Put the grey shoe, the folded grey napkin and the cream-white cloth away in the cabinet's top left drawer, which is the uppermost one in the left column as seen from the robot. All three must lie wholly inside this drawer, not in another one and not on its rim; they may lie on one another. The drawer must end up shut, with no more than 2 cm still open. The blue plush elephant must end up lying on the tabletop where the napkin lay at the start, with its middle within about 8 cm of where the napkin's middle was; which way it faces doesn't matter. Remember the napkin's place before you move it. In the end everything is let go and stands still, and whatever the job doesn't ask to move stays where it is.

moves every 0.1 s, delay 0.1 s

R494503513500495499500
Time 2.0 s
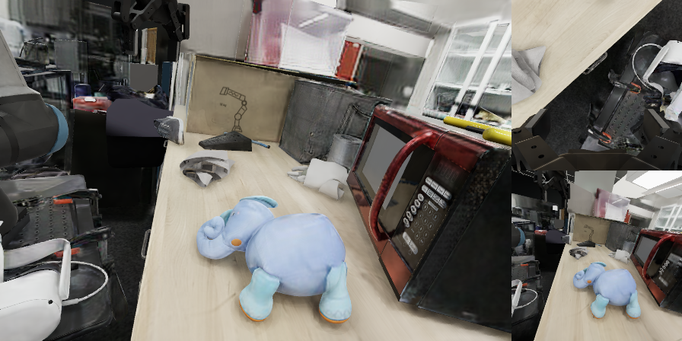C521 R450502379498600501454500411085

R489505525499490499500
R478510548499480498500
R472514561498475498500
R465517573498470497500
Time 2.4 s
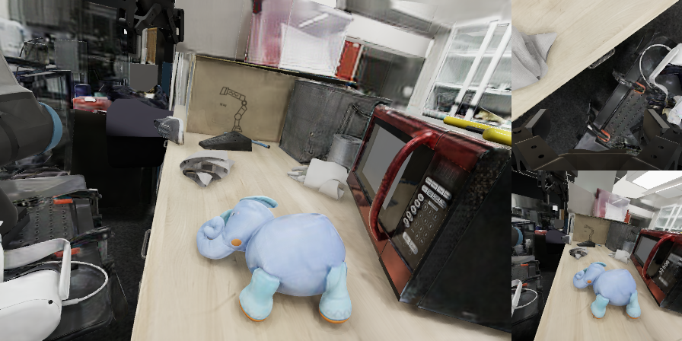C521 R446504390500600500468500405085

R465517574497470497500
R465517575498470497500
R465518575498470497500
R465518574498470497500
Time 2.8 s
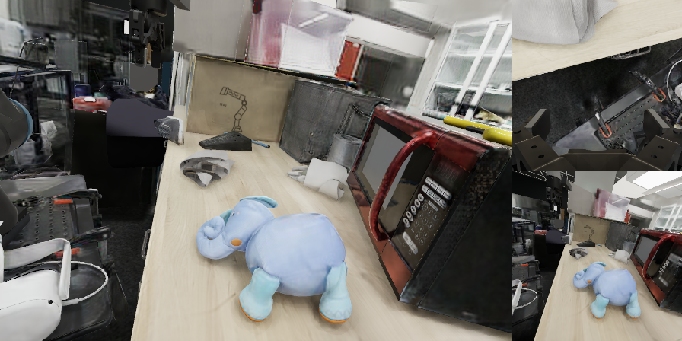C521 R434509417505600498506498400085

R465518574497470497500
R465519574497470498500
R465518574497470498500
R465518574497469497500
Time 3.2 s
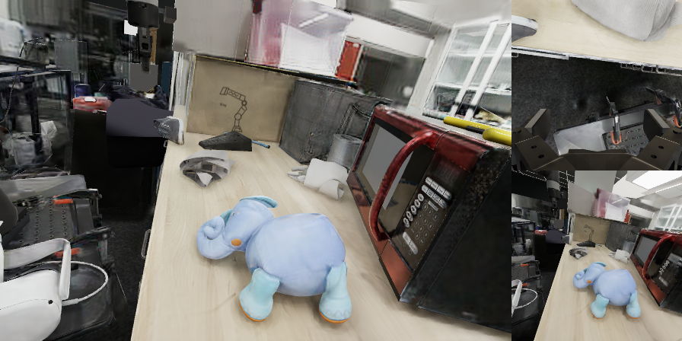C521 R421515444510600498542495409085

R466517574497470497500
R466517575498470497500
R466517575498470497500
R467520574497470495500
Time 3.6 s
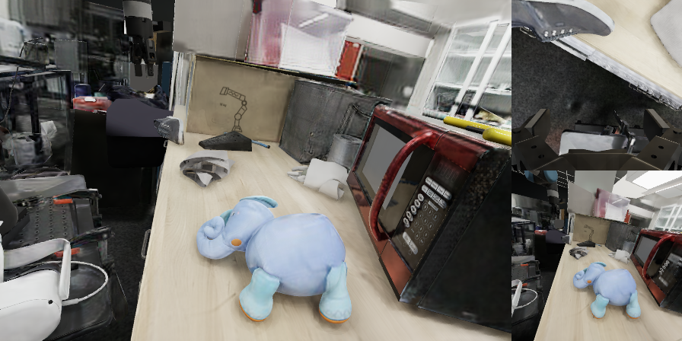C521 R409521471514599500572490431085

R468523574495471494500
R471528573494474491500
R473532572493476489500
R477539570493479485500
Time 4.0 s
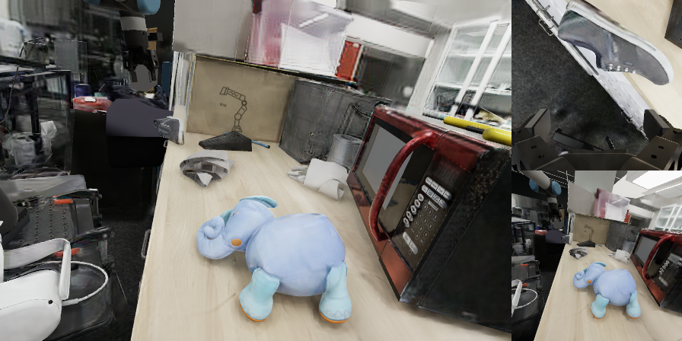C521 R398529498522597501590480461085

R479543569492481483500
R483549566491484479500
R486551564490486477500
R490556560491489473500
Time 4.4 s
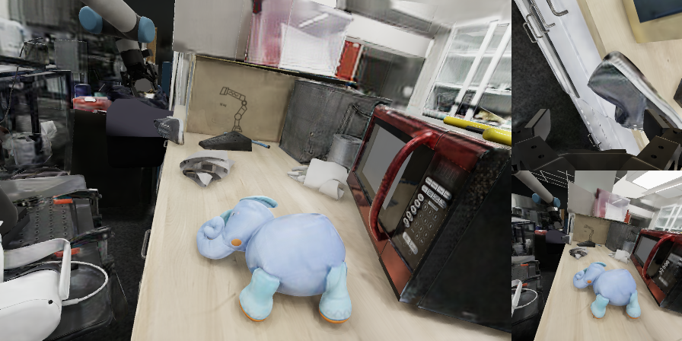C521 R391544523544590499589456485085

R492558559491491472500
R493562556492492471500
R494562556492491471500
R495567549497486473493
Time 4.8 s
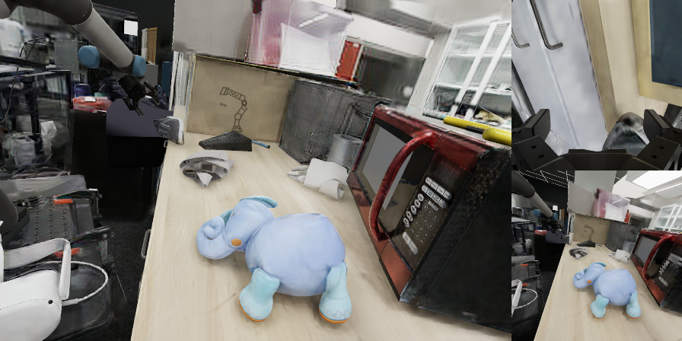C521 R389565544573569497569427500085

R496571545501482475493
R498565531506479483467
R499547517506482489474
R500541509507481494475
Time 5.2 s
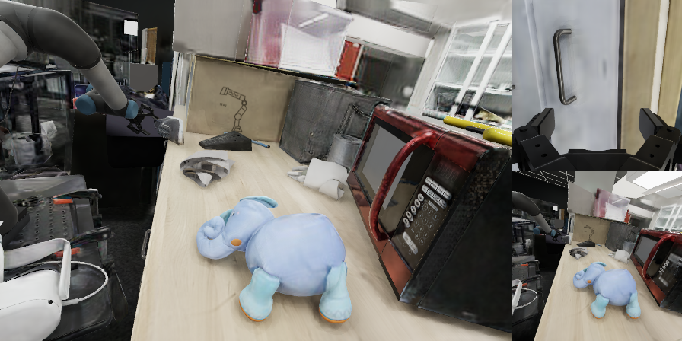C521 R388587559587546517545411509070

R500534505506485495489
R501534503506485496490
R502527500505486498490
R502521499503490499491
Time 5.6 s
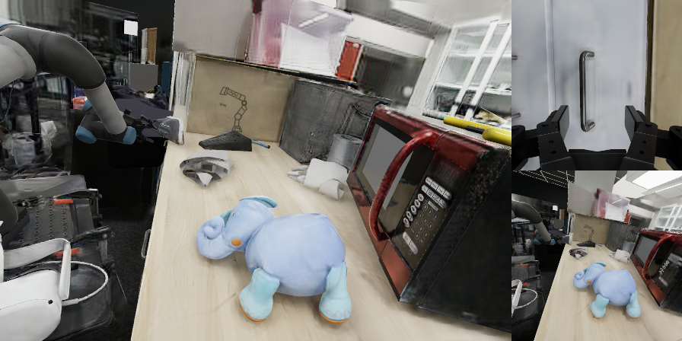C521 R388597562584538538538408509048

R502512498500496499500
R501505498
R501505498
R500504498
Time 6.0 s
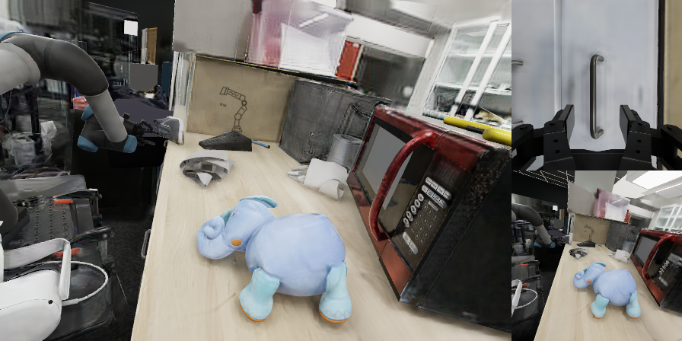C521 R389600562582536544536407509043

R500504498
R500503499
R500502500
hold
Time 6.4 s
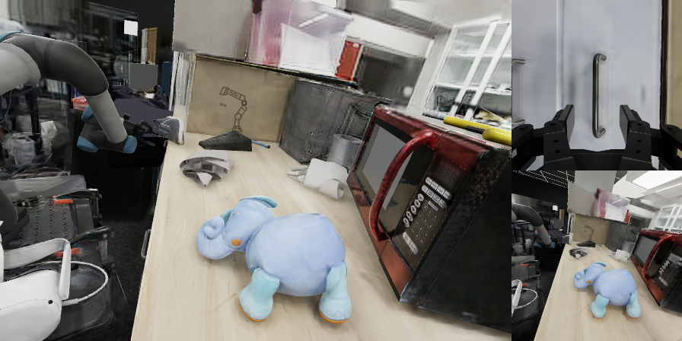C521 R389601562582537543536407510043

hold
hold
R509504505500500500487
R518509511500500500487
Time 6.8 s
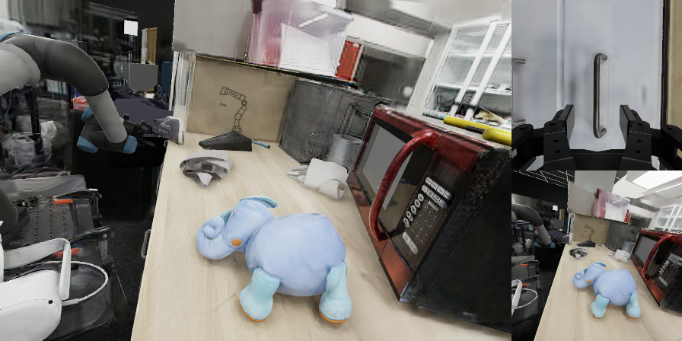C521 R389602562582537543536407510043

R526512515500500500478
R527513516501500500490
R524511513501500500490
R521510512
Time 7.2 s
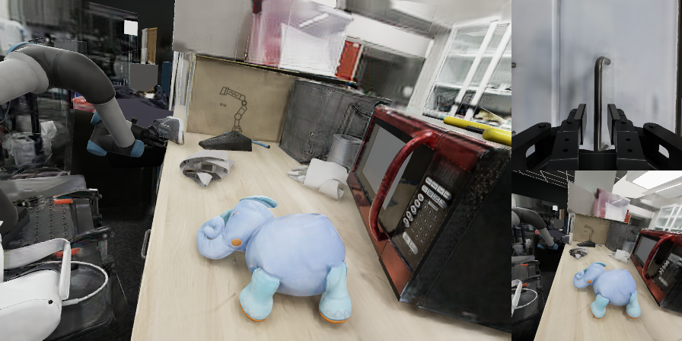C521 R397606567582536543536407510021

R511507506
R505506503
R499506500
R499506500
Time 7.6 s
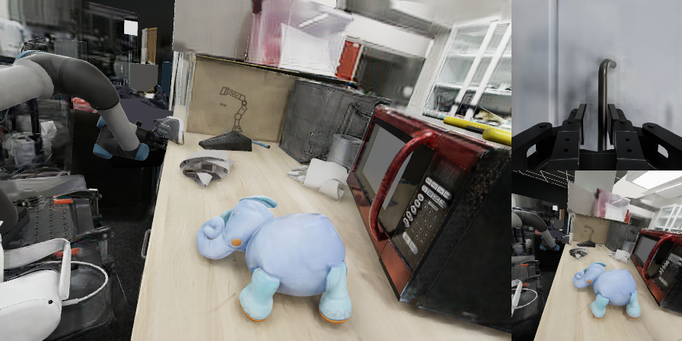C521 R401609569582536543536407510020

R490505497499500502500
R480504495499500504500
R465504490498500507500
R456504488497499509500
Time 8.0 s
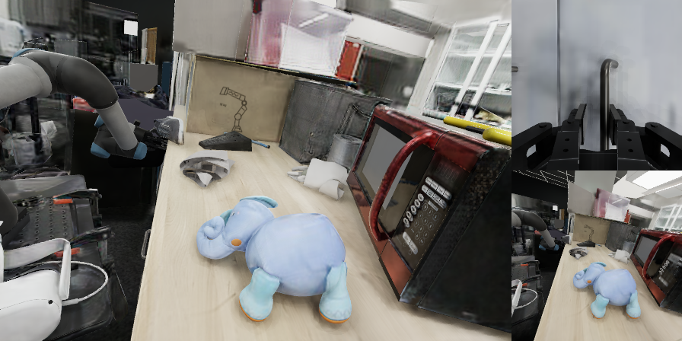C521 R397609568582539543538408509020

R447504486496499510500
R444504485496499511500
R442503485497500511500
R441501485497499511500
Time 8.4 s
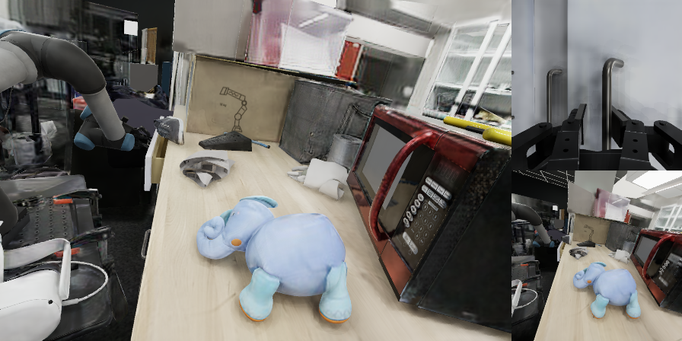C521 R380610563576550541549414513020

R441499485497499511500
R441498485497499511500
R441498485497500512500
R441498486498500511500
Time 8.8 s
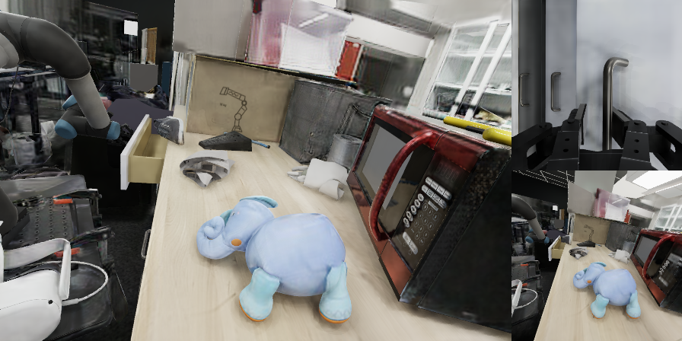C521 R360611558569561539560422517020

R446498487498500510500
R451497488498499509500
R463497490498499507500
R470497493499499506500
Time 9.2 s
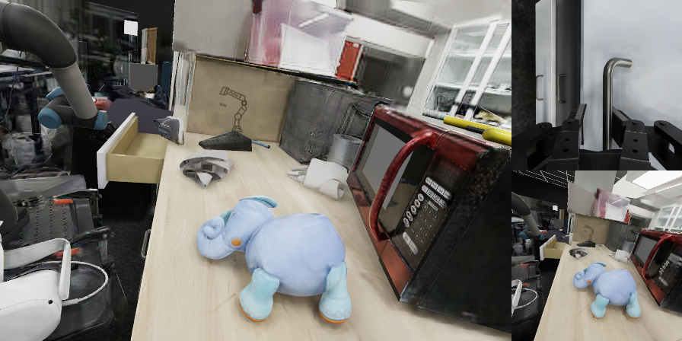C521 R342611553561570537569430519020

R484497496500500503500
R491497499
R497496500
R497496501
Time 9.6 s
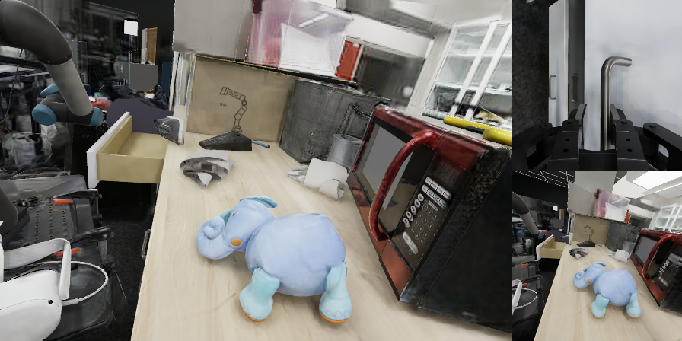C521 R337611552558573537571433519020

R498496500
R498496500
R498497500
R499498500
hold
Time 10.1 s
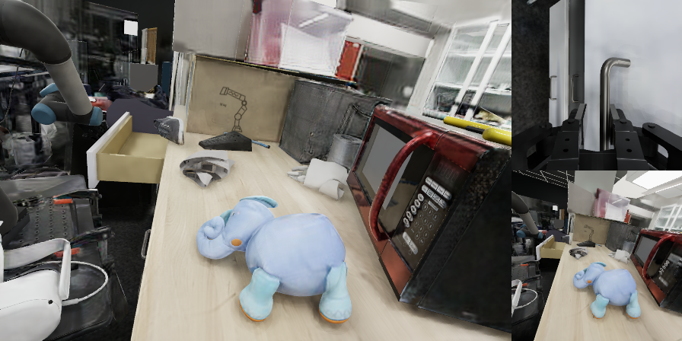C521 R336611552558573537572433519020

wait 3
R501496501500500500506
R502493501500500500506
R496486503497502503506
R490482504493503506500
R486481518484507515500
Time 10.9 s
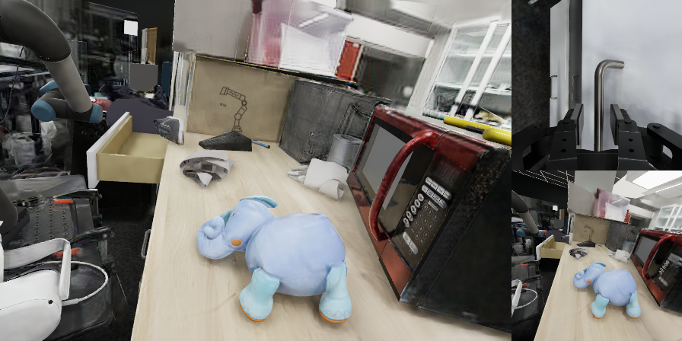C521 R335608552557575535573435520026

R486483530477510521500
R495468524475512524505
R504455507476510522505
R519443481483506515514
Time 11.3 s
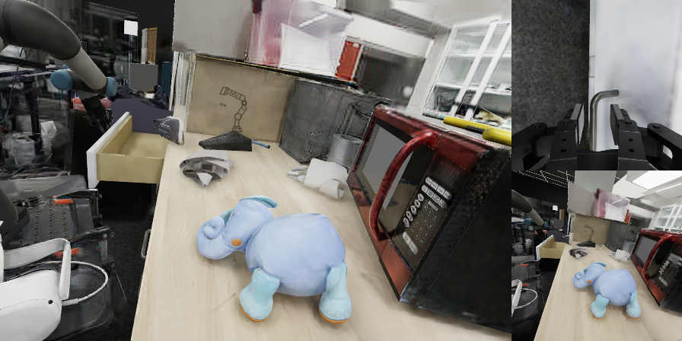C521 R330598559538592507589461525028

R526437470488503510509
R539441456495500506515
R545446455498498507507
R554459451503496507512
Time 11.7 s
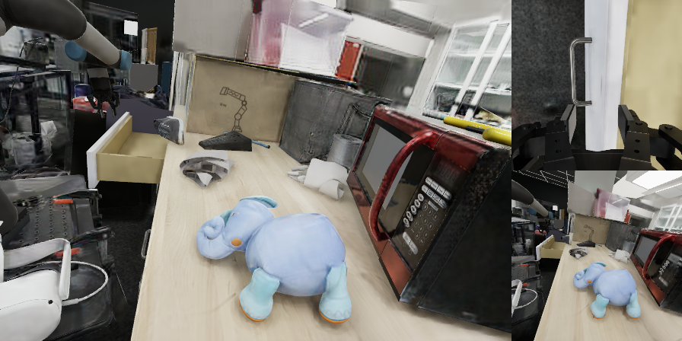C521 R340577548526596492594477527043

R558464452506494507506
R562470451508494506511
R562470452508493506506
R562471451507493506510
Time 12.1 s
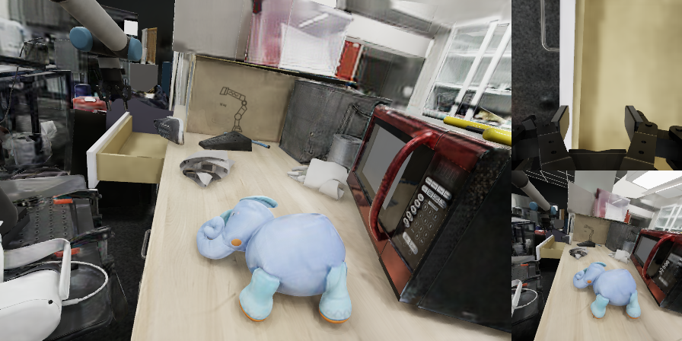C521 R360563530517598501593483532054

R562471451507493506506
R562471450507493506510
R562471451508493506506
R562472451508493506510
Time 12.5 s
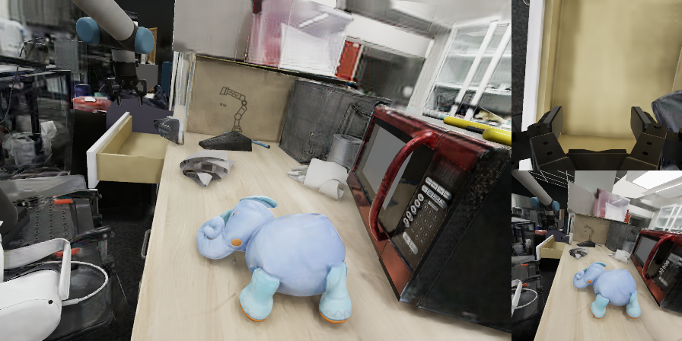C521 R382553512509599511591487539065

R563473452508493506506
R567481455508493506511
R572487459508493506506
R574498466507493506510
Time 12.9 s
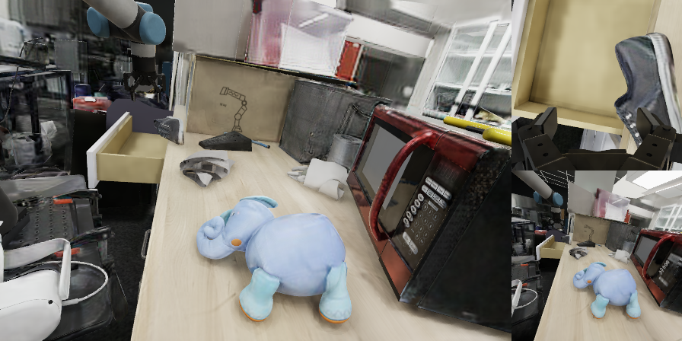C521 R404544495500598522588490546076

R574503472507493506505
R559508481505495505507
R545509487504497504500
R522508494
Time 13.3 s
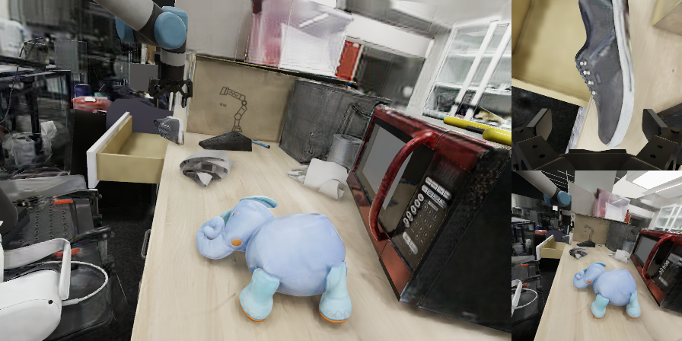C521 R428544486492595530585491552084

R511505497
R502503499
R502503499
R502503500
R502503500
R501502500
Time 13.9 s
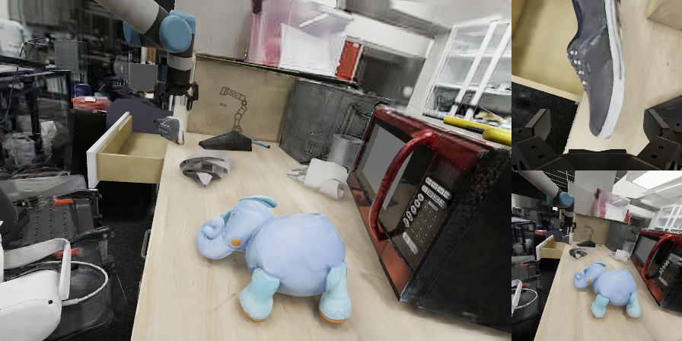C521 R432545485490595531584491553085

hold
hold
R501511506
R502521512
R501533518
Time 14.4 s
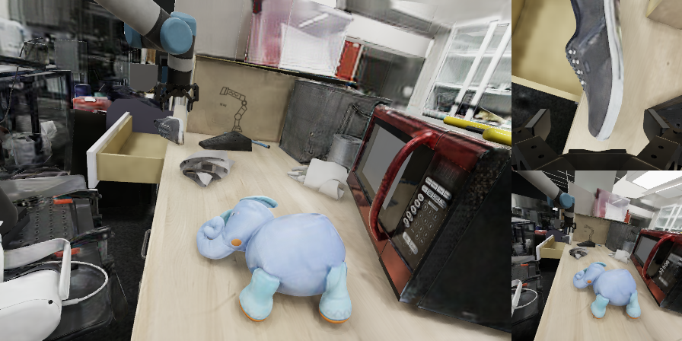C521 R432547487490595531584492553085

R499537519
R496540517
R495539514
R495534510
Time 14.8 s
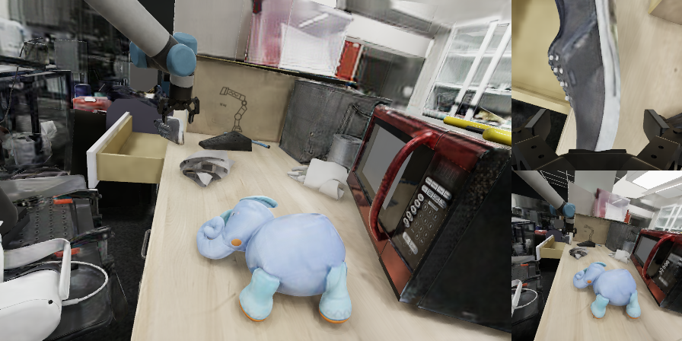C521 R433560493490595531585492553085

R495530509
R496518505500499500460
R497508503500499500460
R498501501500500500460
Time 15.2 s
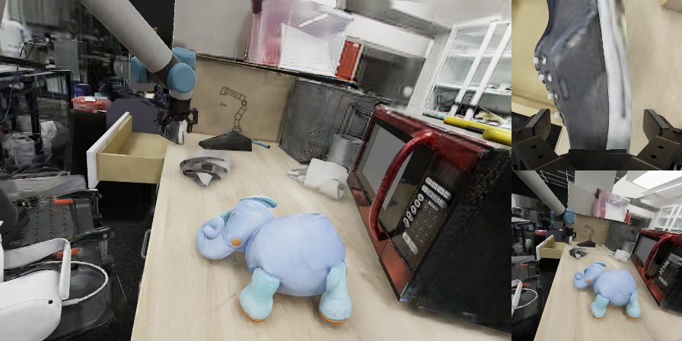C521 R432569495490595531584492553077

R498501501500500500460
R498501500500500500460
R498501500500499500460
R498501500500500500460
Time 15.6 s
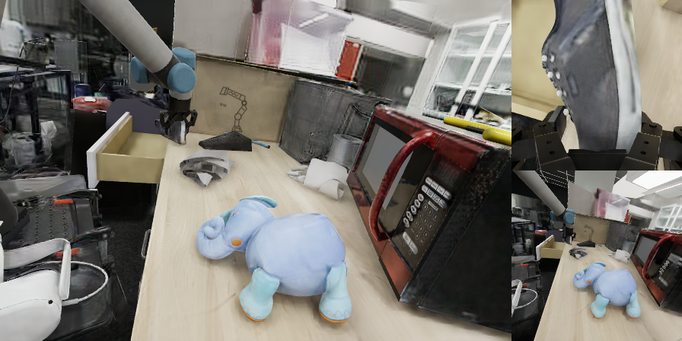C521 R432569496490595531584491553056

R497501500
R498501500
R498501500
R498501500
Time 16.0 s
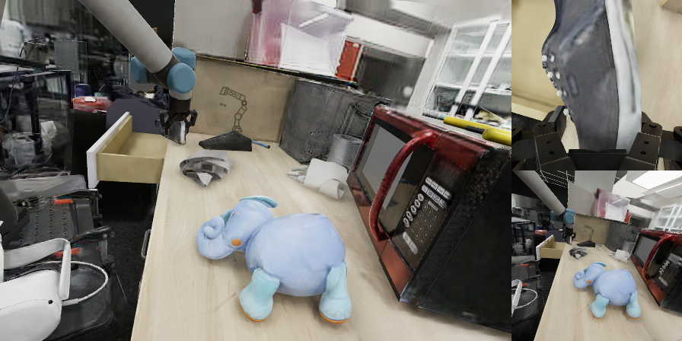C521 R432569496491595531585491553056

R498492500
R498482500
R498468500
R498460501500499500460
R499462501500499500460
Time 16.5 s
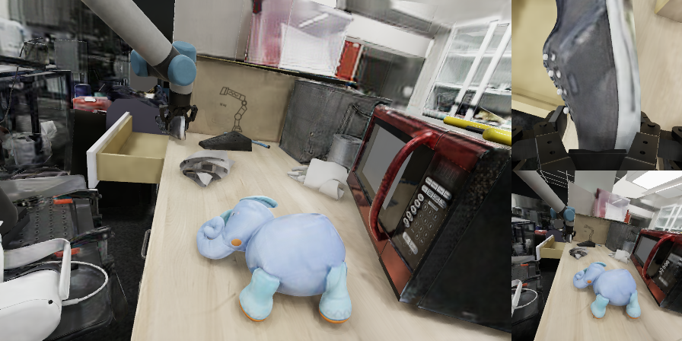C521 R432562495490595530585492553055

R499470501500500500460
R499483501
R499491501
R499496501
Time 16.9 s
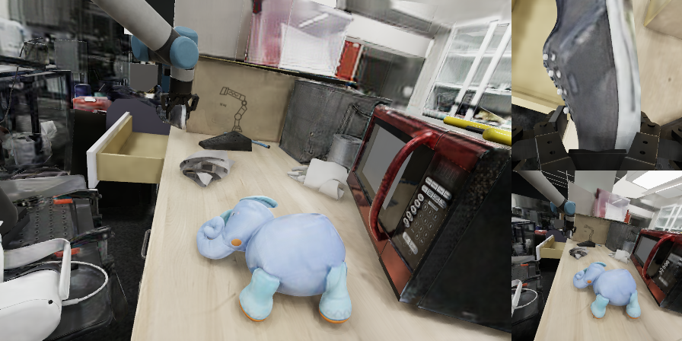C521 R432554495490595530585493553055

R499496501
R499496501
R499496501
R499497501
hold
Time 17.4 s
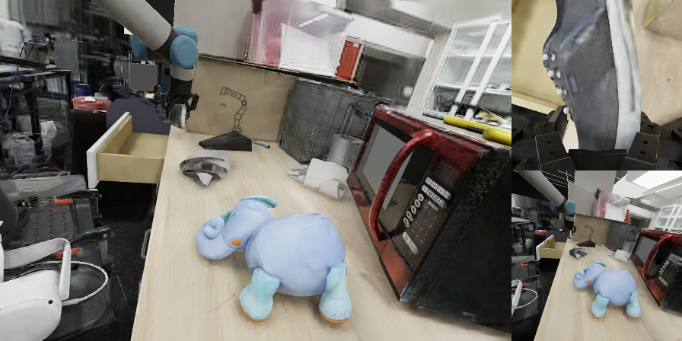C521 R431553495490595530585492553055

hold
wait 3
R487500503500501500490
R474500506500502500490
R450501512500505500490
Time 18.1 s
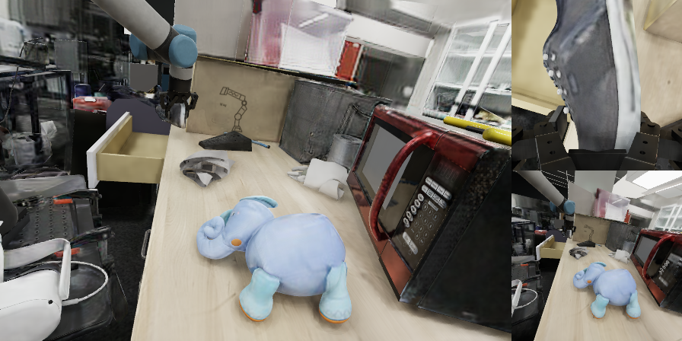C521 R429553496490595530585492552055

R437503517500507500490
R429507529500509500490
R433509538500509500490
R442514551500509500490
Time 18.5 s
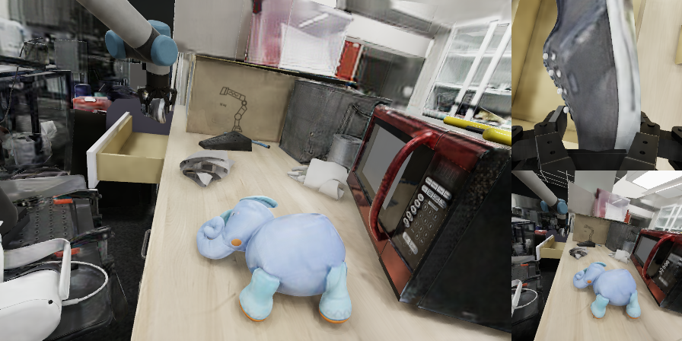C521 R407553504493595531589492545055

R451518558500509500490
R462522567500508500490
R469524570499508500490
R474526572499508500490
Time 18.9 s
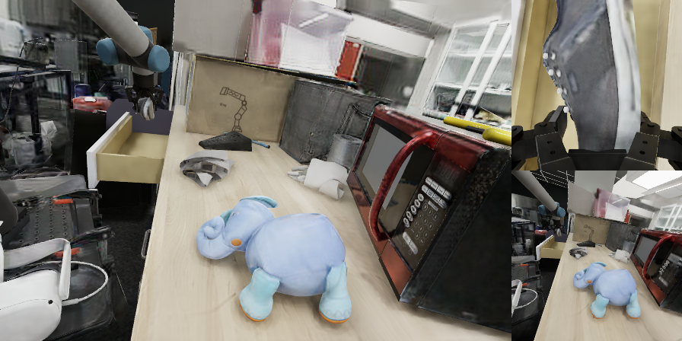C521 R390559526496595532593492535055

R475527572499508500490
R476532570500507500490
R477536569500505500490
R479545565499504500490
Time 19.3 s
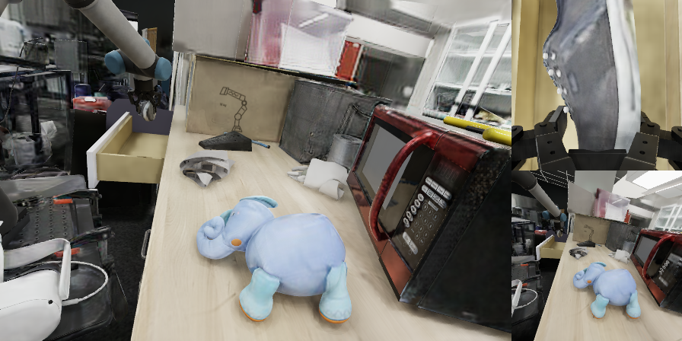C521 R381567552500594533596491526055

R481549564
R483555560
R484556558
R487555547
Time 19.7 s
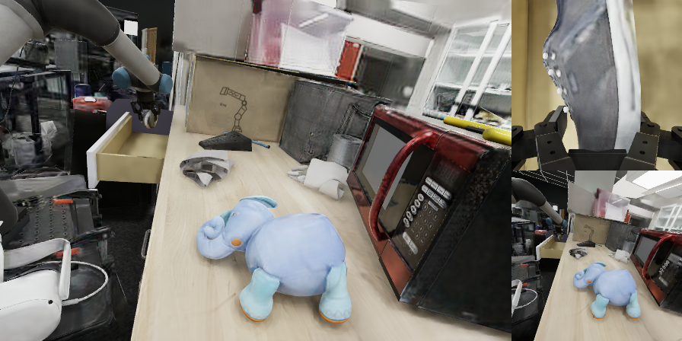C521 R374583575500595533597491524055

R490552538
R494547523
R496542515
R498537507
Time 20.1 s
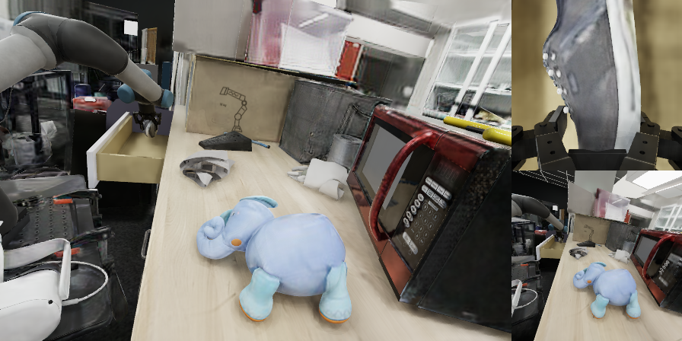C521 R370599588500595532597492524055

R499535505
R499524502
R500514500
R500506499
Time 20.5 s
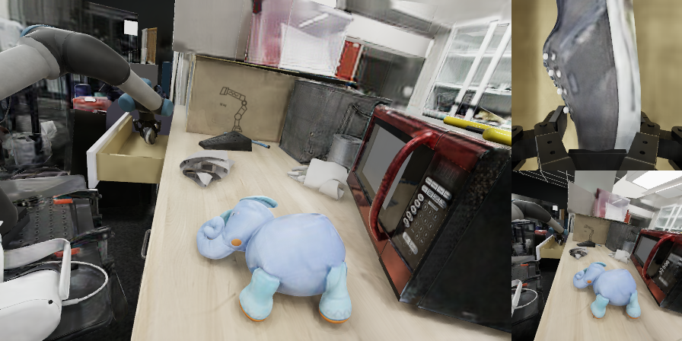C521 R369608590500595532597492524055

R501506498
R501506498
R500504499
R500503500
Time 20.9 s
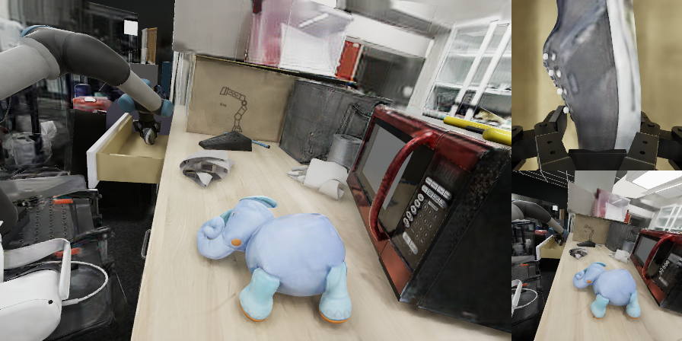C521 R369609590500595532597492524055

R500502500
hold
hold
hold
R500500499500501500531
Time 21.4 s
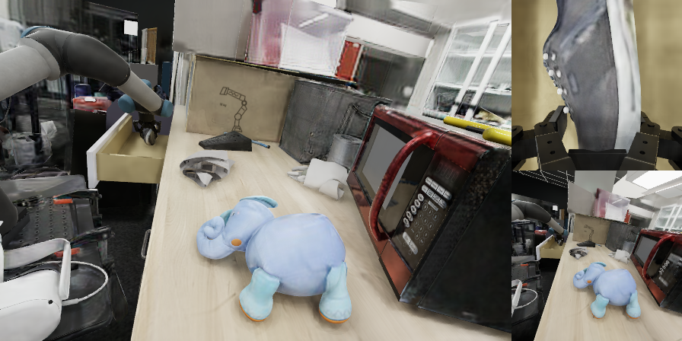C521 R369609590500595532597492524055

R500500499500501500531
R501499499500500500531
R501498499500500500524
R500485495500500500512
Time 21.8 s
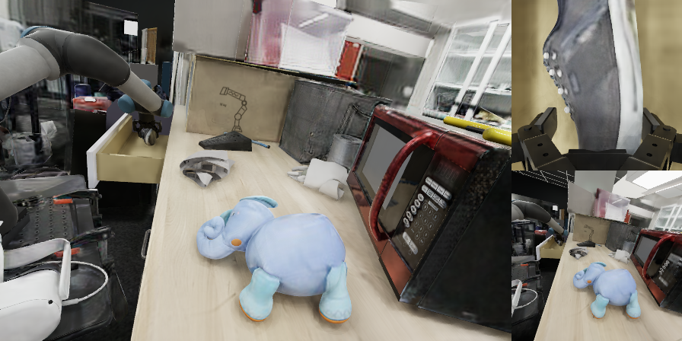C521 R369609590501595532597492523079

R500471491
R501447481
R503433474
R510432457499500500500
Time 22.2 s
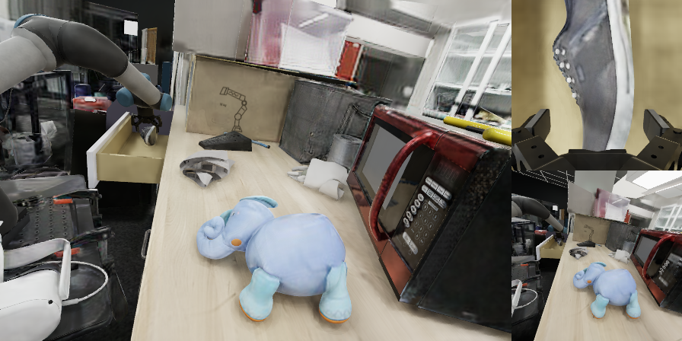C521 R369599586501595531597492523085

R517439447498501500500
R524452434497501500500
R526457432497501500500
R528462429497501501500
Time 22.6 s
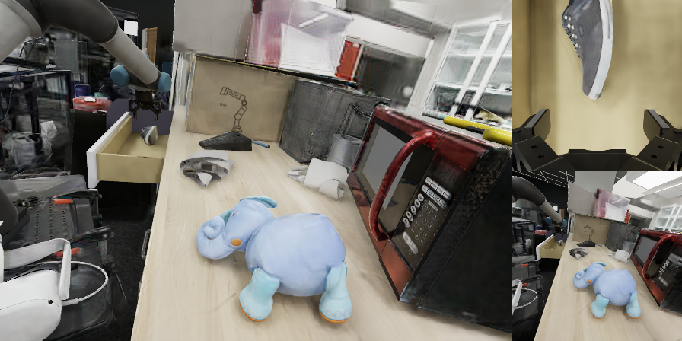C521 R375579566501596528597492523085

R528462430497501501500
R529464429497502500500
R529465428497501500500
R531467428497501500500
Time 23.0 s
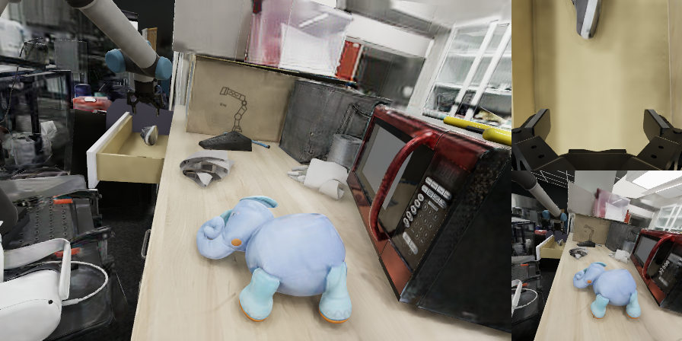C521 R385567540501597524597494522085

R532469428497501501500
R535473428497502500500
R536475428497502500500
R539478428497501500500
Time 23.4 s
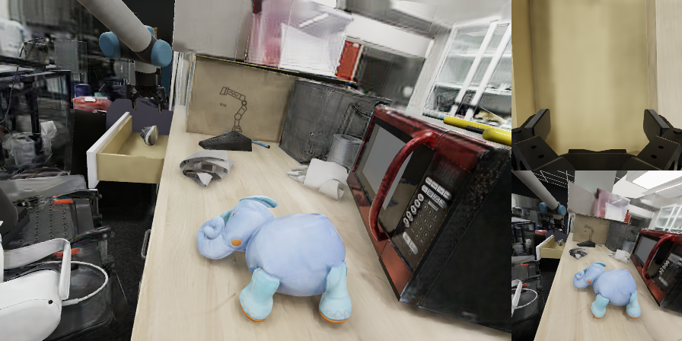C521 R396557515501598520598495521085

R540480429497501500500
R542483429496501500500
R543485429496501500500
R545488430496501501500
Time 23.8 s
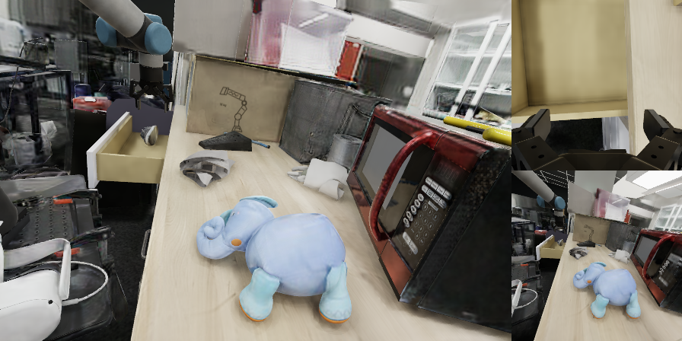C521 R411550489501599516598496520085

R546490430497501500500
R546492431497502500500
R546492431497501500500
R547492431497501501500
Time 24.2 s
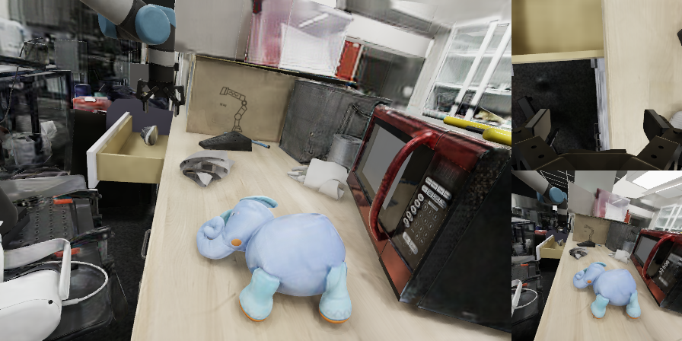C521 R428547465501599511598497519085

R547492431496501500500
R547493431496502500500
R547494432496502500500
R550497434497501500500
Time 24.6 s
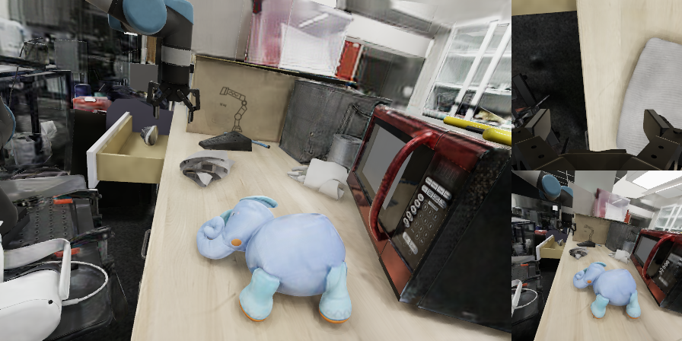C521 R445545440500600506598499518085

R553500436497501500500
R555503442497501500500
R556505445496501500500
R545506459497501500500
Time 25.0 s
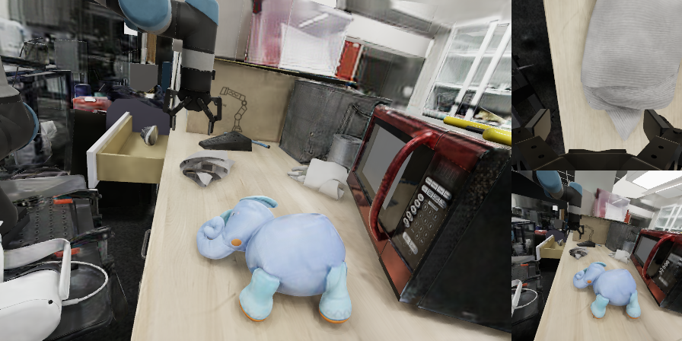C521 R464545418500600503599499517085

R534505470
R516502487
R508500494
hold
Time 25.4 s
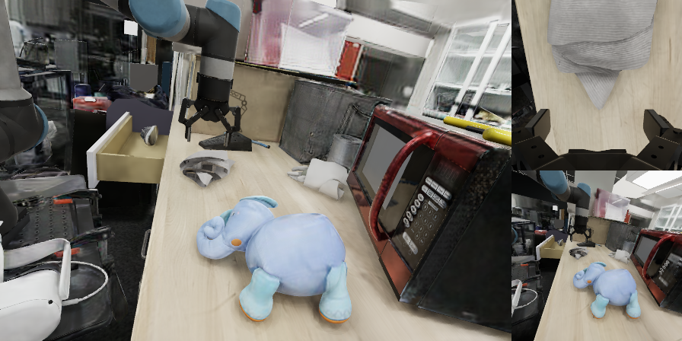C521 R475547408500600500599500516085

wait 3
R500514500
R500528501500501500500
R500542501
R499545501
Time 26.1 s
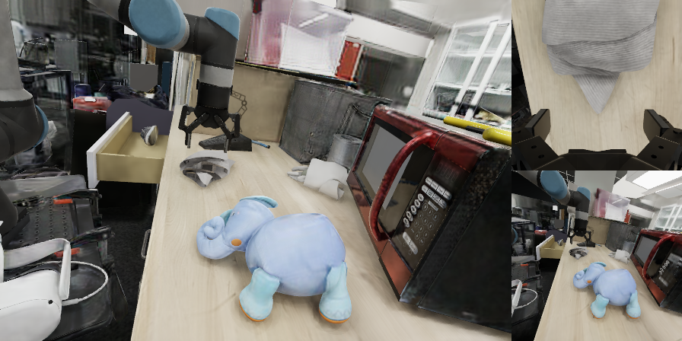C521 R476552409500600501599500515085

R498545501
R498543501
R499535501
R498530501
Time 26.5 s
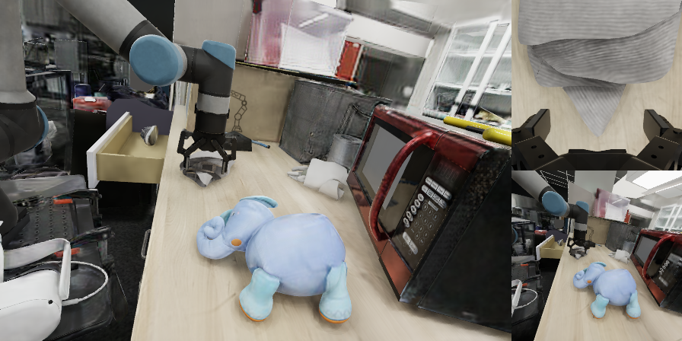C521 R476568409500600501599499515085

R498517501499500501460
R498509500499500501460
R498502500500500500460
R498501501500500500460
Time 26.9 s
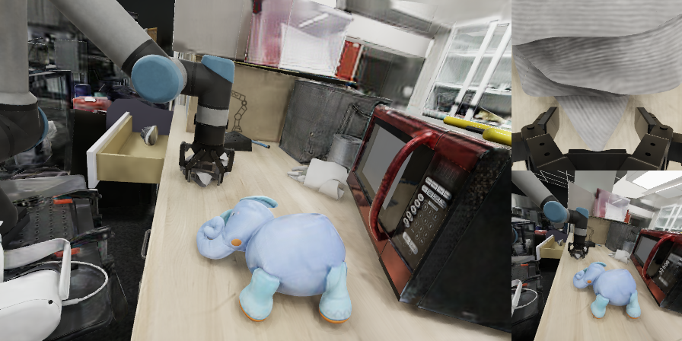C521 R476573409500600500599500515062

R498501501500500500460
R499500500500500500460
R499501500500500500465
R499500500500500500469
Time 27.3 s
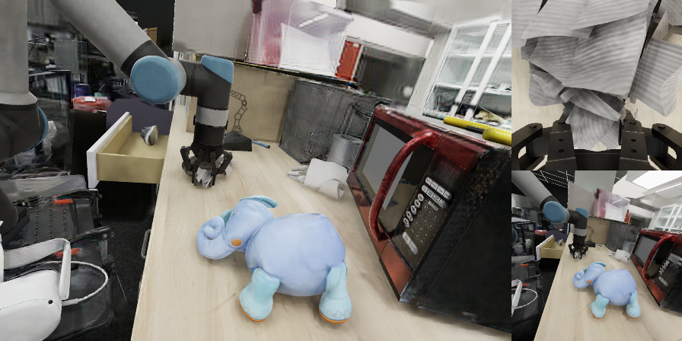C521 R475574409500600500599500515032

R499500500500500500469
R500500500500500500469
hold
hold
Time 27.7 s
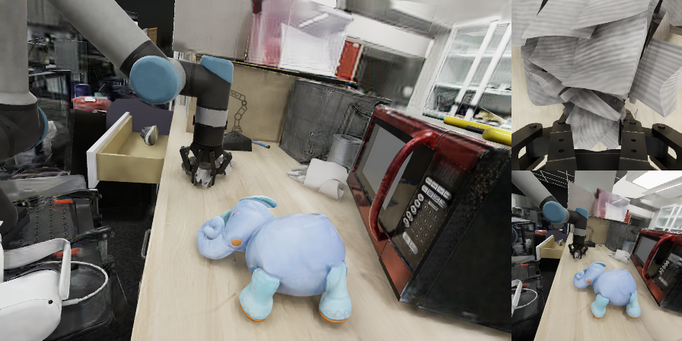C521 R475574409500600500599500515032

hold
hold
R500491503
R500482507
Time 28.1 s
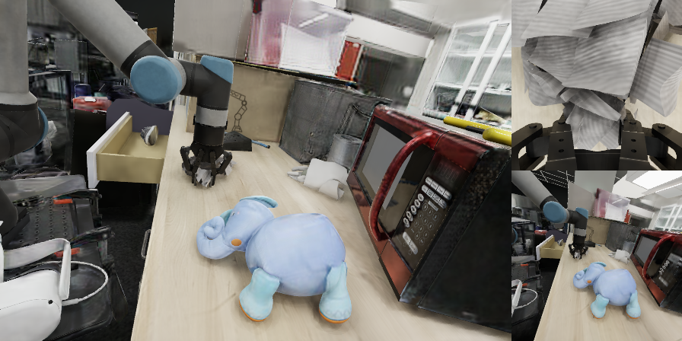C521 R475573409500600500599500515032

R502465513
R502455517
R503444520
R503441522
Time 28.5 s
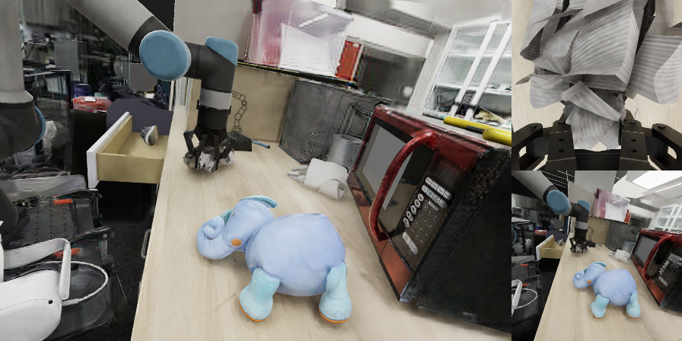C521 R476561413500600500599500515032

R503438522
R503438523
R502443521
R502448519
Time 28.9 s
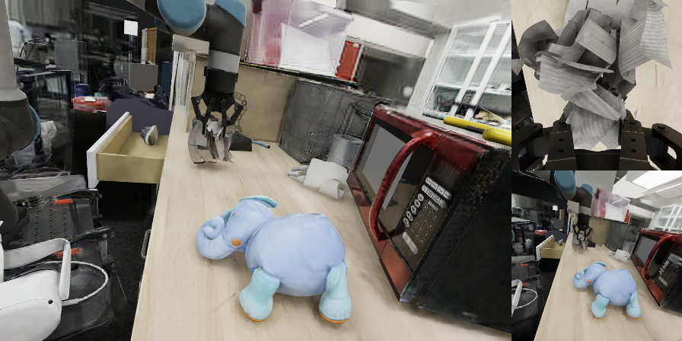C521 R477540421500600500599500515032

R501462514
R501471510
R501486506
R501493503
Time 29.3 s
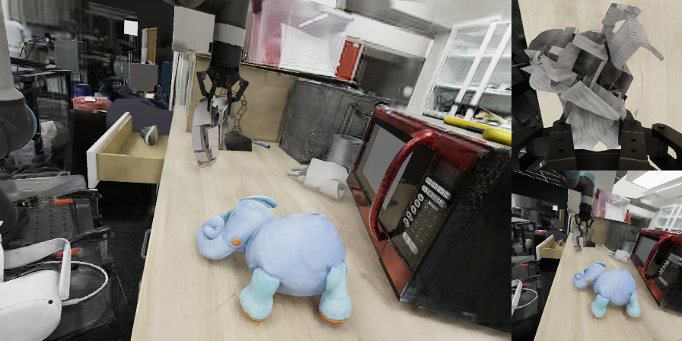C521 R477527426500600500599500515032

hold
hold
hold
hold
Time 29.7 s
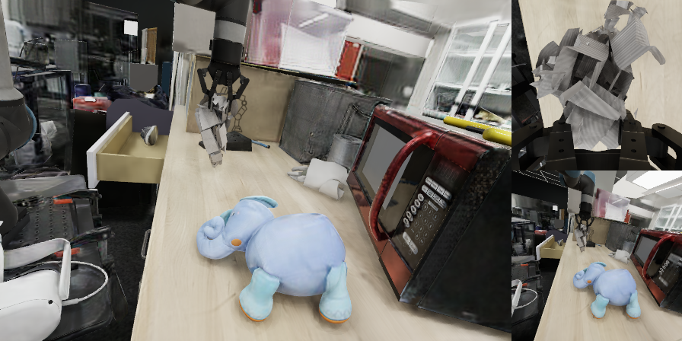C521 R477526426500600500599500515032

hold
R489499508500499500490
R478498516500497500490
R457497530500494500490
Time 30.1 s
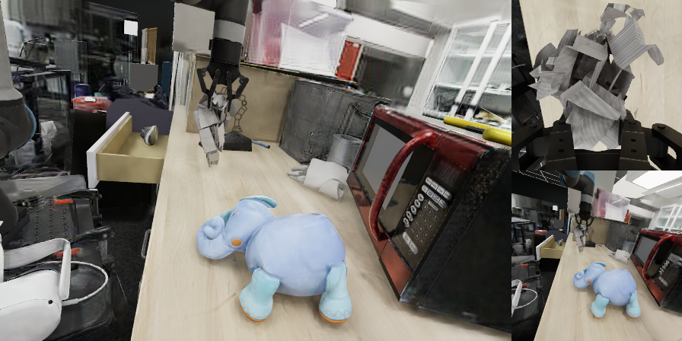C521 R476526428500600500599500516032

R446496538500493500490
R435495546500492500490
R435494547500491500490
R434495548500491500490
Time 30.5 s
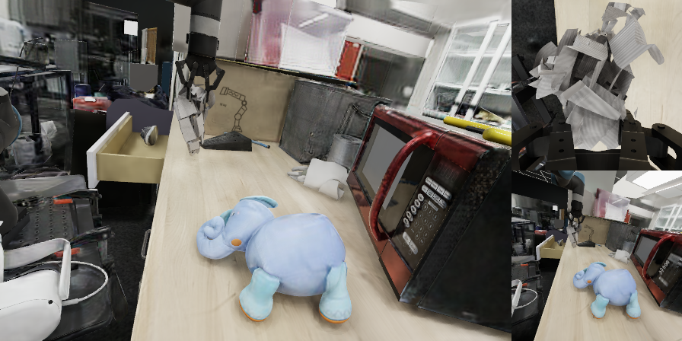C521 R457524442500600500597500524031

R435496548500491500490
R436498550500491500490
R438499552500491500490
R442503556500491500490
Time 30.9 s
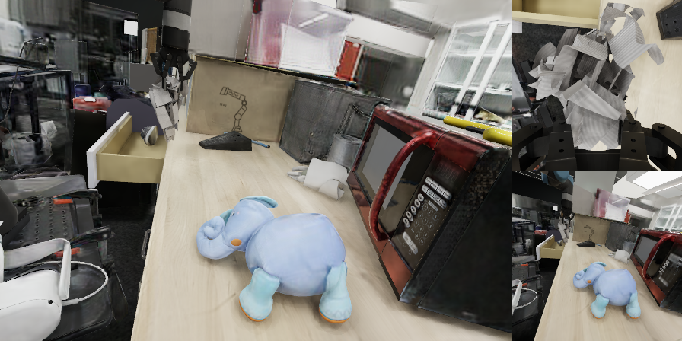C521 R433523460500600500593500535031

R445505559500491500490
R450508563500491500490
R452509564500491500490
R457511567500491500490
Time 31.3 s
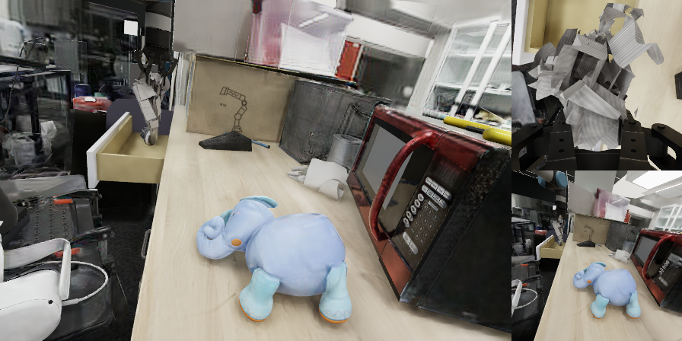C521 R413525481500600500589500546031

R459513568500491500490
R462515570500491500490
R462516570500491500490
R464521570501492500490
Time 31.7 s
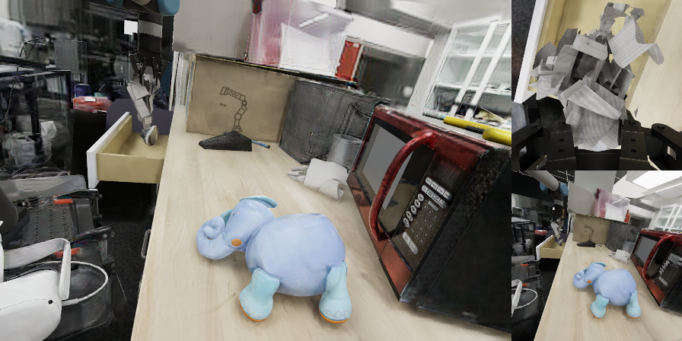C521 R398529506500600500583500556031

R466525569501493500490
R470535566500494500490
R473542564500495500490
R479552559
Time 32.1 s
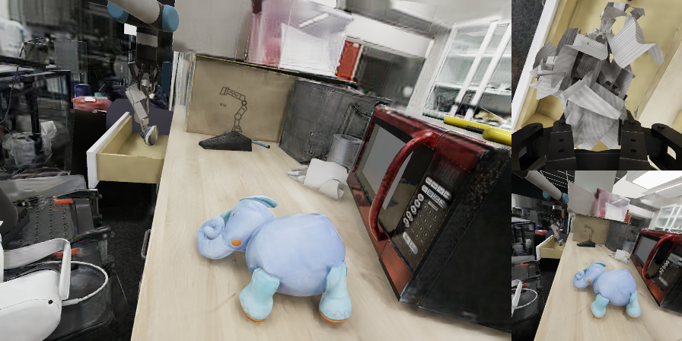C521 R386539531500600500578500563031

R483557555
R490565539
R493569526
R505562486
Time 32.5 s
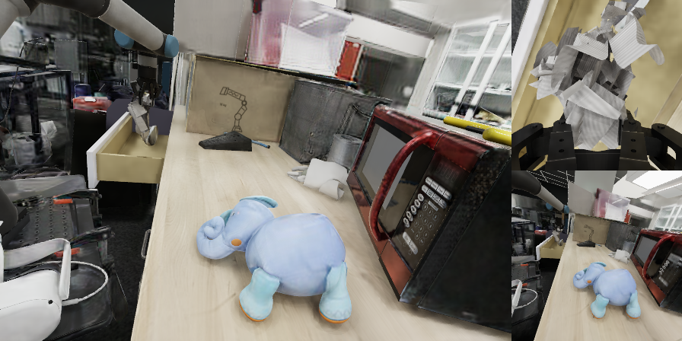C521 R381560548500600500577500564031

R513553457
R517544439
R516540447
R515538454
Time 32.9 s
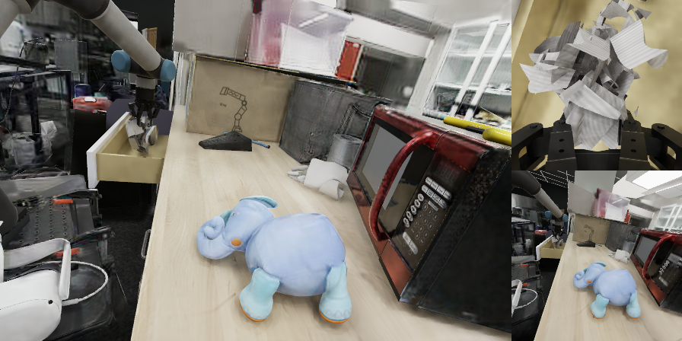C521 R384580535500600500577500564031

R515539457
R513538464
R511536468
R509534474
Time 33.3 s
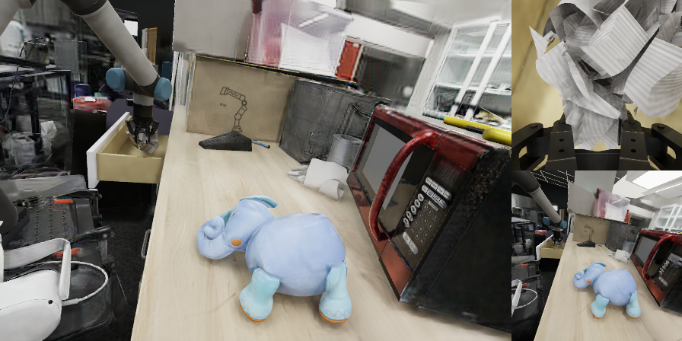C521 R389594520500600500577500564031

R508535476
R507532481
R506529483
R504518490
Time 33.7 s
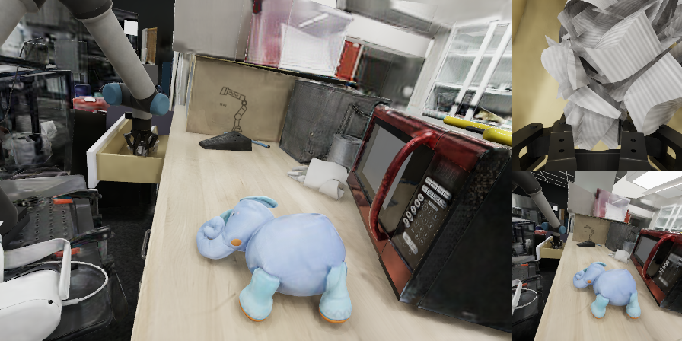C521 R391605513500600500577500564031

R502509494
R501502498
R501501498
R502501499
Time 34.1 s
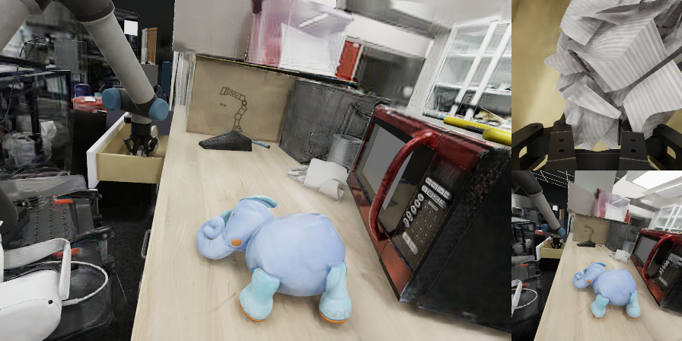C521 R391609511500600500577500564031

R502501499
hold
hold
hold
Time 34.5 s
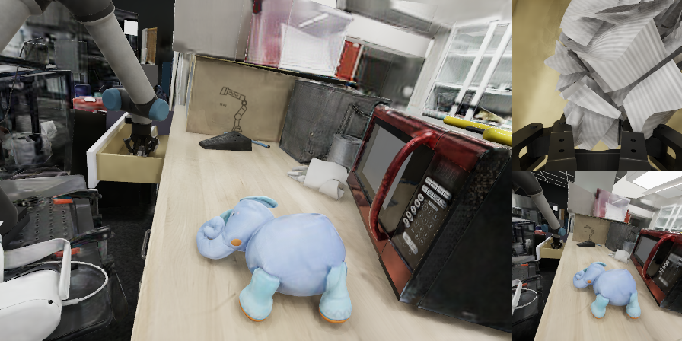C521 R392609511500600500577500564031

hold
hold
hold
hold
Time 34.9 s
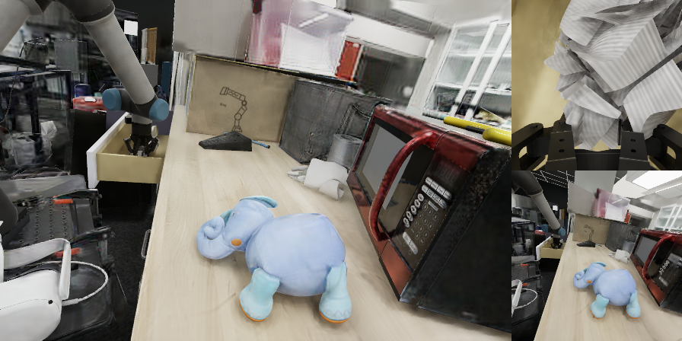C521 R392609511500600500577500564031

hold
hold
R499500500500500500540
R499499500500500500540
R500499500500500500540
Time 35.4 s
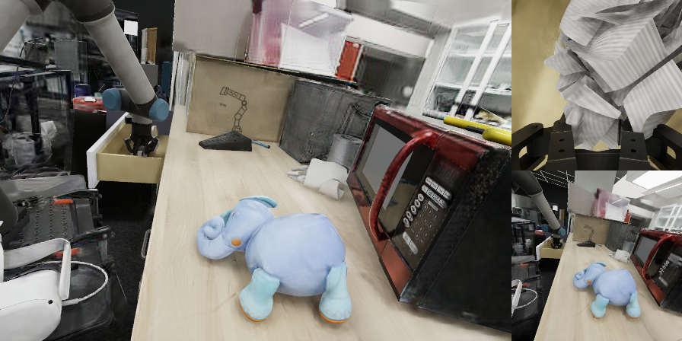C521 R392609511500600500577500564035

R500498500500500500540
R500498500500500500534
R499497500500500500522
R500484499500500500510
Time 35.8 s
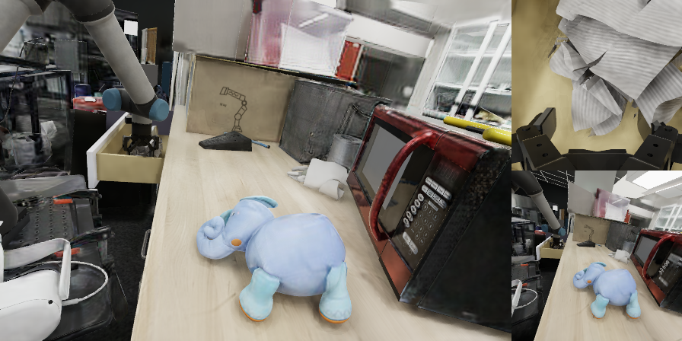C521 R392609511500600500577500564080

R500470498
R503446495
R505431494501500499500
R513420490502499498500
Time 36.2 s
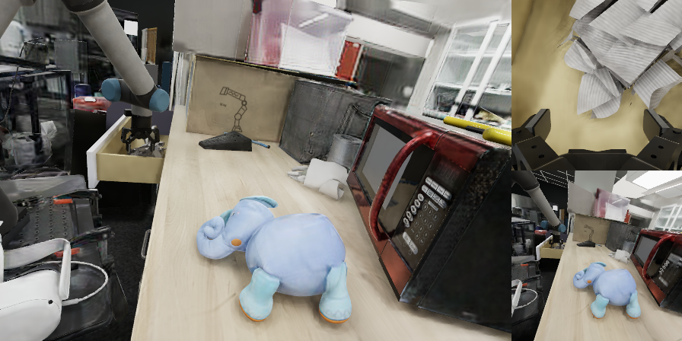C521 R392597509500600499577501564085

R519419489504499496500
R529422485505499495500
R534424483506499494500
R545434477506498494500
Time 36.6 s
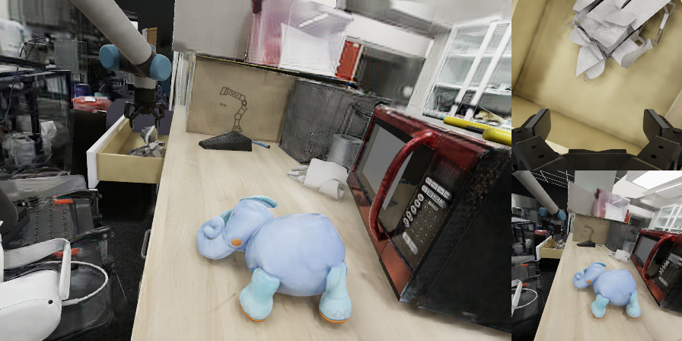C521 R399570504504600504576495565085

R553442473506498493500
R563461468506499493500
R567473465506499493500
R571485463506499494500
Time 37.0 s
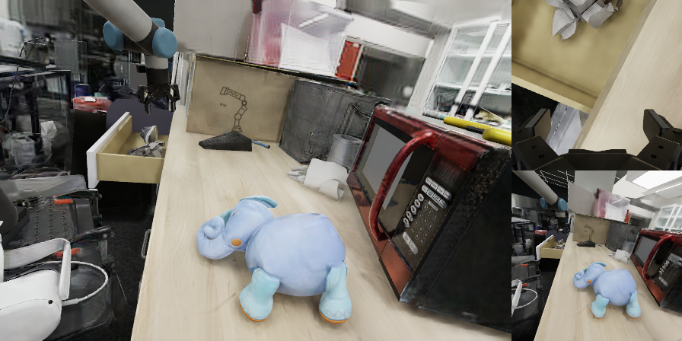C521 R419552495512599511574484566085

R572488463506498494500
R572491463506498494500
R572491463506498494500
R572490463505499494500
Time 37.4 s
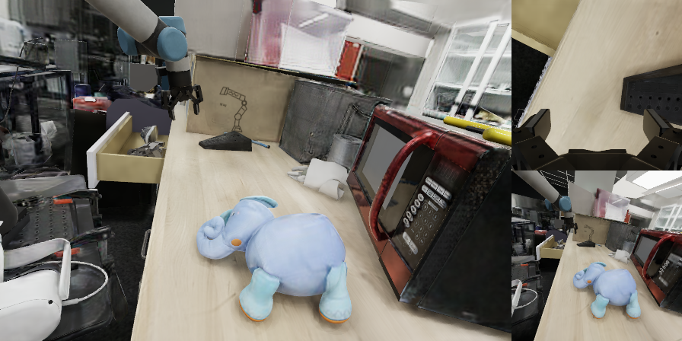C521 R445549481518597519571474566085

R572490463505499494500
R571490463506499494500
R571491463506498494500
R572492463506499494500
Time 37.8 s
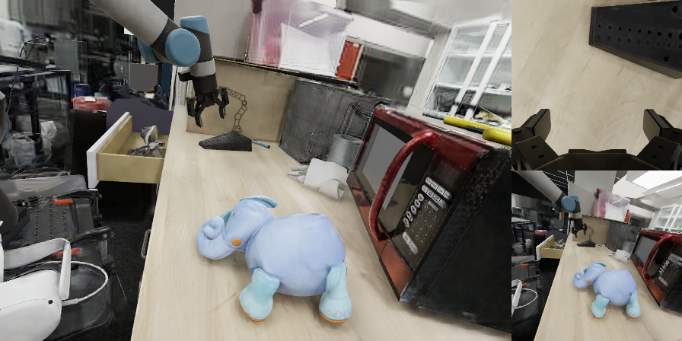C521 R471546468525593526568464564085

R572493463505499494500
R573493463505499494500
R573493463505498494500
R574494465506498494500
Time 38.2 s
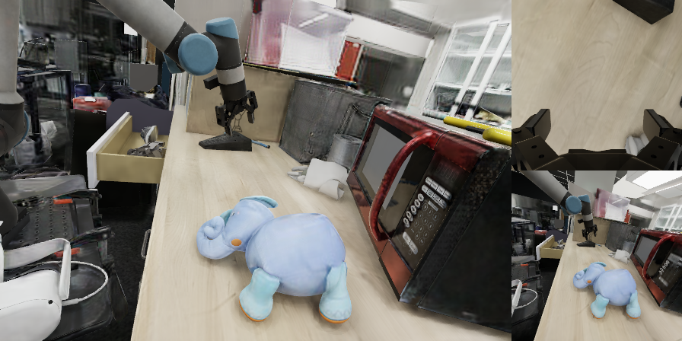C521 R497544454531589532564455563085

R574495466506498494500
R576498469506499494500
R576499470505499494500
R575503474505499494500
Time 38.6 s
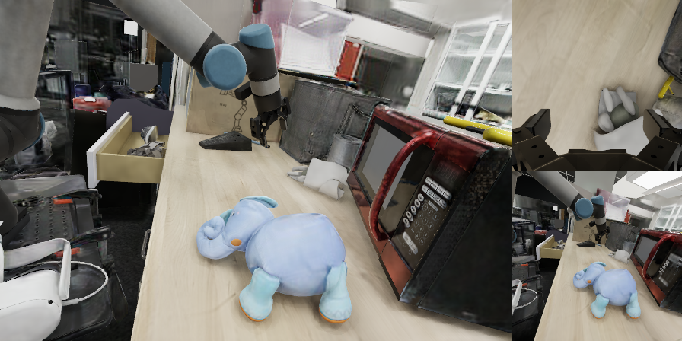C521 R524543442537584539559446560085

R573504476505498494500
R557505482504499495500
R543503487503499497500
R520501494
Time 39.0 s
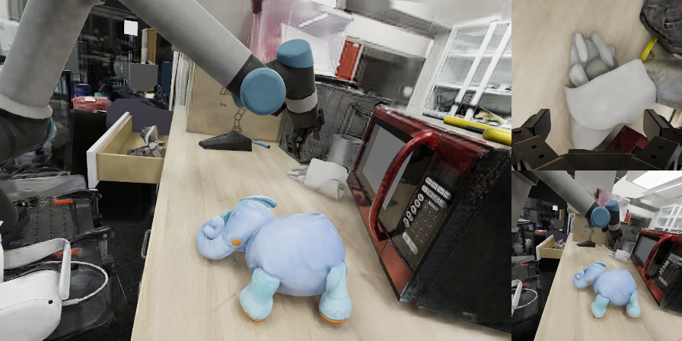C521 R547544435541580545554439558085

R510499498
hold
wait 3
R506508507
R512517513
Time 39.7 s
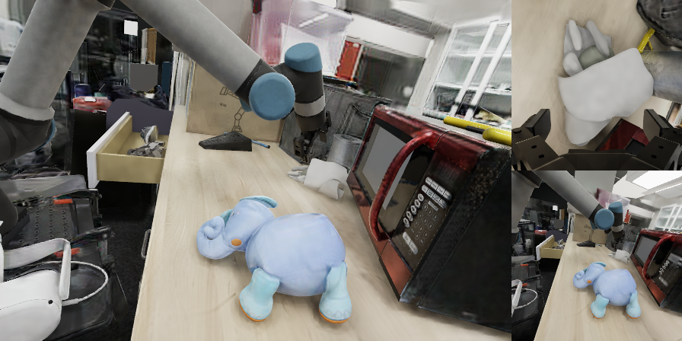C521 R551545434542579545554439558085

R517527520
R518530521500499500500
R518532522
R517531520
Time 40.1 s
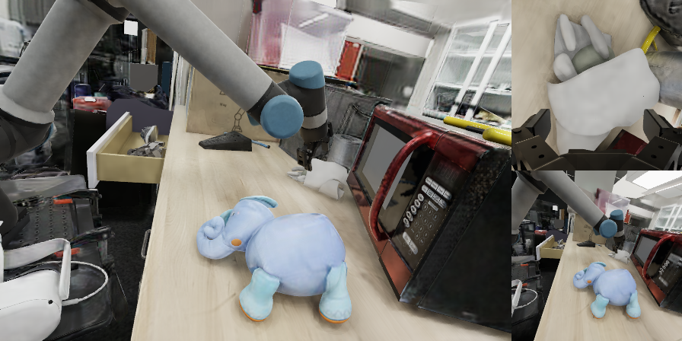C521 R557554440541579545554439558085

R514528518
R512524515
R507514510500500500460
R503506505500500500460
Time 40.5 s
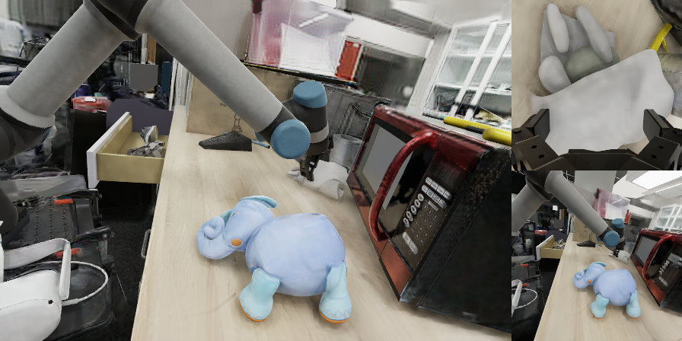C521 R562563445541579546553439558084

R500501502500500500460
R500501502500499499460
R500501502500499499460
R500500501500500500460
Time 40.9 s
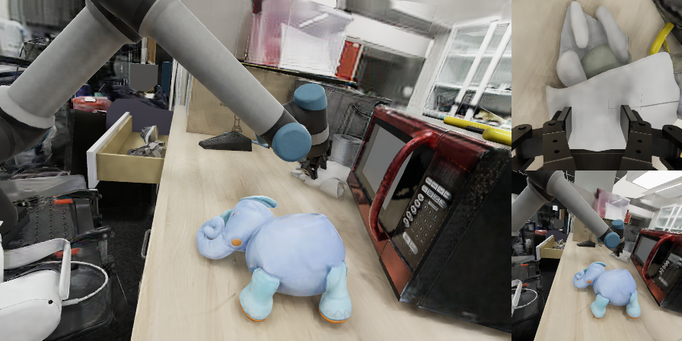C521 R563564446541579546553438558039

R500501500500500501466
R500501500500500500480
R500501500500500500484
R500500500500500500484
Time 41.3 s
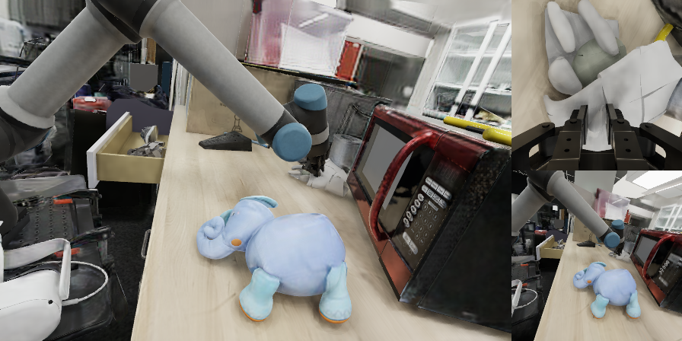C521 R563564446541579546553438558016

R500500500500500500484
R500500500
hold
hold
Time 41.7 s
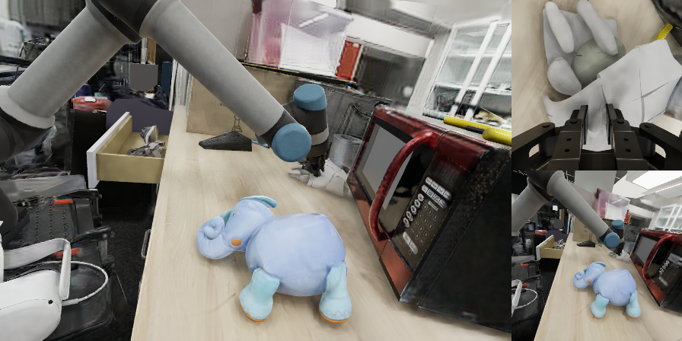C521 R563564446542579546553438558016

hold
R499489500
R499478500
R500456500
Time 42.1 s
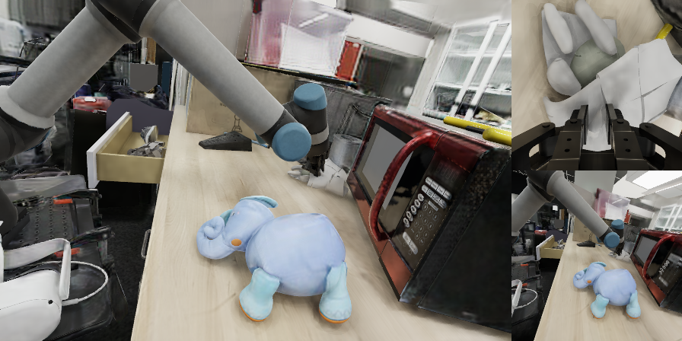C521 R562563446541579546553438558015

R501442500500500500485
R501432500500500499488
R501433500500500499490
R501445500500500499490
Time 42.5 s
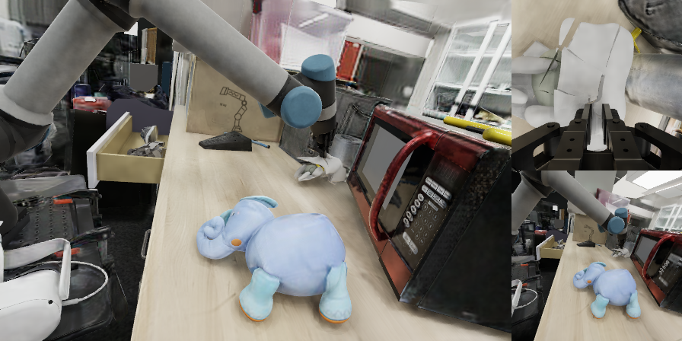C521 R562545446540579546554439558010

R500458500500500499490
R500476500
R500485500
R500492500
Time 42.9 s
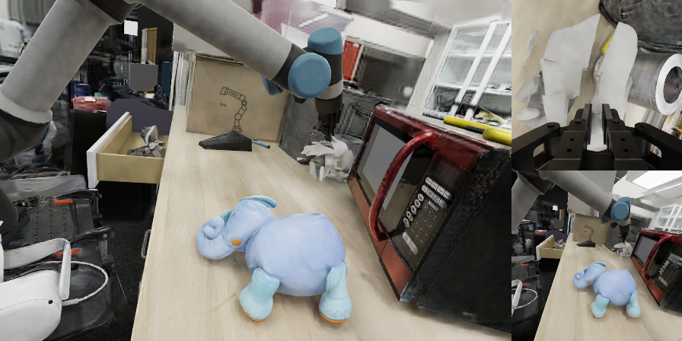C521 R563534446540579545554439559010

R500493500
R500493500
R500494500
R500497500
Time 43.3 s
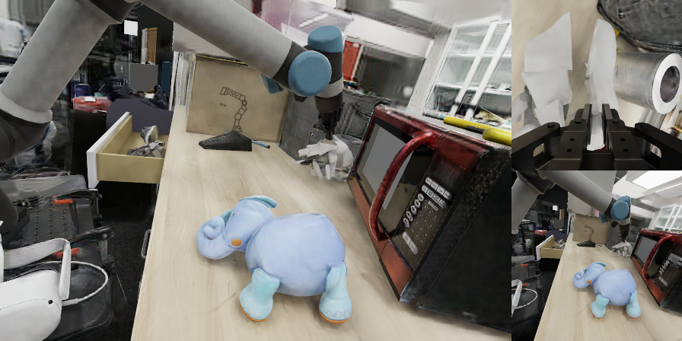C521 R563532446541579545553439558010

R500498500
hold
hold
hold
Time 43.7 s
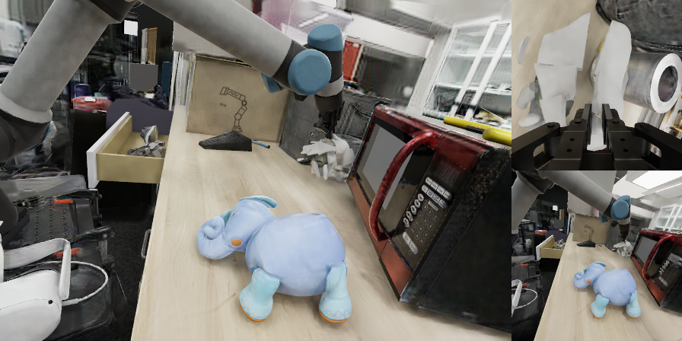C521 R563532446541579546553439558010

hold
hold
hold
R487499504500504500490
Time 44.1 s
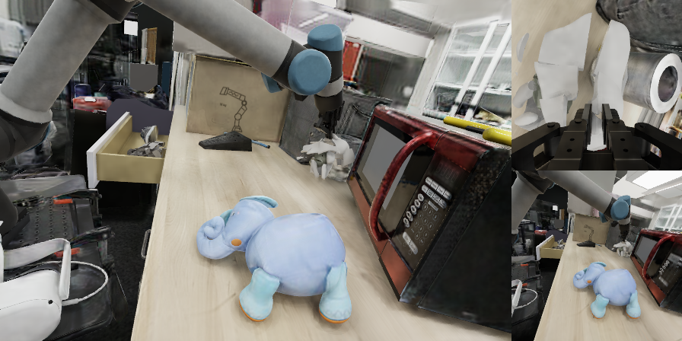C521 R563532446541579546553439558010

R473499508500508500490
R448499515500514500490
R434500518500518500490
R422500522500521500490
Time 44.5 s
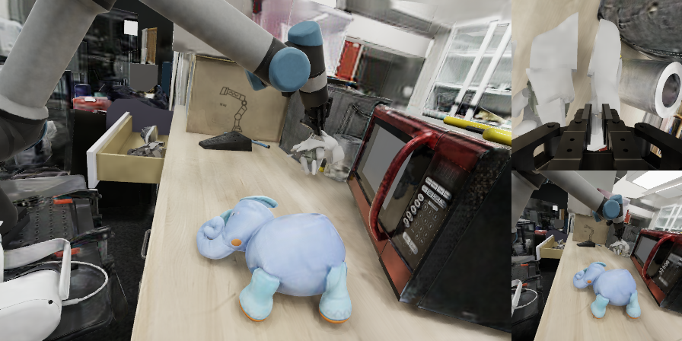C521 R551531449546579540559439552010

R421499522500522500490
R420499522500523500490
R420500522500523500490
R420500522500523500490
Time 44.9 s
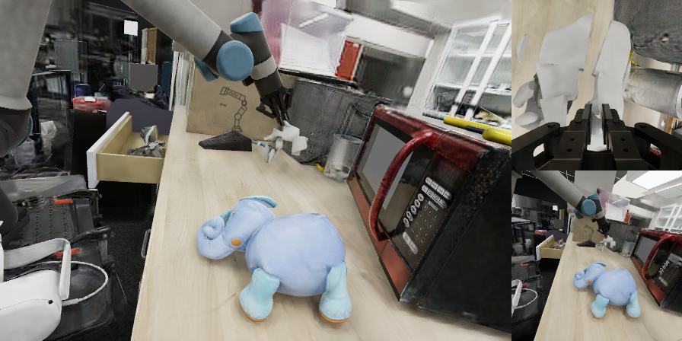C521 R522531457556579526571438534010

R420500522500522500490
R419500521500522501490
R419501521500522501490
R419501521500522501490
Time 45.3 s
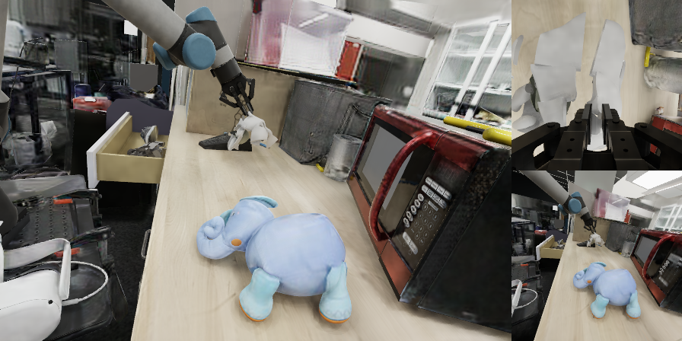C521 R494530465561579510578438513010

R419501521500522500490
R419501521500522500490
R420501522500523500490
R421502525500523500490
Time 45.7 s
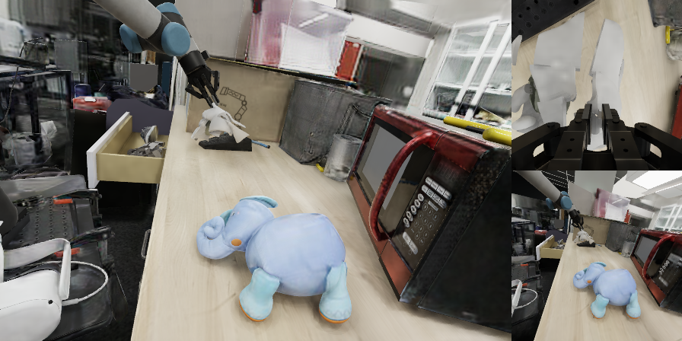C521 R464530473561579493578439490010

R422504528500523500490
R423509532500523500490
R425511535499523500490
R428515539499523500490
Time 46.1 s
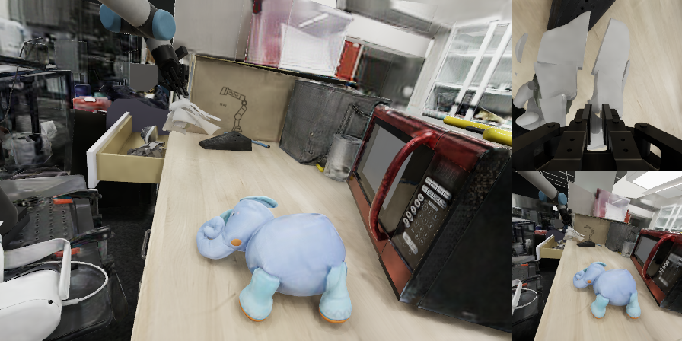C521 R436531483556579476572439468010

R430517542499522500490
R432521545500522500490
R433522547499522500490
R437530547499522500490
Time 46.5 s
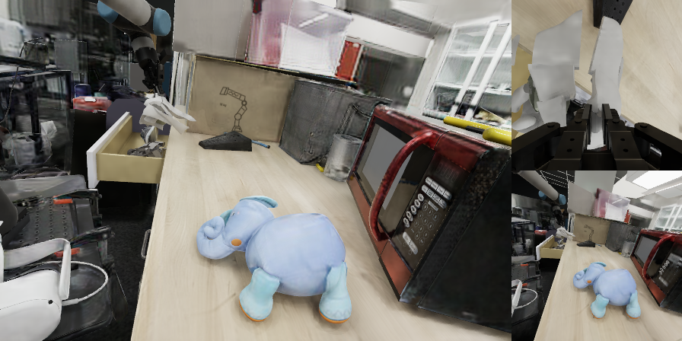C521 R411536498547579461561439449010

R440537546499520500490
R454556537499515500490
R466569529499511500490
R484582518499505500490
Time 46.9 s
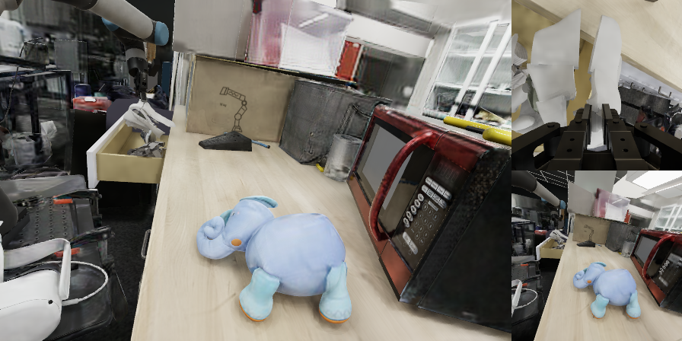C521 R391550513537579451547439437010

R492583513
R498572508
R497559506
R496546505
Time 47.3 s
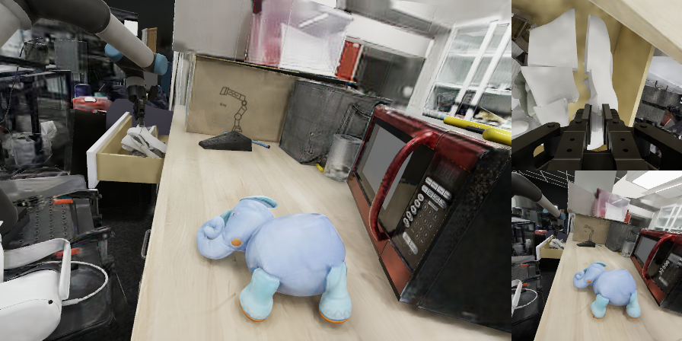C521 R388576518535579450545439435010

R496542504
R496536504
R496534504
R496523502
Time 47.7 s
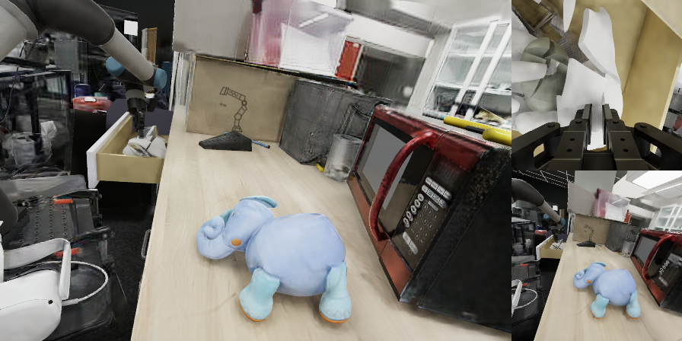C521 R387588521535579450545439435010

R498514500
R499506499
R499506499
R499504499
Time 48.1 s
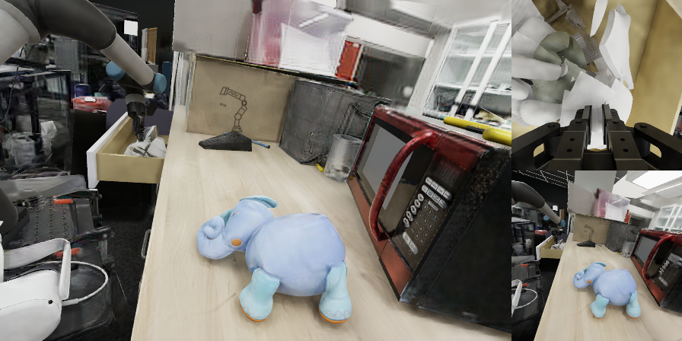C521 R387592521535579450545439435010

R499502499
hold
hold
hold
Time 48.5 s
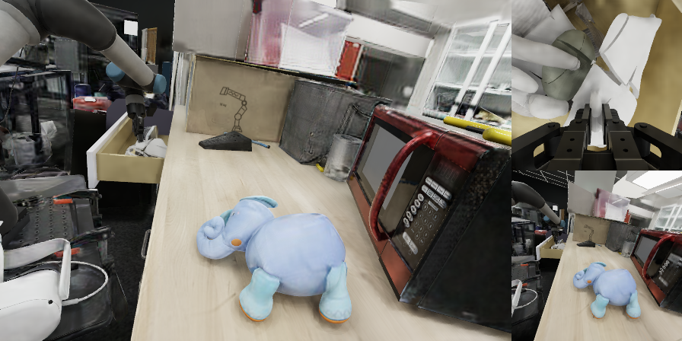C521 R387593521535579450545439436010

hold
hold
R500500500500500500540
R500500500500500500540
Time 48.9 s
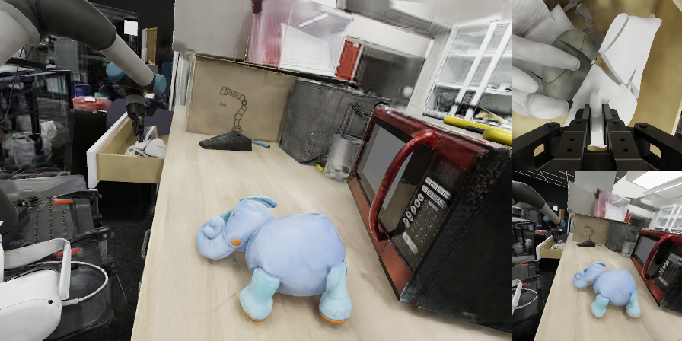C521 R386593521535579450545438436010

R500499500500500500540
R500499501500500500531
R495488508500500500519
R490477515500500500507
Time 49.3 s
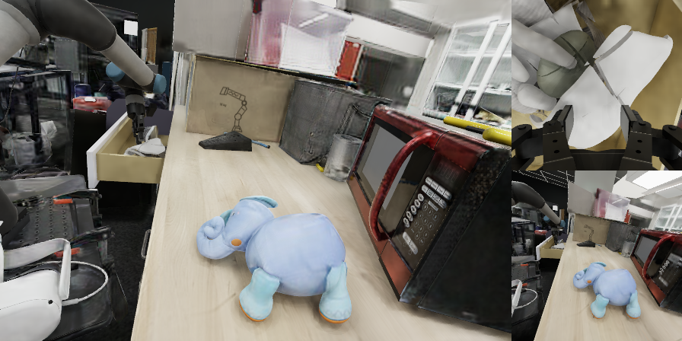C521 R386592521535579449545438436048

R477458526501496502500
R468448531502492504500
R461460519505480511489
R460480503506471516489
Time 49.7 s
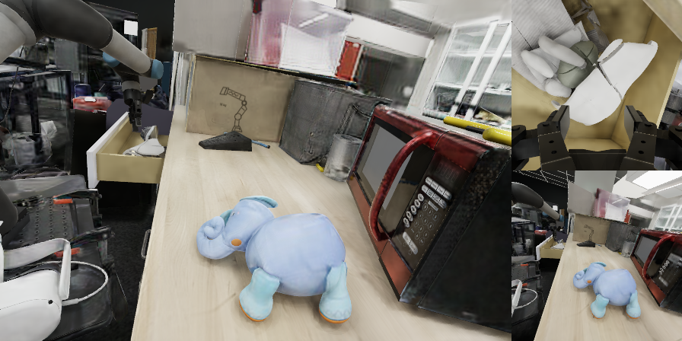C521 R378578530536581453552441438051

R461496489507464520481
R461495490508465520492
R462496488508465521484
R461495488508464520491
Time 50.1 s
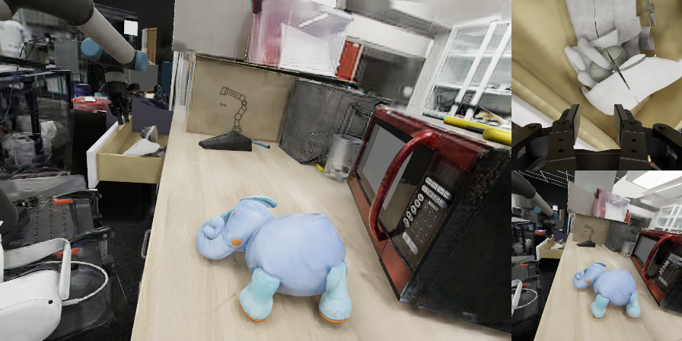C521 R364577527530592474585462463032

R462495488508464520484
R461494488508464520491
R465505487508467519483
R469515486507470517491
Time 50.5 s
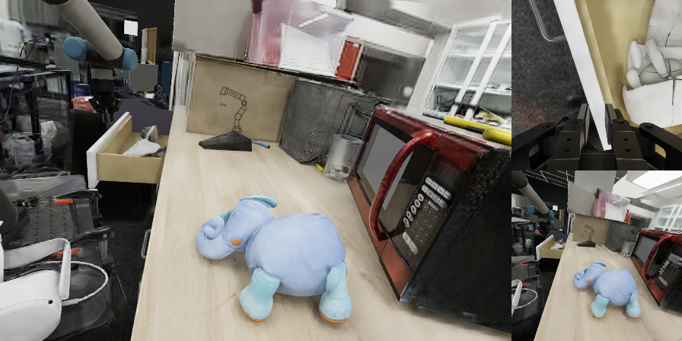C521 R349577522512599493599488503016

R484533488505481511487
R496542490503490506495
R505542493502498501493
R505536494
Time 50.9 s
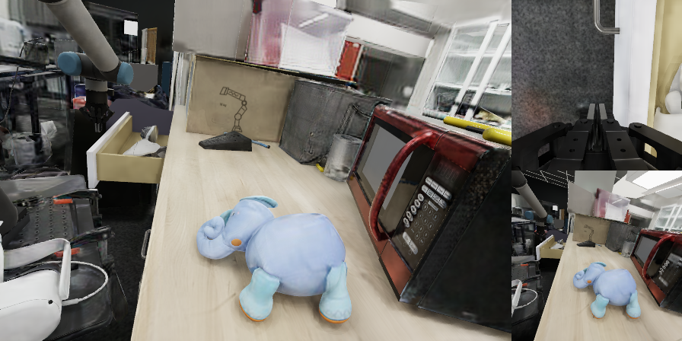C521 R343589518500600500597500525003

R504519498
R503509499
R503500500
R503499500
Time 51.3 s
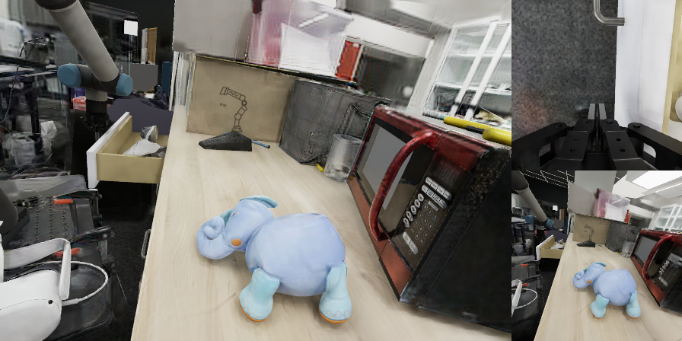C521 R344596517500600500597500526001

R503499501
R502499501
R502499501
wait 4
R501487501
R502475502
R506453505
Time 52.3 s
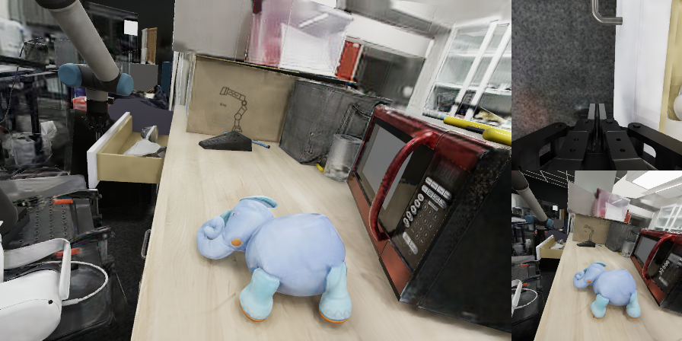C521 R345594517500600500597500525001

R510440508
R528444519
R545458528
R560480536
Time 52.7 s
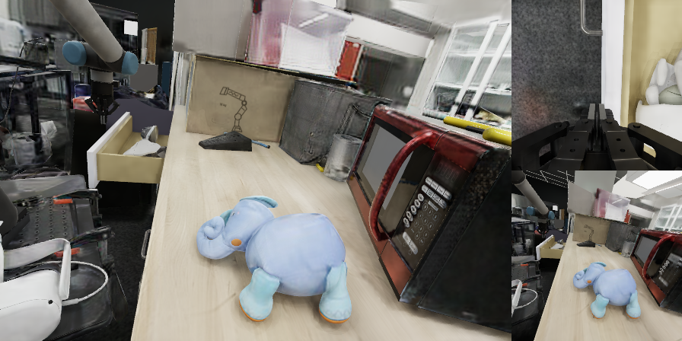C521 R351576521500600500597500525001

R564491537
R564505536
R564509535
R551520527
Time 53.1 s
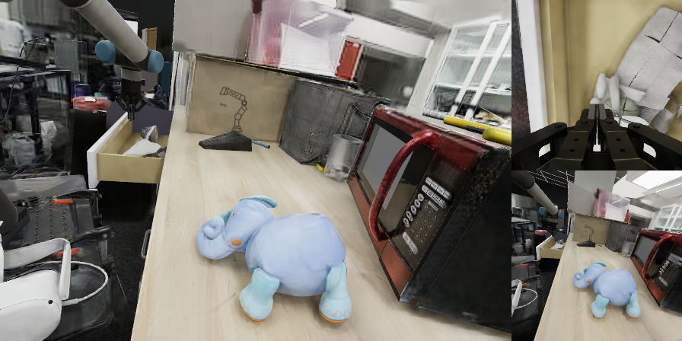C521 R374573534500600501597499525001

R539526519
R523533509
R518535506
R510538502
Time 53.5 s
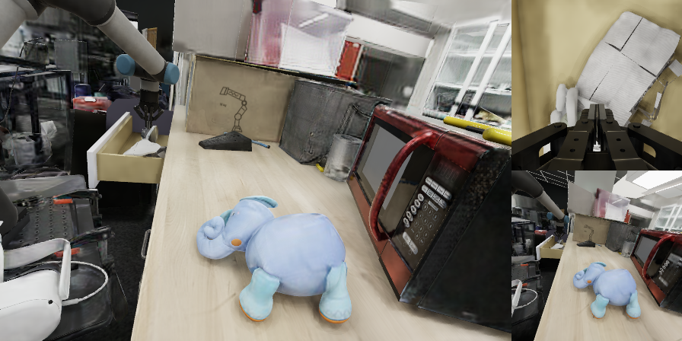C521 R388582541500600501597499525001

R507540499
R503537497
R502533496
R500520497
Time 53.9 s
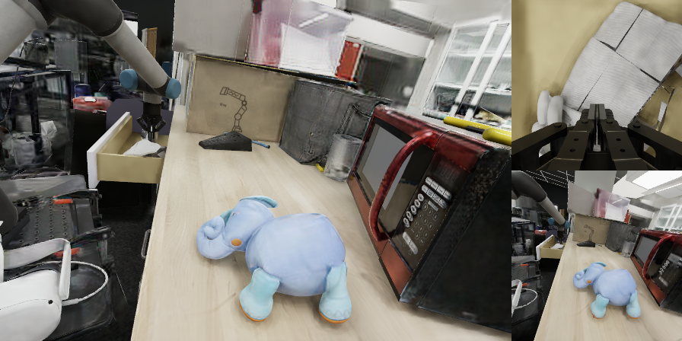C521 R391594541500600501597499525001

R499511498
R499504499
R499503499
R499503500
R498503500
R499502500
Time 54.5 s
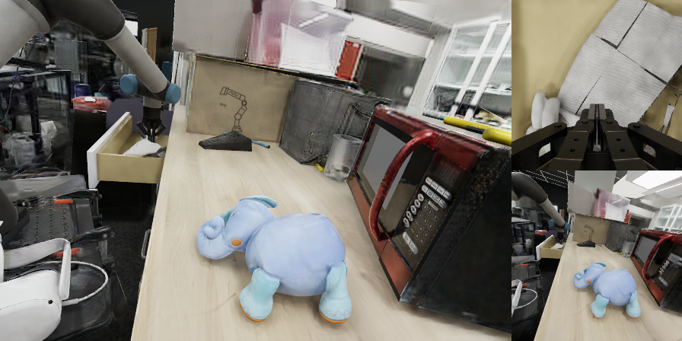C521 R391598540500600501597500525001

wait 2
R499501499
R499501498
R499501497
R499500497
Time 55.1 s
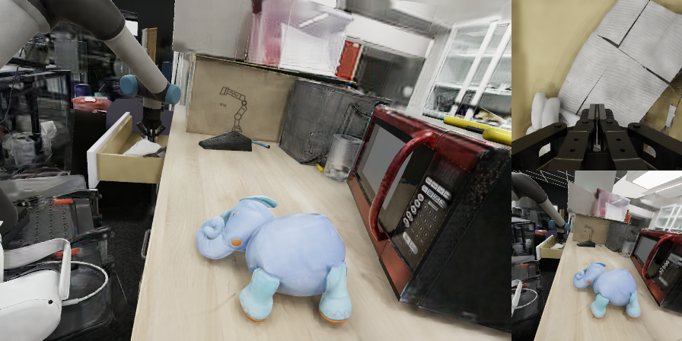C521 R391598540500600500597500525001

R499499498
R499498498
R500497498
R500497498
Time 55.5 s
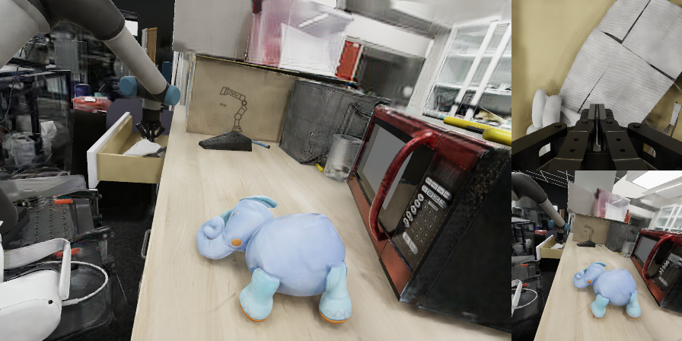C521 R390599539500600500597500525001

R500497499
R500497499
R500496499
R501495499
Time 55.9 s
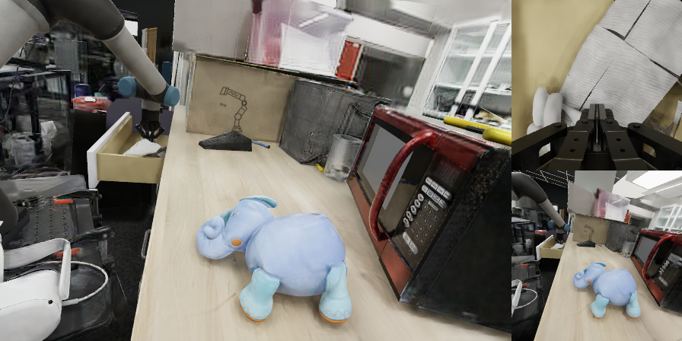C521 R390600538500600500597500525001

R501495499
R501496499
R501496499
R501496499
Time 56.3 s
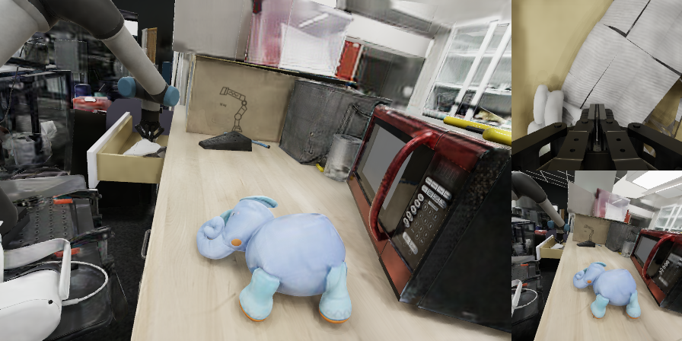C521 R390600537500600500597500526001

R501496498
R501496498
R501496498
R501496499
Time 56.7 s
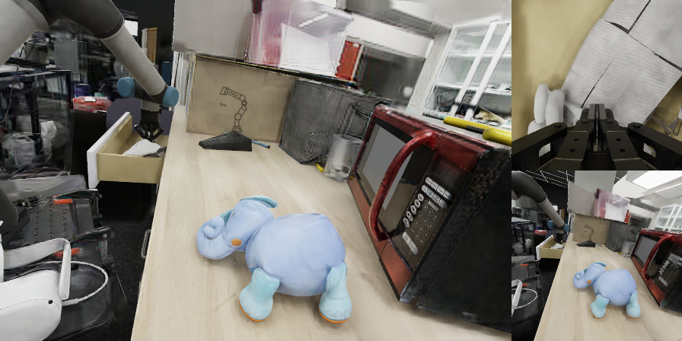C521 R390600536500600500597500526001

R501496498
R502496498
R502496498
R502496499
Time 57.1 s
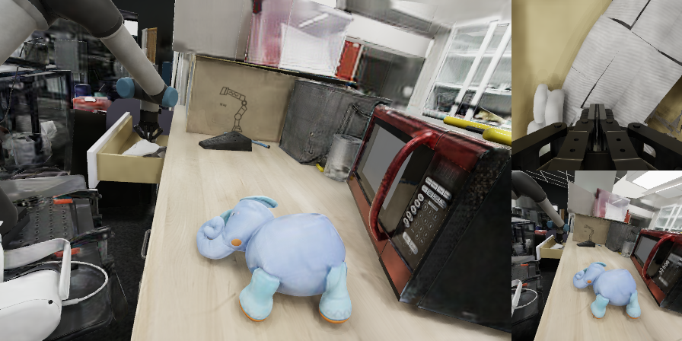C521 R390601535500600500597500526001

R501496499
R501496498
R501496498
R501496498
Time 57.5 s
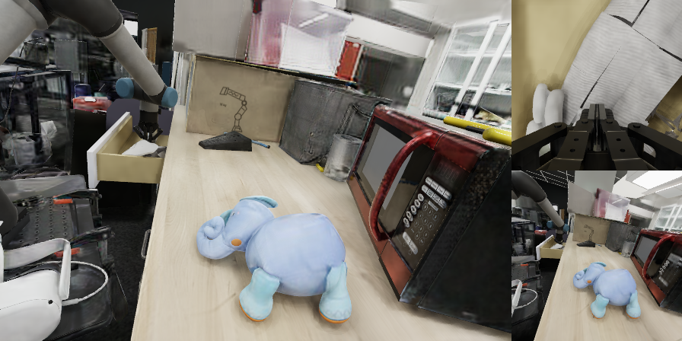C521 R390601534500600500597500526001

R501496499
R502496498
R502496498
R502496499
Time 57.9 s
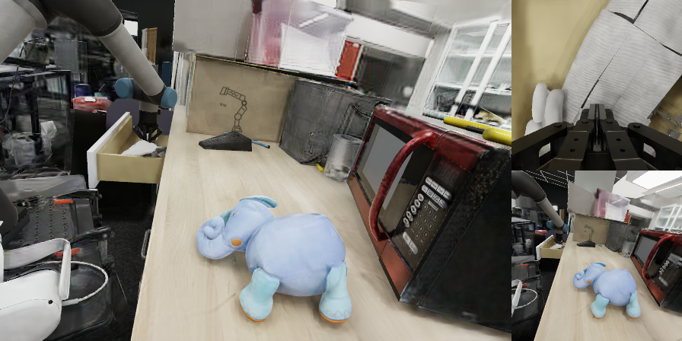C521 R389601533500600500597500526001

R501496499
R501496499
R501496498
R501496499
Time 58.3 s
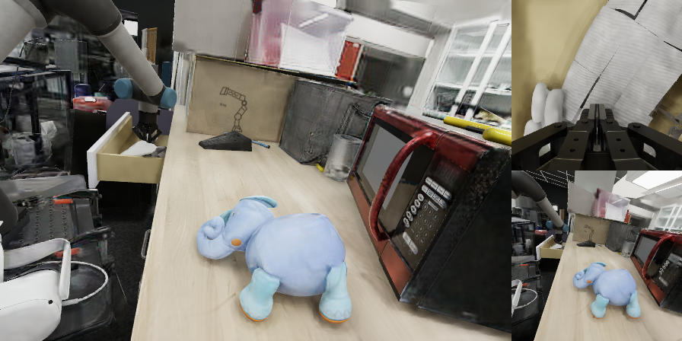C521 R389601533500600500597500526001

R501496498
R501496499
R501495498
R501495499
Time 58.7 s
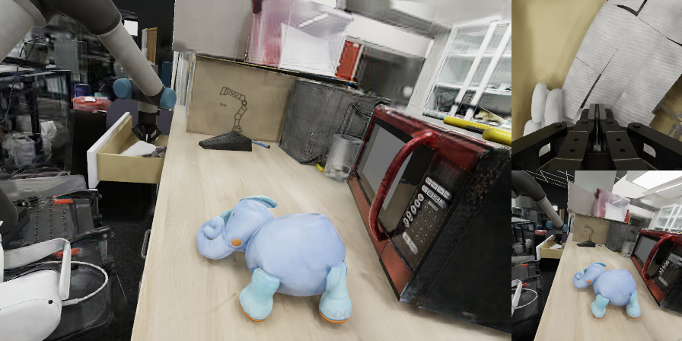C521 R389602532500600500597500526001

R501496498
R501496498
R501496499
R501495499
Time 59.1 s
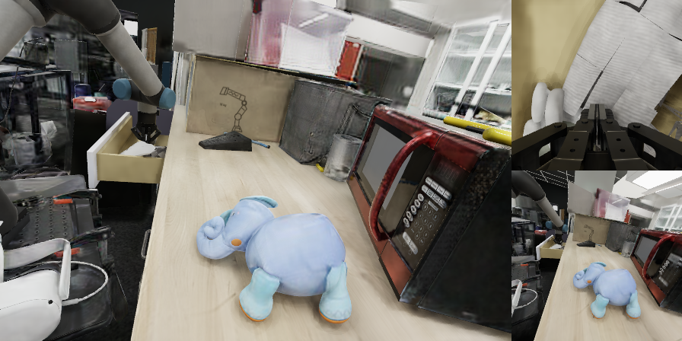C521 R389602531500600500597500526001

R501496499
R501496499
R501496499
R501495499
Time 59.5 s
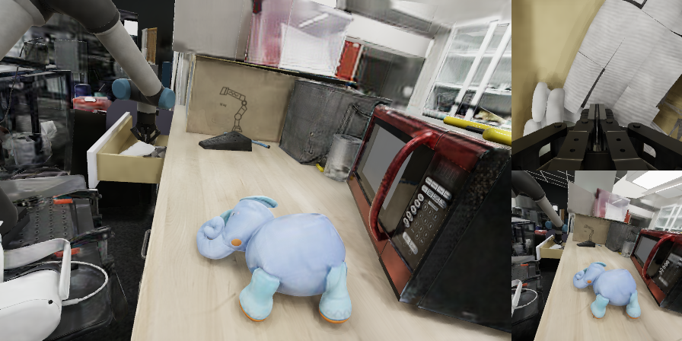C521 R389602530500600500597500526001

R500495498
R500496498
R500496498
R501496498
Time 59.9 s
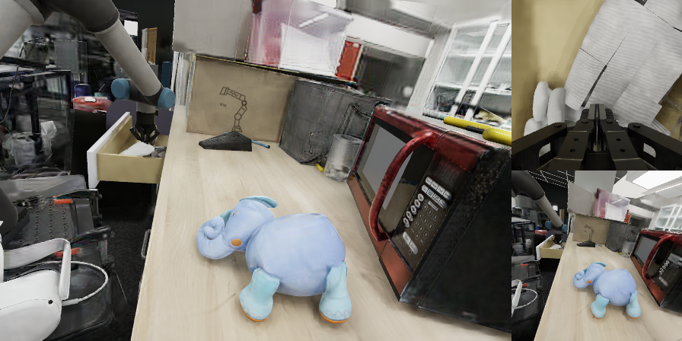C521 R388602529500600500597500526001

R500495499
R501496499
R500496500
R500496499
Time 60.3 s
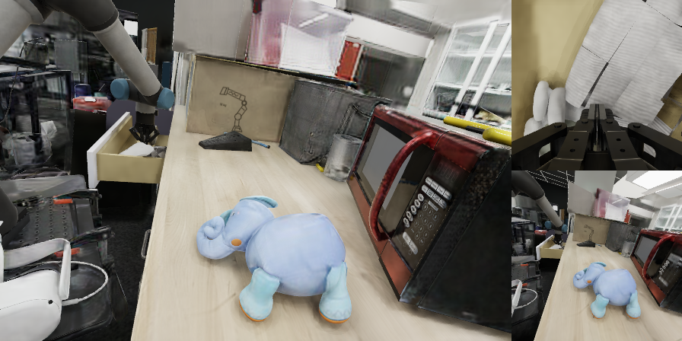C521 R388602528500600500597500526001

R500495499
R500495498
R500496498
R500496498
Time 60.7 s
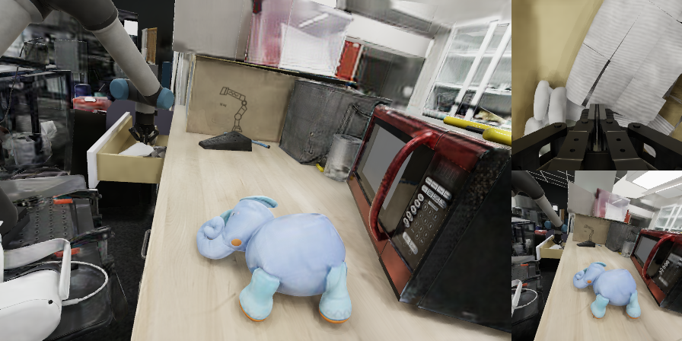C521 R388602527500600500597500526001

R500496498
R500496499
R500496499
R500496499
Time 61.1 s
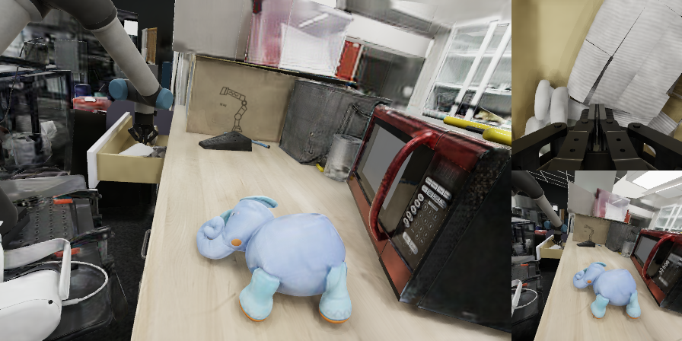C521 R388602526500600500597500526001

R500496499
R500496499
R500496499
R500496498
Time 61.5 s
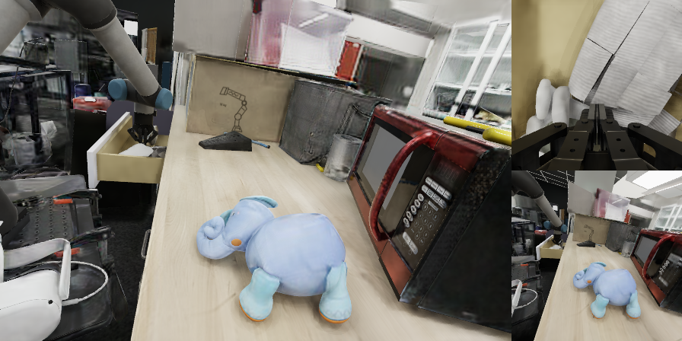C521 R387602526500600500597500526001

R500496498
R500495498
R500495499
R500496499
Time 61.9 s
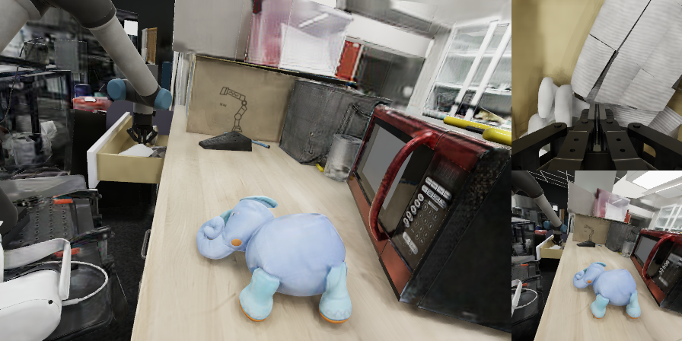C521 R387602525500600500597500526001

R500496499
R500496498
R500496498
R500496499
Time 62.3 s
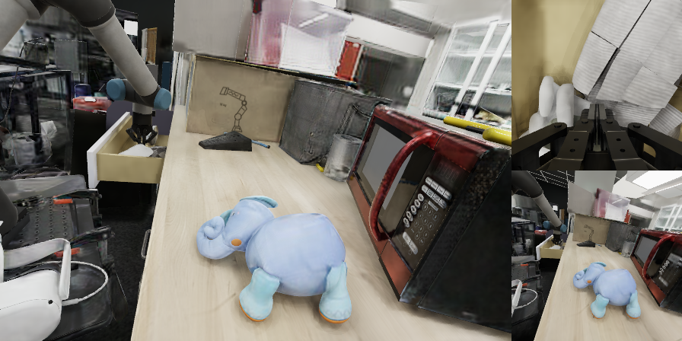C521 R387602524500600500597500526001

R500496499
R500495499
R500496498
R500496499
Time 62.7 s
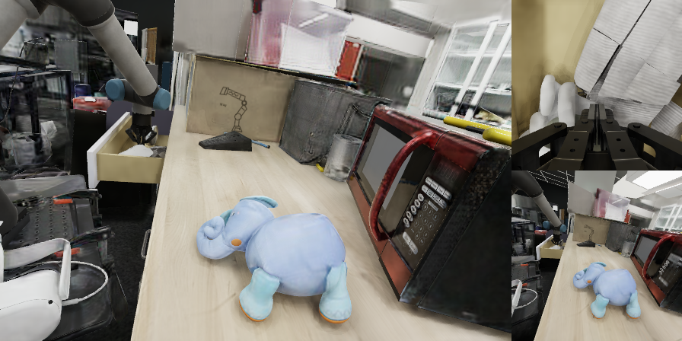C521 R387602523500600500597500526001

R500496499
R500496499
R500496498
R500496498
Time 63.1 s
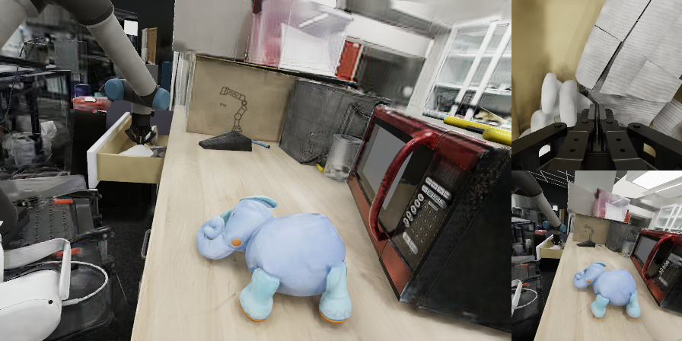C521 R386602522500600500597500526001

R500496498
R500496498
R500496499
R500496500
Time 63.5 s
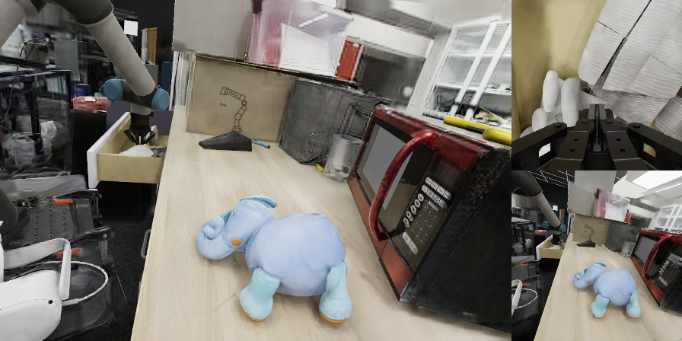C521 R386602521500600500597500526001

R500496500
R500496499
R499497498
R499498497
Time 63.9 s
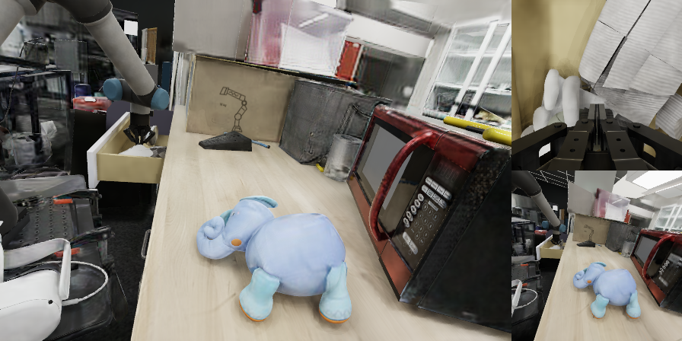C521 R386602521500600500597500526001

R499499497
R499499498
R499499498
R499499498
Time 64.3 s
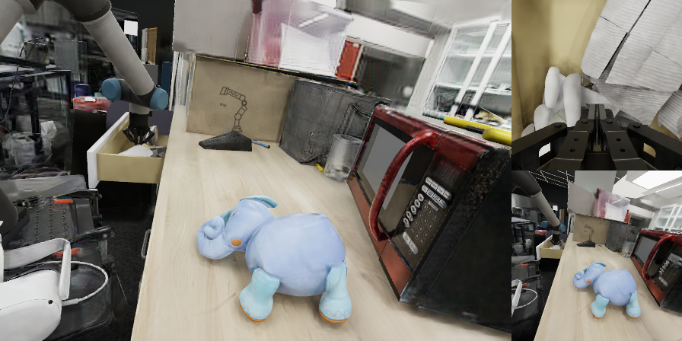C521 R385602520500600500597500525001

R499499497
hold
R500498499
R500498499
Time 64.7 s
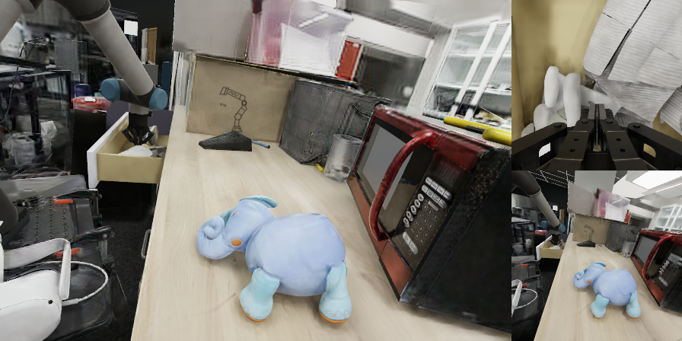C521 R385602519500600500597500525001

R499499498
R499499497
R499499497
R499499498
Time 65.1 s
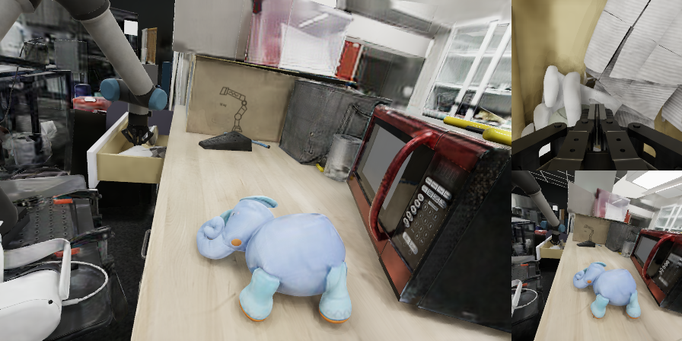C521 R385602518500600500597500525001

R499499498
R499499498
R499499497
R499499498
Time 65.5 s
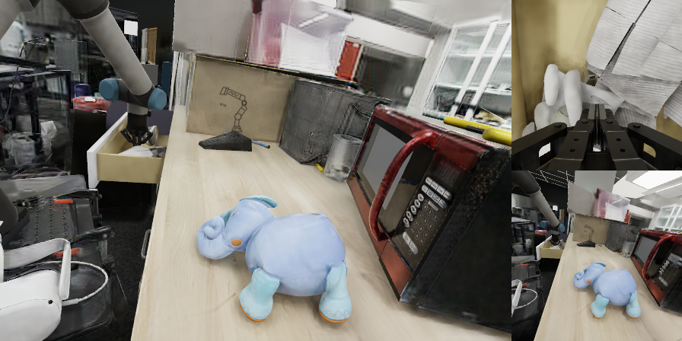C521 R385602517500600500597500525001

hold
hold
hold
hold
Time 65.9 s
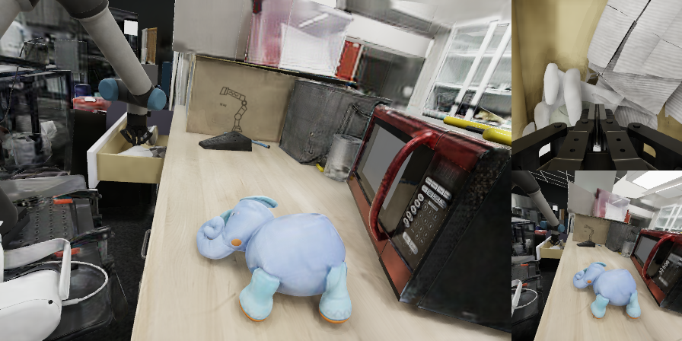C521 R385602517500600500597500525001

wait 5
R498489505
R495478510
R492460514
R490451515
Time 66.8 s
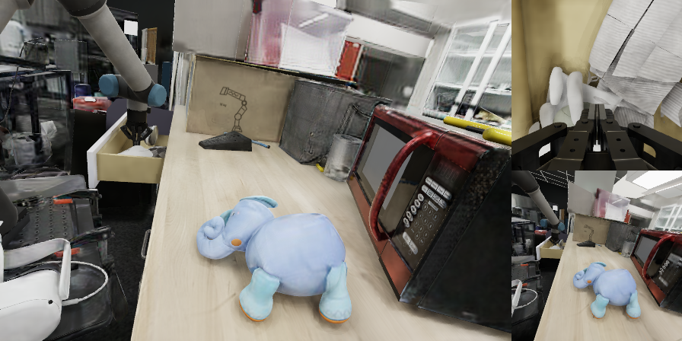C521 R383597519500600500597500525001

R482440512
R474436509
R453454500
R438475495
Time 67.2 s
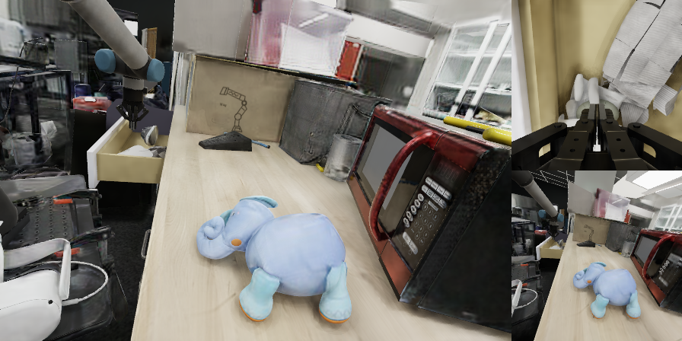C521 R376576522500600500597500525001

R427497490
R427503489
R444520490
R460533492
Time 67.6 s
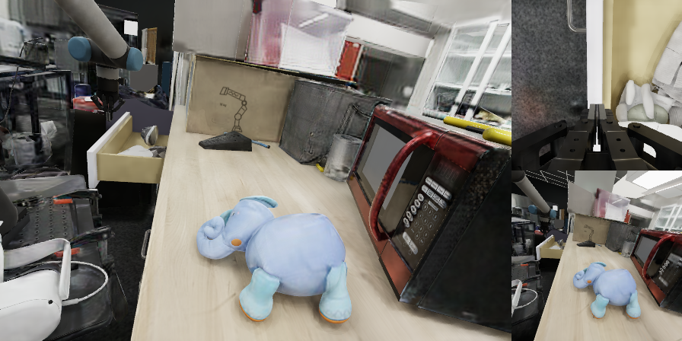C521 R351574519500600501597500525001

R484546495
R493551496
R502546497
R502539497
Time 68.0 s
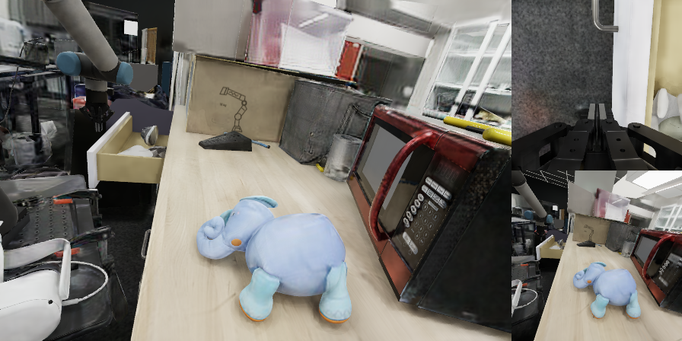C521 R344588517500600501597500525001

R502522498
R502513499
R502504499
R502504499
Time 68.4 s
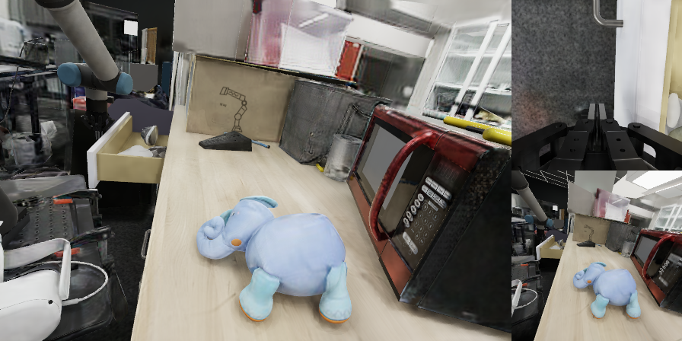C521 R344595517500600501597500526001

R502504499
R502503500
R501502500
hold
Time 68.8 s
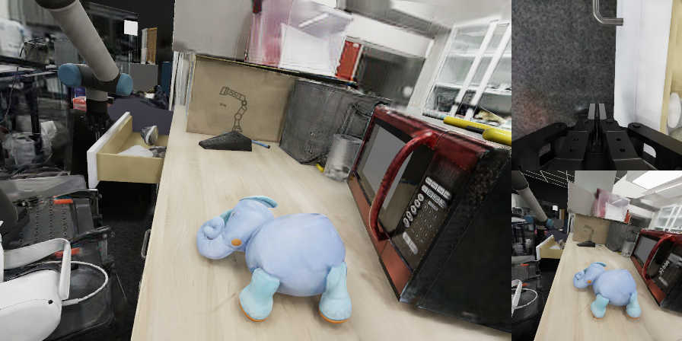C521 R344596517500600501597500526001

hold
R508501502500500497499
R516501504501500494499
R522500506502500492499
R524500507503500491499
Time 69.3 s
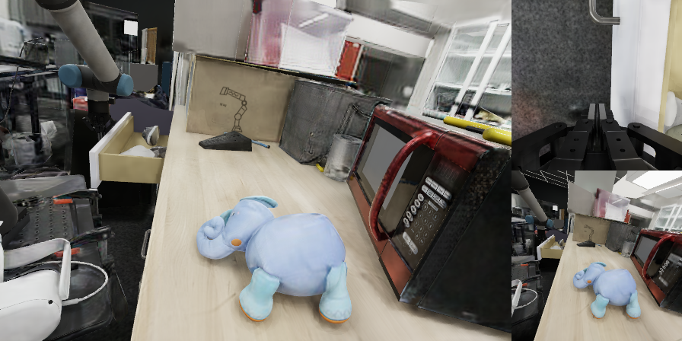C521 R348596518505600501597495526001

R525500507502500491499
R525500507502500490499
R529500507503500489499
R532500509504500487499
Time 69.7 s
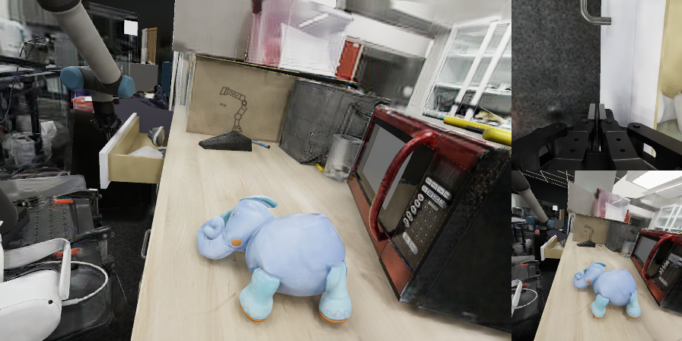C521 R356596520516599504595483526001

R542500511505500483499
R548499513505500480499
R553499514506500477499
R553499514506500477499
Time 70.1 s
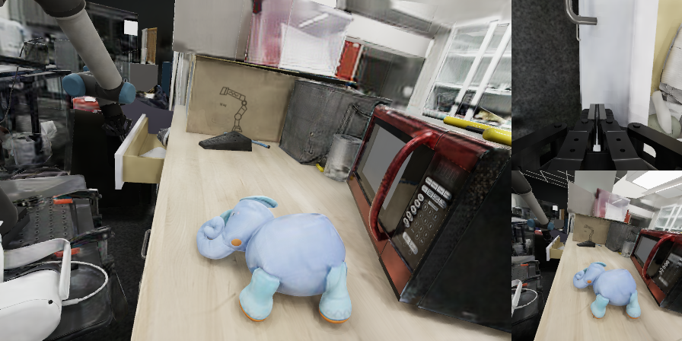C521 R371596524537592510589462524001

R554498514507500477499
R554498514506500478499
R553498514506501478499
R552498514506501478499
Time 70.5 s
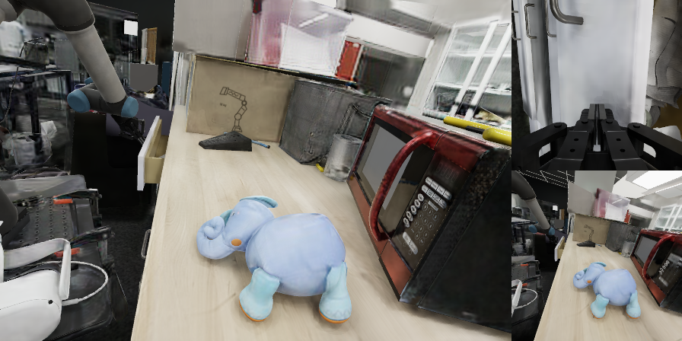C521 R390596529561577516575437520001

R545498512506500481499
R538498510504500484499
R527498507503500489499
R521498506502500492499
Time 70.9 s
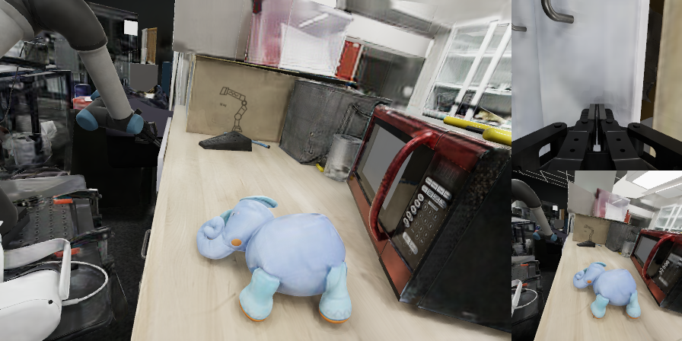C521 R405595533577560520558420516001

R516498505502500494499
R515499505502500495499
R510499503502500496499
R505499502
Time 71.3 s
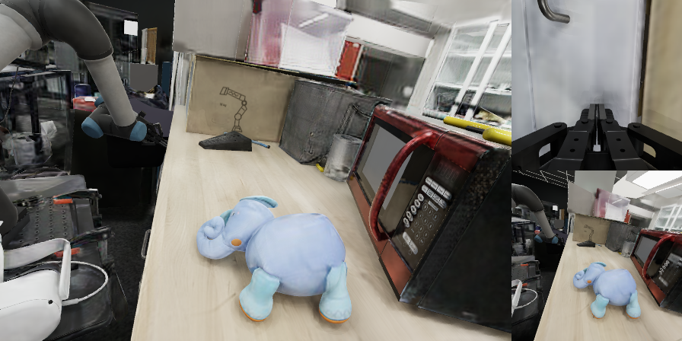C521 R411595535581554522552416514001

hold
hold
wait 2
R490492495500500501499
R480485489
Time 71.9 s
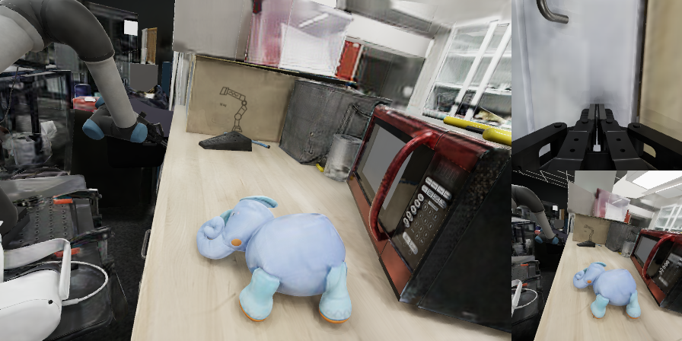C521 R411595535582553522551415514001

R473465474497499507514
R473451464494497511500
R487437454490495520512
R501435453489494524500
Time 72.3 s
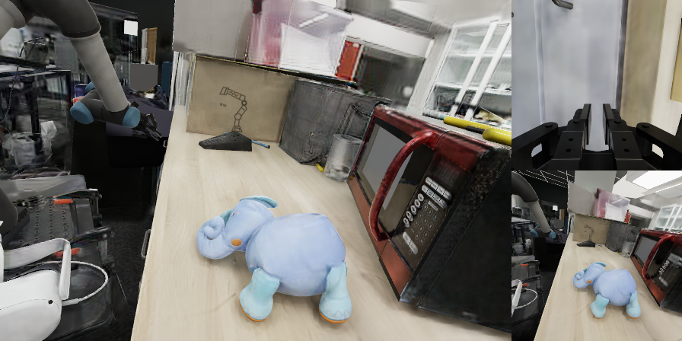C521 R403583525576562520559422520014

R516436449488494527508
R519439447489493525509
R525448441490493521516
R528455437491493518507
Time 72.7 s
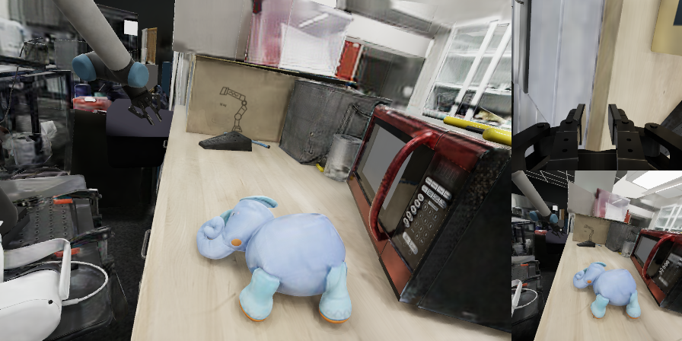C521 R408561507551585515577447535022

R535467433494494512513
R538474432496495509506
R541481431497496506511
R541483431497496506506
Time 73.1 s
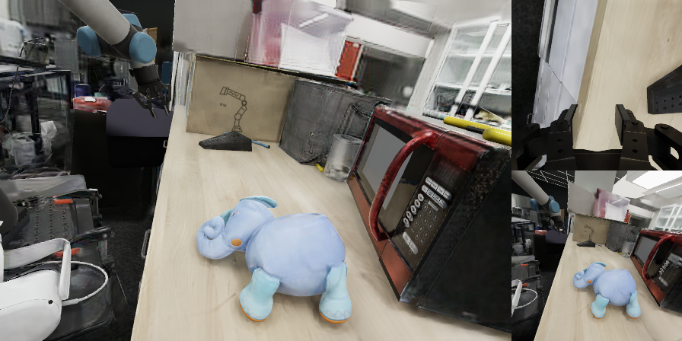C521 R421550483536593511582463545035

R542484431498495505511
R542485431498495505506
R542485431498495504511
R541485431498495505506
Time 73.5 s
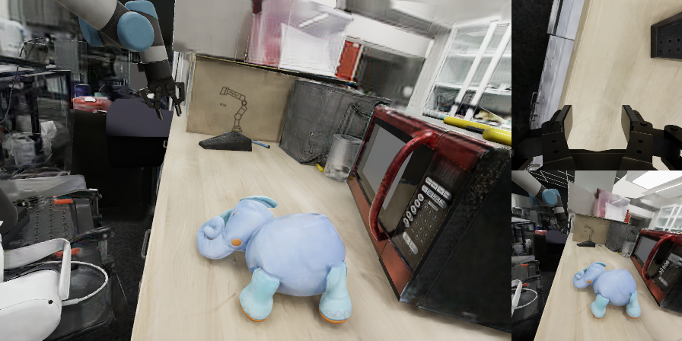C521 R437544458529595509581470550046

R541485431498495505511
R541485432498495505506
R541486432498495504511
R541485432498495504506
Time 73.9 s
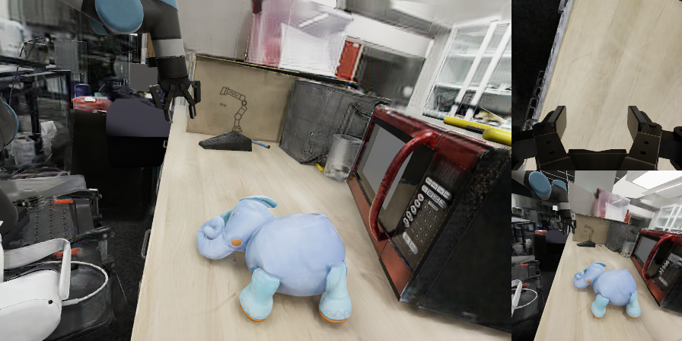C521 R452539434523597508579476556057

R541484432498495505511
R542483432498496505506
R542483432498496505511
R543485432498496504506
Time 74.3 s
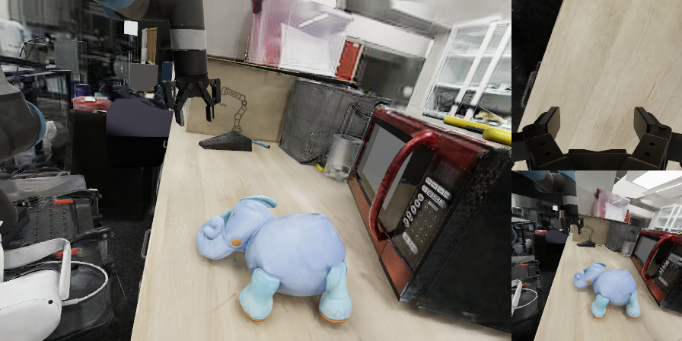C521 R468534409517598507577483561068

R543486433498495504511
R543488433498495504506
R543490433498495505511
R544493432498495505506
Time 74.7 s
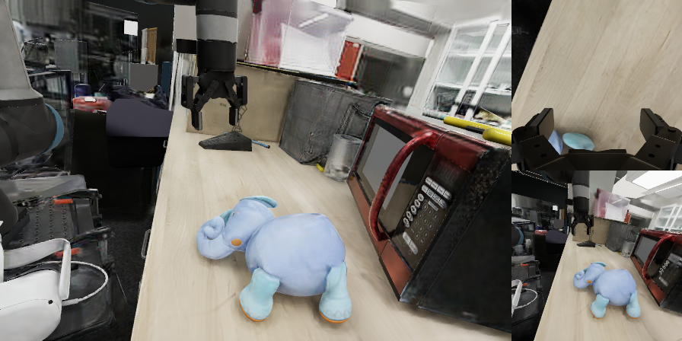C521 R484529384511599505574489566079

R545496432498495505506
R545498433497495505500
R544502435497495505500
R543504437498496505500
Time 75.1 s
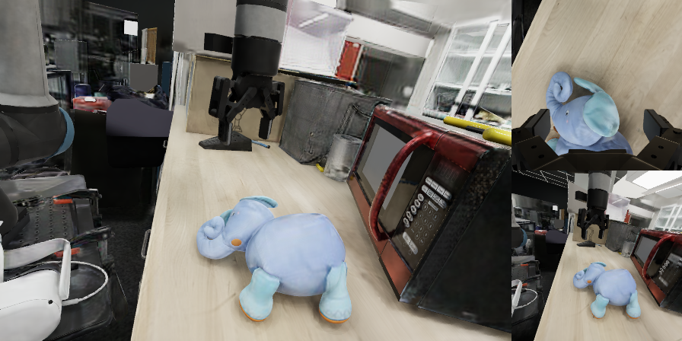C521 R500528359505600502571495571085

R534505451499497504500
R525503465499498503500
R511502484
R504500493
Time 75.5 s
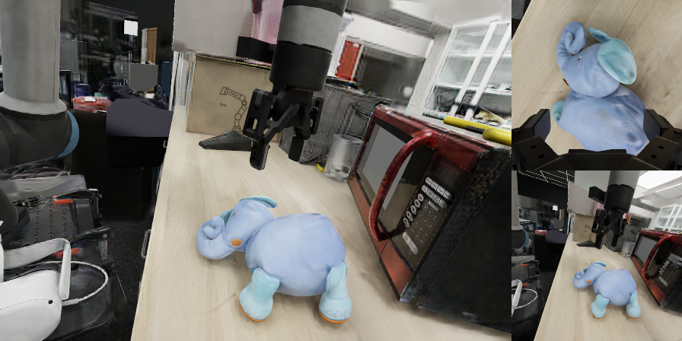C521 R512529343500600500568500573085

R499500500
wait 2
R499511500500499500500
R499522500500498500500
R498536500500497500500
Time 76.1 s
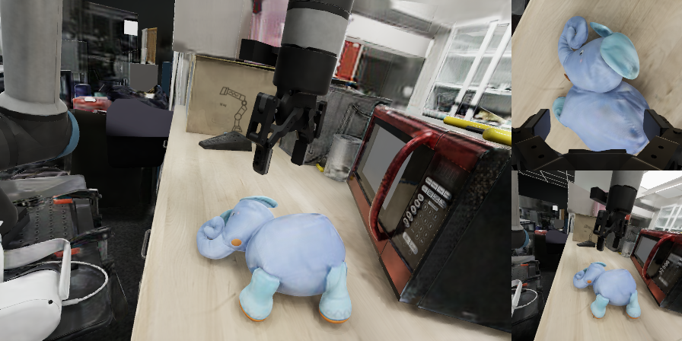C521 R513531342500600500567500574085

R498541499
R498542499
R499539499500499500500
R499538500
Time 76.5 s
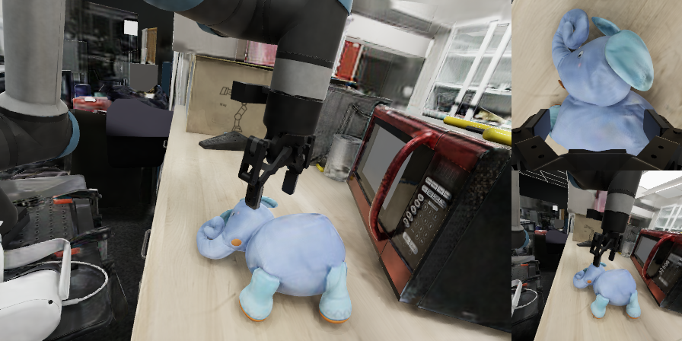C521 R512545341500600500566500575085

R499538500
R500534501
R500529500
R499518501500500500460
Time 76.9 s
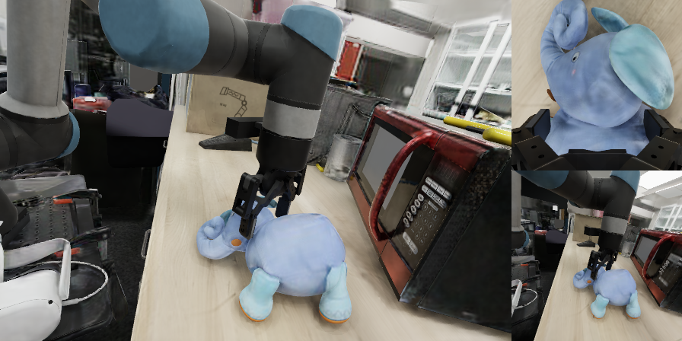C521 R512557341500600500565500576085

R499509501500500500460
R499502501500500500460
R499501501501500500460
R499502501501500501460
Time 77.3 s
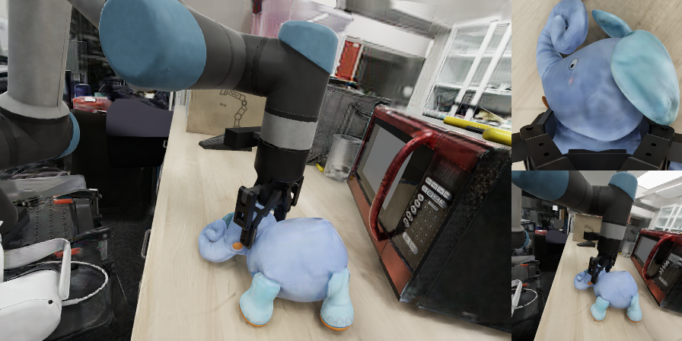C521 R512560341500600500565500576071

R499502501500500501460
R499502501
R498503502
R498503502
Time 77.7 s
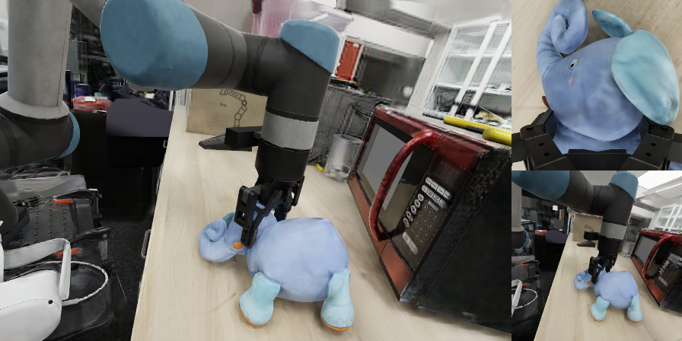C521 R512560341500600500565500576071

R498503502
R498494502
R498485502
R498472502
R499465501
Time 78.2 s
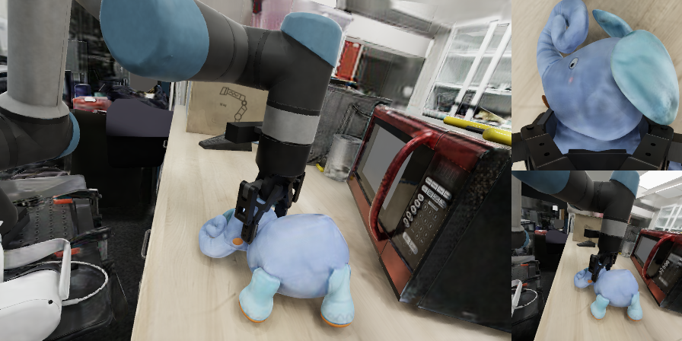C521 R512557341500600500565500576070

R500466501
R500473501
R500485501
R500492501
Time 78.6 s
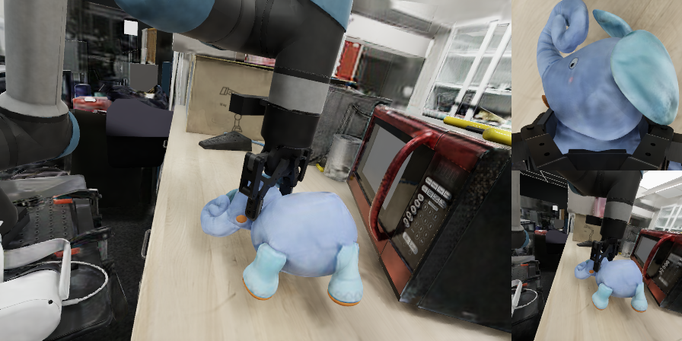C521 R512547341499600500565501576070

R500497501
R500497501
R500498501
hold
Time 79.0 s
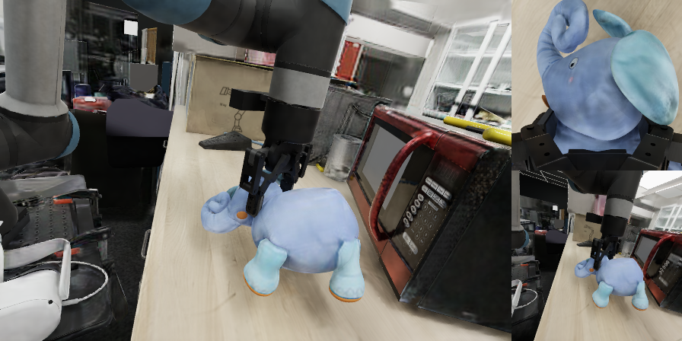C521 R512546341499600500565501576070

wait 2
R496499510
R491499519500501500490
R483500537500502500490
R478501547500503500490
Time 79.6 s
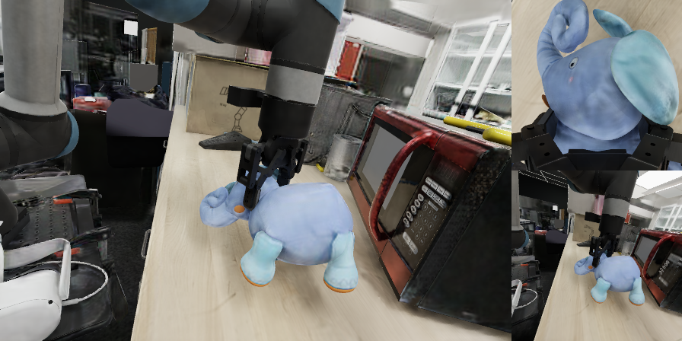C521 R510545346500600500566501575070

R471501561500503500490
R468501567500503500490
R465501572500504500490
R465501573500504500490
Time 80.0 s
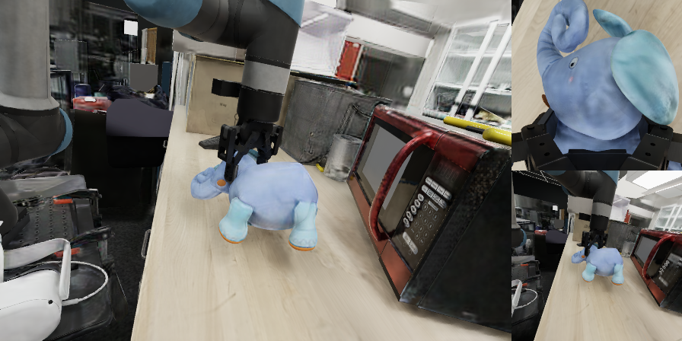C521 R500545367500600500569501573070

R465501573500504500490
R465501573501503500490
R465501572501504500490
R465501572500504500490
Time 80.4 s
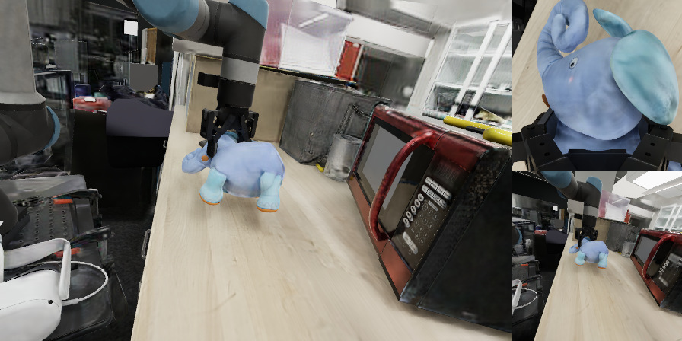C521 R487545394500600500572500569069

R466501572500504500490
R466502572500503500490
R468503567500503500490
R470504562500503500490
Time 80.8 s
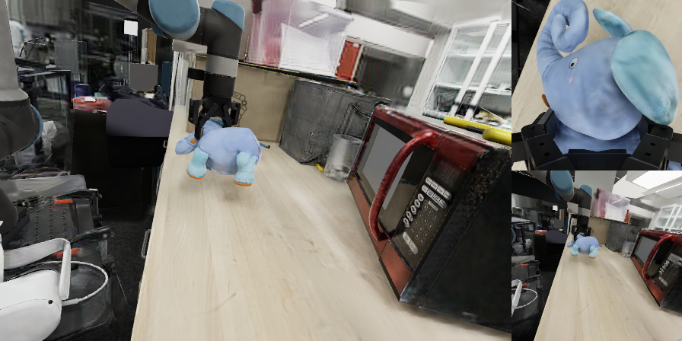C521 R475545420500600500575500566069

R478511546
R484517534500502500490
R492524519
R495526513
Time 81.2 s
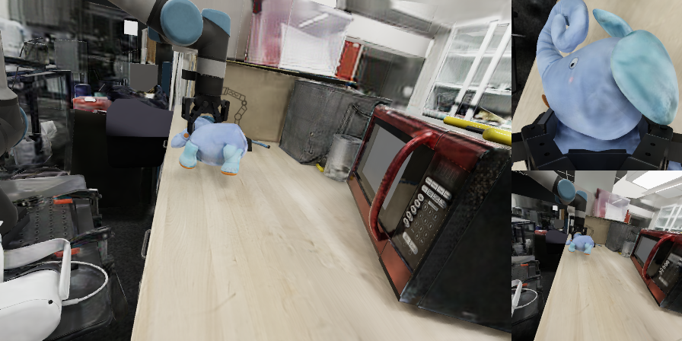C521 R467549436501600500577499564069

R498527505
R498526502
R498518500
R499510500
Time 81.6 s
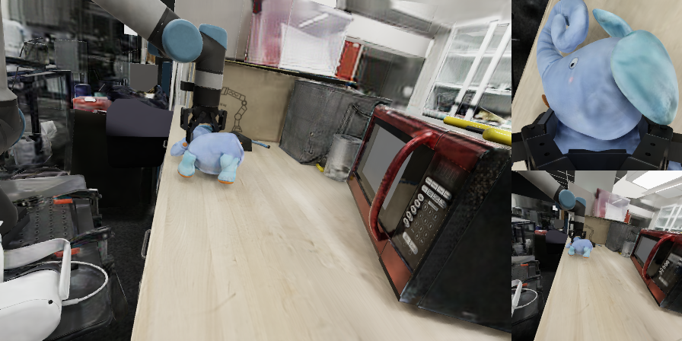C521 R466556438501600500577499564069

R499504500
R499504500
R499503500
R500503500
R500502500
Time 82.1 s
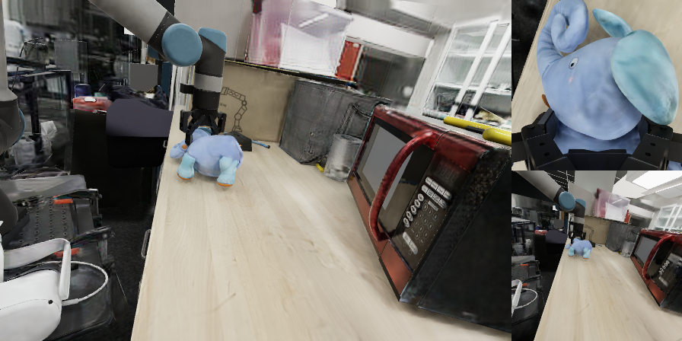C521 R466558438501600500577500564069

hold
hold
hold
R500500500500500500516
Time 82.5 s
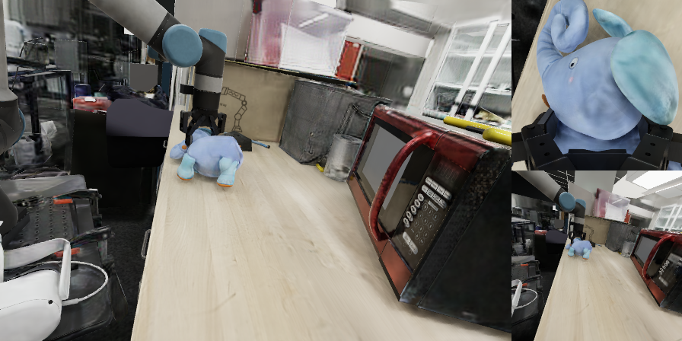C521 R466558438500600500577500564069

R500499500500500500516
R500499500500500500516
R500498500500500500512
R500488500
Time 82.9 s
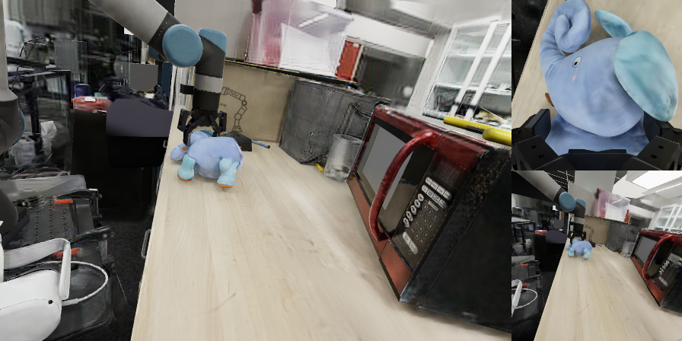C521 R466558438500600500577500564085

R500478500
R500463500
R500456500
R500445500
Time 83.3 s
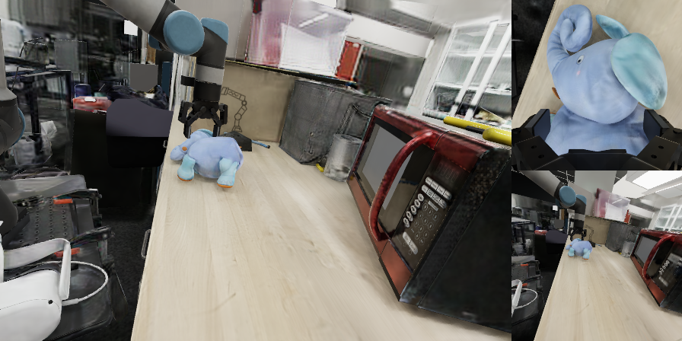C521 R466550438500600500577500564085

R500440500
R500448500
R500461500
R500481500
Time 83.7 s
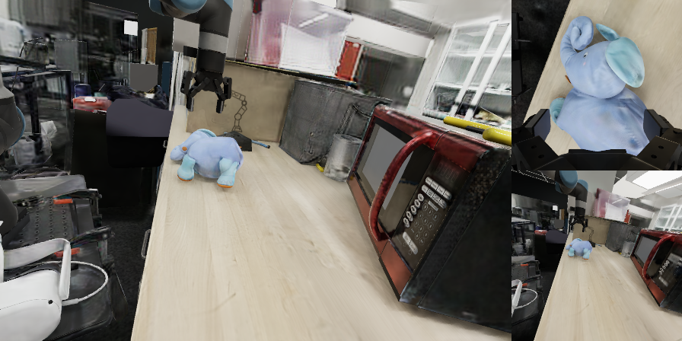C521 R466532438500600500577500564085

R500490500
R500498500
R500498500
R500498500
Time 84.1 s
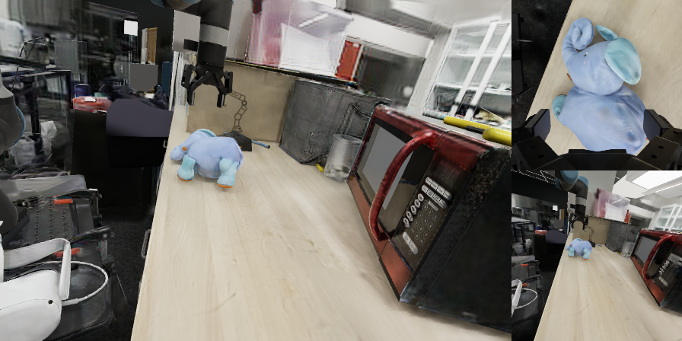C521 R466529438500600500577500564085

R500498500
hold
hold
hold
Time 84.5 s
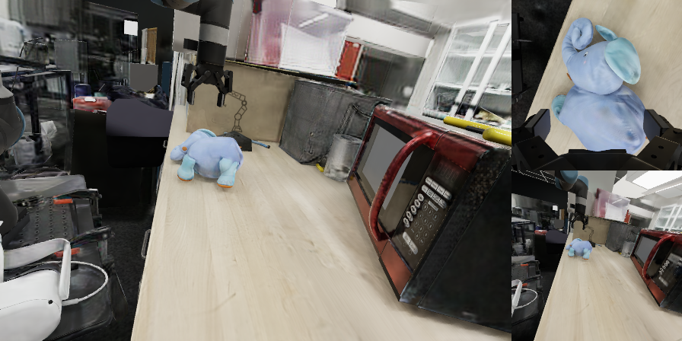C521 R466528438500600500577500564085

hold
hold
hold
hold
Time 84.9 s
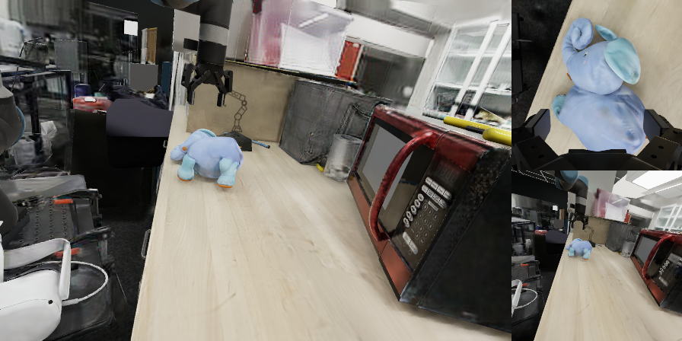C521 R466528438500600500577500564085

hold
hold
hold
hold
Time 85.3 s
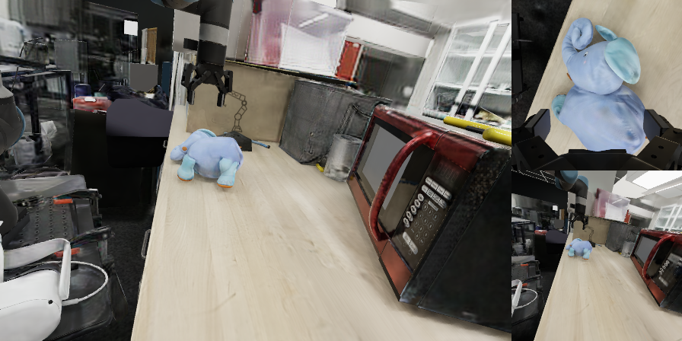C521 R466528438500600500577500564085

done
